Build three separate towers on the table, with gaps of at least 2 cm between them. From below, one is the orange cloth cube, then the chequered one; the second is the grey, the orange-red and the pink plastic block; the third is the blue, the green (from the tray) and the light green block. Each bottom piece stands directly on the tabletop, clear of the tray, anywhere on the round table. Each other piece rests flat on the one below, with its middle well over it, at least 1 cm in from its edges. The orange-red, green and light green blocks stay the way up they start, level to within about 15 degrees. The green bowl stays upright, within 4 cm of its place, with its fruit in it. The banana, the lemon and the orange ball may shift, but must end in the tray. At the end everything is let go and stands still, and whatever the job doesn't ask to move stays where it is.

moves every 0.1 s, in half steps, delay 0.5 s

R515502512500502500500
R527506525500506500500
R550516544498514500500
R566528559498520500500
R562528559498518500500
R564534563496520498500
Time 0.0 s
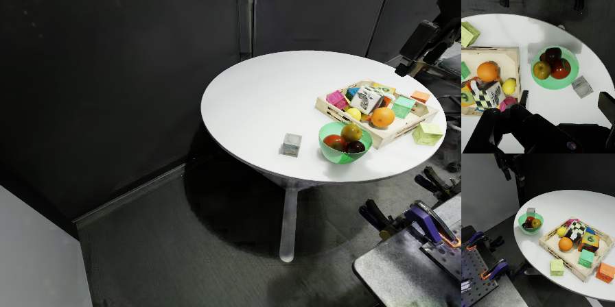C545 R590564364492598516411500454088e646459253

R563534567496522498500
R566534576496524498500
R570538580496528498500
R572540582496530498500
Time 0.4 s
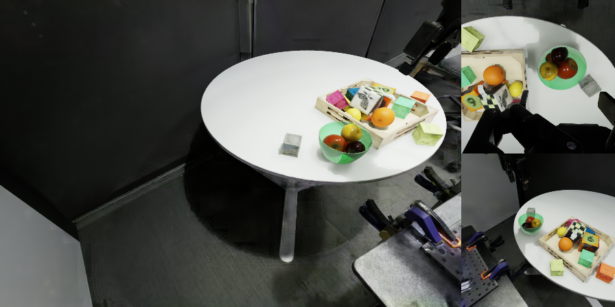C545 R596566368492598516408499460088e645458255

R572542580496532498500
R572544580496532498500
R574544580494534497500
R574544580494534497500
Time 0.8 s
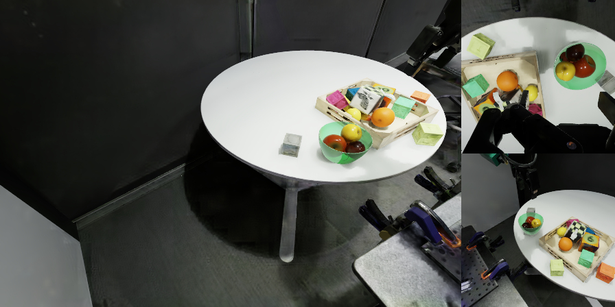C545 R606571376493599514404498472088e641456264

R574544582494534497500
R573546584496534500500
R572546582496534500500
R572548582496536500500
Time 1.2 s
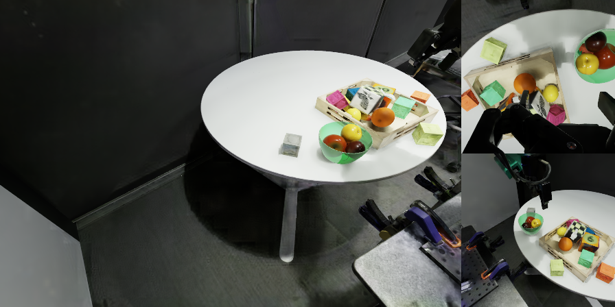C545 R615577384495599513401497485088e639455273

R570548580494536499500
R568548582494536499500
R568550582496536502500
R570550582496538502500
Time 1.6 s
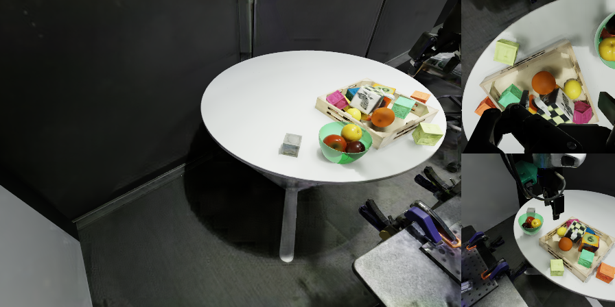C545 R625583393497599511400497501088e637456285

R570550582496538502500
R570552582496536502500
R570552582496536502500
R568552580494536501500
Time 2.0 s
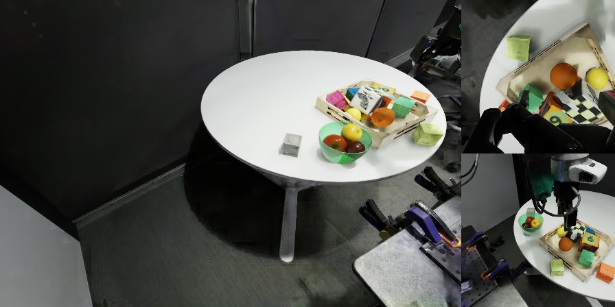C545 R636590402499600508402497520088e636458299

R568554580494536501500
R568554578494534501500
R563550571494532501500
R563552571492532501500
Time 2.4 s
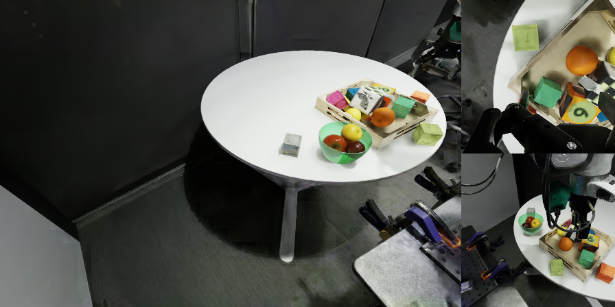C545 R646597411500600507407497536088e636463312

R561552571492532503500
R550542560494526503500
R550544560494524503500
R550546560494524501500
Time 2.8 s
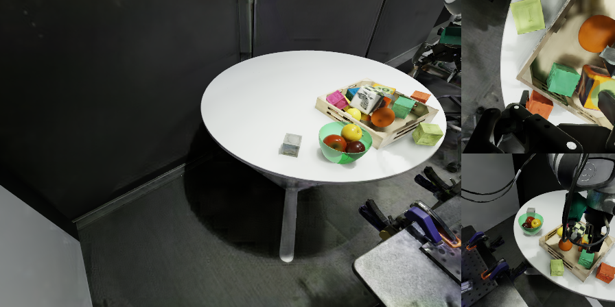C545 R656604420501600506414498551088e637470323

R537534548494518501500
R533536546494518501500
R529534543494516503500
R524526535496514504500
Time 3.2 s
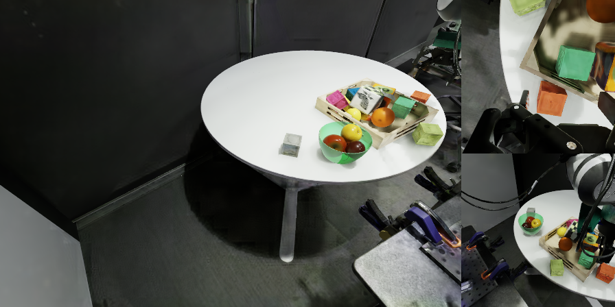C545 R663610427501600504420498560088e638476331

R523526533496512504500
R519526528496512504500
R514520524496510504500
R510520521498508502500
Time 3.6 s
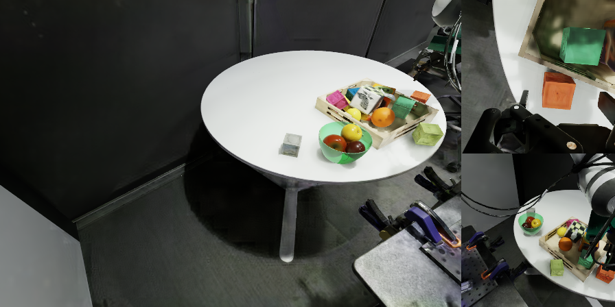C545 R668617433501600502426500567088e640483338

R508520519498506502500
R504516517498506502500
R504514515
R504512515
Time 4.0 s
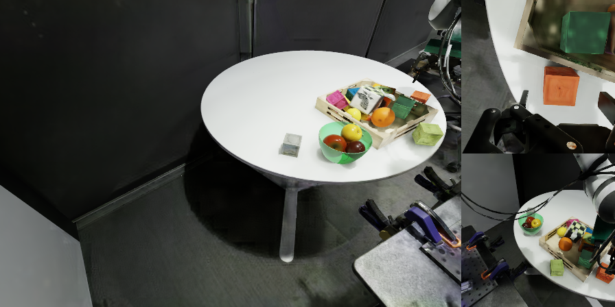C545 R671620436501600501429500570088e641488342

R505506513
R505504513
R505500511
R505500511
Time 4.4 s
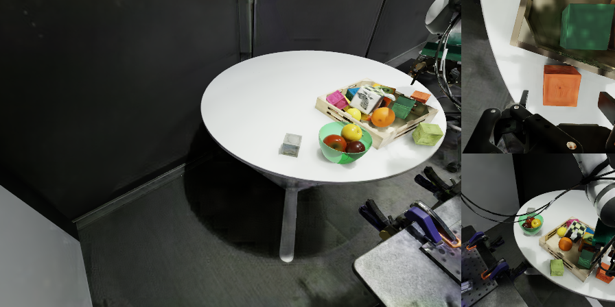C545 R671623437501600500430501571088e641490344

R505498511
R503498510
R503506508
R502512504
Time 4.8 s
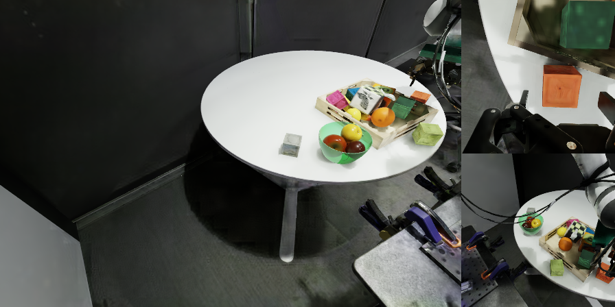C545 R671624438501600500430501571088e641491345

R500512502
R498512500
R498510502
R496506502
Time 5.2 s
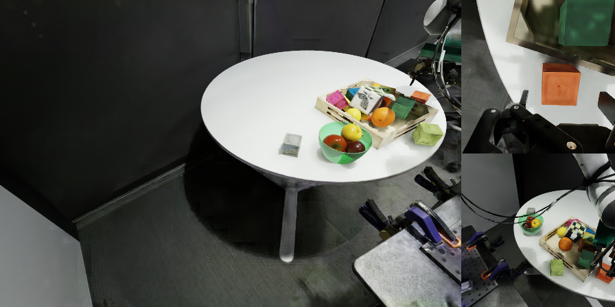C545 R672624439501600500431500572088e641492345

R496504502
hold
hold
hold
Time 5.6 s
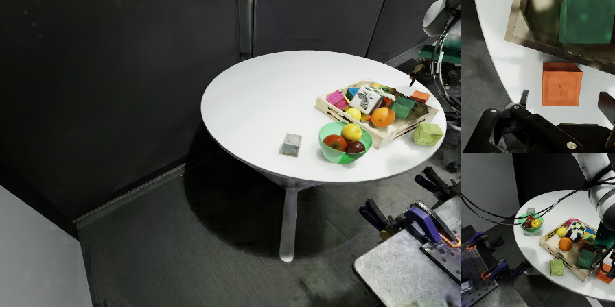C545 R672626439501600500431501573088e641493346

hold
hold
hold
hold
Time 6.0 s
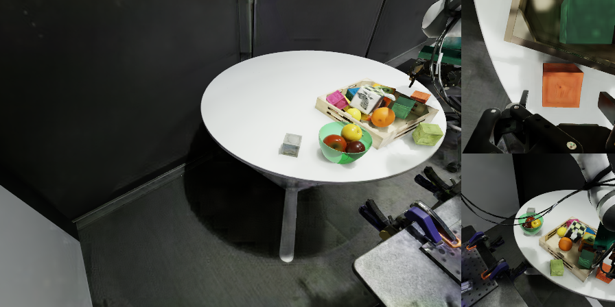C545 R672626439501600499431501573088e641494346

hold
R500512500
R500522500
R500524500
R502528502
R501528506
R503524508
R503524508
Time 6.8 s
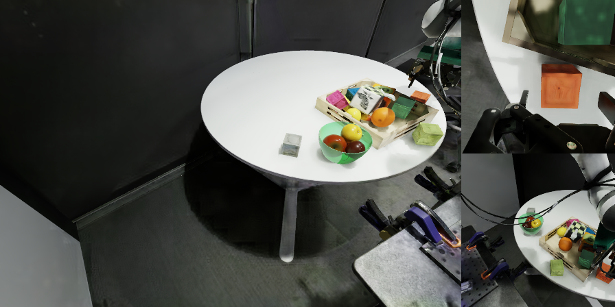C545 R672627439500600499431500573088e642494346

R503522508
R503516508
R503514508
R503512508
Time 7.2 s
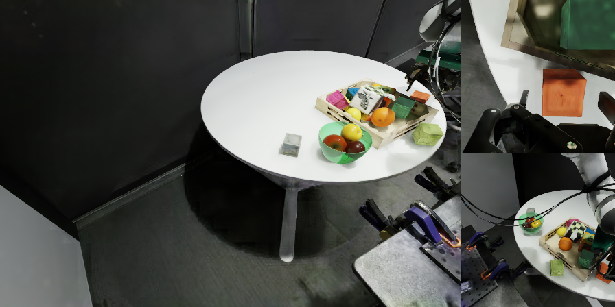C545 R671631438499600498431501573088e642496347

R503510508
R503510508
R503508508
R503506508
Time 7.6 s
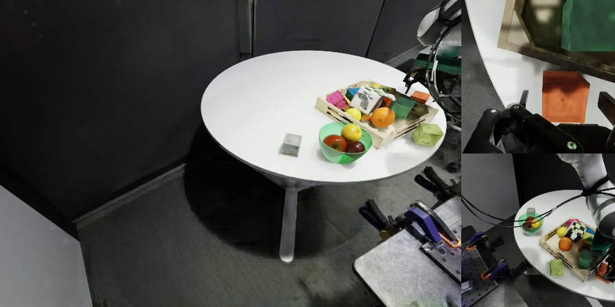C545 R671633438500600498432501573088e642497348

R503504508
R503504506
R504504504
R502504502
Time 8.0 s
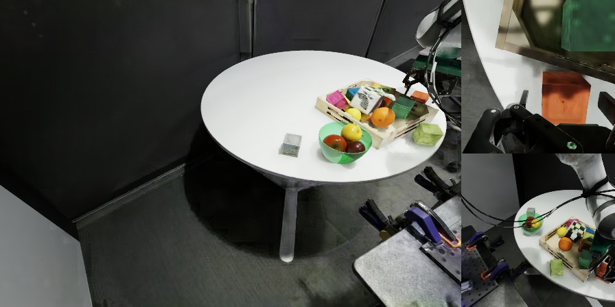C545 R671634438499600498432501573088e642498349

hold
hold
hold
hold
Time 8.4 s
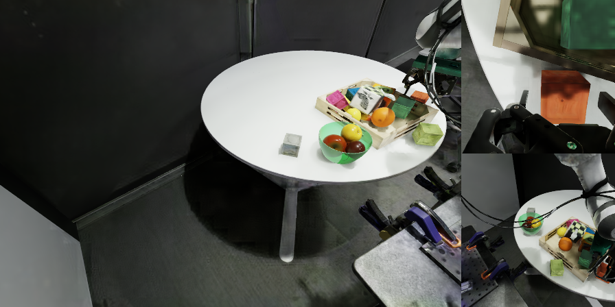C545 R671635439500600499432501573088e642499349

hold
R498496496500498502460
R499494494500498502460
R497494490500498502460
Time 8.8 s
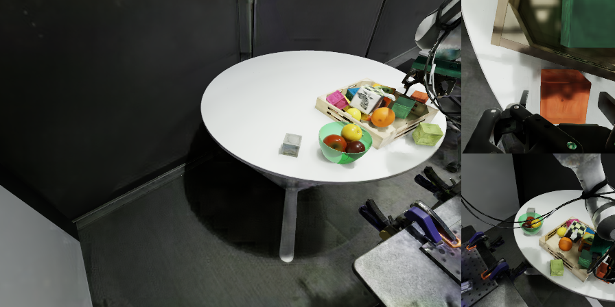C545 R672635439500600500432500573088e642499349

R497492488498500502460
R496490483498500502460
R494488481498500502460
R493464475496500502460
R491440469496500504460
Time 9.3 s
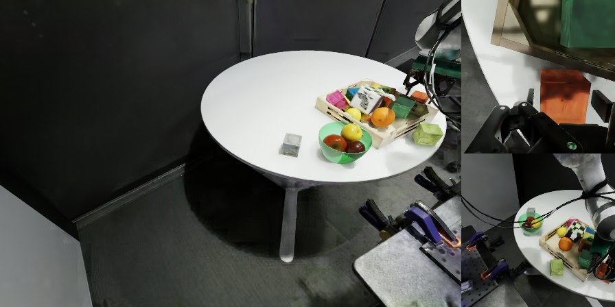C545 R672635439500600500431500573070e642499349

R484406466496498504460
R478380461496496504490
R465362448494492499490
R453356435492488495490
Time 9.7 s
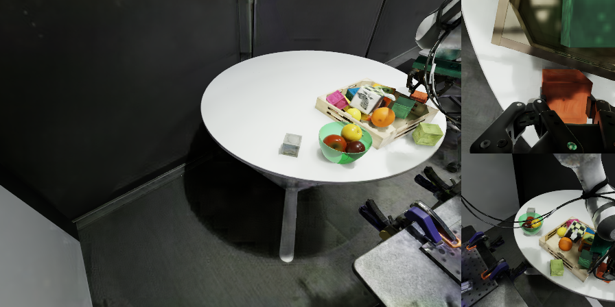C545 R672635439500600500431500573048e642498349

R426368420493486493490
R405382411493488493490
R399410411495492493490
R405432411494494495490
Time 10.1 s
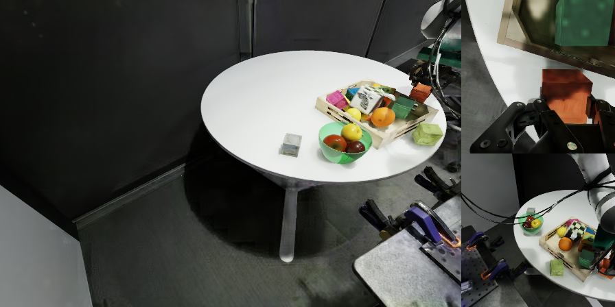C545 R670626440498600501431498573048e642493345

R415446416496494496490
R422456419496494496490
R424460423496494496490
R423462427498496496490
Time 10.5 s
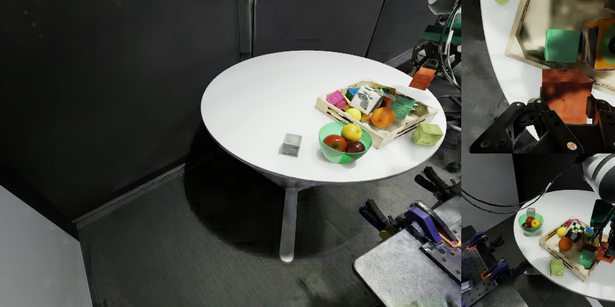C545 R660608436500600502426499567048e637480336

R421466429498496496490
R419468431500494496490
R419472433500494496490
R419476433500494496490
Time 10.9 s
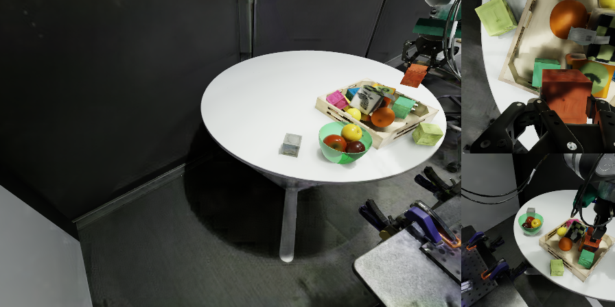C545 R644601427500600501422499563048e632472326

R419478433500494496490
R421480435500494496490
R420482437500494496490
R420486437502494496490
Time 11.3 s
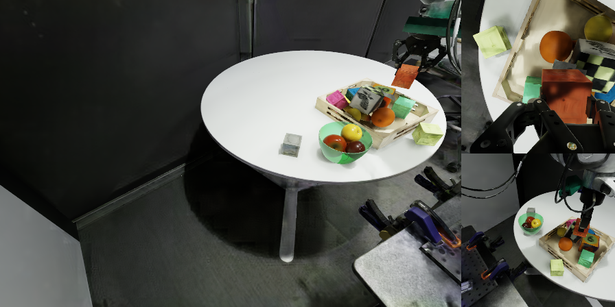C545 R633598421500600500420500560048e630468321

R422488439502494496490
R422492441502494496490
R422496441500494496490
R423498445501494494490
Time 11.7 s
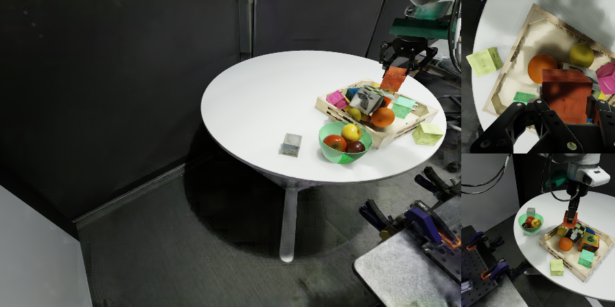C545 R619596415500600500418500557048e628465316

R423502449501494494490
R420504455503496494490
R420506457502496496490
R420508459502494496490
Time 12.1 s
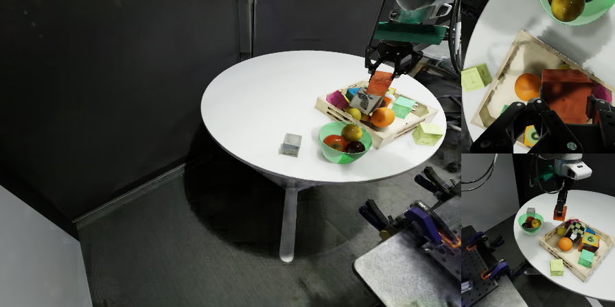C545 R605595409499600500415499553048e625464312

R422512461500494496490
R421514463501494494490
R419520465501496494490
R417522467503496494490
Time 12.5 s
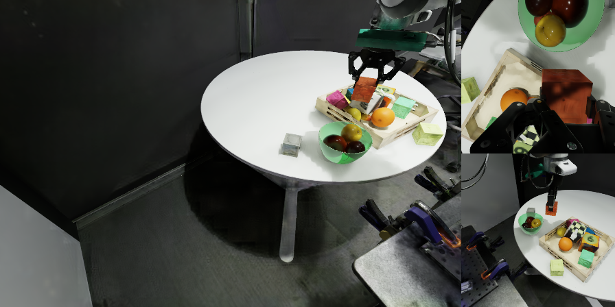C545 R590596403500600500413500549048e622463310

R417524469503494494490
R417528471503494494490
R416532473501494494490
R424532478500496496490
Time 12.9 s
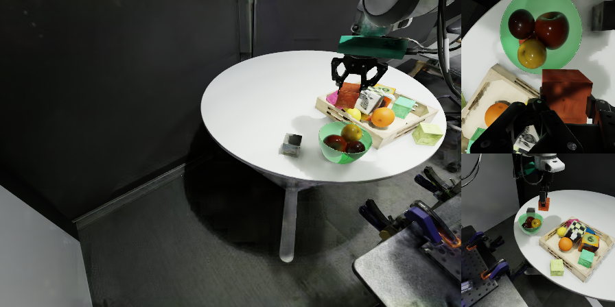C545 R576597397500600500411500545048e619464310

R424538482500496496490
R423542484
R441536490503498494490
R443544492503498494490
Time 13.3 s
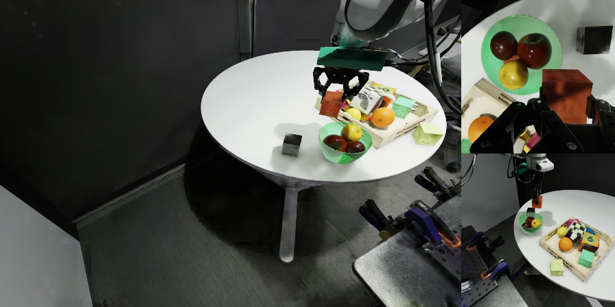C545 R563601391500600501409500541048e614466310

R448546496503498494490
R460538500
R469542505
R477542510503498494490
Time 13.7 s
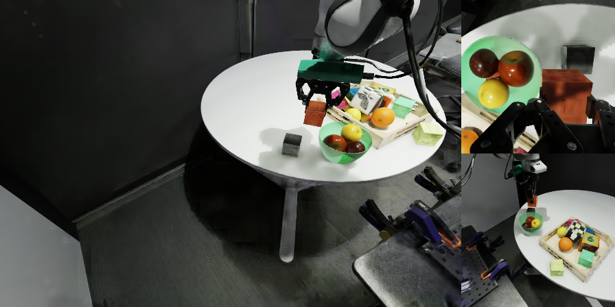C545 R551606388499600500408499539048e609469313

R483538512503498494490
R485534510502500496490
R485530506502502498490
R486526502
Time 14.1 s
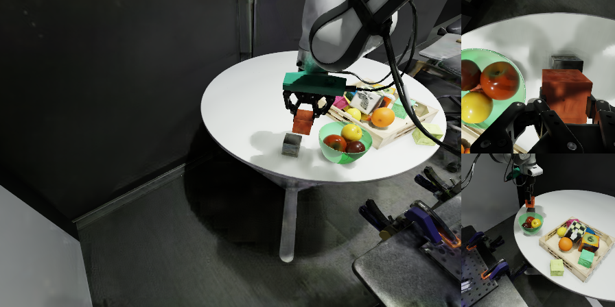C545 R544611386500600500407500537048e605472316

R488522501500504500490
R492514501
R494508501
R496504500
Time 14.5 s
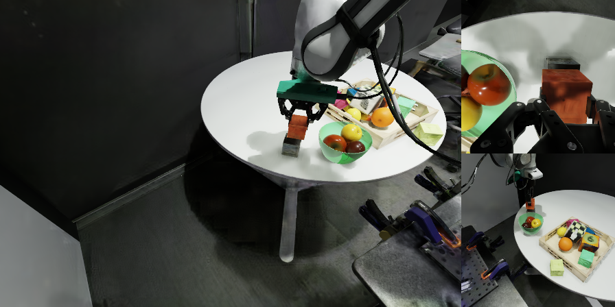C545 R542616387500600500407500536048e602475318

hold
R498506498
R498510498
R498514498
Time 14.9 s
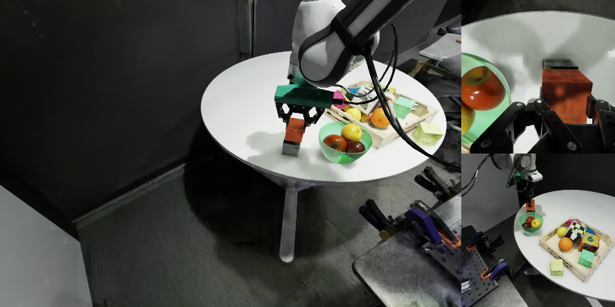C545 R541619388499600500407499536048e601477320

R498514500
R498514500
R498512500
R498508500
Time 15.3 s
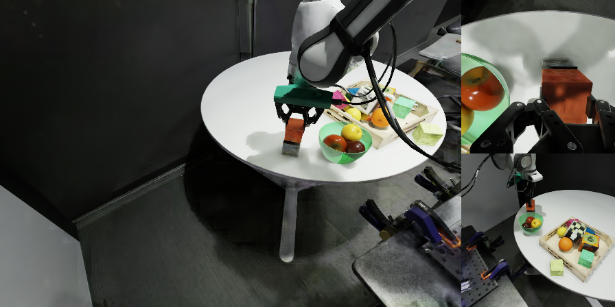C545 R541619388499600500407499537048e600477320

R498504500
hold
hold
hold
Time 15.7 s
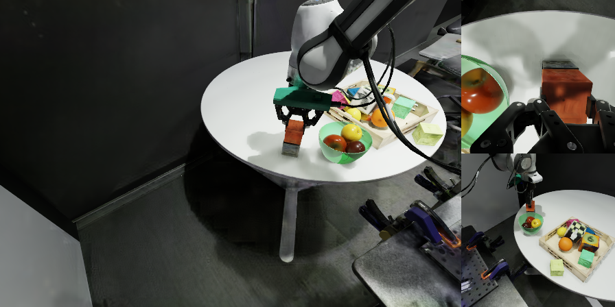C545 R541620388499600500407499537048e600478321

hold
hold
hold
hold
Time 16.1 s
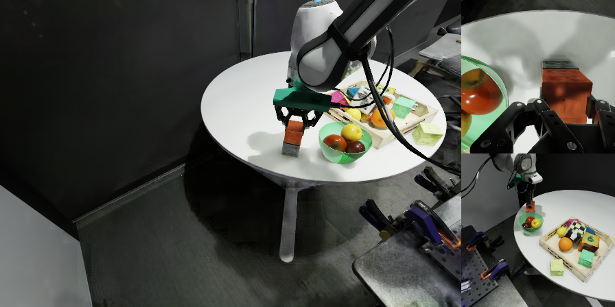C545 R540621388499600500407499537048e600479321

hold
hold
hold
R504500502
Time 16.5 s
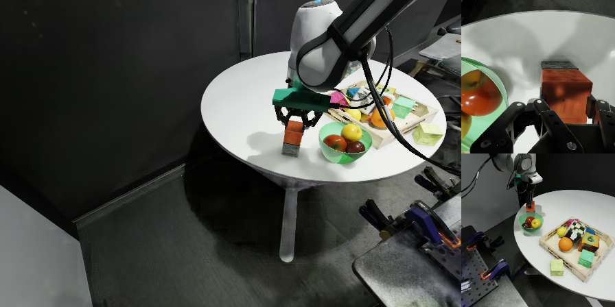C545 R540621388499600500408499538048e600479321

R506498499500500498540
R511496495498500498540
R513494491498500496540
R515490488498498496532
R518468482498498496522
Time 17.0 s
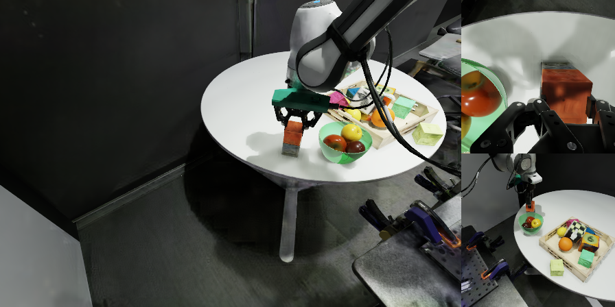C545 R540621387499600500408499538048e599479321

R522444478496498496513
R541424490498502498500
R562410503
R585422513502504500500
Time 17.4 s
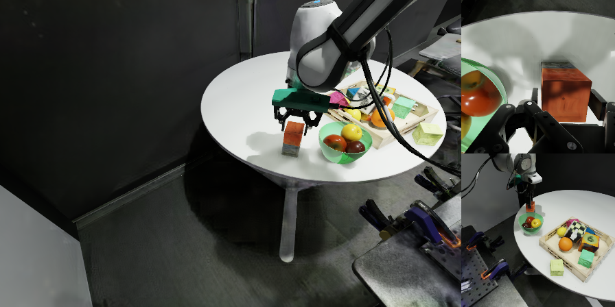C545 R540621387499600500408499538076e600478321

R601440519500504502500
R610458520500504502500
R588474507
R582480507498502504500
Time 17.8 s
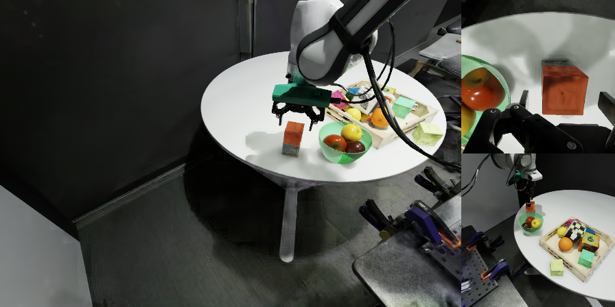C545 R542615389500600501408500539088e602476319

R580480509
R589480516499502506500
R575480512499502506500
R577480516499504506500
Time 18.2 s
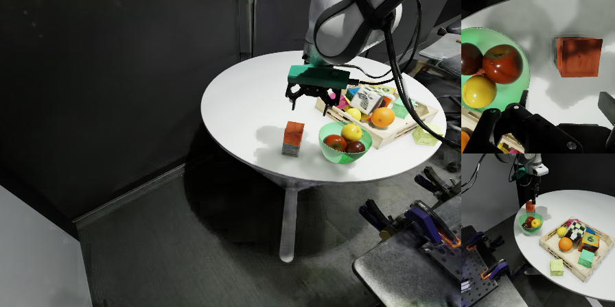C545 R554608395500600503410499543088e608471316

R576482520501504508500
R578482523501504508500
R585486529501506508500
R587490534501506506500
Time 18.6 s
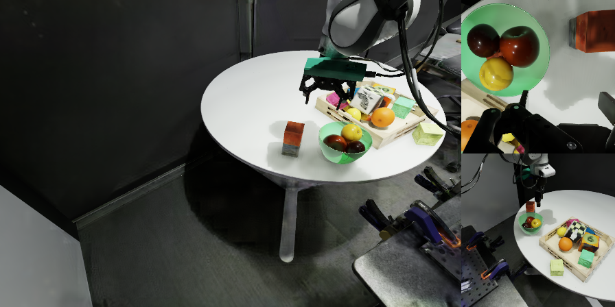C545 R563607399500600502410499544088e611470317

R587492536501506506500
R586494538501506508500
R584496537501506508500
R582498539501506508500
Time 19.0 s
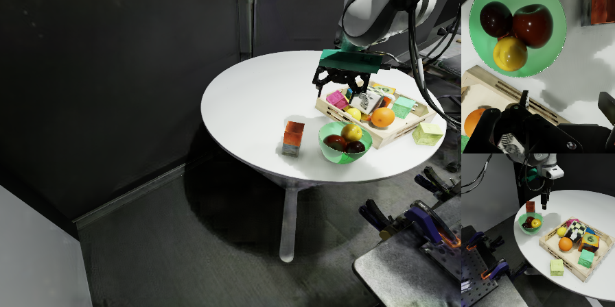C545 R576605405499600502413498549088e615469318

R584500539501506506500
R584502541501506506500
R580504541499506506500
R582506543499506508500
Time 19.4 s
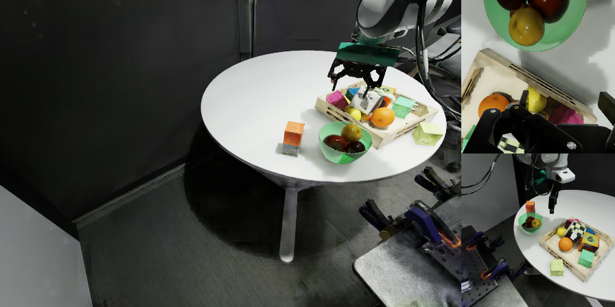C545 R589605411498600503415497553088e619469319

R582508543499506508500
R580510543499506508500
R582512543499506506500
R582512545499506506500
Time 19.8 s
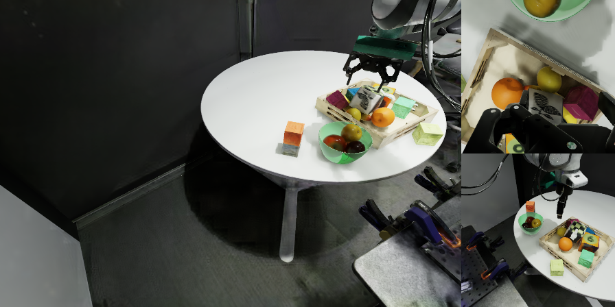C545 R602604417496600504418495557088e623470321

R572512540499504506500
R572514542499504508500
R574516542499504508500
R557514532497502506500
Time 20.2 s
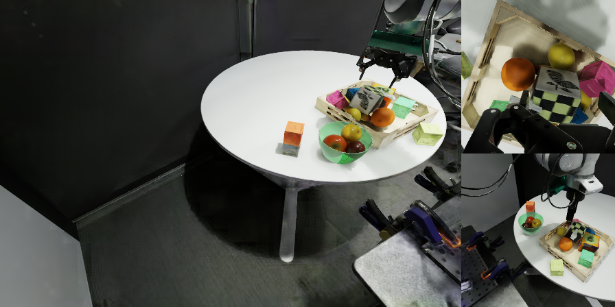C545 R613605423495600505421493561088e626471324

R552520536499502506500
R544522537499502508500
R531518530499500508500
R527524531499500508500
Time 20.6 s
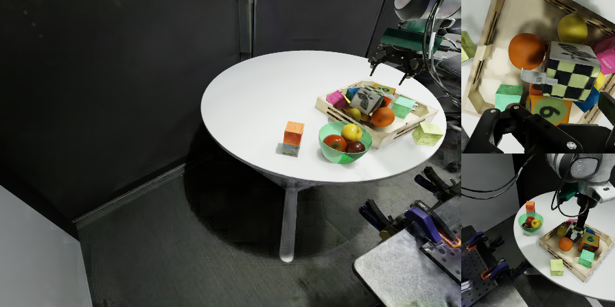C545 R625606429494600507424491564088e629474328

R521528528501500508500
R513526526501500508500
R506528521499500506500
R498526518
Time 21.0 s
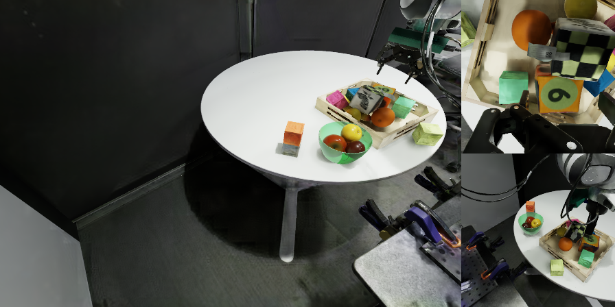C545 R634609435493599508426490567088e631477333

R492524515500500504500
R491520513
R493514511
R495508508
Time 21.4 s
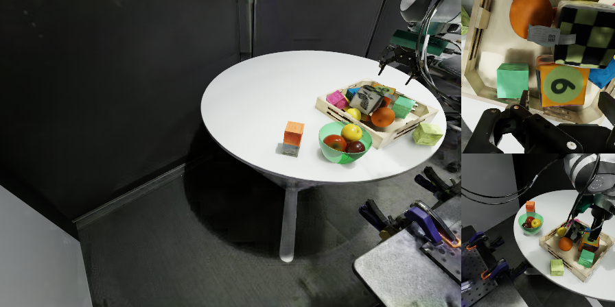C545 R637612439492599508427489568088e632481336

R495504506
R496502504
R496504504
R496508504
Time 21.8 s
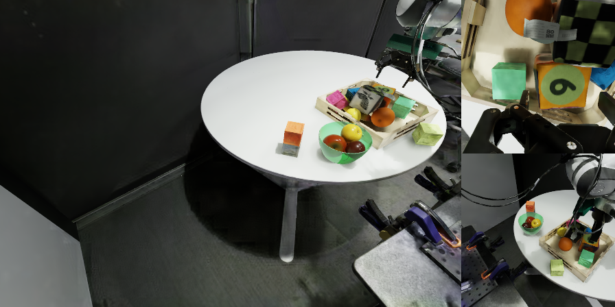C545 R636615440493599507427490567088e632483338

R498512504
R498514502
R500512504
R500510504
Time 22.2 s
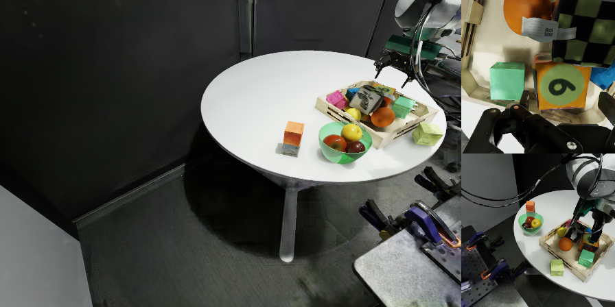C545 R636616440492599508427489567088e632484339

R501506506
R501504506
R501502506
R501502506
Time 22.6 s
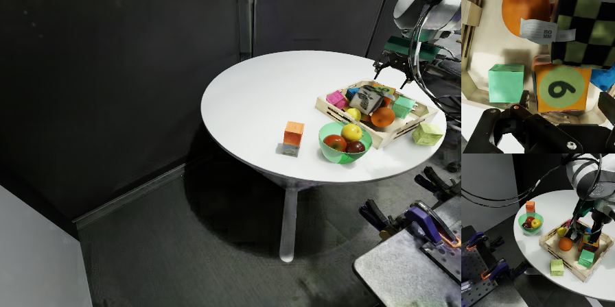C545 R636617440492599507427489568088e632484339

R501502506
R502502504
hold
hold
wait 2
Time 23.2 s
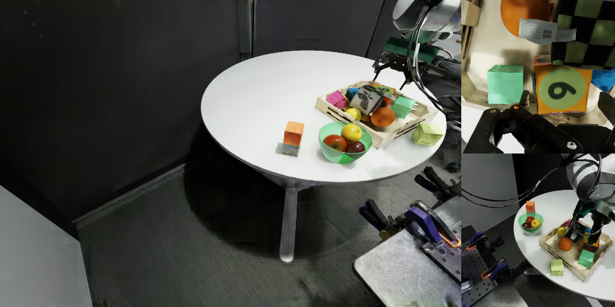C545 R636618441492599507428489568088e632485340

hold
hold
hold
hold
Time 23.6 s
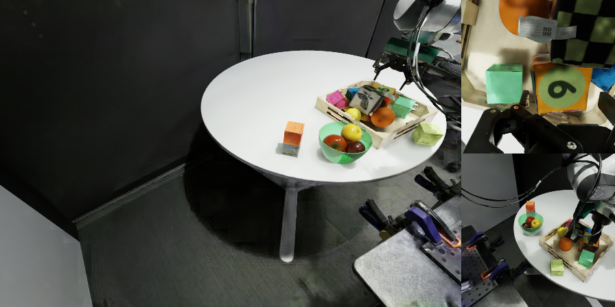C545 R636618441491599508428488568088e633485340

R498506500500494498500
R498510502500488498500
R496516502500490500500
R498518504500494500500
R500520504
R500518504
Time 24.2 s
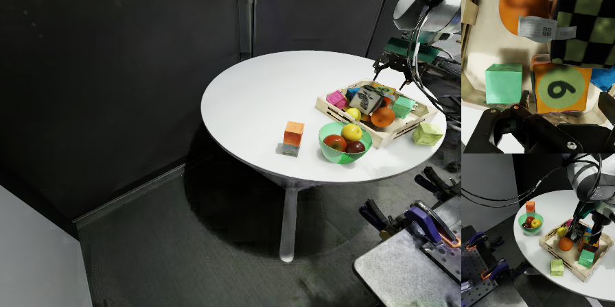C545 R636618441491599508427488567088e633485340

R497516506
R495514506
R495514508
R495514508
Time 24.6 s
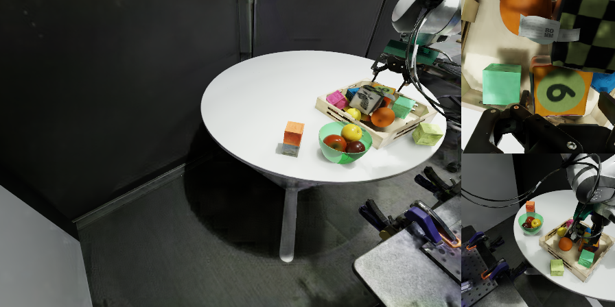C545 R635620441490599508424488564088e633486341

R497514506
R498512504
R500514504498500498500
R500514502
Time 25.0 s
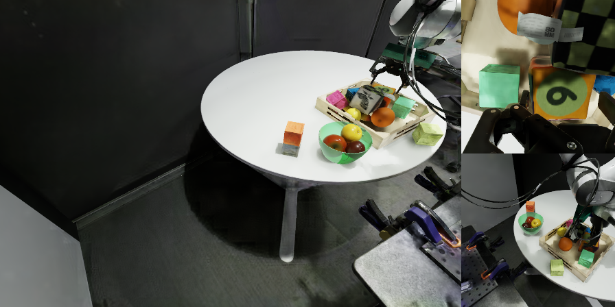C545 R635622441490599508424488564088e633487342

R500516502495500493500
R500516500493500491500
R502516500491500487500
R502514498488500485500
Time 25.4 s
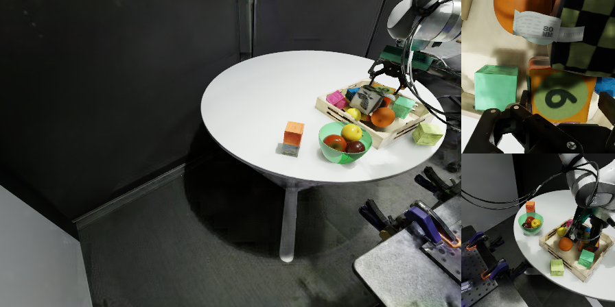C545 R634624442490599507424488564088e633489343

R502512496488502485500
R502508496488502485500
R502506496489502487500
R502506496491502489500
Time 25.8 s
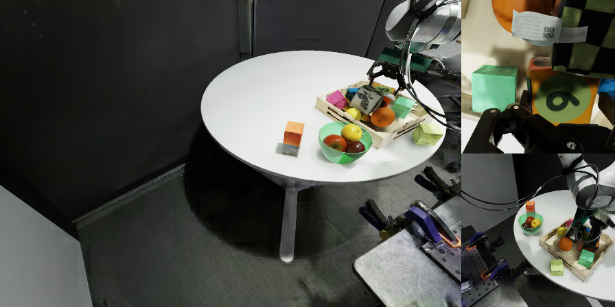C545 R634626442491599507424489563088e632491344

R502504496493504489500
R502502496493504491500
R502502496493502491500
R502500496495502493500
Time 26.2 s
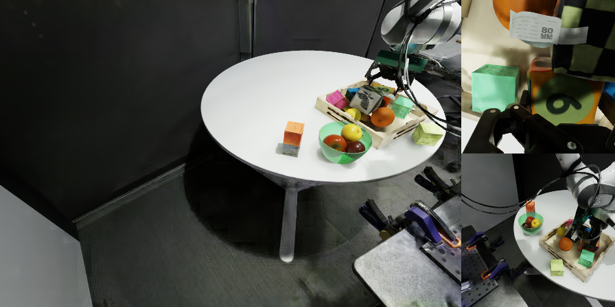C545 R634628442496600503423495563088e630492345

R502500496495502493500
R502498496
R502498496
R504498498
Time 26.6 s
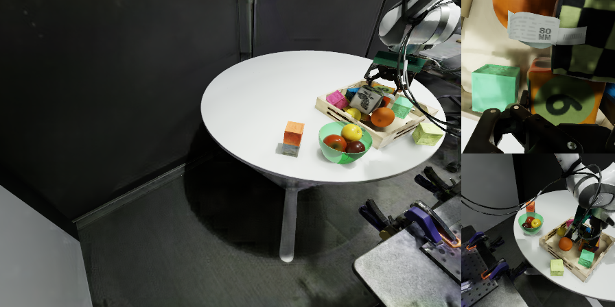C545 R634628442497600502423497564088e629493346

R504498498
R504500498
hold
hold
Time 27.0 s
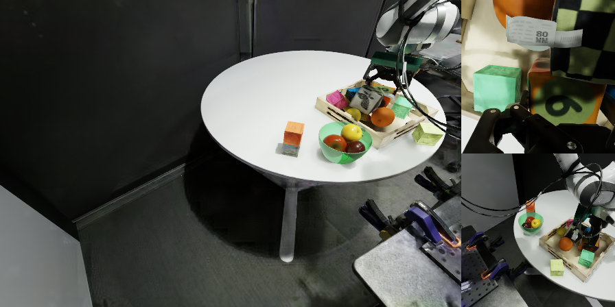C545 R634628442500600500423500564088e628494346

hold
R500498498502500500460
R500498498502500500460
R500498498502500502460
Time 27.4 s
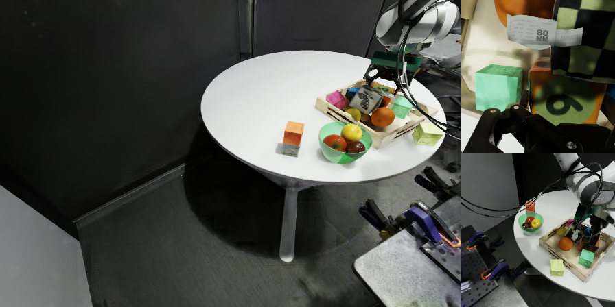C545 R634628442500600499424501565088e628494346

R498498498502500502460
R500496500502500502460
R500496500502500502460
R504478504
R507460509
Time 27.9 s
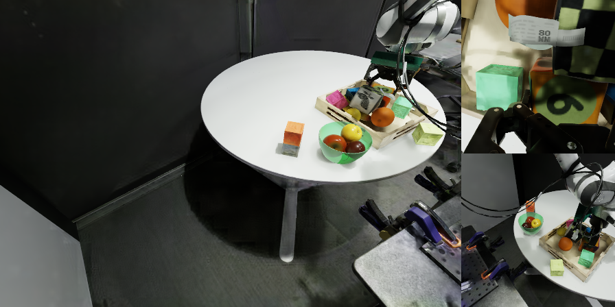C545 R635628442501600499424501565084e628494346

R507424509
R505390507
R490360495498488502490
R478342483498478502490
R447348466498466502490
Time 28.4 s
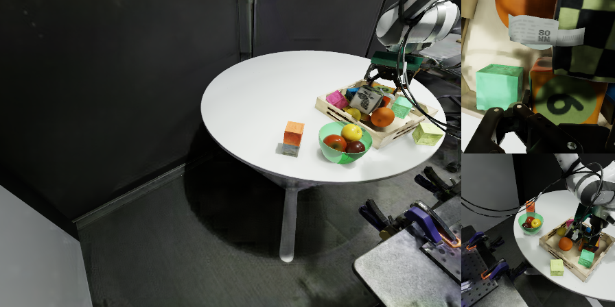C545 R635628442500600500424501565084e628493345

R421362451498458502490
R406400438498456502490
R403428433498458500490
R409450432498460500490
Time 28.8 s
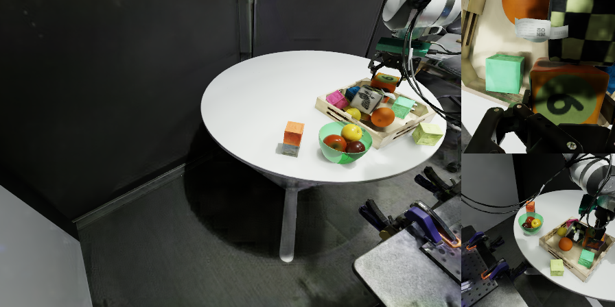C545 R635612444500600500422500562084e628487341

R440468445498470500490
R441476447498470502490
R437480449498468502490
R425480446498464502490
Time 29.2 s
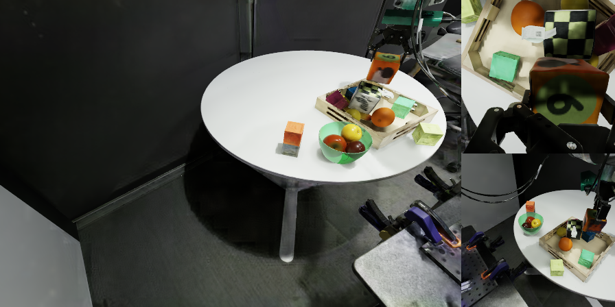C545 R623595441500600501412500547084e627478333

R438482455500472500490
R434486455500470500490
R431490454500468500490
R421494453500464500490
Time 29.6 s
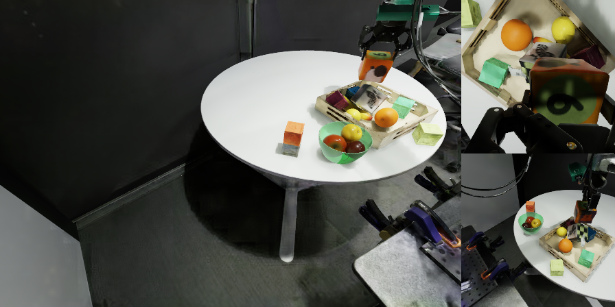C545 R613592435500600500406500533084e625474328

R411502452500462502490
R408508454502460502490
R410514458502458502490
R439510471504470500490
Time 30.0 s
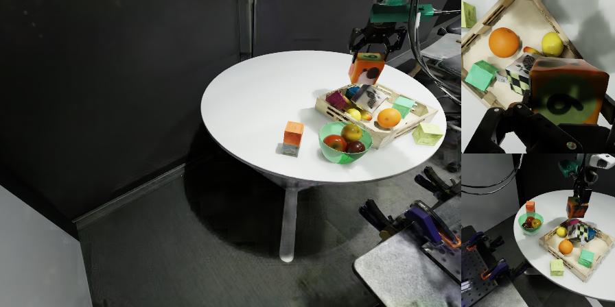C545 R604591431500600500402501522084e623472325

R442518478504470500490
R438528481504468502490
R426540482504464502490
R441536488504472502490
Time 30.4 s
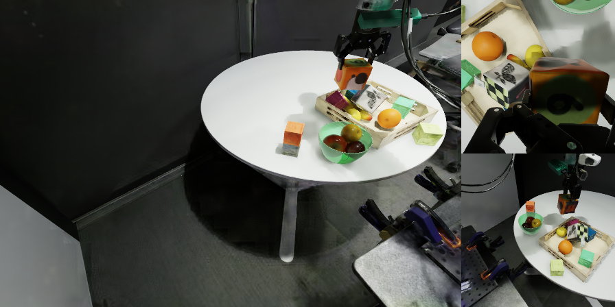C545 R589592424500600498400500502084e620472324

R440546494504472502490
R440554498504470502490
R436560501504468502490
R433572507504466502490
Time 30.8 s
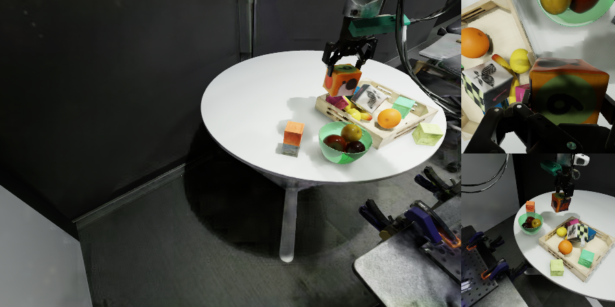C545 R580595420501600498401500488084e618472324

R432580515504466502490
R446568520504472502490
R453572527504472502490
R458568532504474502490
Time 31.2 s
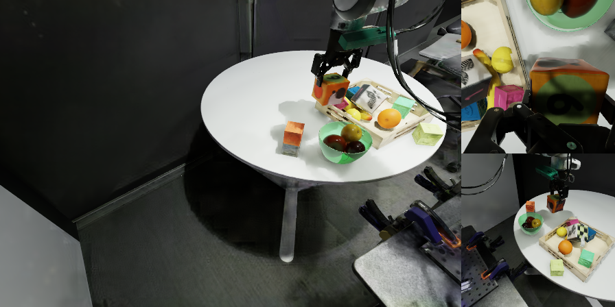C545 R573601418501600498403500477084e615475326

R467554531504478502490
R469552531504482502490
R473546529504484502490
R473540527504484502490
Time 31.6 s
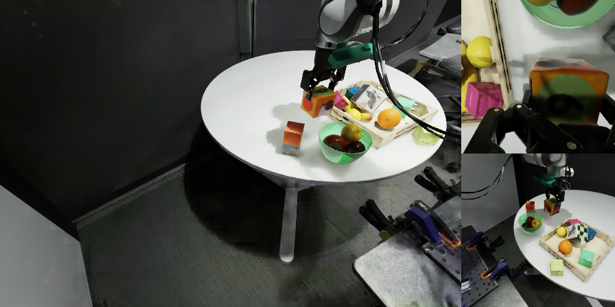C545 R565612417501600498407500462084e611481331

R475536525504488502490
R477532524504490502490
R480528522504492502490
R480522520504494502490
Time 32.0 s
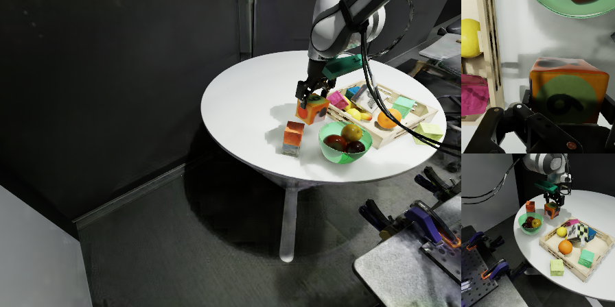C545 R562620419501600499411500455084e609487335

R482516518504494502490
R482508516504496502490
R484504514504496502490
R485502512504496502490
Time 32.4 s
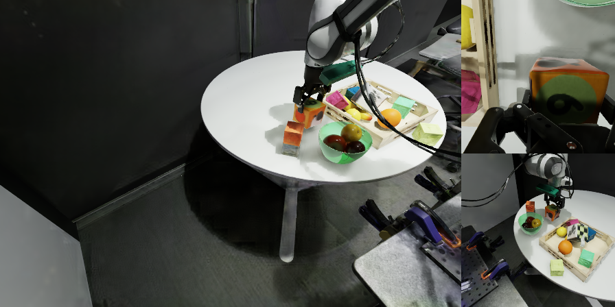C545 R561625421501600499412500452084e608490338

R487506511
R487510511
R489514509
R491516509
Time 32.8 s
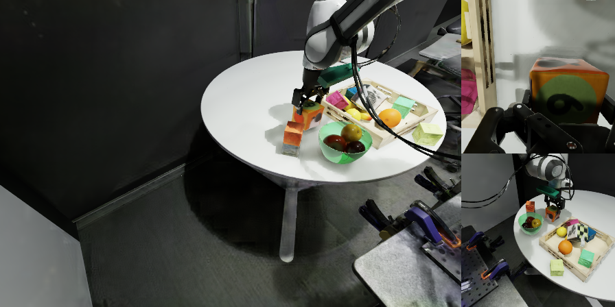C545 R561627422501600499412500452084e607492339

R491514509
R491512509
R491508509
R491504507
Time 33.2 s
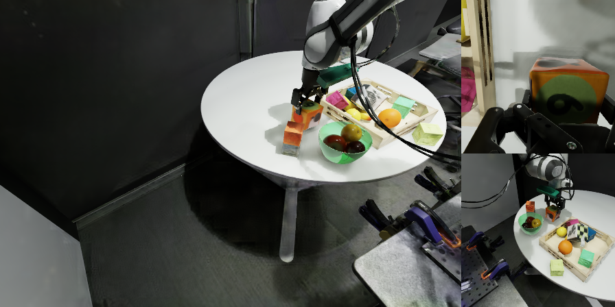C545 R560627422501600499413500452084e607493339

R493502507
R493502507
R493502507
R493502505
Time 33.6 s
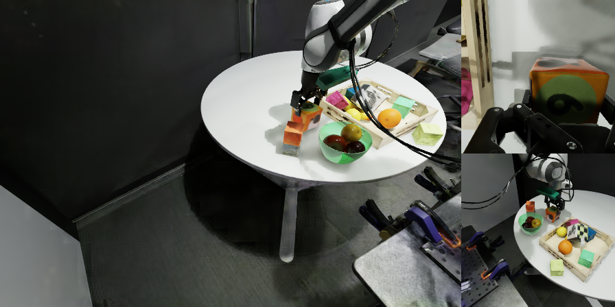C545 R560629422501600499413500452084e607494339

R498502502
hold
hold
R502498496498500500514
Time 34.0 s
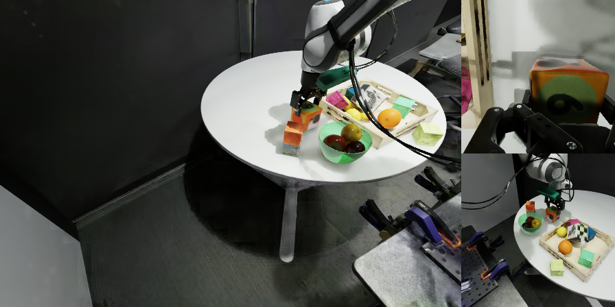C545 R559629423500600500413500451084e606494340

R505496492498500500505
R507494489498500500505
R510492485
R512468479496500498500
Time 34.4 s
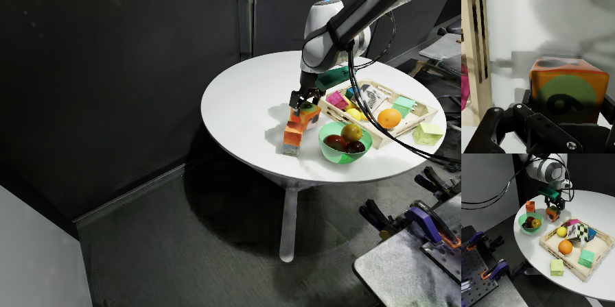C545 R559629423500600500413500450084e606494340

R515442473
R535416478496494502500
R555394478497488506500
R583398477495482510500
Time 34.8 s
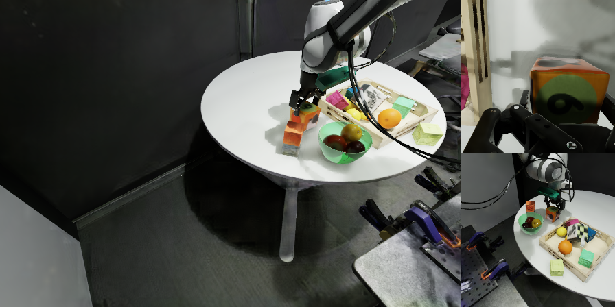C545 R559629423500600500414500450088e607493339

R600410473495478513500
R606426469492476515500
R582446463493480511500
R577454462493478513500
R573456462492476515500
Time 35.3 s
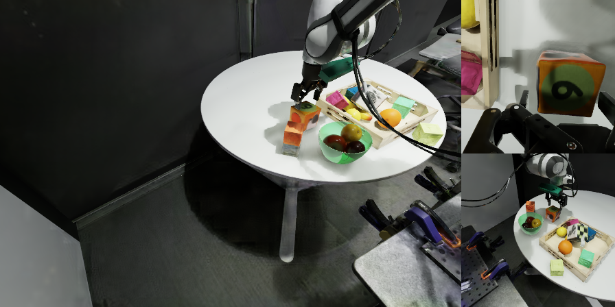C545 R561621425499600502416500446088e609490338

R580454464492472517500
R568460467495480513500
R573460474495478513500
R573462476494474515500
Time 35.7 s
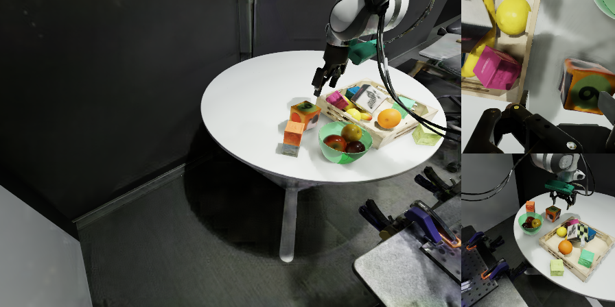C545 R576611427493600502424496435088e620482335

R577462480494470519500
R586464487494470521500
R589466492494470521500
R581466497496470522500
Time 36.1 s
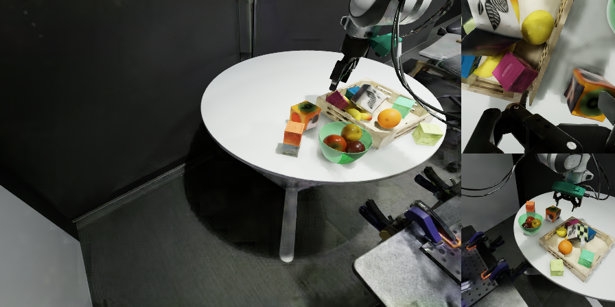C545 R587608429487599500433491426088e627479334

R577468498496470522500
R574470500496470522500
R557476498496476518500
R558488502496478516500
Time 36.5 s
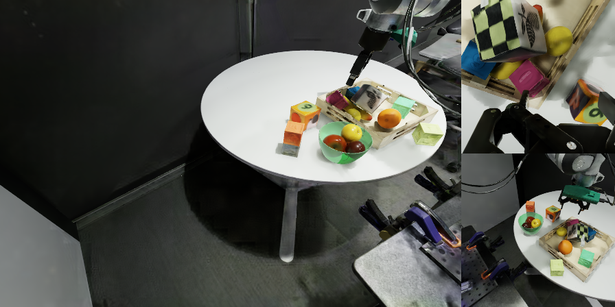C545 R600605430479598497446486417088e635478333

R556496504496480516500
R540498502495484513500
R535508508495486512500
R525516511495486510500
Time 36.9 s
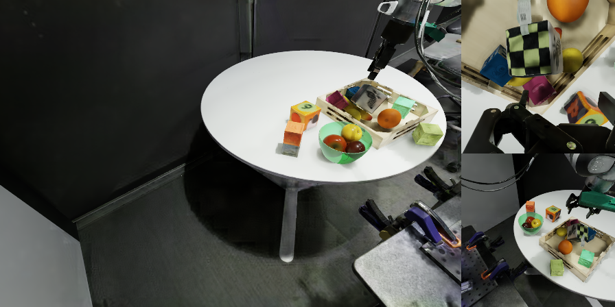C545 R614602432473596494460483410088e642478333

R519518510497488508500
R505518509497494508500
R493516507495498508500
R487510507495502508500
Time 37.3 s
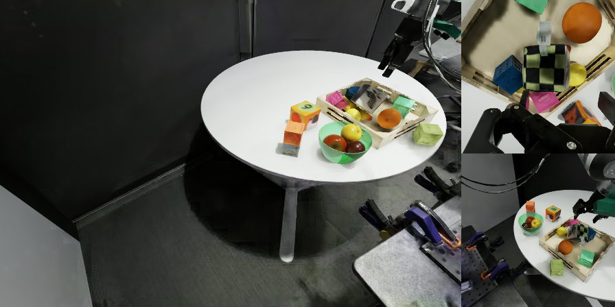C545 R623603434471595492468482407088e646480335

R483506506497502508500
R484500502497502506500
R486496498497502506500
R488492497497502506500
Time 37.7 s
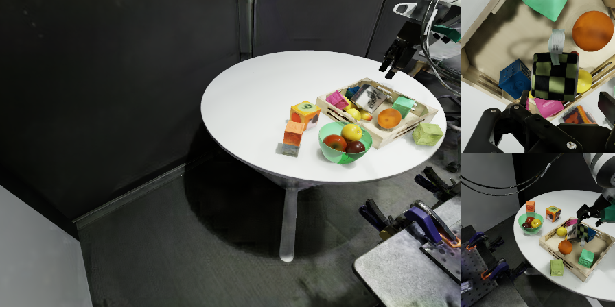C545 R625606436469595491472482406088e648484338

R490490497
R490494495
R491498493
R491502491
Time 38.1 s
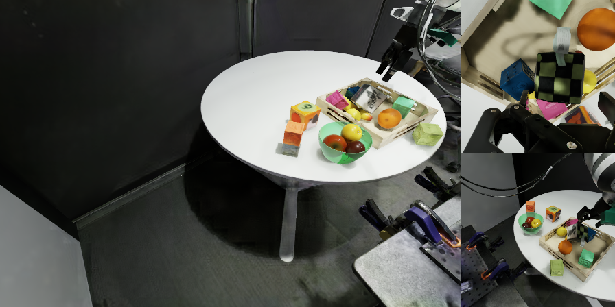C545 R624608437468594491472481406088e649486340

R493504491
R495504493
R494502497
R496500500
R496498502
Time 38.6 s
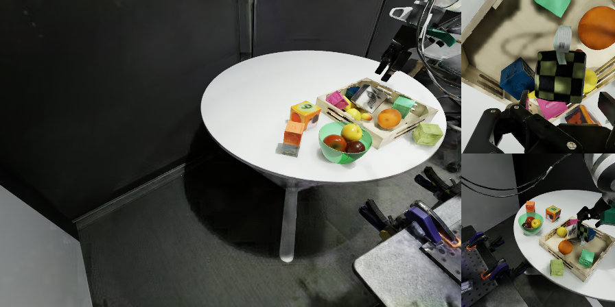C545 R624609437467594491472481406088e649486340

R496496502
R496494500
R496494500
R496494498
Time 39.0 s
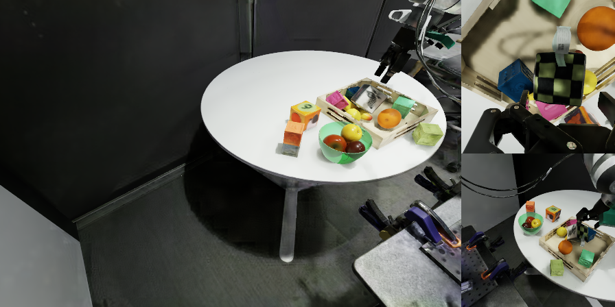C545 R624610437467594490472480406088e649487340

R496494498
R496496498
R498498496
R498500496
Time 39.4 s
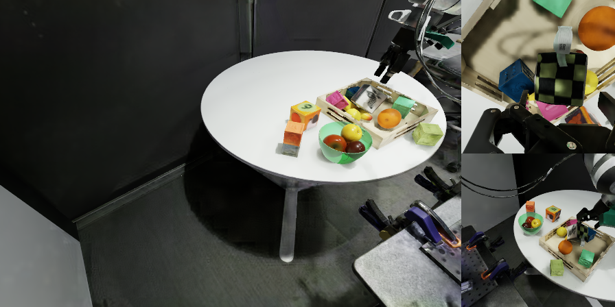C545 R624610437467594490472480406088e649487341

R499500494
R499500494
R499500494
R501500494
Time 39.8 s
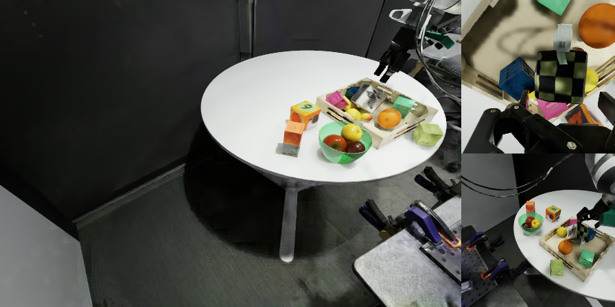C545 R623610438466593491472480406088e650487341

R501500494
R500500496
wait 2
R500504498494496497500
R498510498488492497500
R500514502483488494500
R501518512481484492500
R500526518487488493500
R498534522493494491500
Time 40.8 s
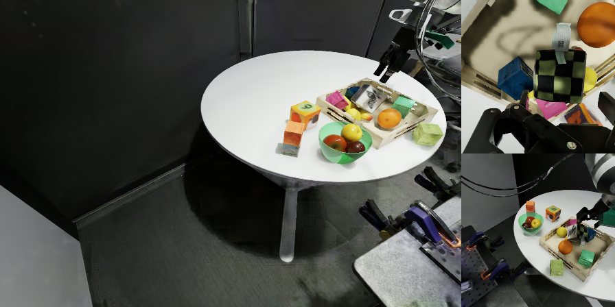C545 R623610437465593490472479406088e650488341

R500538518497498492500
R501536512499500492500
R501532512499500492500
R502528514501500492500
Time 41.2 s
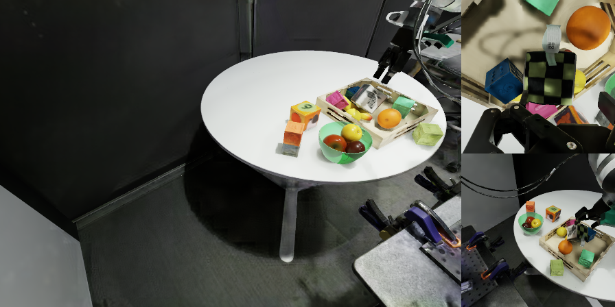C545 R622610434465592479478471407088e650490343

R502528518503500490500
R502530520503500490500
R502530520503500490500
R502530522501500492500
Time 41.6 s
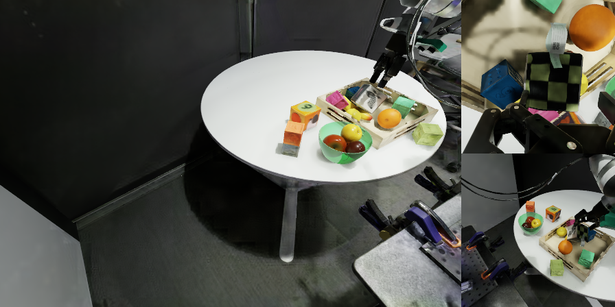C545 R620615434465591477479468407088e650494345

R500532518497498494500
R498536514493498493500
R497538506488496495500
R496540500487496495500
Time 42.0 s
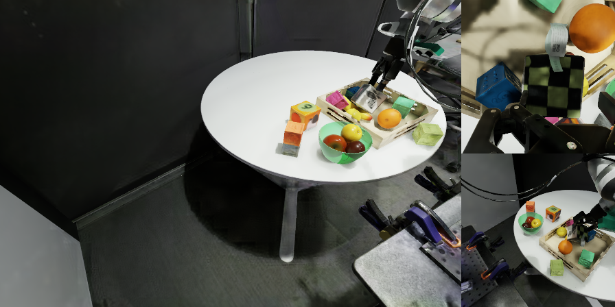C545 R620617433465591476480468408088e649496346

R494542495487496495500
R493544493487496495500
R493542491488496495500
R495542489489496493500
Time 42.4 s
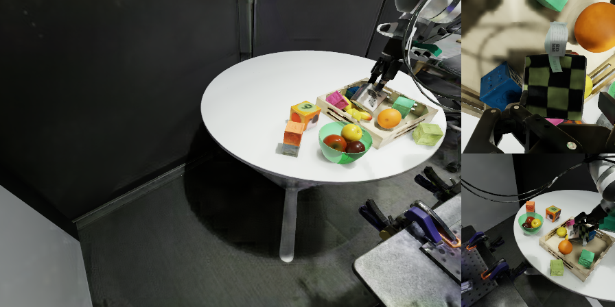C545 R620618435465590476480467408088e650497347

R495540487491496491500
R497536488491496491500
R499534488493498491500
R503530488493498491500
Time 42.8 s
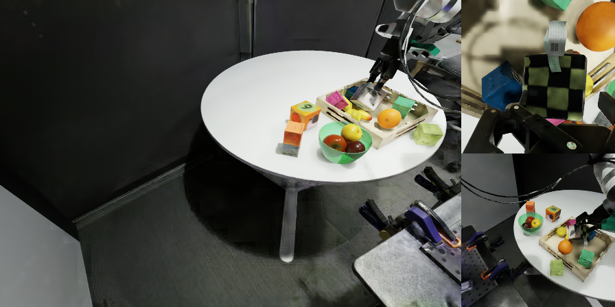C545 R619618436463589472482464409088e650501349

R505528490495498491500
R505524490495498491500
R507520493495498491500
R509518495495498491500
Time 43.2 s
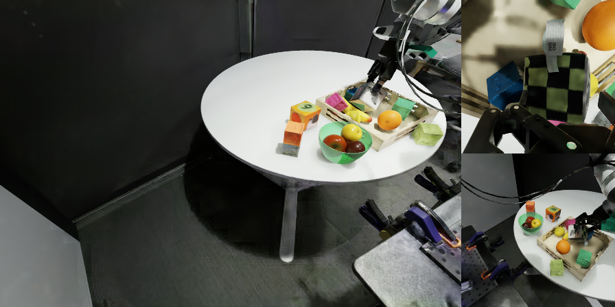C545 R618620436463588471482462409088e649503350

R508514497497500494500
R504506504
R502504504
R502504504
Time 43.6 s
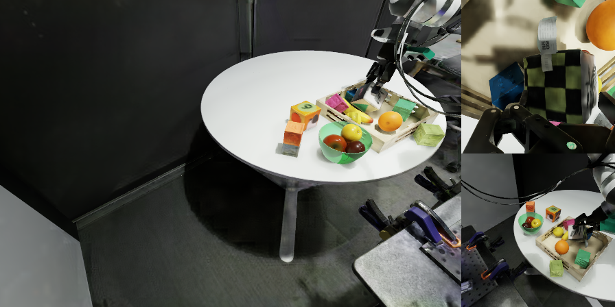C545 R618621435464588470482462409088e649504351

R502504504
R502504504
R502504504
R502504504
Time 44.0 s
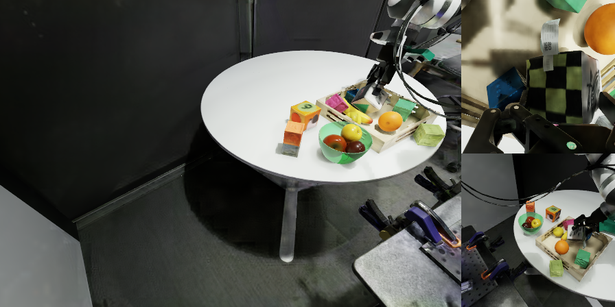C545 R619623434466588468482460410088e648504351

R508484503500498498500
R514462502
R519446506
R521432514
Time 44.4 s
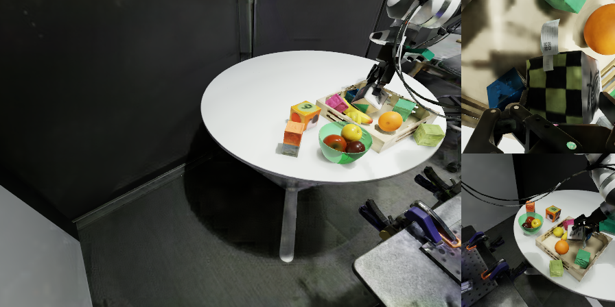C545 R619623434467588467482460410088e648504351

R521428526
R520430536504502502500
R515446530
R510462519
R505474511
R501480506
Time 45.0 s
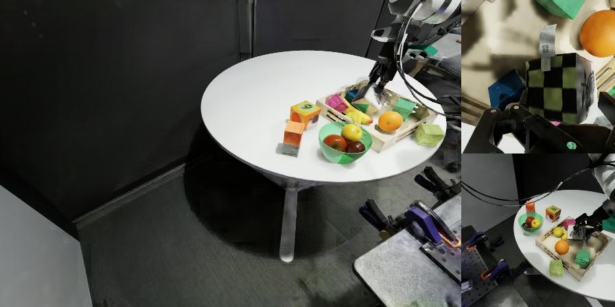C545 R621619435468588466482459411088e648504351

R499482506
R499482508
R499482506
R500484504
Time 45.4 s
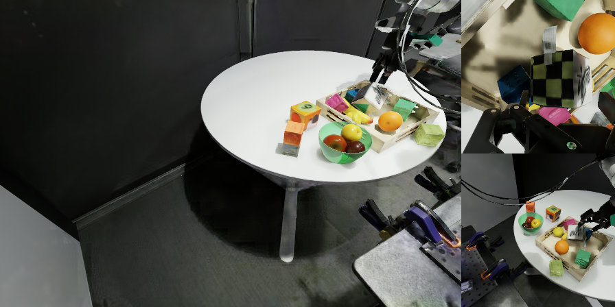C545 R623614438468589467482460410088e648504351

R498488500
R496490498
R494492497
R494494495
R496496496
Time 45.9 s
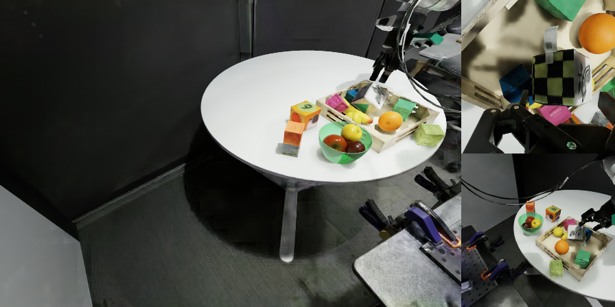C545 R624613439468589467481460410088e648504351

R498498496
R500500496
R500502496
R500502496
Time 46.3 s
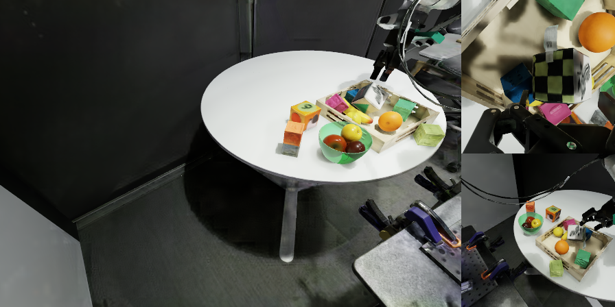C545 R624612439467589468481460410088e649504351

R500502496
hold
hold
hold
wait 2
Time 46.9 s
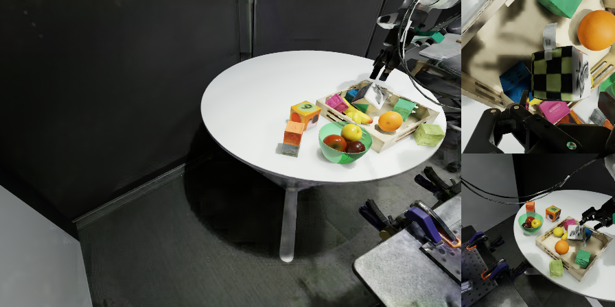C545 R623612439466588468482460410088e649504351

hold
hold
R498486484507504493500
R494470467511508487500
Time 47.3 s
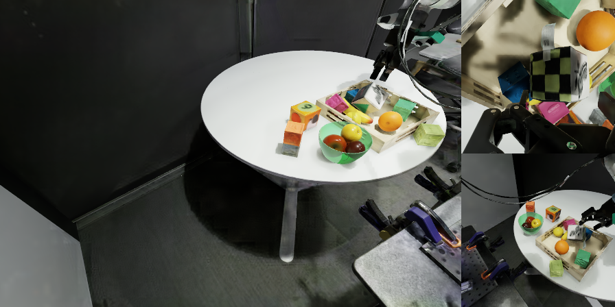C545 R623612438467588467482460410088e649502350

R490462459520516478500
R489460455525522471500
R489464455530528465500
R489470453532528461500
R493476453533528459500
R495478457533528459500
R494478461532530461500
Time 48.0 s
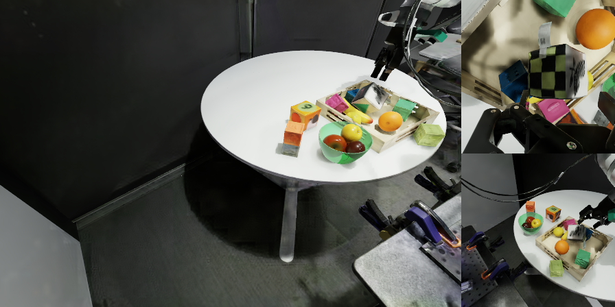C545 R622609437470593477475469408088e647493345

R492478467534530461500
R489478471534528463500
R487478472536528466500
R485478474536528466500
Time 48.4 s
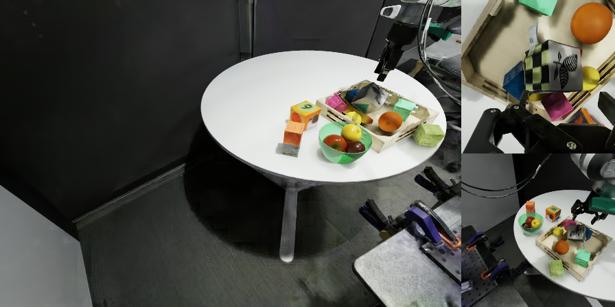C545 R619605432485599495458489410088e640479334

R484480476536528466500
R479486486536528466500
R474490495538526468500
R475502511528518479500
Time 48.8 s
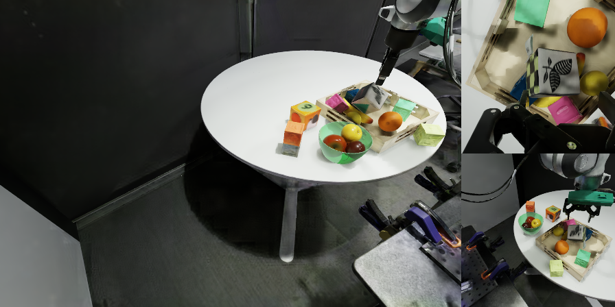C545 R618603427504599511446512417088e632471325

R480510522519510488500
R487514531511506495500
R494518538508502497500
R492520539506500497500
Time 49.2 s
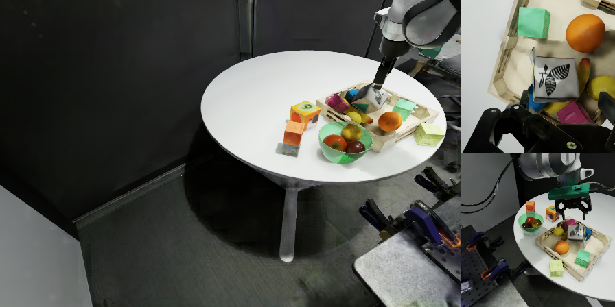C545 R618602423522595523440532427088e626468320

R488516539506498497500
R486512539506498497500
R486508539506498497500
R486506537506498497500
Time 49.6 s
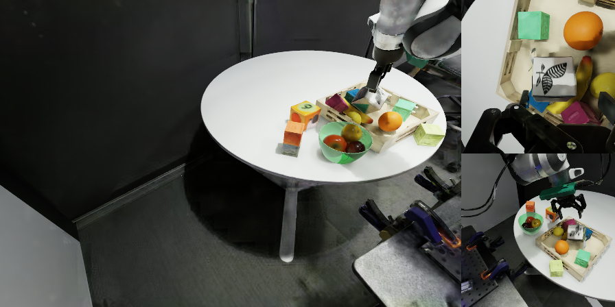C545 R616603422529591529437541434088e621468319

R486508537506498497500
R486512535506498497500
R489516531506498497500
R492518521
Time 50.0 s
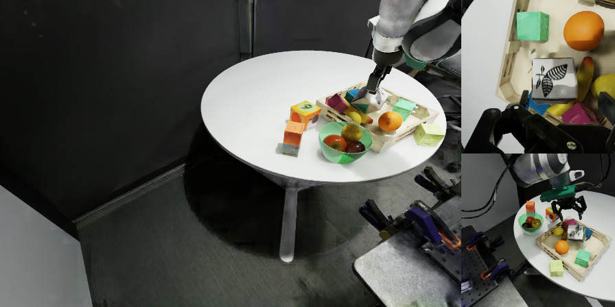C545 R616604422529591528436541434088e621469320

R496514516
R497510514
R497504512
R497502512
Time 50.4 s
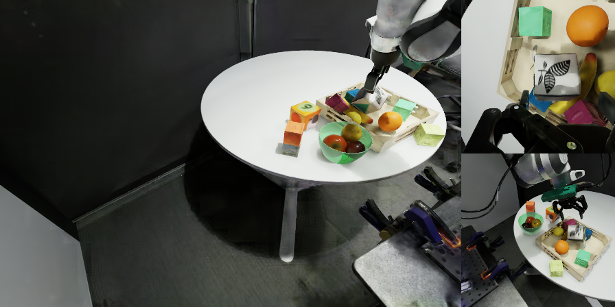C545 R615605425530591530437542435088e620470321

R497500510
R497500510
R497500508
R497502506
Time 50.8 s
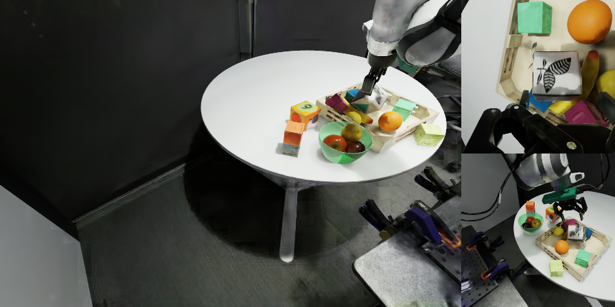C545 R615607426530590531437543435088e619471323

hold
hold
hold
hold
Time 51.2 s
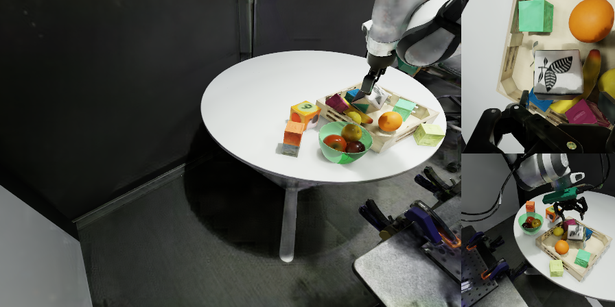C545 R614607426530590531438544435088e619472323

hold
R506512505500496500500
R511526511500490500500
R513532511500492500500
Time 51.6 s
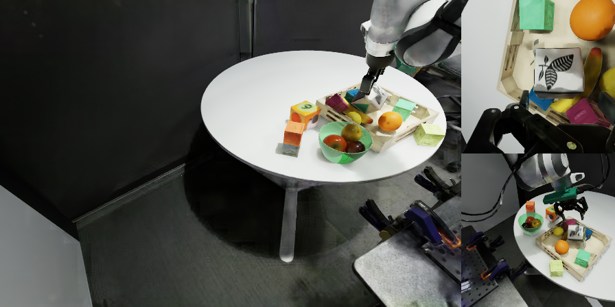C545 R614607427531590532438544435088e618472324

R515534512498494500500
R511530513
R508526515
R510524515
R514524518
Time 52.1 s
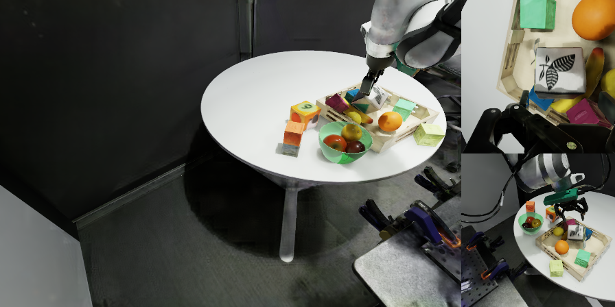C545 R615609428530590533440544434088e618473325

R516524516
R514524516498498504500
R513524513493498507500
R511524511491498509500
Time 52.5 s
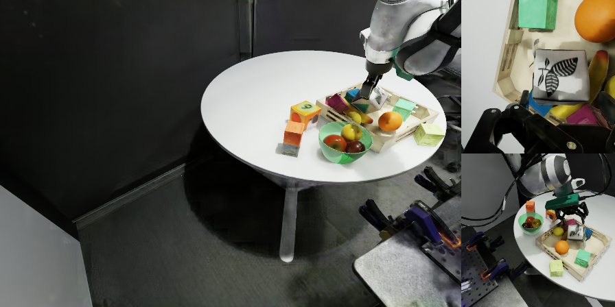C545 R616614429530590533440544433088e617476328

R505518509491498509500
R501516506491498509500
R497518506491498509500
R498518504489498511500
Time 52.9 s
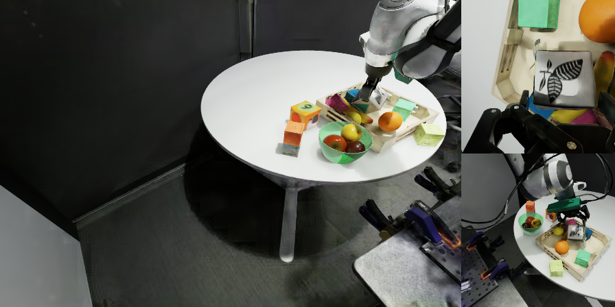C545 R618616430530590533440544433088e617478330

R498516504489498509500
R500512502491498507500
R500506500493498505500
R498504498494498503500
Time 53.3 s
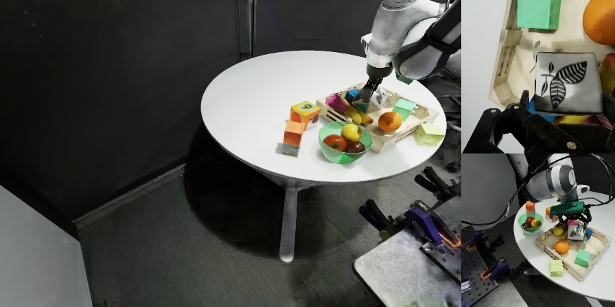C545 R619619432527592530439540432088e619480333

R498502498496498504500
hold
hold
hold
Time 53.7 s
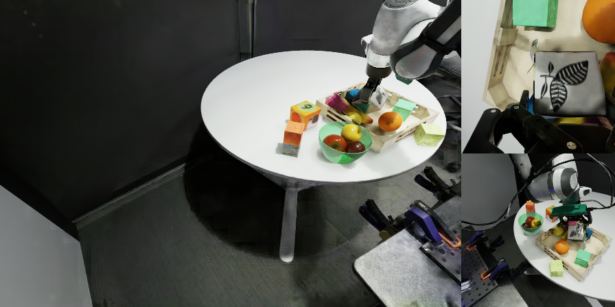C545 R619621432524593528438537431088e621481335

hold
hold
hold
hold
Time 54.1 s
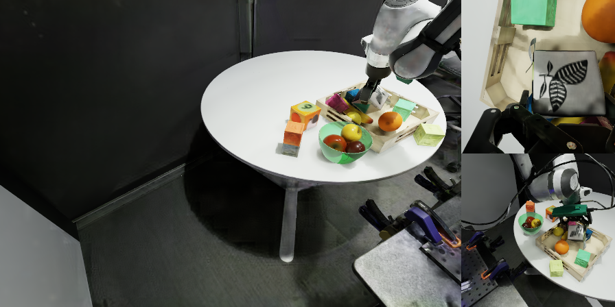C545 R619622432523594527438535430088e622481335

hold
hold
R500496496498502498460
R501494494498502498460
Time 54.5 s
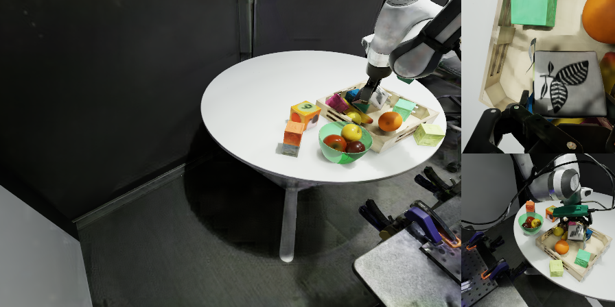C545 R619622432522594526438534430088e623481335

R501492494498500500460
R503492492500500500460
R503490490500500500460
R503490488500500500460
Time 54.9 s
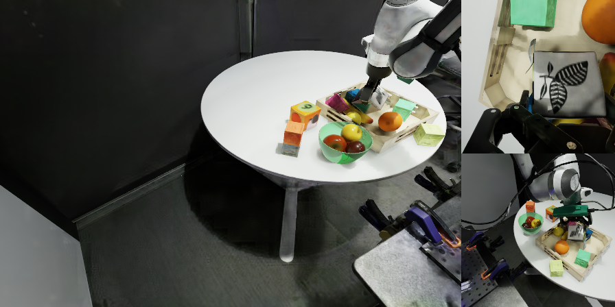C545 R619622432522594526438534429087e623481335

R504464484498500498490
R502440480
R482414480493486491490
R462398480490474485490
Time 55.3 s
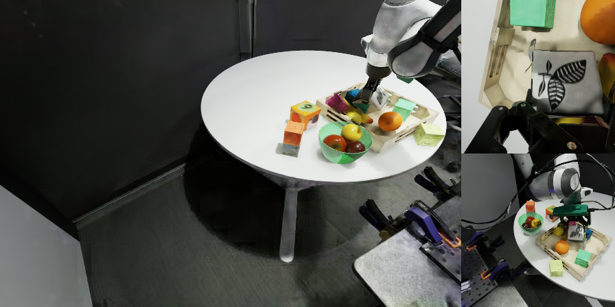C545 R619622432523594525438534429077e623481335

R441402473486464480490
R429412470484458476490
R422434473485454474490
R420450477485452472490
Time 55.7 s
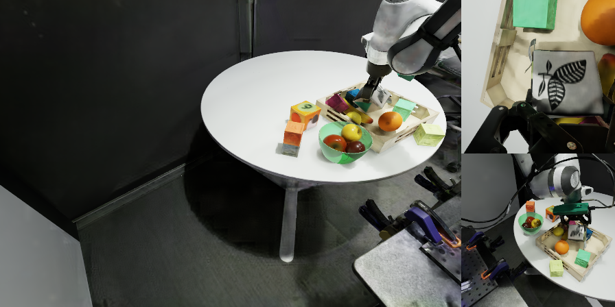C545 R619617432525594524439534428077e623479333

R419464483485450472490
R423472490485450470490
R422474492485450470490
R422476494485452470490
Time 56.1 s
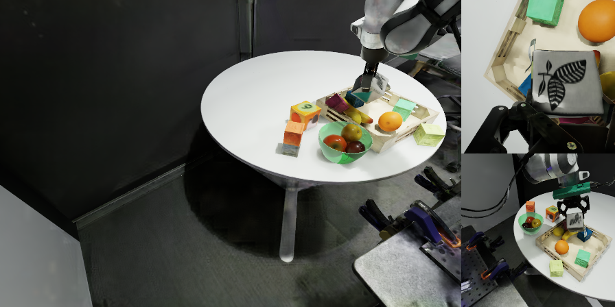C545 R608605429529593522458533415077e621474327

R418482495487452470490
R416486497487454470490
R414492499487454470490
R411494500487454470490
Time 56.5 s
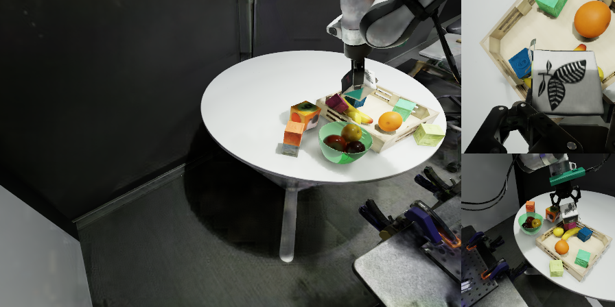C545 R595600425536591521485528405077e617473324

R409500502487454472490
R407502504487454472490
R432504511492466479490
R434512513492470479490
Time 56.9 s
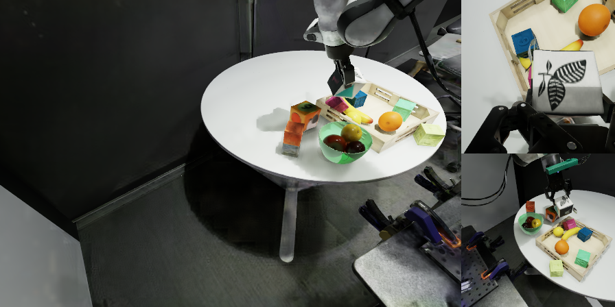C545 R584597422541588522508521402077e612474324

R436516515494470481490
R450516517496476483490
R455526523500478486490
R463532526501482488490
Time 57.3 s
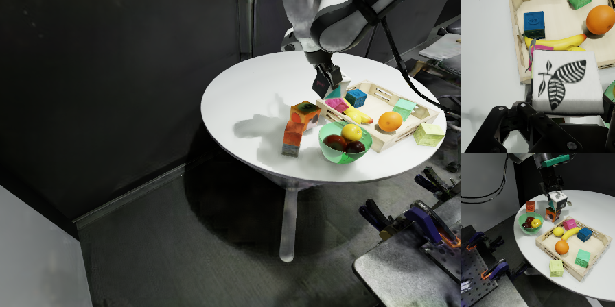C545 R570596419547585524531510406077e606478325

R471530529501484490490
R477532524501490494490
R480528518502496496490
R482524514
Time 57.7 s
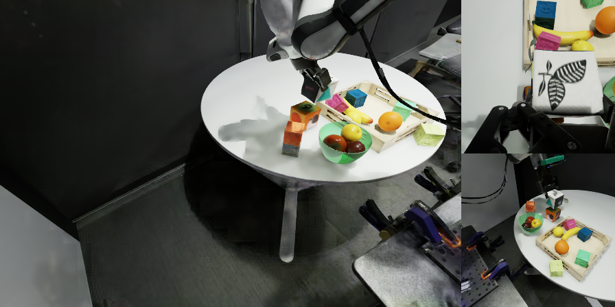C545 R562598418549583526544502410077e601482327

R485520512504500500490
R485514510
R487508511
R489506509
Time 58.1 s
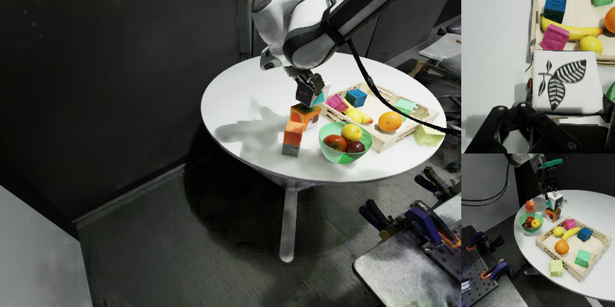C545 R558604420550582527549499413077e598487329

R491504509
R491504507
R491506507
R491510507
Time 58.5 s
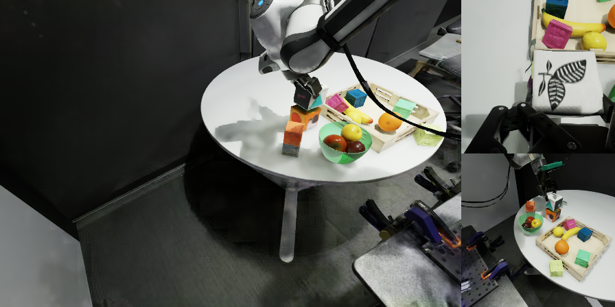C545 R557606420550582527549498413077e597489330

R491514507
R493514507
R495512508
R497510510
R497506510
R497504510
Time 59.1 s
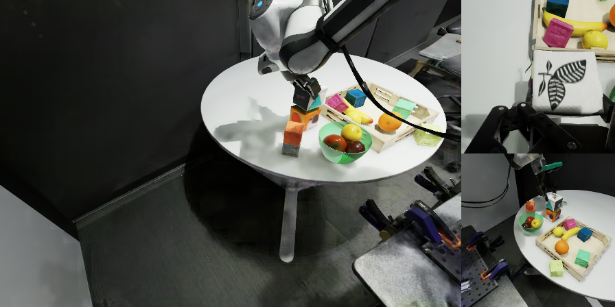C545 R557607420550582527550498413077e597490330

R497502512
R497502512
R497502510
R497502508
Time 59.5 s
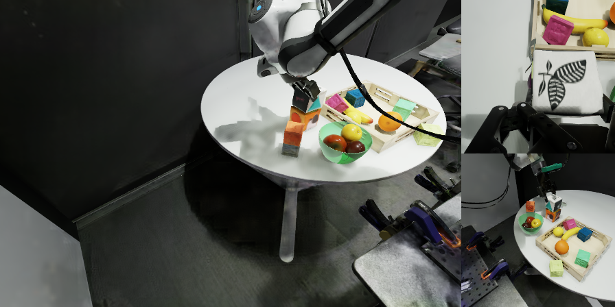C545 R557609420550582526549498413077e596491331

R498502504
hold
hold
hold
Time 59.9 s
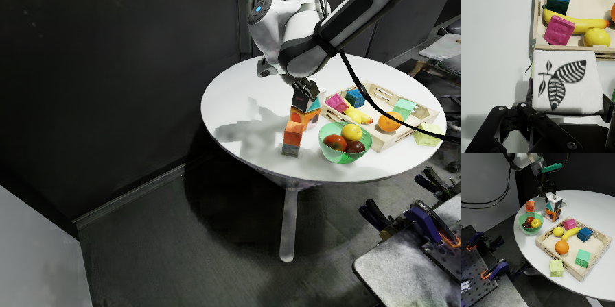C545 R556609421550582527549499413077e596491331

hold
R504496496498500500514
R507494495498500500511
R507492493498500498511
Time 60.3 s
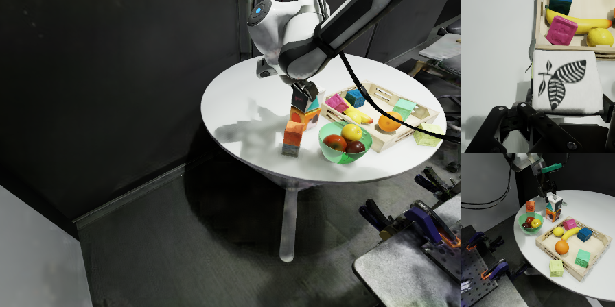C545 R556609421550582529549500413077e596491331

R509490489498500498510
R502468480
R495448471
R503422468496504502500
R520402466495506508500
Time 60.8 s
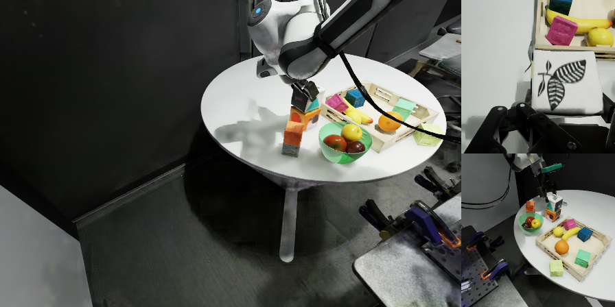C545 R556609421550582529549500413086e596491331

R553416474490512517500
R587438479487516525500
R600462485485518527500
R608488490484518533500
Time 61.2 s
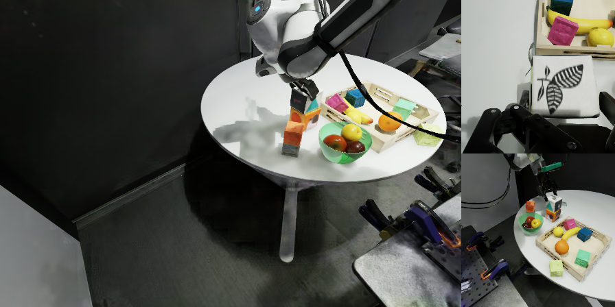C545 R555607421549582530550501413088e596490330

R604502489482518534500
R588506485484514533500
R582514487484514533500
R578520488486516535500
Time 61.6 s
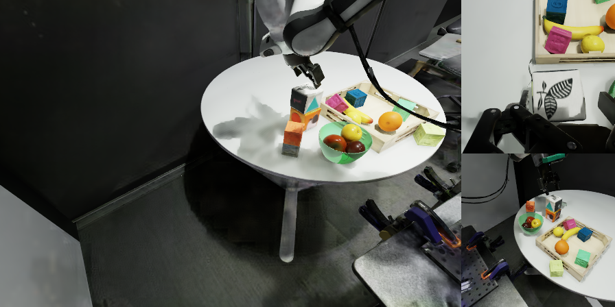C545 R561595423544586525542505410088e602482327

R566520487486514533500
R563528497486514535500
R560534504488516535500
R546532505489514531500
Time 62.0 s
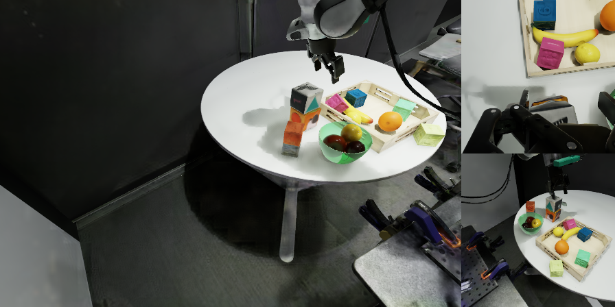C545 R574597426534592518533506406088e611478328

R539544512491514531500
R529552515491512529500
R515546510491508523500
R509546511494506519500
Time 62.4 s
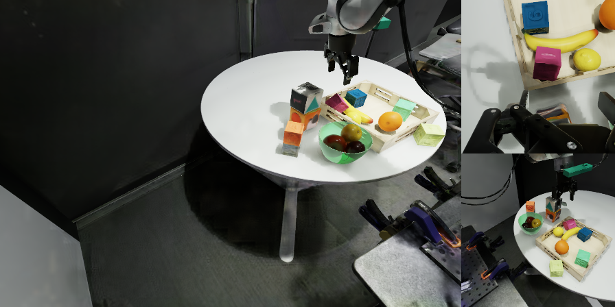C545 R585601429521597511523506403088e618478330

R499542512494506515500
R493538513497506514500
R487534511497504512500
R481528508497502512500
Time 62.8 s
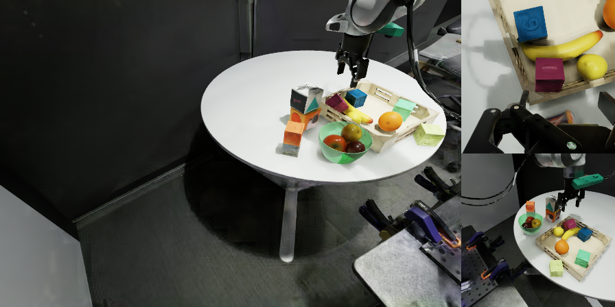C545 R594608433508599506512505401088e624480334

R479522506495502510500
R479518504495500510500
R482510502497500510500
R486506498497500508500
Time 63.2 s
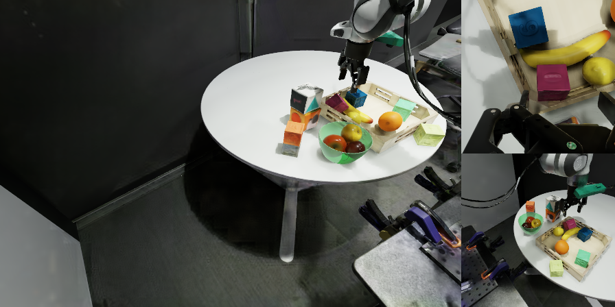C545 R596613434505600505509504400088e626483338

R488502497497500508500
R490500497497500508500
R490502497497500508500
R490506497497500508500
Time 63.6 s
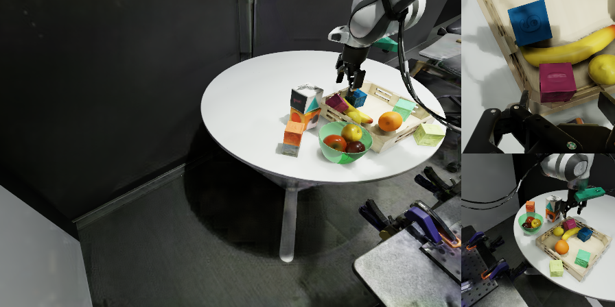C545 R594617436503600504508504400088e626486340

R492510497497498506500
R494512497
R494510497
R494510499
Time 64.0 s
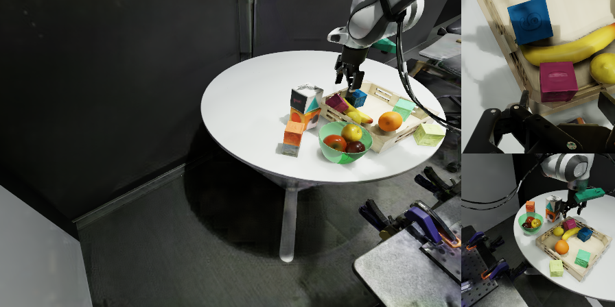C545 R594617436502600504507504400088e626487340

R494506499
R494502499
R494500499
R496500500
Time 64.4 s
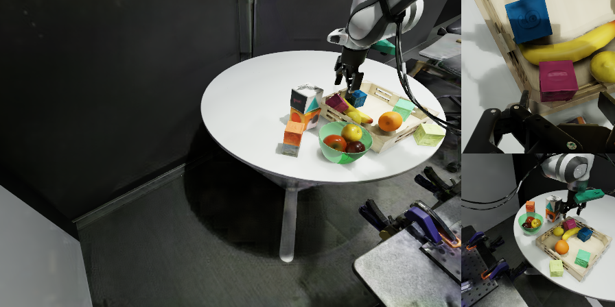C545 R593619436502600503507503400088e626487341

R496500500
hold
hold
hold
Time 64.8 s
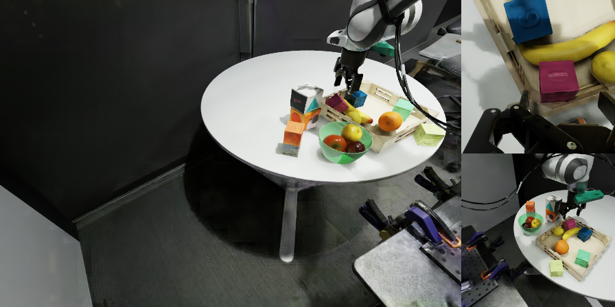C545 R593619436501600503507503400088e626488341

hold
hold
hold
hold
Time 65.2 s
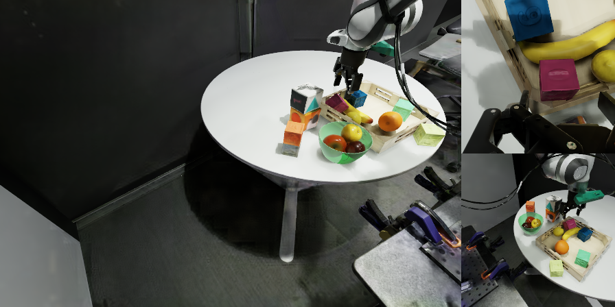C545 R593619436500600503508503400088e627488341

hold
R503512488506498501500
R506526481512498501500
R506536485516496500500
R509540489516496498500
R513530493512496497500
R510522499509498495500
R508518503507498495500
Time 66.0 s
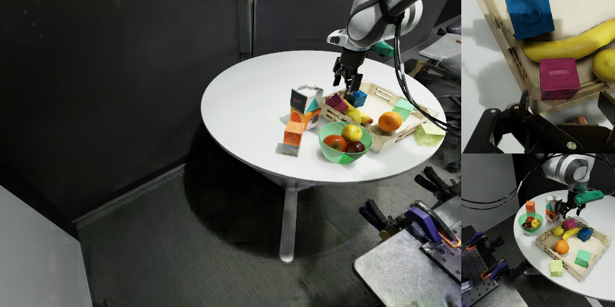C545 R592620436498600505508505400088e627488342

R506514505507500495500
R506516505505500494500
R504518502505500494500
R504516504503500494500
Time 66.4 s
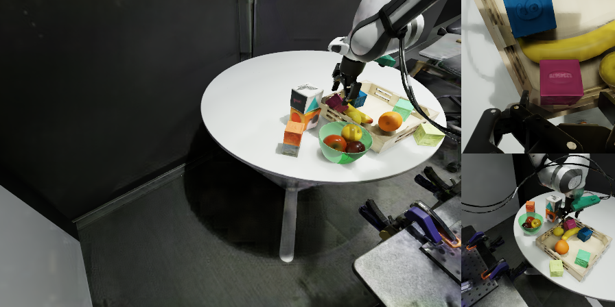C545 R592626435496599510510511401088e627489343

R504516504505500494500
R503512506505500494500
R505510507505500494500
R505506507503500494500
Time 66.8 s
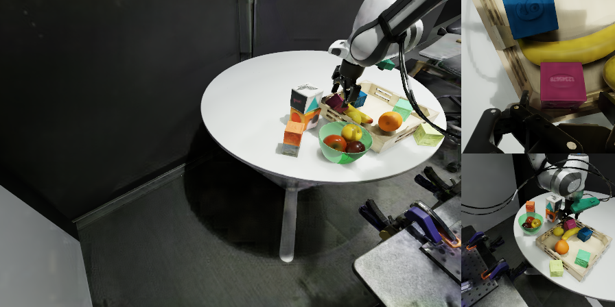C545 R592628436496599511510511401088e627490343

R505504507503500494500
R506502505503500494500
R506502505503500494500
R506502503503500494500
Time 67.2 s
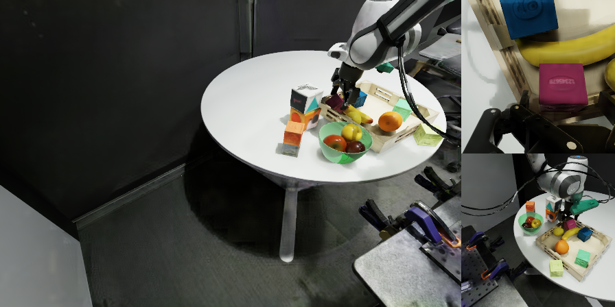C545 R592630436496599511510512401088e627491344

R504500502503502494500
hold
hold
hold
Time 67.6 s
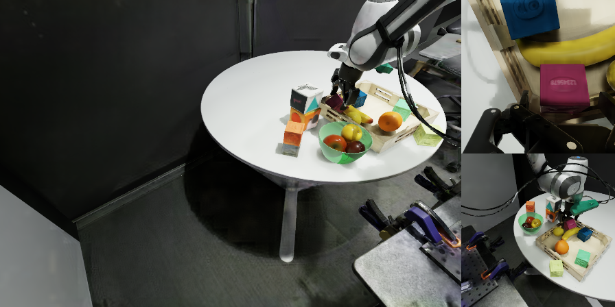C545 R592630436496599511511512401088e626492344

hold
hold
hold
hold
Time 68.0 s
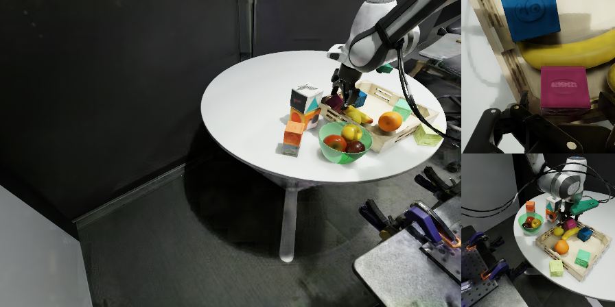C545 R593630436499599512511512401088e625492344

hold
hold
R500498496500500500460
R501496492500500500460
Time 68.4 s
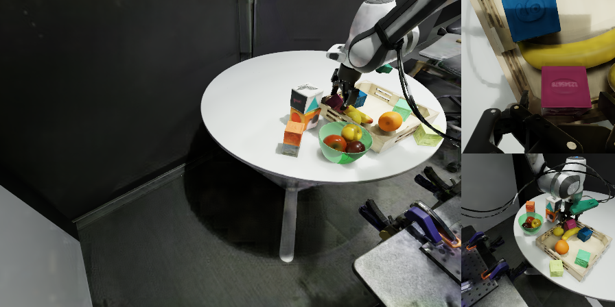C545 R593630437499599513510513401088e625492344

R503494488498500500460
R503494486498500500460
R504492482498500500460
R506490481498500500460
R507468473496500498460
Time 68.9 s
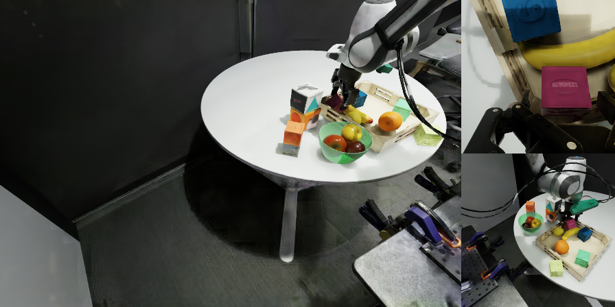C545 R593630437499599513510513401080e625492344

R510442467496500498460
R508408465499494494460
R506380462499486490490
R501356454504476478490
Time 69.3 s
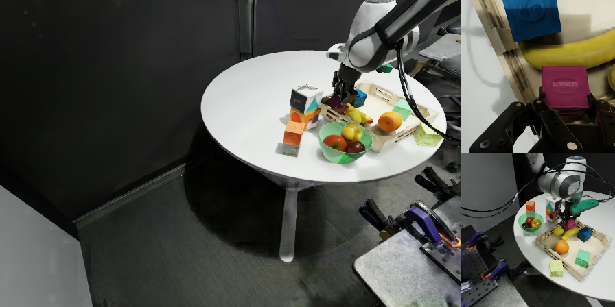C545 R593630437499599513510513401049e625492344

R498346443507466471490
R484352422510460465490
R474362407512460463490
R461384391512460465490
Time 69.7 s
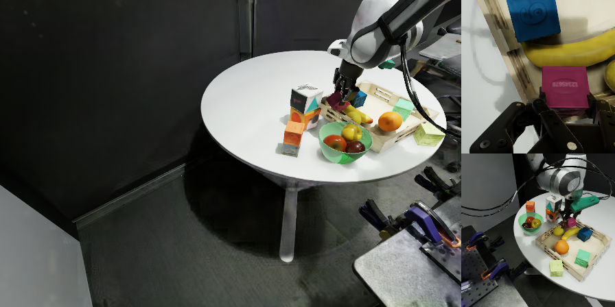C545 R593625437500599514511514402049e625488341

R452400382512460465490
R456424387509464469490
R461440393509468471490
R472454408509474475490
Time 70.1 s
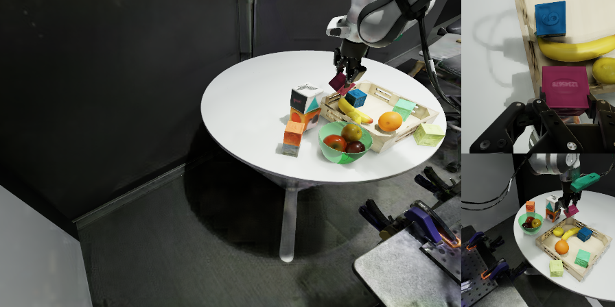C545 R590604434509597522529518406049e623477330

R471464412509474475490
R467468414509474475490
R470472420509476477490
R464480422509476475490
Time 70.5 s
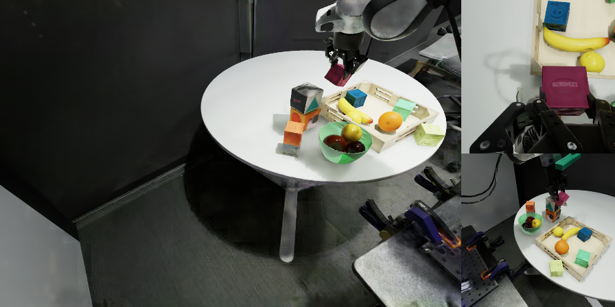C545 R579591421518593532551519416049e620467317

R460488421511474475490
R462494427511476475490
R455502431511476475490
R451508436511476475490
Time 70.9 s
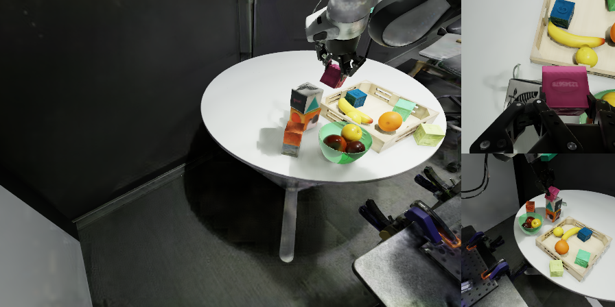C545 R569586409523588542567517428049e618463308

R450510442511478477490
R445522448511478477490
R443534452511478477490
R454534465508482481490
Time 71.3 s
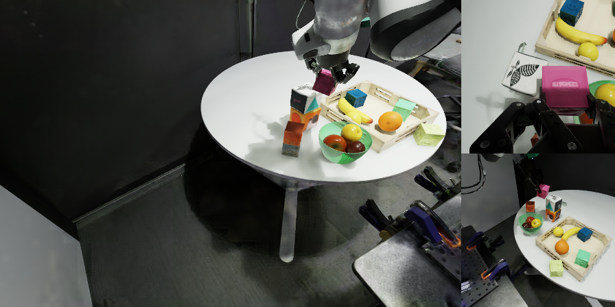C545 R560586400525583550578513439049e616463304

R456546475508484481490
R459550488508484481490
R470542497508490485490
R475546503505492487490
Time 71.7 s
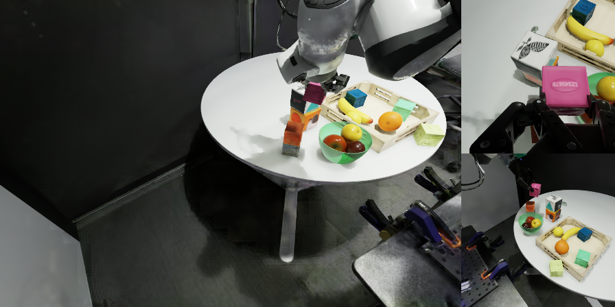C545 R551588391525577558587509451049e611463303

R481542510505492488490
R485538512505494490490
R487534509503498492490
R489530505501502494490
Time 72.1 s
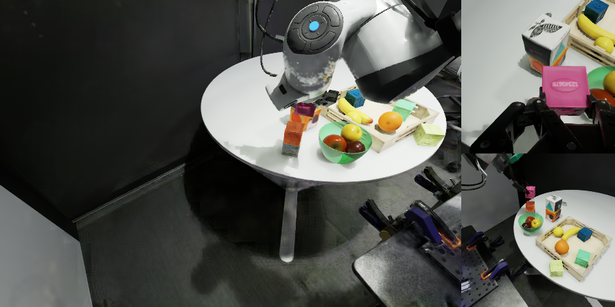C545 R544595387524573563592504460049e606466305

R492524503
R492520501500504498490
R496514502
R498508502
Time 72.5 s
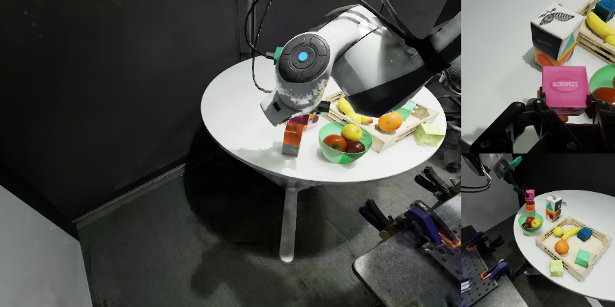C545 R542600387524572565593502464049e602469308

hold
hold
hold
R502502502
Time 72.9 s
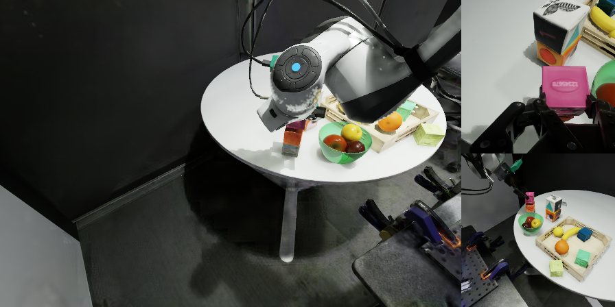C545 R540604387524573564593501464049e600472311

R502508502
R502510500
R502512500
R500510500
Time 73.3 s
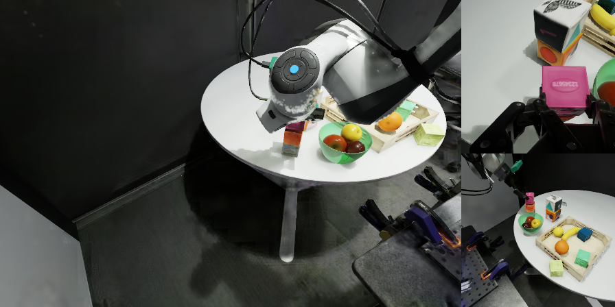C545 R540605387524573564593501463049e600472311

R500508502
R500504502
hold
hold
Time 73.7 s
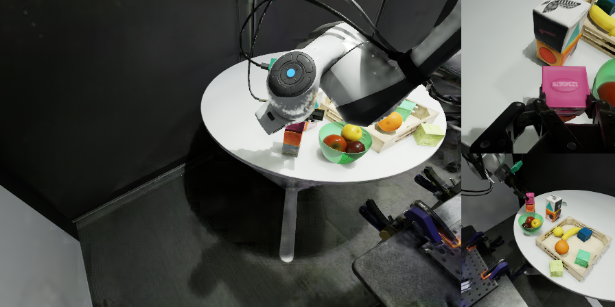C545 R540606387526572564593500463049e599473312

hold
hold
R504496498500500498540
R508494497500500498540
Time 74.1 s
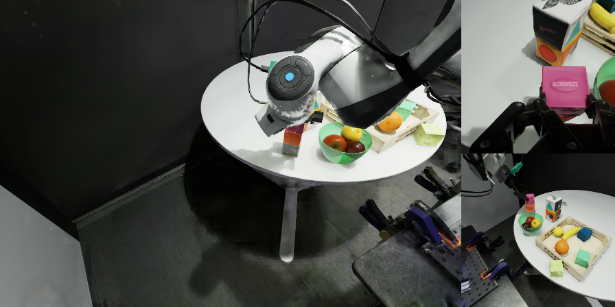C545 R540607387526572564593500463049e598474312

R511492493500500498540
R513490491500500498531
R517466490500500498522
R520440486500500498512
R536420498496504504500
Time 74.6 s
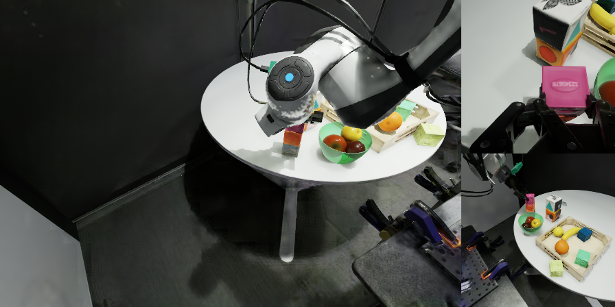C545 R540607387526572565593500463053e598474312

R556408506489508507500
R578424523485512510500
R593448536483514512500
R598472545480514514500
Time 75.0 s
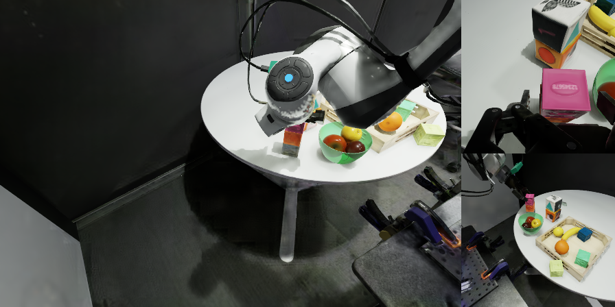C545 R540606388526571565593500462087e599473312

R577490528481510512500
R569502530480510514500
R565508529480510516500
R570510538480512518500
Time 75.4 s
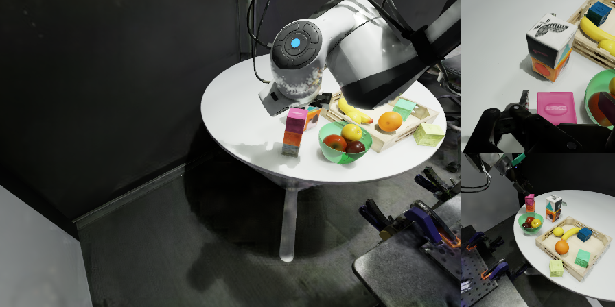C545 R545595391528572563590502457088e604469308

R561508533482510516500
R563510535482512516500
R560514537480514518500
R564518543480516522500
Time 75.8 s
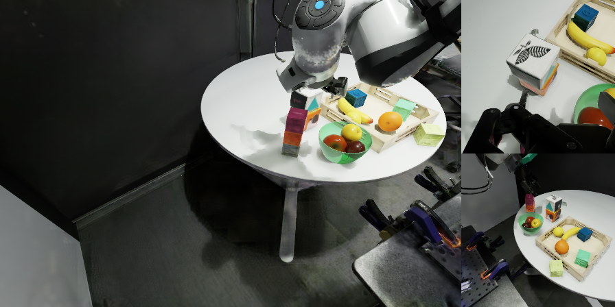C545 R557593400529577556586504450088e610466309

R546514537484510518500
R548518543484512518500
R550522544484514520500
R555524550482516522500
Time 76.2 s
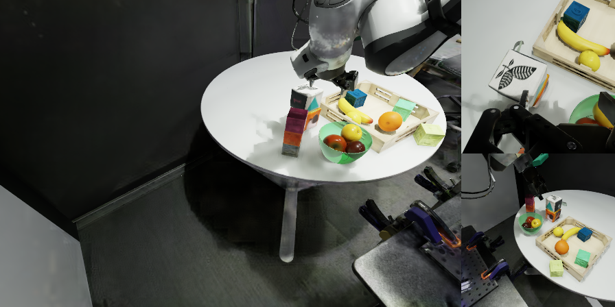C545 R568595407529583547581505441088e614466312

R564526557481518524500
R568526562481520524500
R566526563481520524500
R562528563481520524500
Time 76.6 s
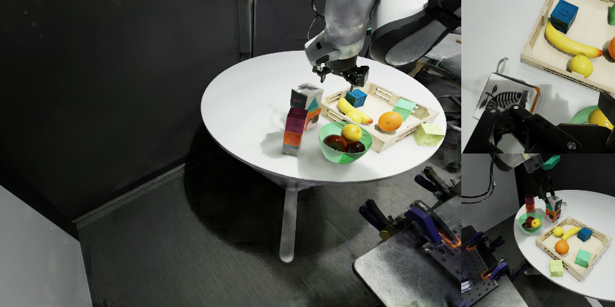C545 R578597412527588538574506433088e617467315

R559530565483520524500
R562530563483520524500
R561532565483520524500
R563532565482520522500
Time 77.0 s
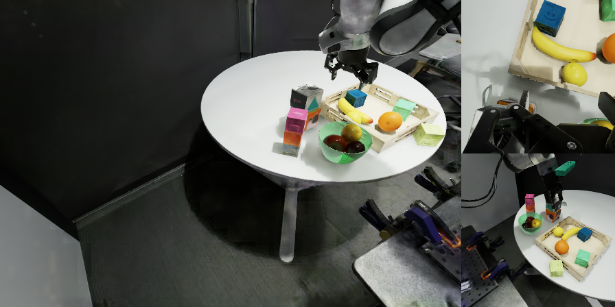C545 R590600419524594526565505424088e621470321

R558530563484518520500
R555532564484516520500
R553536564485516523500
R540530555488512519500
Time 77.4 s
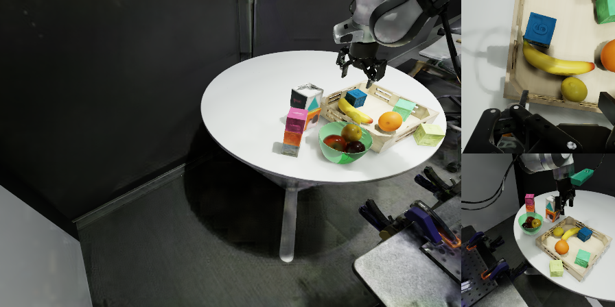C545 R600605427517597516555504416088e626474328

R540532557488512519500
R536532556490512519500
R523524547492508517500
R521526547495506513500
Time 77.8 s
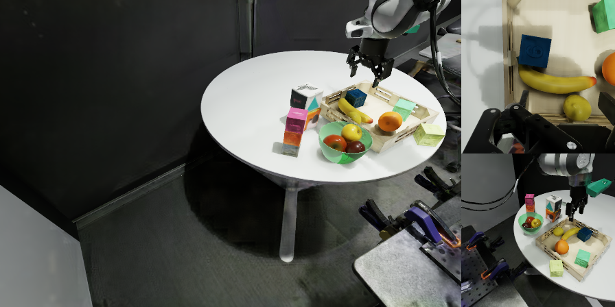C545 R610609434512599508546502411088e630479334

R518526542497506510500
R514524540497506508500
R504524535499504510500
R497520530501504510500
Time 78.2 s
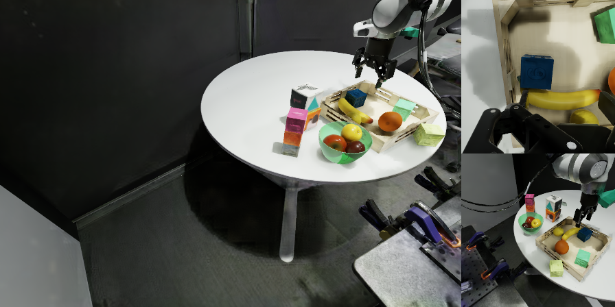C545 R617614440506600502539499408088e634486341

R493518523501504510500
R492514521501502508500
R492506519501502508500
R492500517503502508500
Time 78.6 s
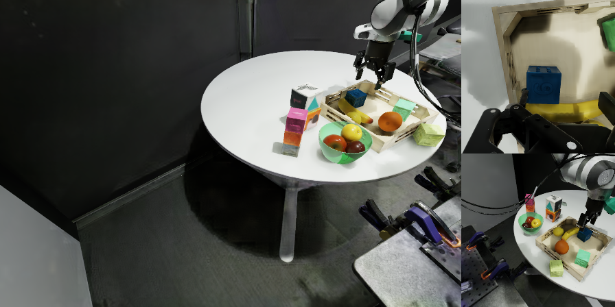C545 R620620445504600499535498407088e636492345

R494494515503502508500
R495492513503502506500
R497492514503502506500
R497496514503502506500
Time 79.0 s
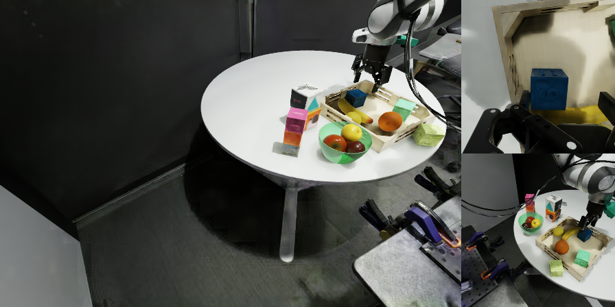C545 R619623446503600499534498406088e636495347

R497502512501500506500
R499508508
R499512506
R499510506
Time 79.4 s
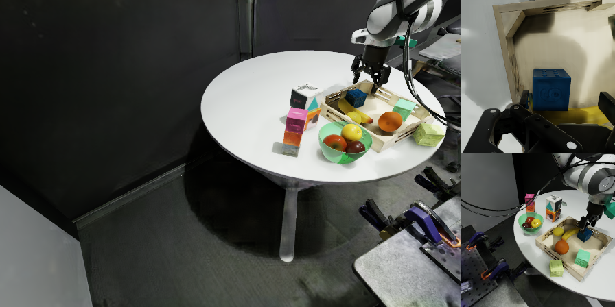C545 R619623447503600499534498406088e636496348

R499508506
R499504508
R501502508
R501500508
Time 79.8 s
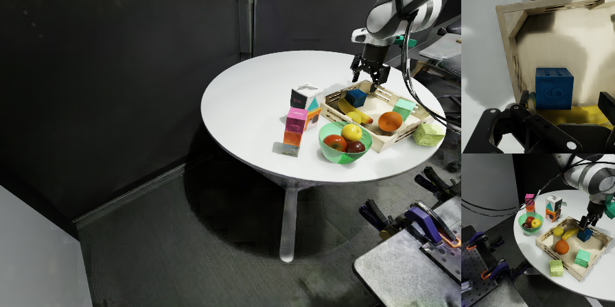C545 R619624448502600499533498406088e636496348

R501500506
R501500506
R502500504
hold
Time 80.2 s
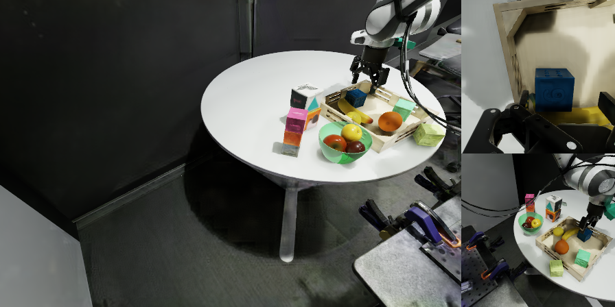C545 R619625448502600499533498406088e636497348

hold
hold
hold
hold
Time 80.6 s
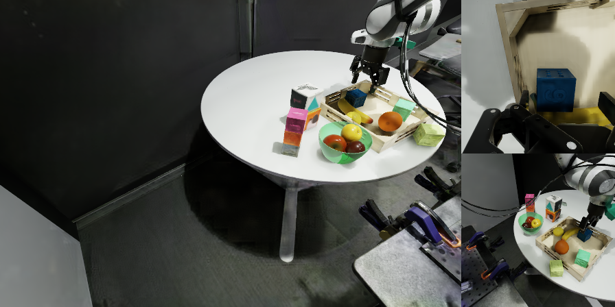C545 R619624448500600499534499406088e637497348

hold
hold
R496510498500500500486
R490522497500500500486
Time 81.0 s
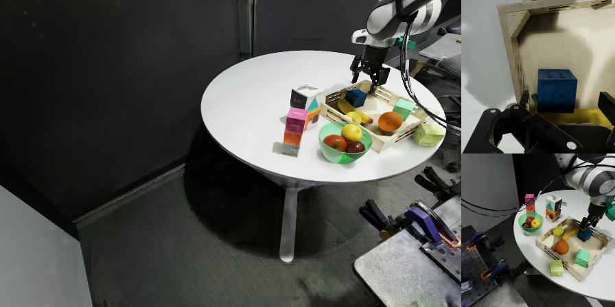C545 R619625449500600500534500406088e637498349

R490530497500500500489
R492534497
R496526500
R498522502
R498518504
R500512504
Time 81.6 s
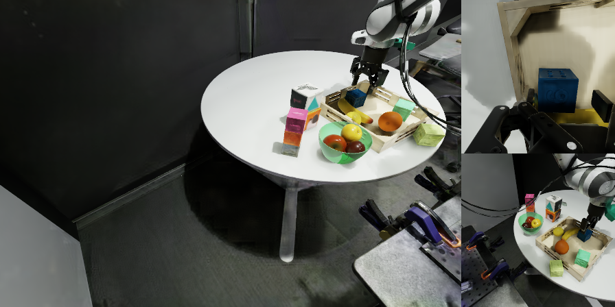C545 R618626448499600500534500406075e637498349

R500514504
R500516504
R502516504
R502514504
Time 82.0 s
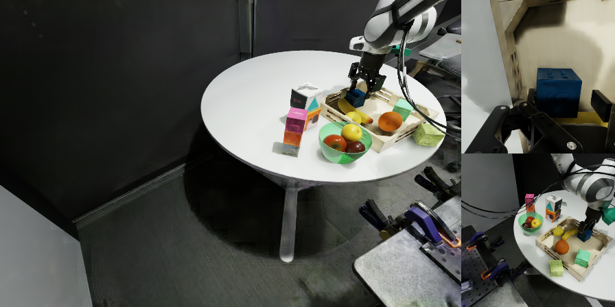C545 R617630448498600499534500406074e637500350

R502512504
R501510506
R501506506
R503504506
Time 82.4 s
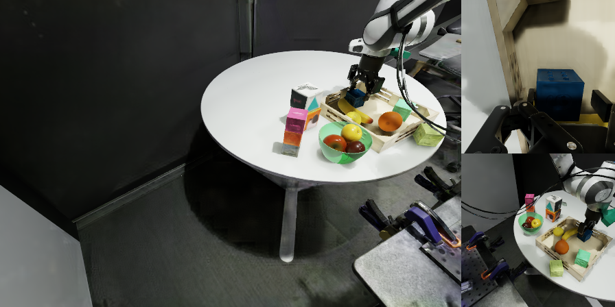C545 R617632448498600499534500406074e637501351

R504502504
R502502504
R502500504
R504500504
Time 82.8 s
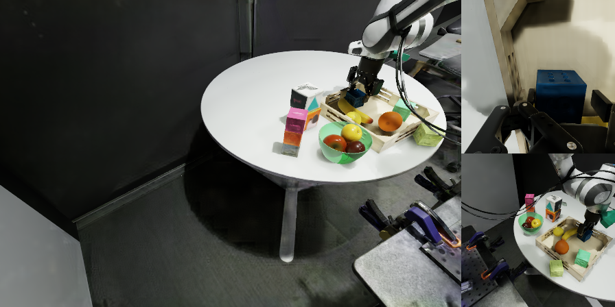C545 R617634448498600499534500406074e637503351

R504500502
R504502502
R504502500
hold
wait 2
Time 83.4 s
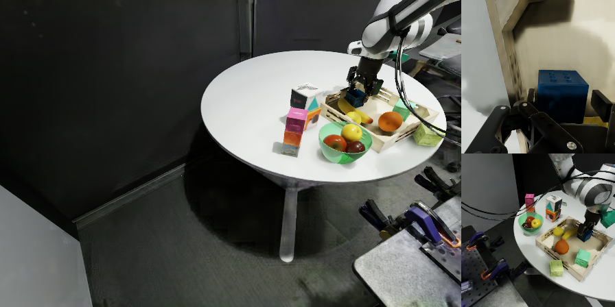C545 R617634448498600499534500406074e637503351

hold
hold
hold
hold
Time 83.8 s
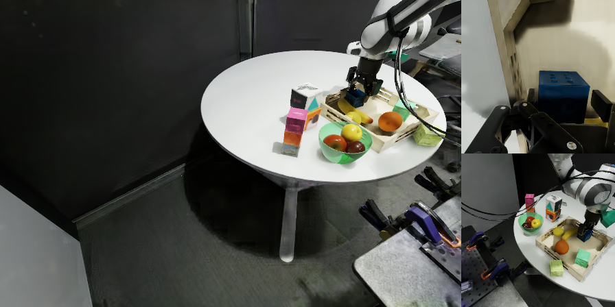C545 R617634448499600500535500406074e636503351

R500498496500500500460
R501496494500500500460
R501494490498500500460
R502494486498500500460
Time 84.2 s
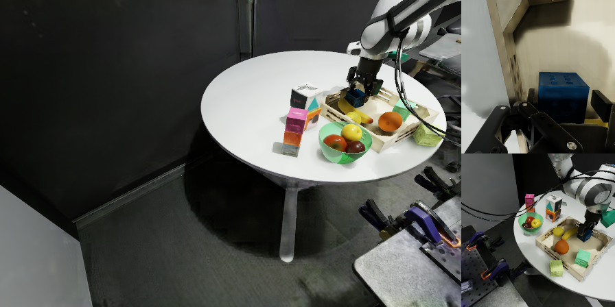C545 R617634448500600500534500406074e636503351

R502492482498498500460
R502492480496498500460
R509468473496502498460
R514444465494506497460
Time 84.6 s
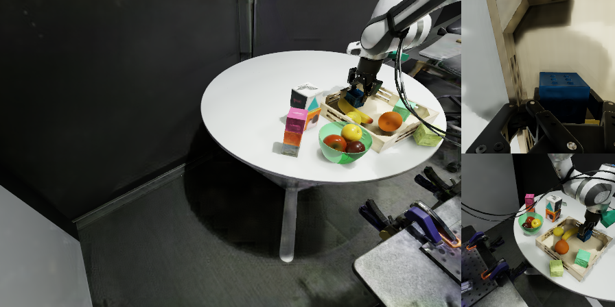C545 R617634448500600500534500406051e636503351

R537416458496516498490
R560396450494524499490
R578400444494530499490
R589412439494532501490
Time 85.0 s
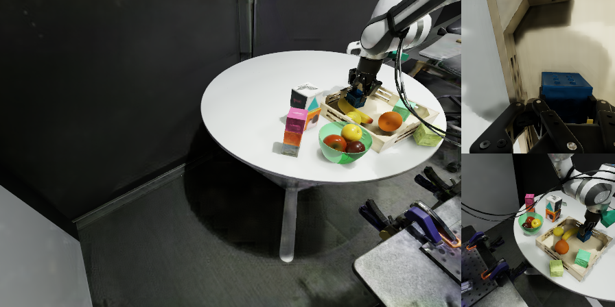C545 R617634448500600500534500406049e636502351

R591428437494532503490
R569448441494526503490
R567456443495528506490
R566460445495530506490
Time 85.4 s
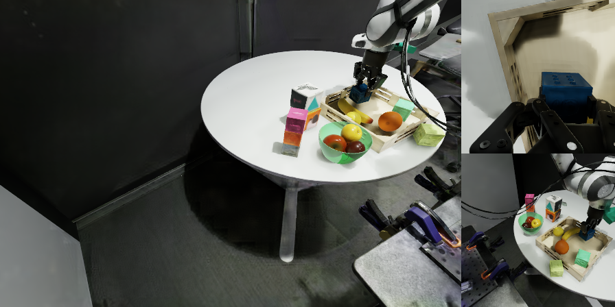C545 R622626448502600501527500404049e637498348

R574458446497534506490
R559464452497526506490
R565470459499528506490
R568478465499530506490
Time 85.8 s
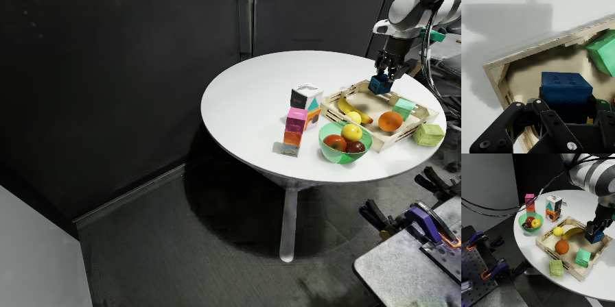C545 R636617445503600500512500401049e641490343

R578484470499534506490
R585494475499536506490
R587504479499536506490
R584510487501536506490
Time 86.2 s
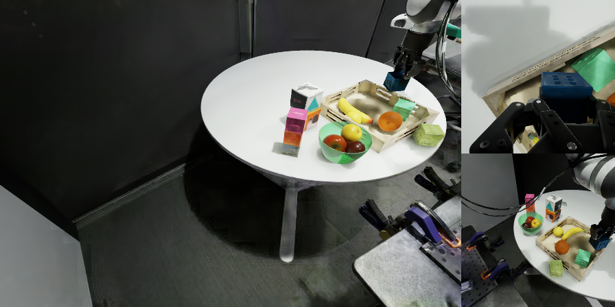C545 R647613442502600500498500400049e644486341

R577526494501534506490
R572544502501534506490
R556544506501528506490
R543558515502526504490
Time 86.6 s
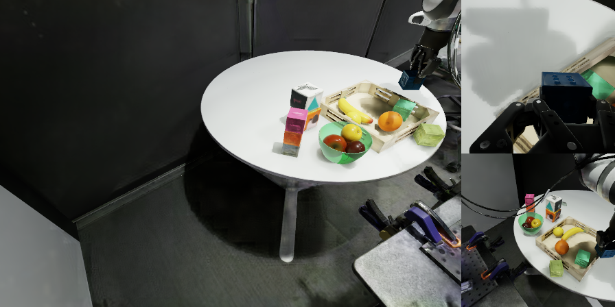C545 R662613440502600500480500402049e648486339

R532564522502524504490
R520552522502518504490
R512552523502516504490
R507546525504514504490
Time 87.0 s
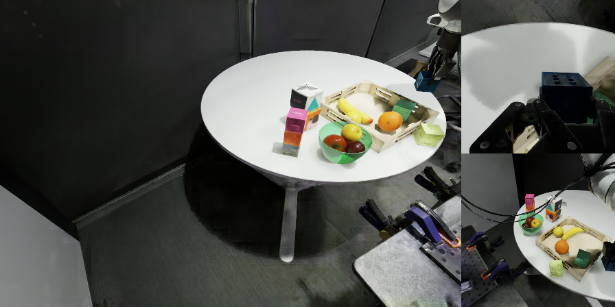C545 R674617439502600499464500407049e652488341

R506540523504512504490
R500534522504508504490
R496528520501506506490
R492522517503506506490
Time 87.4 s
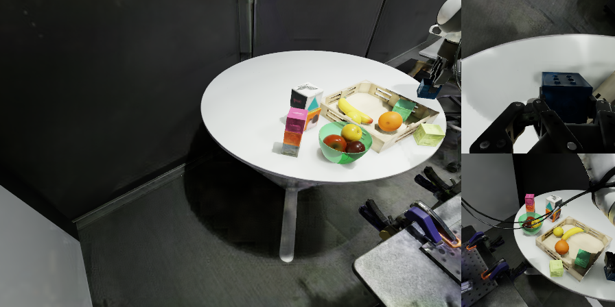C545 R679625440502600499455500411049e654494344

R488520515503504506490
R489514511501504506490
R489508509501502506490
R491502509501502506490
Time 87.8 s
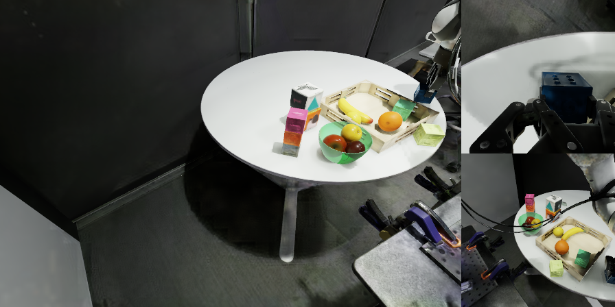C545 R680630443502600499452500412049e654499347

R491500505501502506490
R491504505501502506490
R490508503501502506490
R492510501
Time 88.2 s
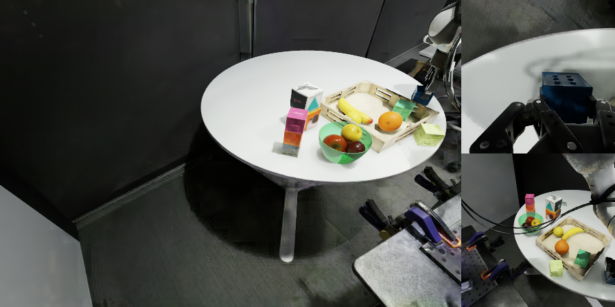C545 R679633444502600500451500413049e655501348

R494512501
R494510503
R496510504
R495506506
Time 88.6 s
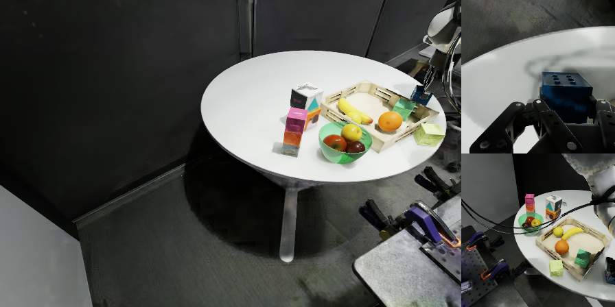C545 R679633444501600500451501413049e655502348

R495504506
R495502506
R496502504
R496500504
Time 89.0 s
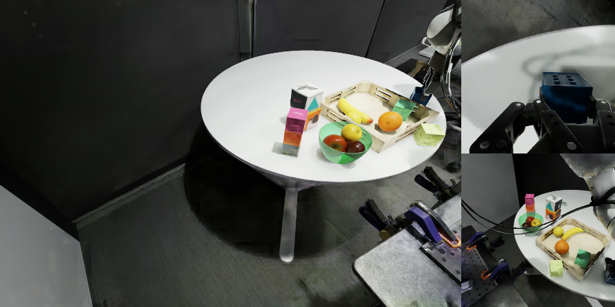C545 R679634444501600499450500413049e655502349

R496500502
hold
hold
hold
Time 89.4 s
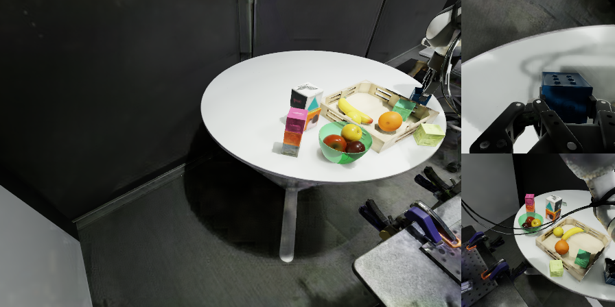C545 R679635444500600500450500413049e655503349

hold
hold
hold
hold
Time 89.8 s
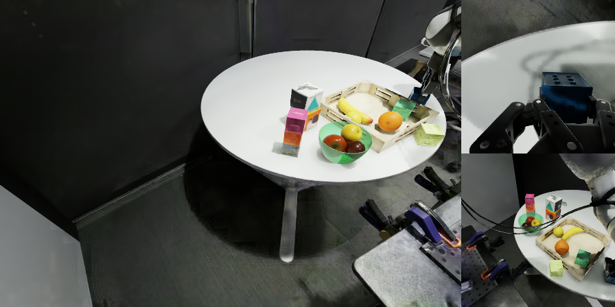C545 R678635445499600500450500414049e655503349

hold
hold
hold
hold
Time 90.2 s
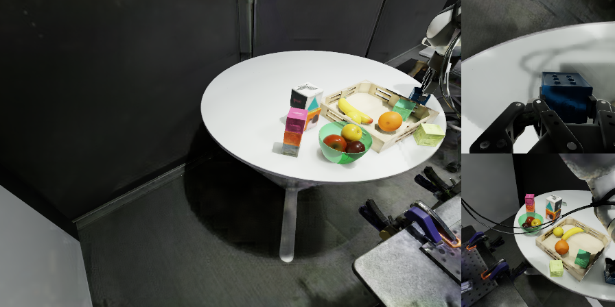C545 R678635445499600501450500413049e655503349

R499498494498500500539
R497496490498500500539
R498494486498500500539
R496492481496500500530
R491466475496502500521
R487440470496504502511
R465424472496522500500
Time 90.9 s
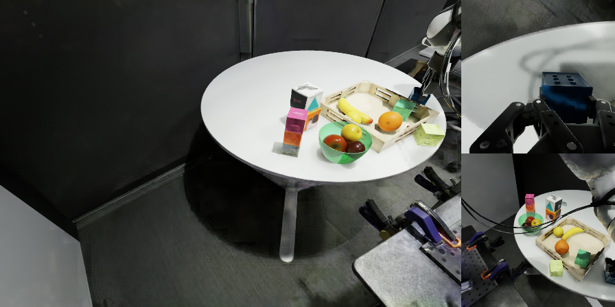C545 R678635445499600501450500413058e655503349

R445418472496538500500
R427428472496550500500
R417442469494554497500
R421456467492558495500
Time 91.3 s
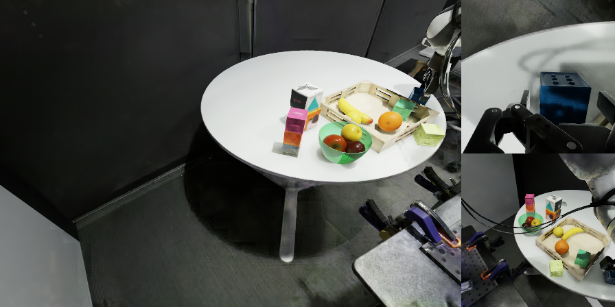C545 R678635444499600500450500413087e655502348

R427466466492560495500
R435472467492560495500
R439476469492562495500
R440480477493562493500
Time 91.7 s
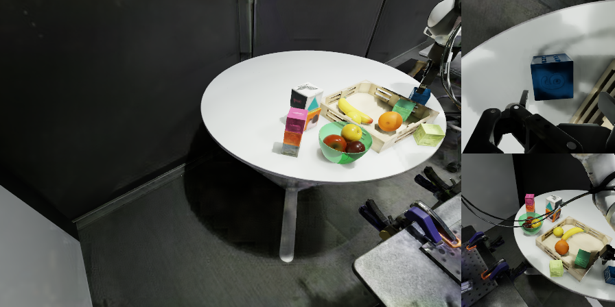C545 R671626445497600503437500422088e652496346

R439486485492562495500
R436492493492560495500
R436496499492560495500
R436502499492560495500
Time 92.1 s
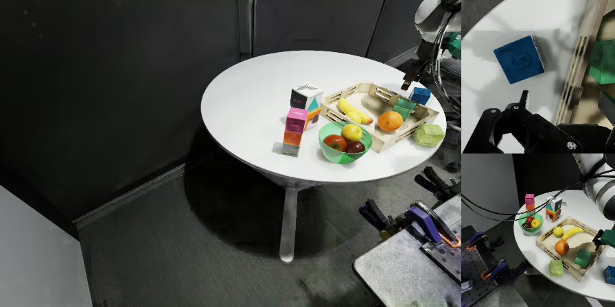C545 R658622444498600502416499445088e643492345

R435506503494560495500
R435514507494560495500
R434520513495562493500
R443532522495560493500
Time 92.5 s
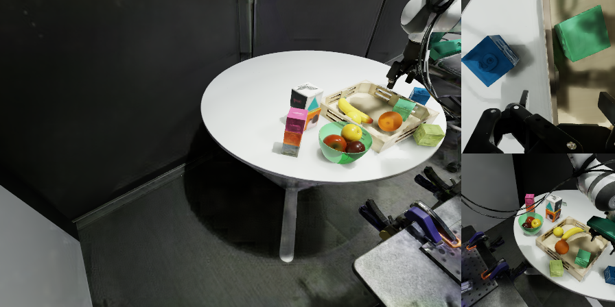C545 R649622444499600501405499468088e637491345

R450542531495556493500
R470548535494548495500
R488550539494540497500
R502542536494526499500
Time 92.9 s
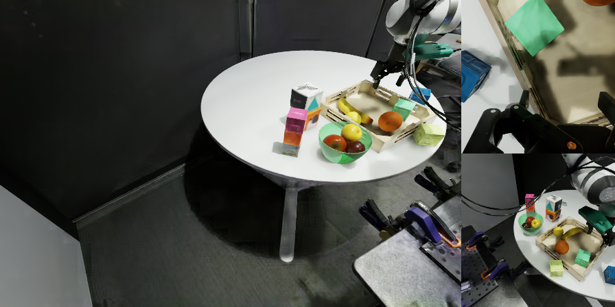C545 R638623445499600501400499496088e631492345

R508534533494516499500
R513524528494510497500
R515516526492508495500
R518508524493506493500
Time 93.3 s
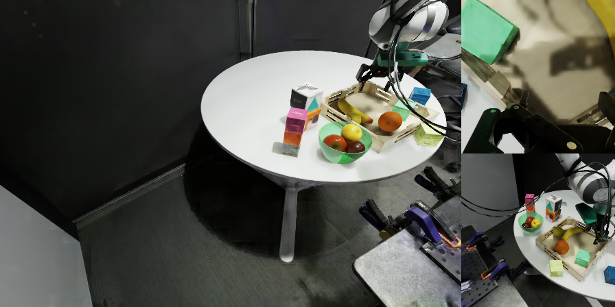C545 R629630449499600501403499523088e626499348

R518502524495506493500
R516500524495504493500
R516498522494502495500
R516498520494502495500
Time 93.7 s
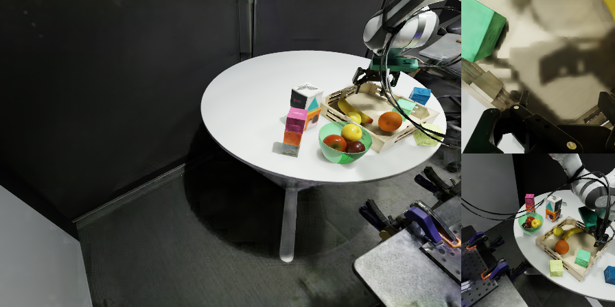C545 R630635452498600501404498528088e626505351

R518498520494502495500
R508498517494504497500
R500500516494504497500
R498500514494506499500
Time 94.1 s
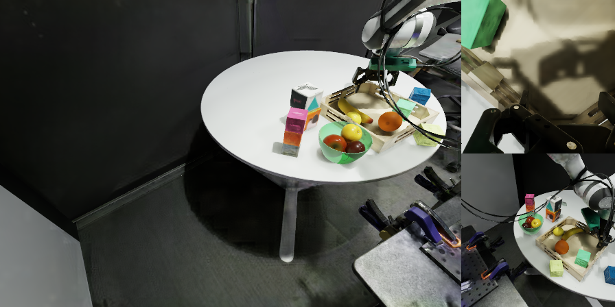C545 R631635455499600501404499528088e626508353

R501498512496506500500
R505498513496506498500
R507498511496506498500
R507498511496504498500
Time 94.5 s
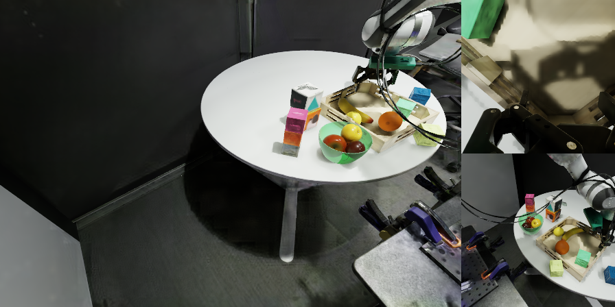C545 R632635458499600500404499528088e627511354

R509498513
R508498517498504498500
R506498515
R505498511
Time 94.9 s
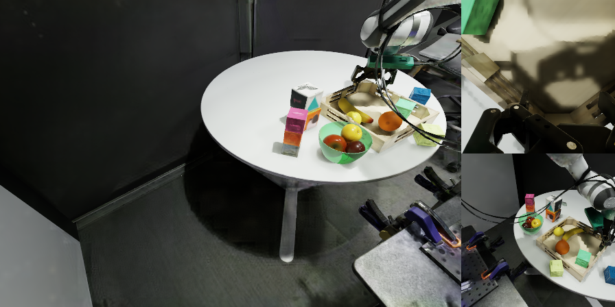C545 R631636459499600500404499529088e627512354

R505498509
R503498506
R503498506
R503498506
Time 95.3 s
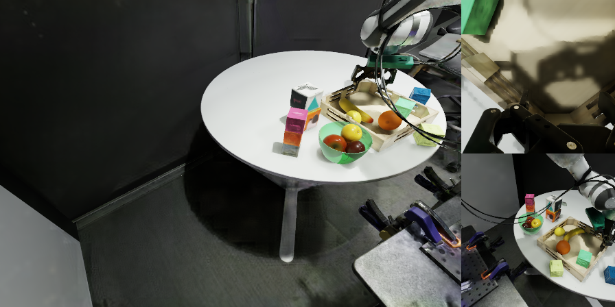C545 R632636460499600501404499529088e627513355

R504498504
R504498504
R504498502
hold
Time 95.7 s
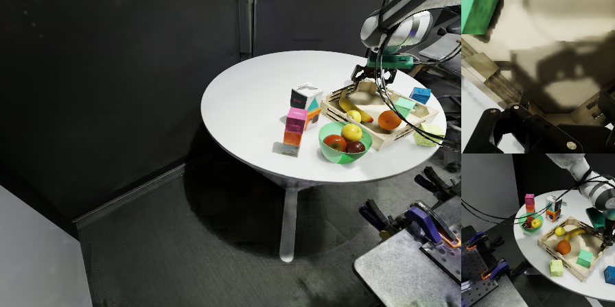C545 R632636461499600501404499529088e627514355

hold
hold
hold
hold
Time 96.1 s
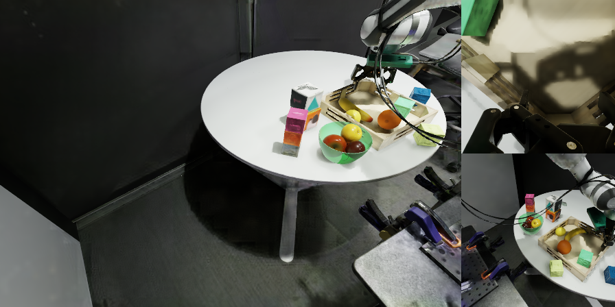C545 R632636461499600500405499531088e628515355

hold
hold
hold
R499478472
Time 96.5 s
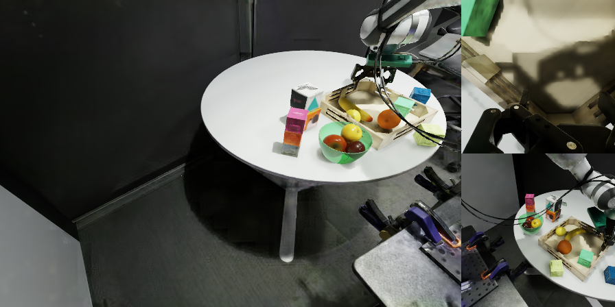C545 R632636462500600499405500531088e627514355

R496456445
R509434416500512500500
R520416393500522502500
R531416383500530502500
R533422379502534502500
R533434379502534502500
R517454399502526502500
R515460401502528504500
R515460401504532504500
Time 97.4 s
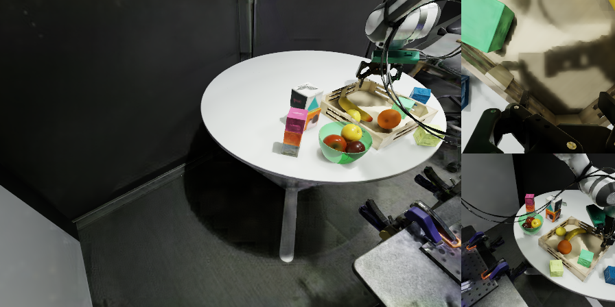C545 R637628454502600499407502537088e627504351

R514464409504530504500
R520468406506530505500
R522474408505530507500
R513482421505524507500
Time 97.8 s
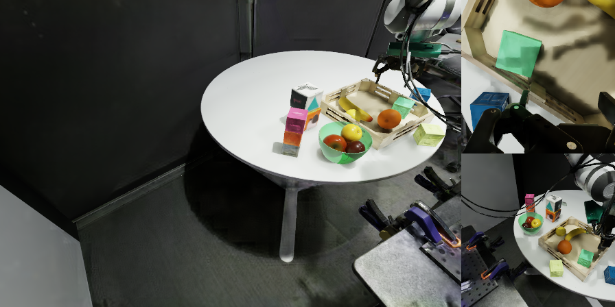C545 R643621444503600498413503549088e627492345

R509502439503520506500
R503518456505516507500
R499524470505512507500
R492528483504510504500
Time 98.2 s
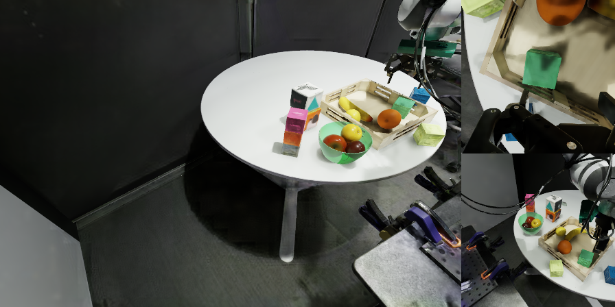C545 R649617433503600498422504562088e628484339

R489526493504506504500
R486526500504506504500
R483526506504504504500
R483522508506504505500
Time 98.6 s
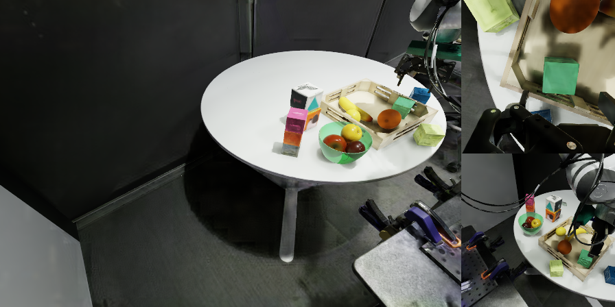C545 R652618428502600498427502568088e629481337

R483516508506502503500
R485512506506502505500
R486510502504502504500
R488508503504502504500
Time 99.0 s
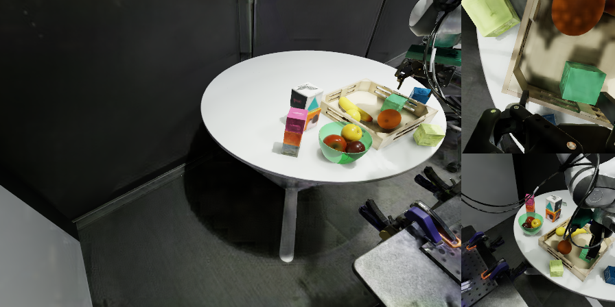C545 R652620427502600498428503570088e629482337

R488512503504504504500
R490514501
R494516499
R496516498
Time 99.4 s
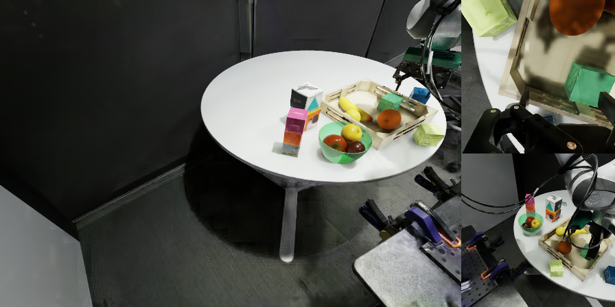C545 R652621427502600498428503570088e628483338

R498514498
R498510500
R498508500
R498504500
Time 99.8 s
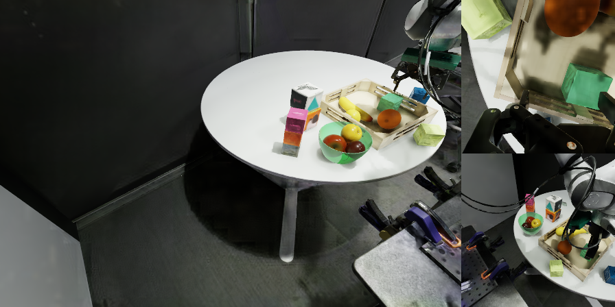C545 R651622428501600499429501570088e628484338

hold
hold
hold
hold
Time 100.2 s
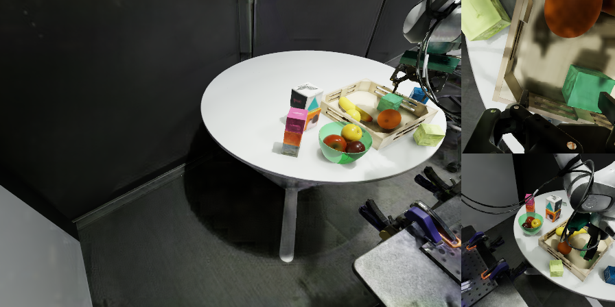C545 R650624428501600499429501571088e628484339

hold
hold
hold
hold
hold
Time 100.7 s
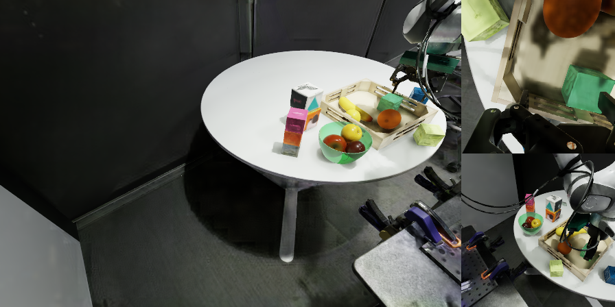C545 R650624428500600500430500571088e628485339

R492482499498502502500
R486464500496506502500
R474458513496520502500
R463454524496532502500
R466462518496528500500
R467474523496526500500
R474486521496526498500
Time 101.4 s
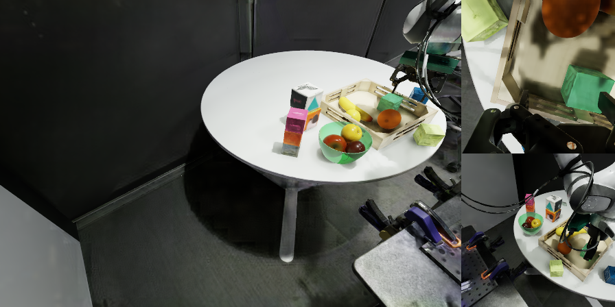C545 R650624428500600500430500571088e628484339

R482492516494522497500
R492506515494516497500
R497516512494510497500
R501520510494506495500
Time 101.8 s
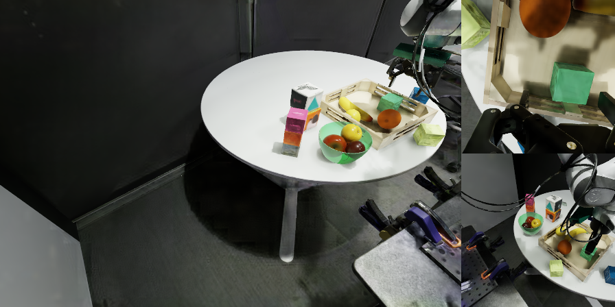C545 R646620433499600501439498579088e627484339

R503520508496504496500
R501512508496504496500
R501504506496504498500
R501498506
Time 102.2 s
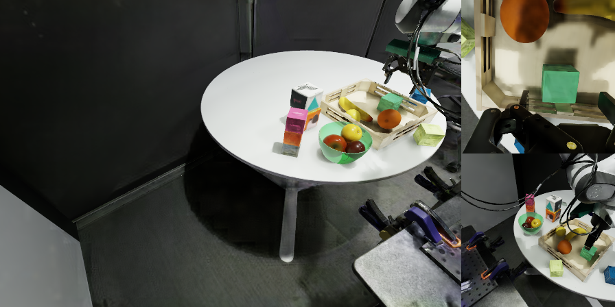C545 R643620435498600502445498583088e626485340

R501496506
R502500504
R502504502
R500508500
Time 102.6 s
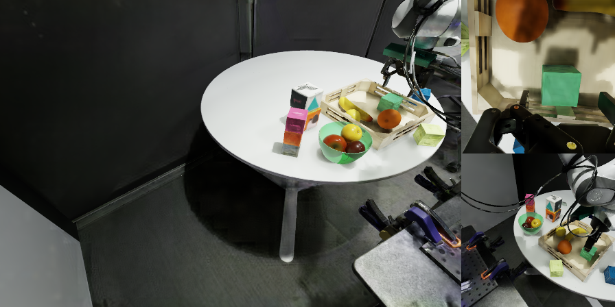C545 R643623435499600501445499584088e625487341

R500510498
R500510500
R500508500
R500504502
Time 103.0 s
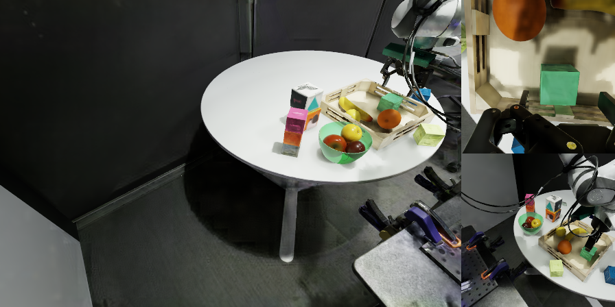C545 R644623436499600501446498584088e625488341

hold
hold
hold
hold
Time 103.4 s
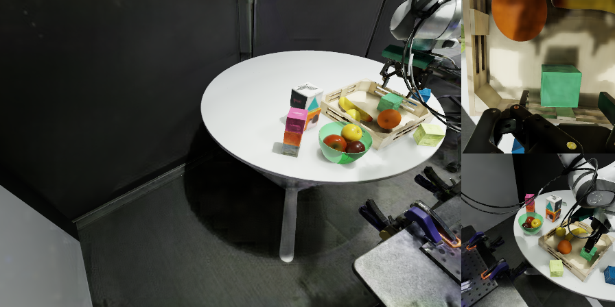C545 R644624436499600500446499584088e625489342

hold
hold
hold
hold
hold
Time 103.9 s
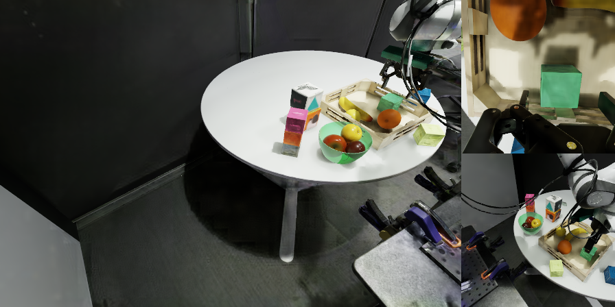C545 R644625436499600501446499584088e625489342

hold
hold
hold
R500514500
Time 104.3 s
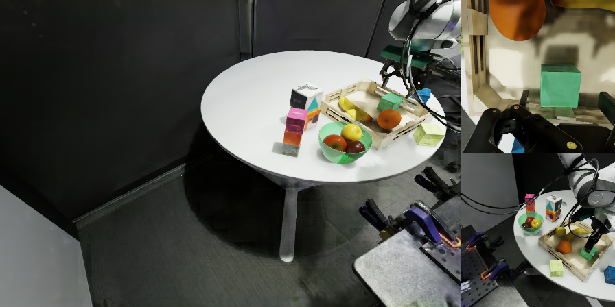C545 R644625436500600500447500585088e625490343

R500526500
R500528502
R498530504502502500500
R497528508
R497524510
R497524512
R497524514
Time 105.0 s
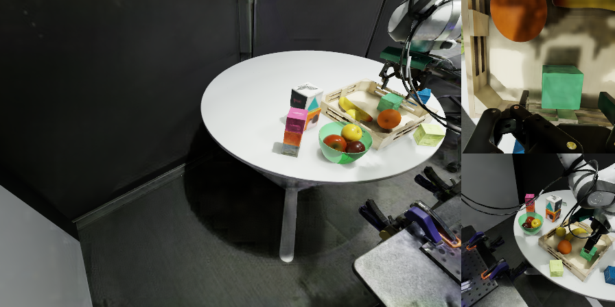C545 R644627435500600498447501585088e624491343

R497518514506500501500
R497516514506500501500
R497512514506500501500
R497510512506500501500
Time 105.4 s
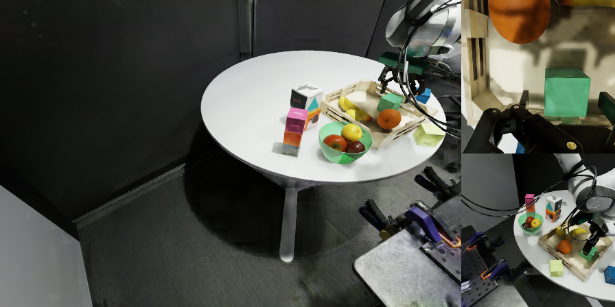C545 R644630435500600497447503585088e624493344

R497510512506500501500
R497508512506500501500
R497508512506500503500
R497506512508500503500
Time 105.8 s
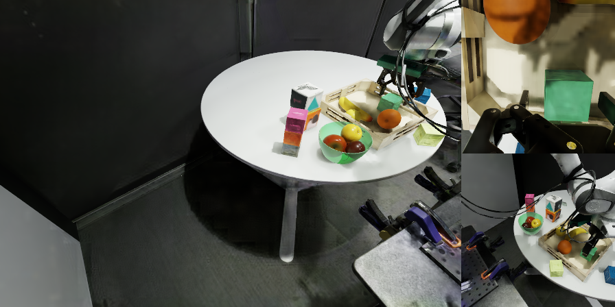C545 R644632435501600497447503585088e623494346

R497504512508500503500
R497504510506500503500
R497504508506500503500
R499504506
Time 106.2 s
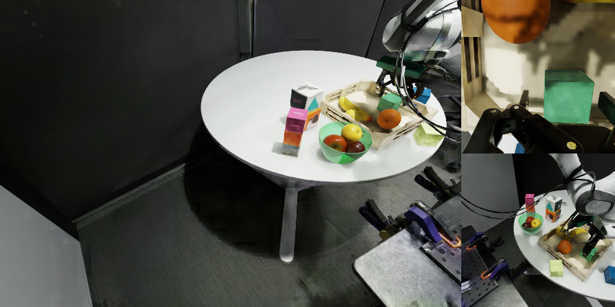C545 R644633435501600497447503585088e623495346

hold
hold
hold
R498498496
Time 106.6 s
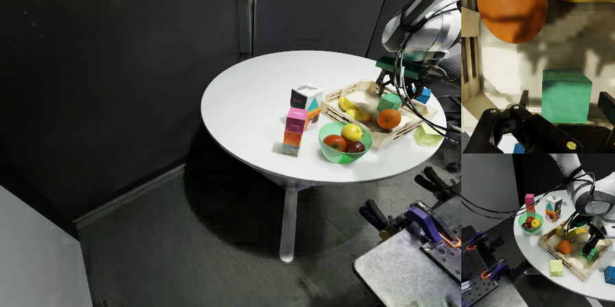C545 R643633436500600498447502585088e624495346

R498498496
R498498496
R498498496
R500498496
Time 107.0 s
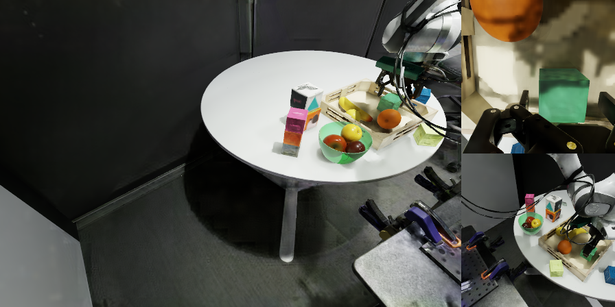C545 R644634437500600500448500585088e625496346

R498498496
R498496498
R498496498
R498496498
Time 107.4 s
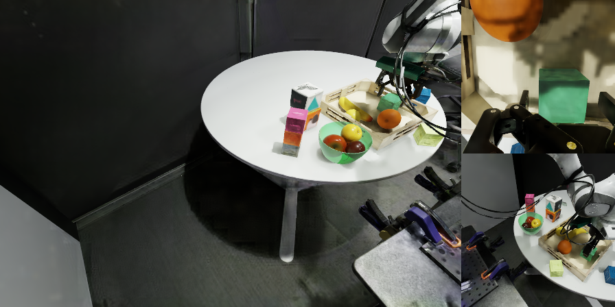C545 R644634437500600500447500585088e625495346

R498496498
R498496498
R498496498
R498496498
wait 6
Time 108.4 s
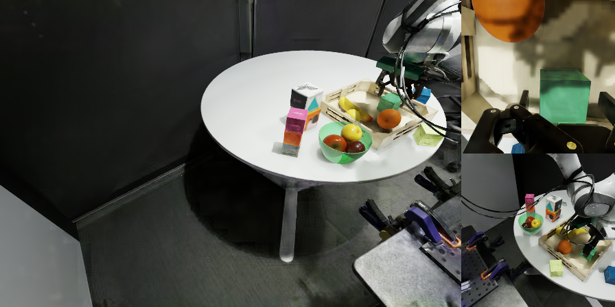C545 R644634437499600500447500585088e625495346

hold
R502500502500500498460
R502498502500500498460
R502498502500500498460
R504498500500500498460
R504498500500500498460
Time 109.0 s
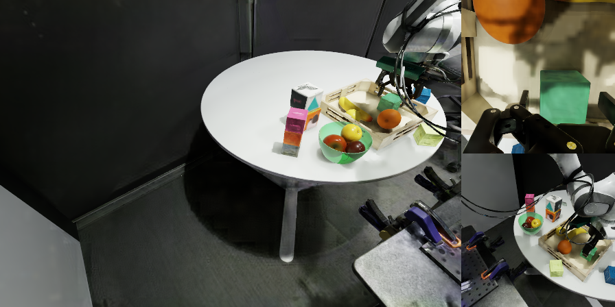C545 R643634436499600500447500585088e625495346

R502498500500500500460
R502482500500498500460
R504464500500496500460
R514436502500486500460
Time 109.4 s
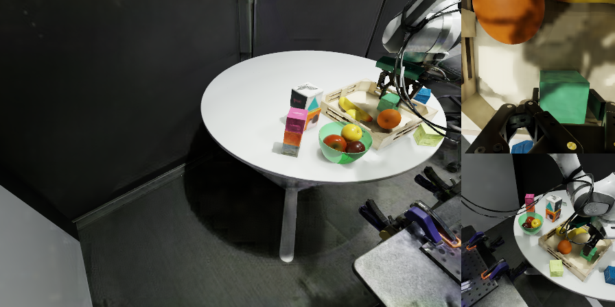C545 R643633437500600500447500585054e624495346

R522410498498478500490
R547394495496468500490
R567388493494462501490
R583406495494462501490
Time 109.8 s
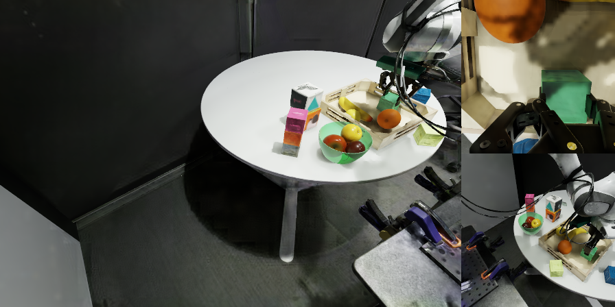C545 R644632437500600501447499585049e625494345

R593428496494464503490
R583454497494470501490
R582474505494470501490
R583488515494468501490
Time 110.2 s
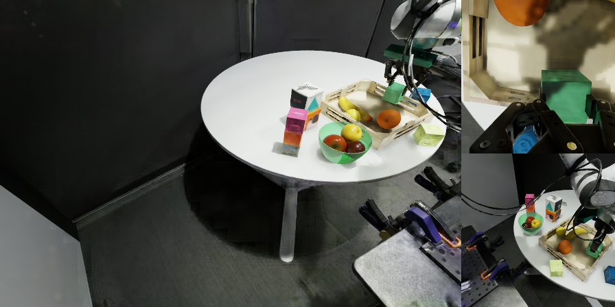C545 R648619440501600502437499577049e627489342

R561494517494474501490
R560510523494476501490
R558524526494478501490
R545528527494482501490
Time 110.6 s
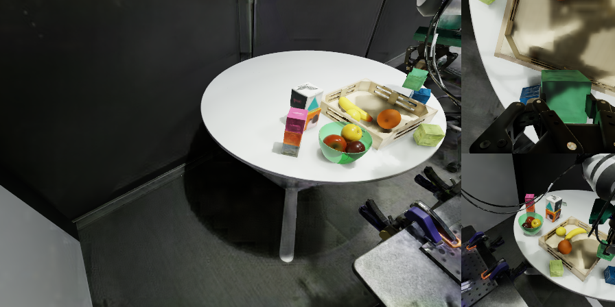C545 R662610439501600502425499567049e633484339

R539540528496484502490
R529542529496486502490
R523540529496488502490
R517540528496492500490
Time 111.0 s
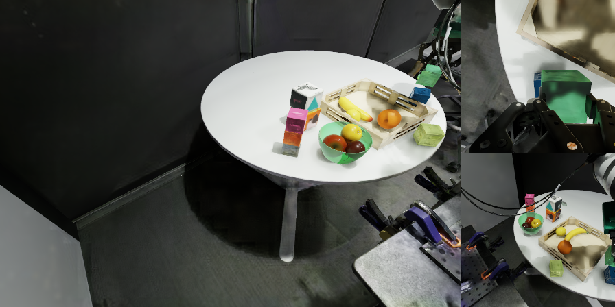C545 R671608440500600502418499557049e637485340

R513536526496494500490
R511534525
R510528523
R510522521
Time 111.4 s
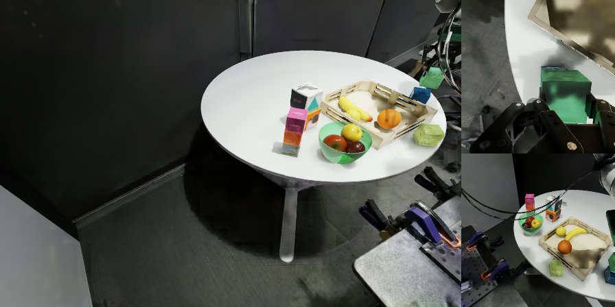C545 R675613442500600501415499552049e640489343

R510516517
R510512515
R510510515
R510512515
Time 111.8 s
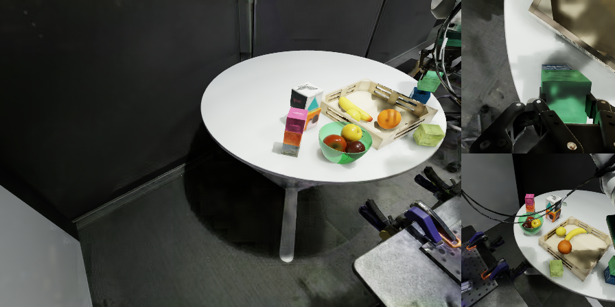C545 R676617443501600500414500551049e640492345

R508518515
R509520511
R507518509
R505516509
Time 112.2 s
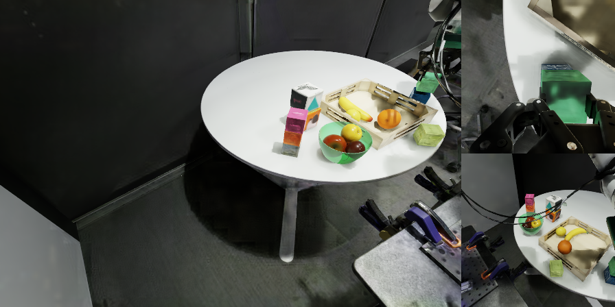C545 R676617443501600500414501551049e640493346

R505512511
R505510511
R505506511
R507506511
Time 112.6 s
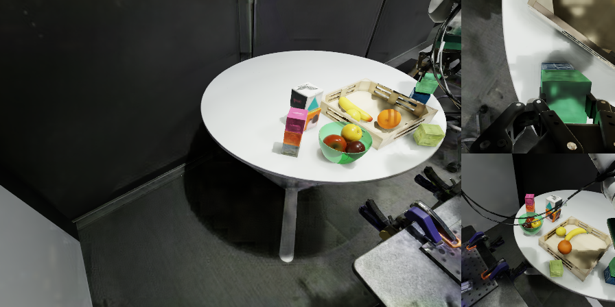C545 R676619444500600500414500551049e641494346

R507504511
R507504511
R505506507
R504504504
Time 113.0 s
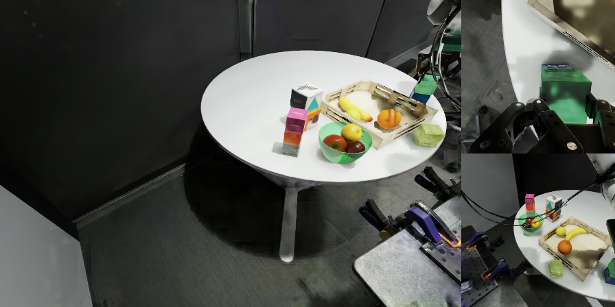C545 R676620444500600500414500551049e641495347

hold
hold
hold
hold
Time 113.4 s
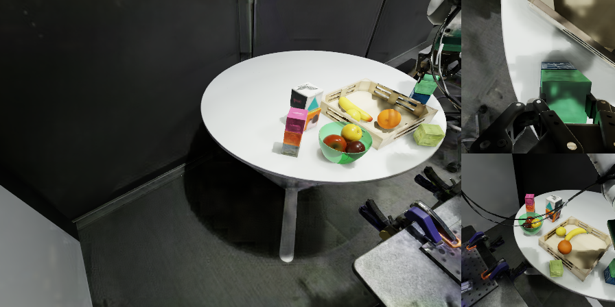C545 R677620445500600500414500550049e642496347

hold
hold
R497498494500500502539
R495496489500500502539
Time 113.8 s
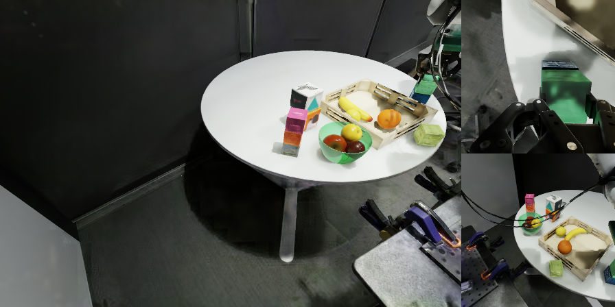C545 R677621446500600499413500550049e642497348

R496494485500500502539
R494492481500500502531
R489470471500500502521
R484446458498498504511
R473428431500494502500
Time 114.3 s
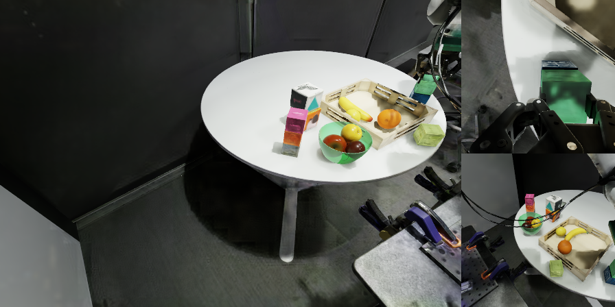C545 R677621446500600499413500550053e642497348

R462418405502490502500
R458428383502486500500
R457444373502484498500
R462458367502484496500
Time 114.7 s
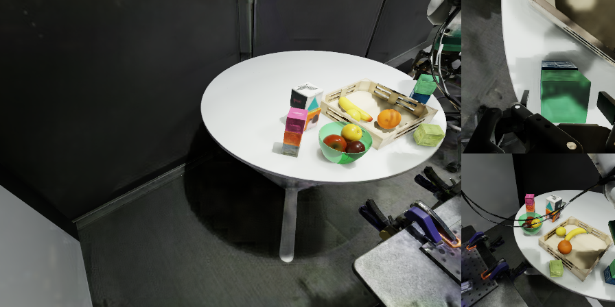C545 R677620445500600499413500550088e642494346

R471472392502488496500
R469482394504488496500
R467486394504486496500
R464490385504486496500
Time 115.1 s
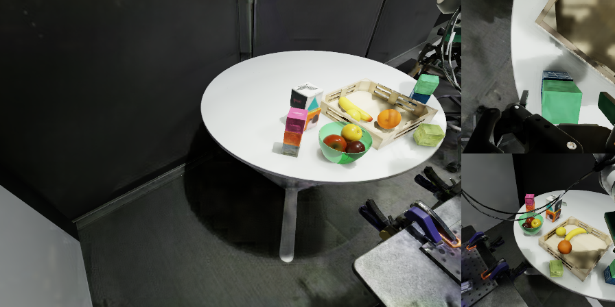C545 R674612437499600498411500545088e641486341

R470490406504490496500
R466492404506490499500
R462494403508488501500
R457498395508488501500
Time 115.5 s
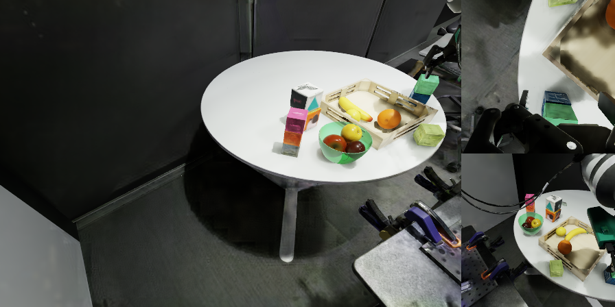C545 R669608423500600497407501538088e639476331

R454504388508488503500
R448506388508488503500
R454506403508490503500
R458516407506492503500
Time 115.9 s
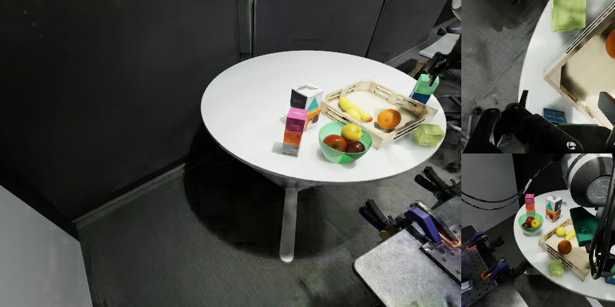C545 R666609413501600497406502533088e638471325

R463524414506492503500
R471520431506494501500
R480530447506496501500
R486532464506496501500
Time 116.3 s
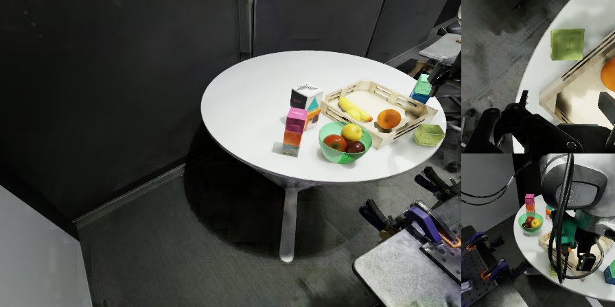C545 R660611401500600498404501527088e638467319

R491534475506498501500
R493534487
R495534493
R496532500504504498500
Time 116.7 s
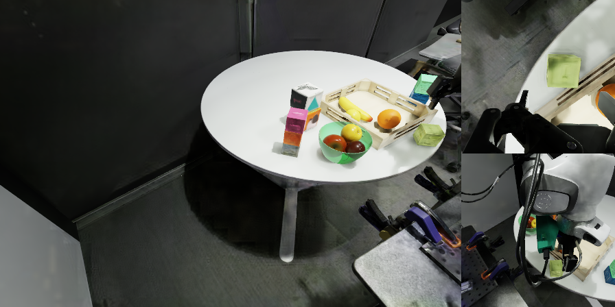C545 R656615392500600497403500523088e637465316

R498528504504506498500
R500520504504506498500
R500514504504506500500
R500508502506506501500
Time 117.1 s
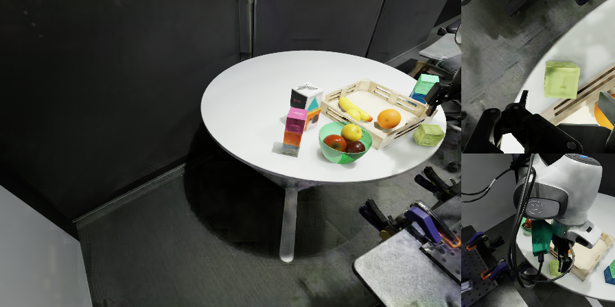C545 R654619389500600498402500521088e637466318

R500506500506506501500
R502504498506504501500
R504508496504504498500
R503514494
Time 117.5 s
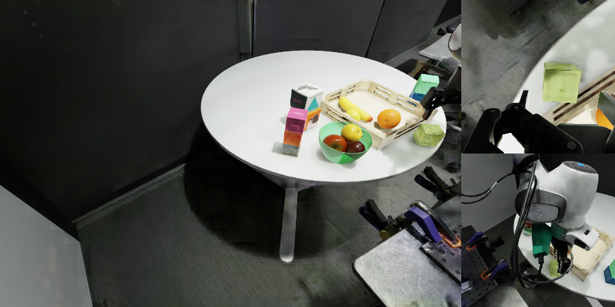C545 R654622390500600498402501521088e636467320

R503514492
R501514492
R499512494
R499510494
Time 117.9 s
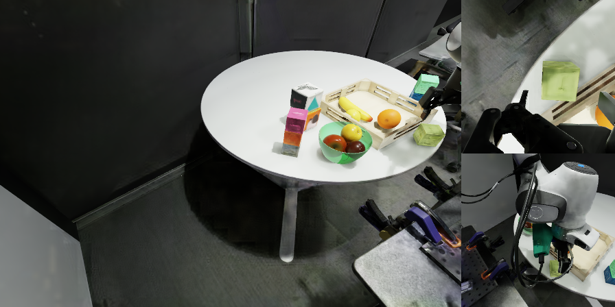C545 R653623391500600499402500522088e636468321

R499506494
R500504496
R500502496
R500500496
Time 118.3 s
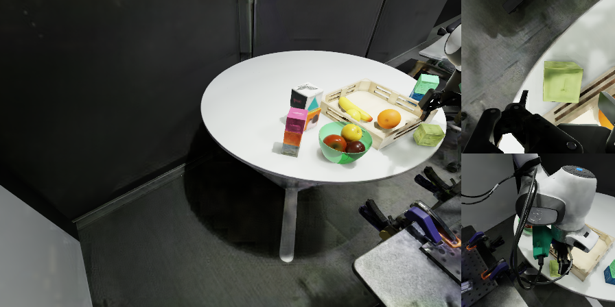C545 R654624391500600499403501522088e636469322

R500500496
R501500494
R501502494
R501500494
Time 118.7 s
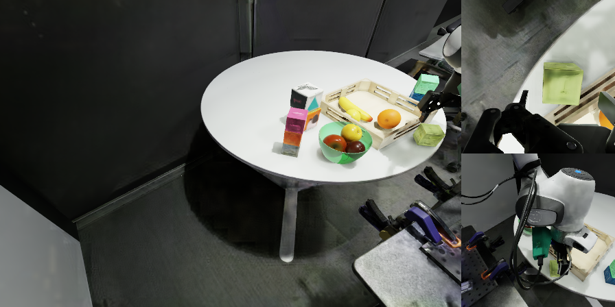C545 R653625390500600499403501523088e636469323

R500500496
hold
hold
hold
hold
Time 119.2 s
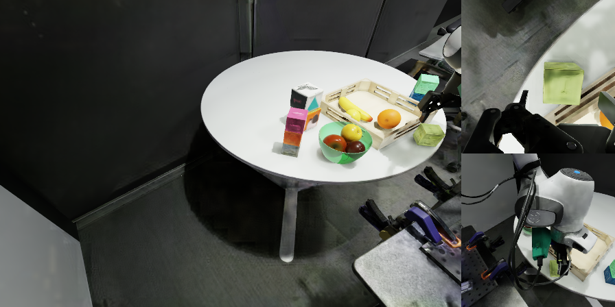C545 R654625390500600500403501523088e636469323

R498508500
R498520500
R500528500500502502500
R502536500
R504530500
R504528504
R503524508
R501518510
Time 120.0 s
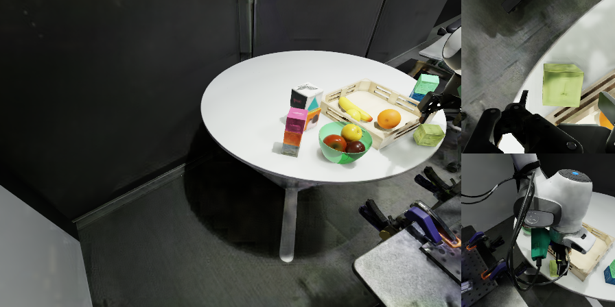C545 R653627390500600500403500523088e636470324

R503520510
R503522512
R503522512
R503522512
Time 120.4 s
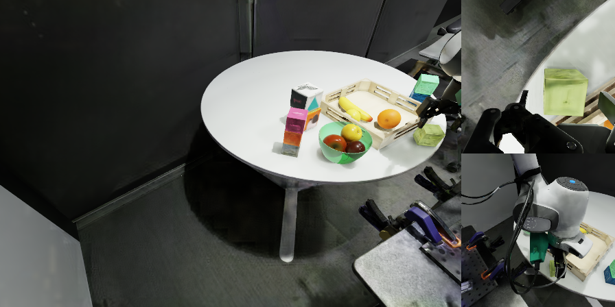C545 R653630388500600500403500524088e636471326

R503518512
R503516512
R503512512
R503510512
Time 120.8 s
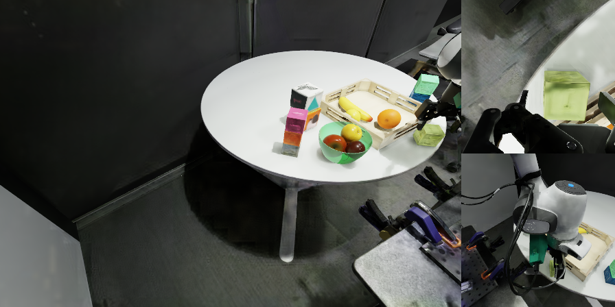C545 R653632388500600500403500524088e636472327

R503508512
R503508512
R503506512
R501506508
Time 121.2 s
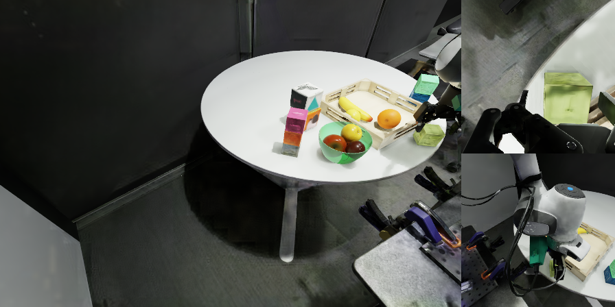C545 R653634388500600500403500524088e637474329

R500504504
hold
hold
R500498498
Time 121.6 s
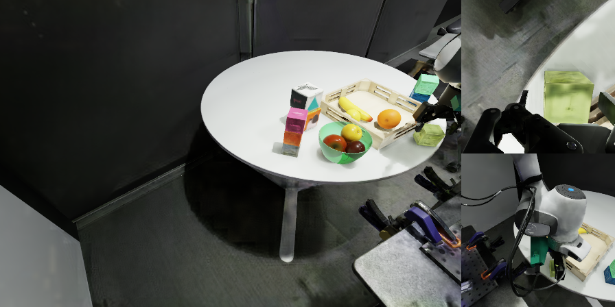C545 R654634389500600500403500524088e637474329

R500496498
R500496498
R498496498
R498496498
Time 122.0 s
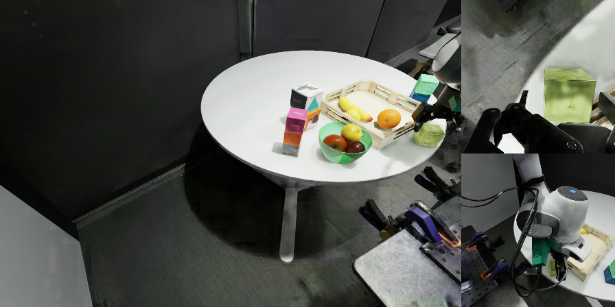C545 R654635390500600500403500523088e637475330

R498496498
R498496498
R498496498
R498496498
R498496498
R498496498
R498496498
R498496498
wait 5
R500500496500500500460
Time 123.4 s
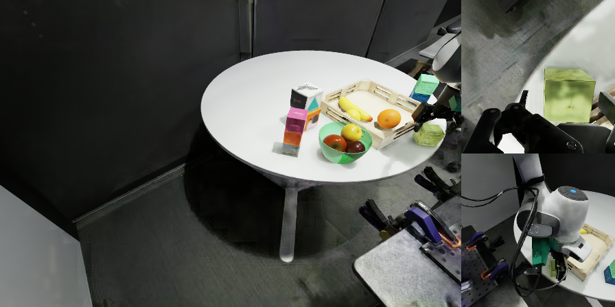C545 R654635390500600500403500524088e637475330

R499498494500500500460
R499496492500500500460
R499494492500500500460
R497492492500500500460
R497492492500500500460
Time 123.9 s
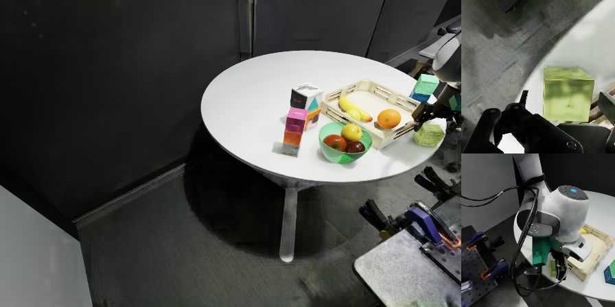C545 R653635390499600500403500524086e637475330

R497470490498500502460
R497446490498500502460
R503416506500504500460
R510392523500508500490
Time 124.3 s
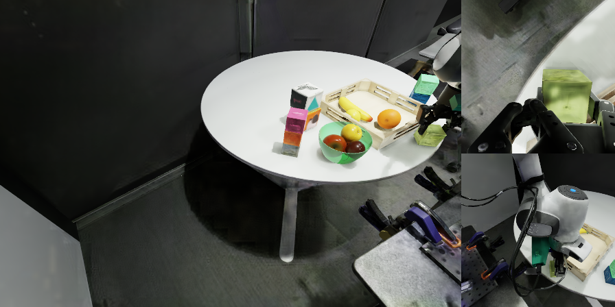C545 R653634390499600500403499524052e637474330

R529384545500512496490
R545384565499514494490
R554406580499516492490
R553428586499516494490
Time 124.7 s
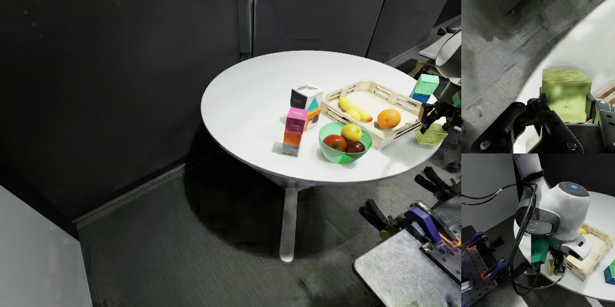C545 R653630389498600498403498524049e637471325

R551450588497516494490
R535476564497512494490
R535484570497512494490
R538488579497514494490
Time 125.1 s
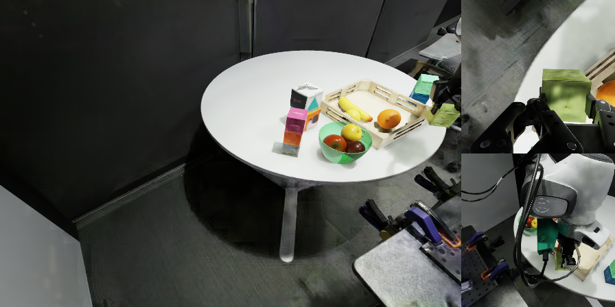C545 R657615395498600499404498528049e637466318

R542484591496514496490
R547484604496516496490
R548488610496516496490
R545496607498516496490
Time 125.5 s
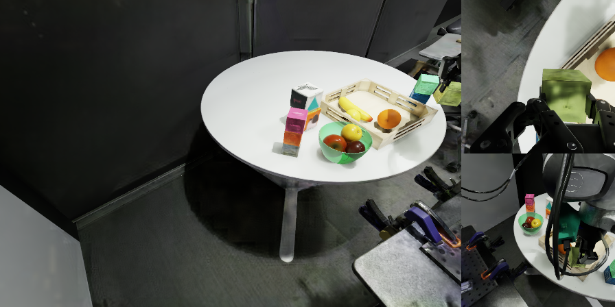C545 R662604405497600499406498534049e638465316

R542504609498516498490
R540510613498516498490
R534516596496514498490
R536524596496512498490
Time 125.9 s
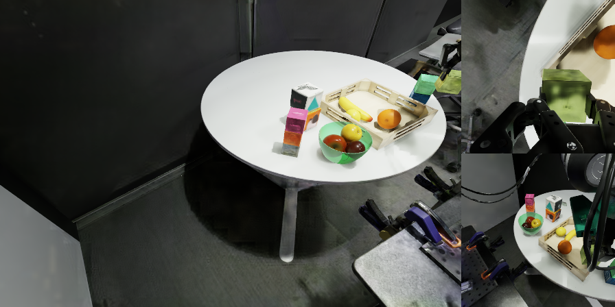C545 R666599414498600499408498538049e639468320

R534530594496512498490
R528530579498510498490
R526540573500508498490
R521546567500508498490
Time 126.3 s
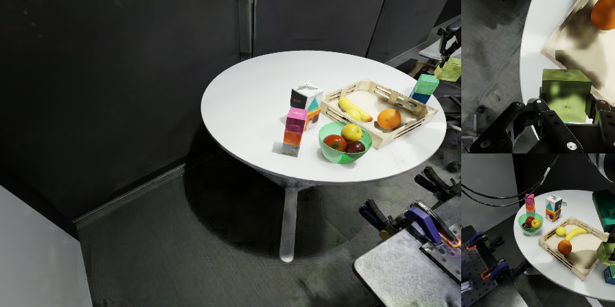C545 R671595427497600499410498544049e640473327

R518546558500506498490
R511548549500506496490
R505546543500506496490
R502544536500506496490
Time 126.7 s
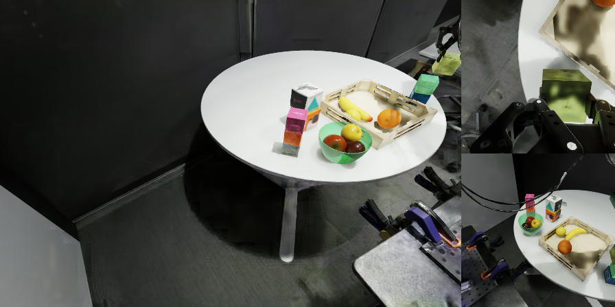C545 R675596436497600499412498547049e641479334

R500538534500506496490
R503530530502506496490
R503524526502506496490
R505520525502506496490
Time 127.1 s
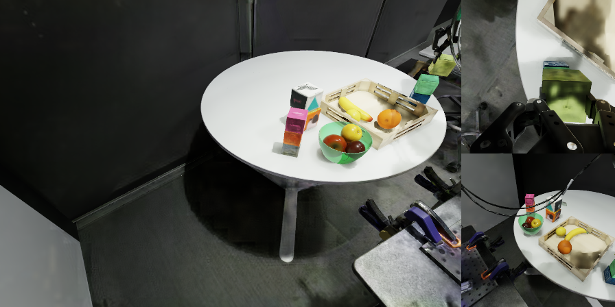C545 R677600441498600499412499547049e642484339

R503518525502506496490
R504524523502504496490
R504528517
R503526510
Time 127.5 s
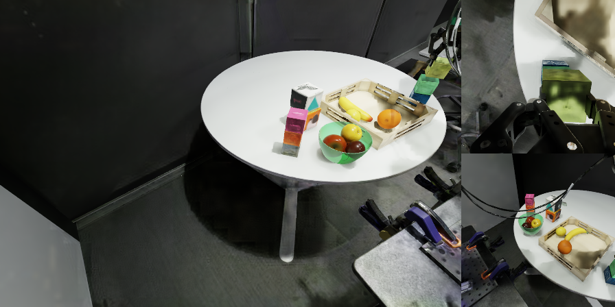C545 R677603443499600499412499548049e642486341

R503522506
R503516510
R504512515
R504510515
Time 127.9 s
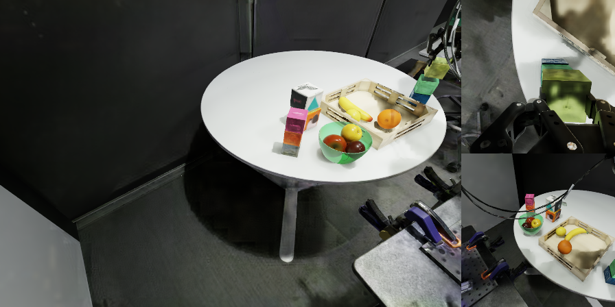C545 R677604444499600499413500549049e642488342

R504508515
R505508513
R503506510
R503506508
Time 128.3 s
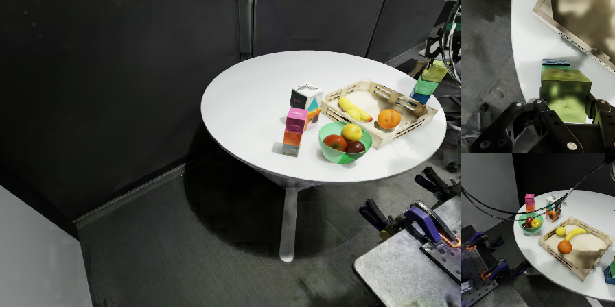C545 R677606444499600498413500549049e641489343

R503506508
R503506506
R503504506
R502502504
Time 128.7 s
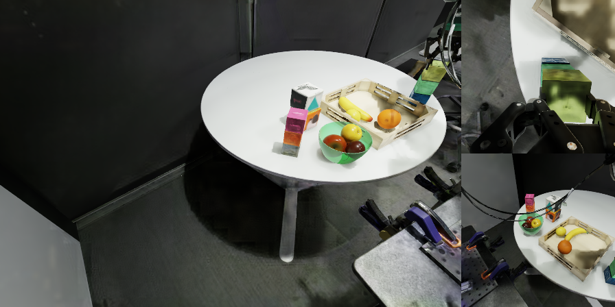C545 R677607445500600499413500549049e642489343

hold
hold
hold
hold
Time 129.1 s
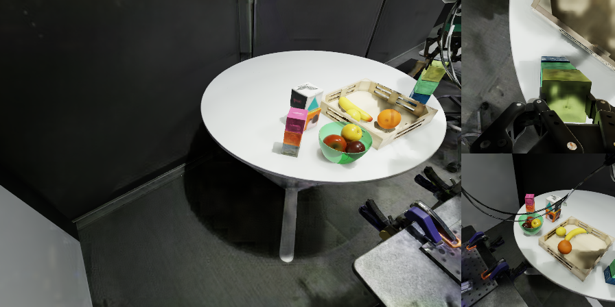C545 R677607446500600499413500550049e642490344

hold
R499498494500500500540
R497498492498500502540
R497496488498500502540
R496494483498500502532
R494472479498500504522
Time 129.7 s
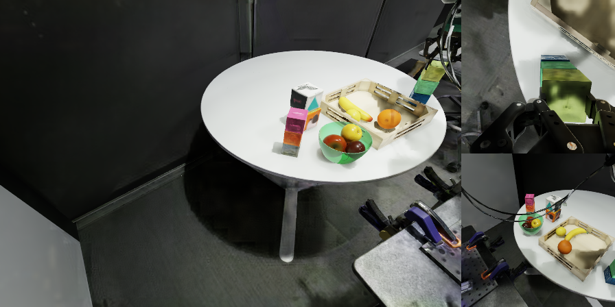C545 R677607446500600500413500550049e642490344

R491452475496500504512
R489422469
R488400460496500504500
R493384457496500502500
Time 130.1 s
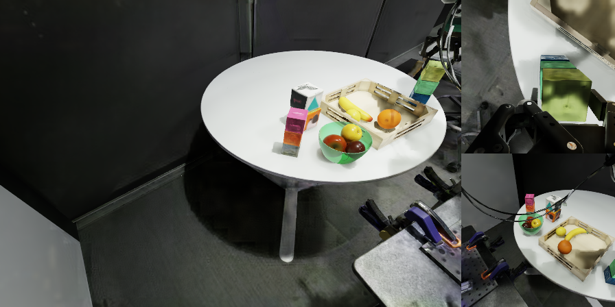C545 R677607446500600500413500550072e642490344

R497380453496500498500
R497412453
R493448453
R491480455494500499500
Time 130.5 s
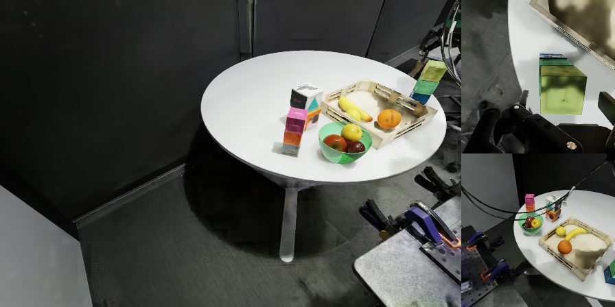C545 R677601447499600501413499550088e642487342

R493496457492500499500
R492500461492500499500
R494496465494500499500
R493492471
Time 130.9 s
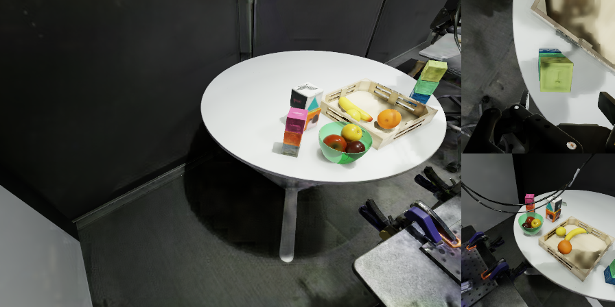C545 R677587446499600503413498550088e642482337

R494490477
R498490486
R499494494
hold
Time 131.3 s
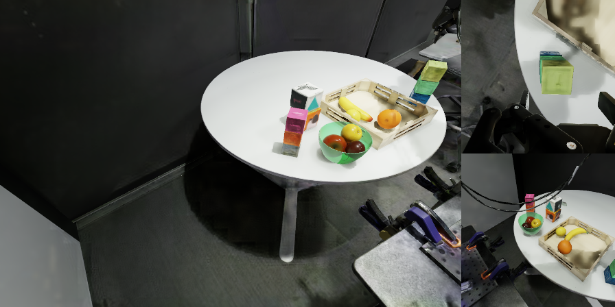C545 R677588444499600501413499550088e642480335

R502504502
R502506504
R501504506
R501504506
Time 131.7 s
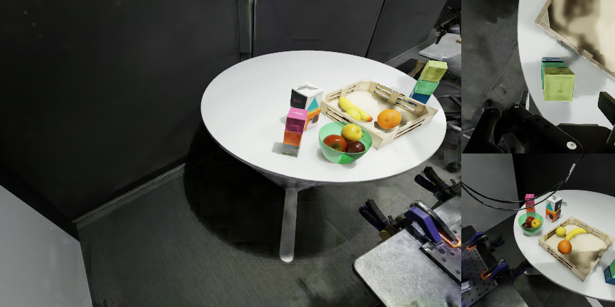C545 R676586441499600500413500550088e641478334

R501502506
R501502506
R501502506
R501502506
R501502506
R501502506
R501502506
R501502506
R501502506
R501502506
R502500504
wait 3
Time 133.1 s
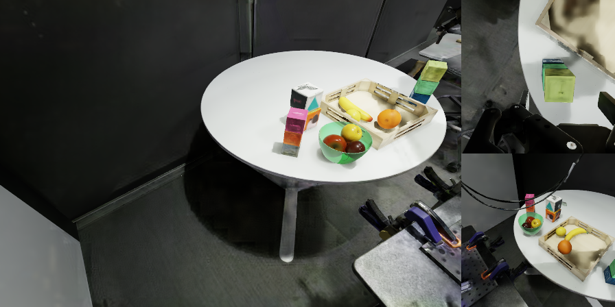C545 R676586440499600500413500550088e641478334

hold
hold
hold
hold
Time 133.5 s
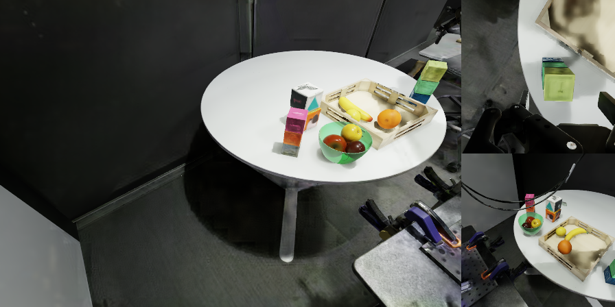C545 R676586441500600500413500550088e641478334

hold
hold
hold
hold
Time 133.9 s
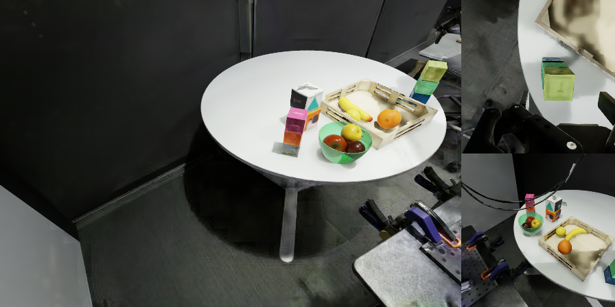C545 R676586441500600500413500550088e641478334

hold
hold
hold
hold
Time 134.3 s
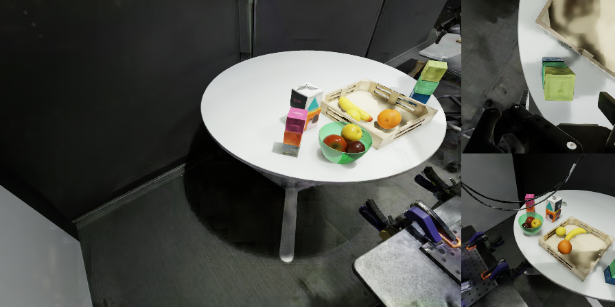C545 R676586441500600500413500550088e641478334

done
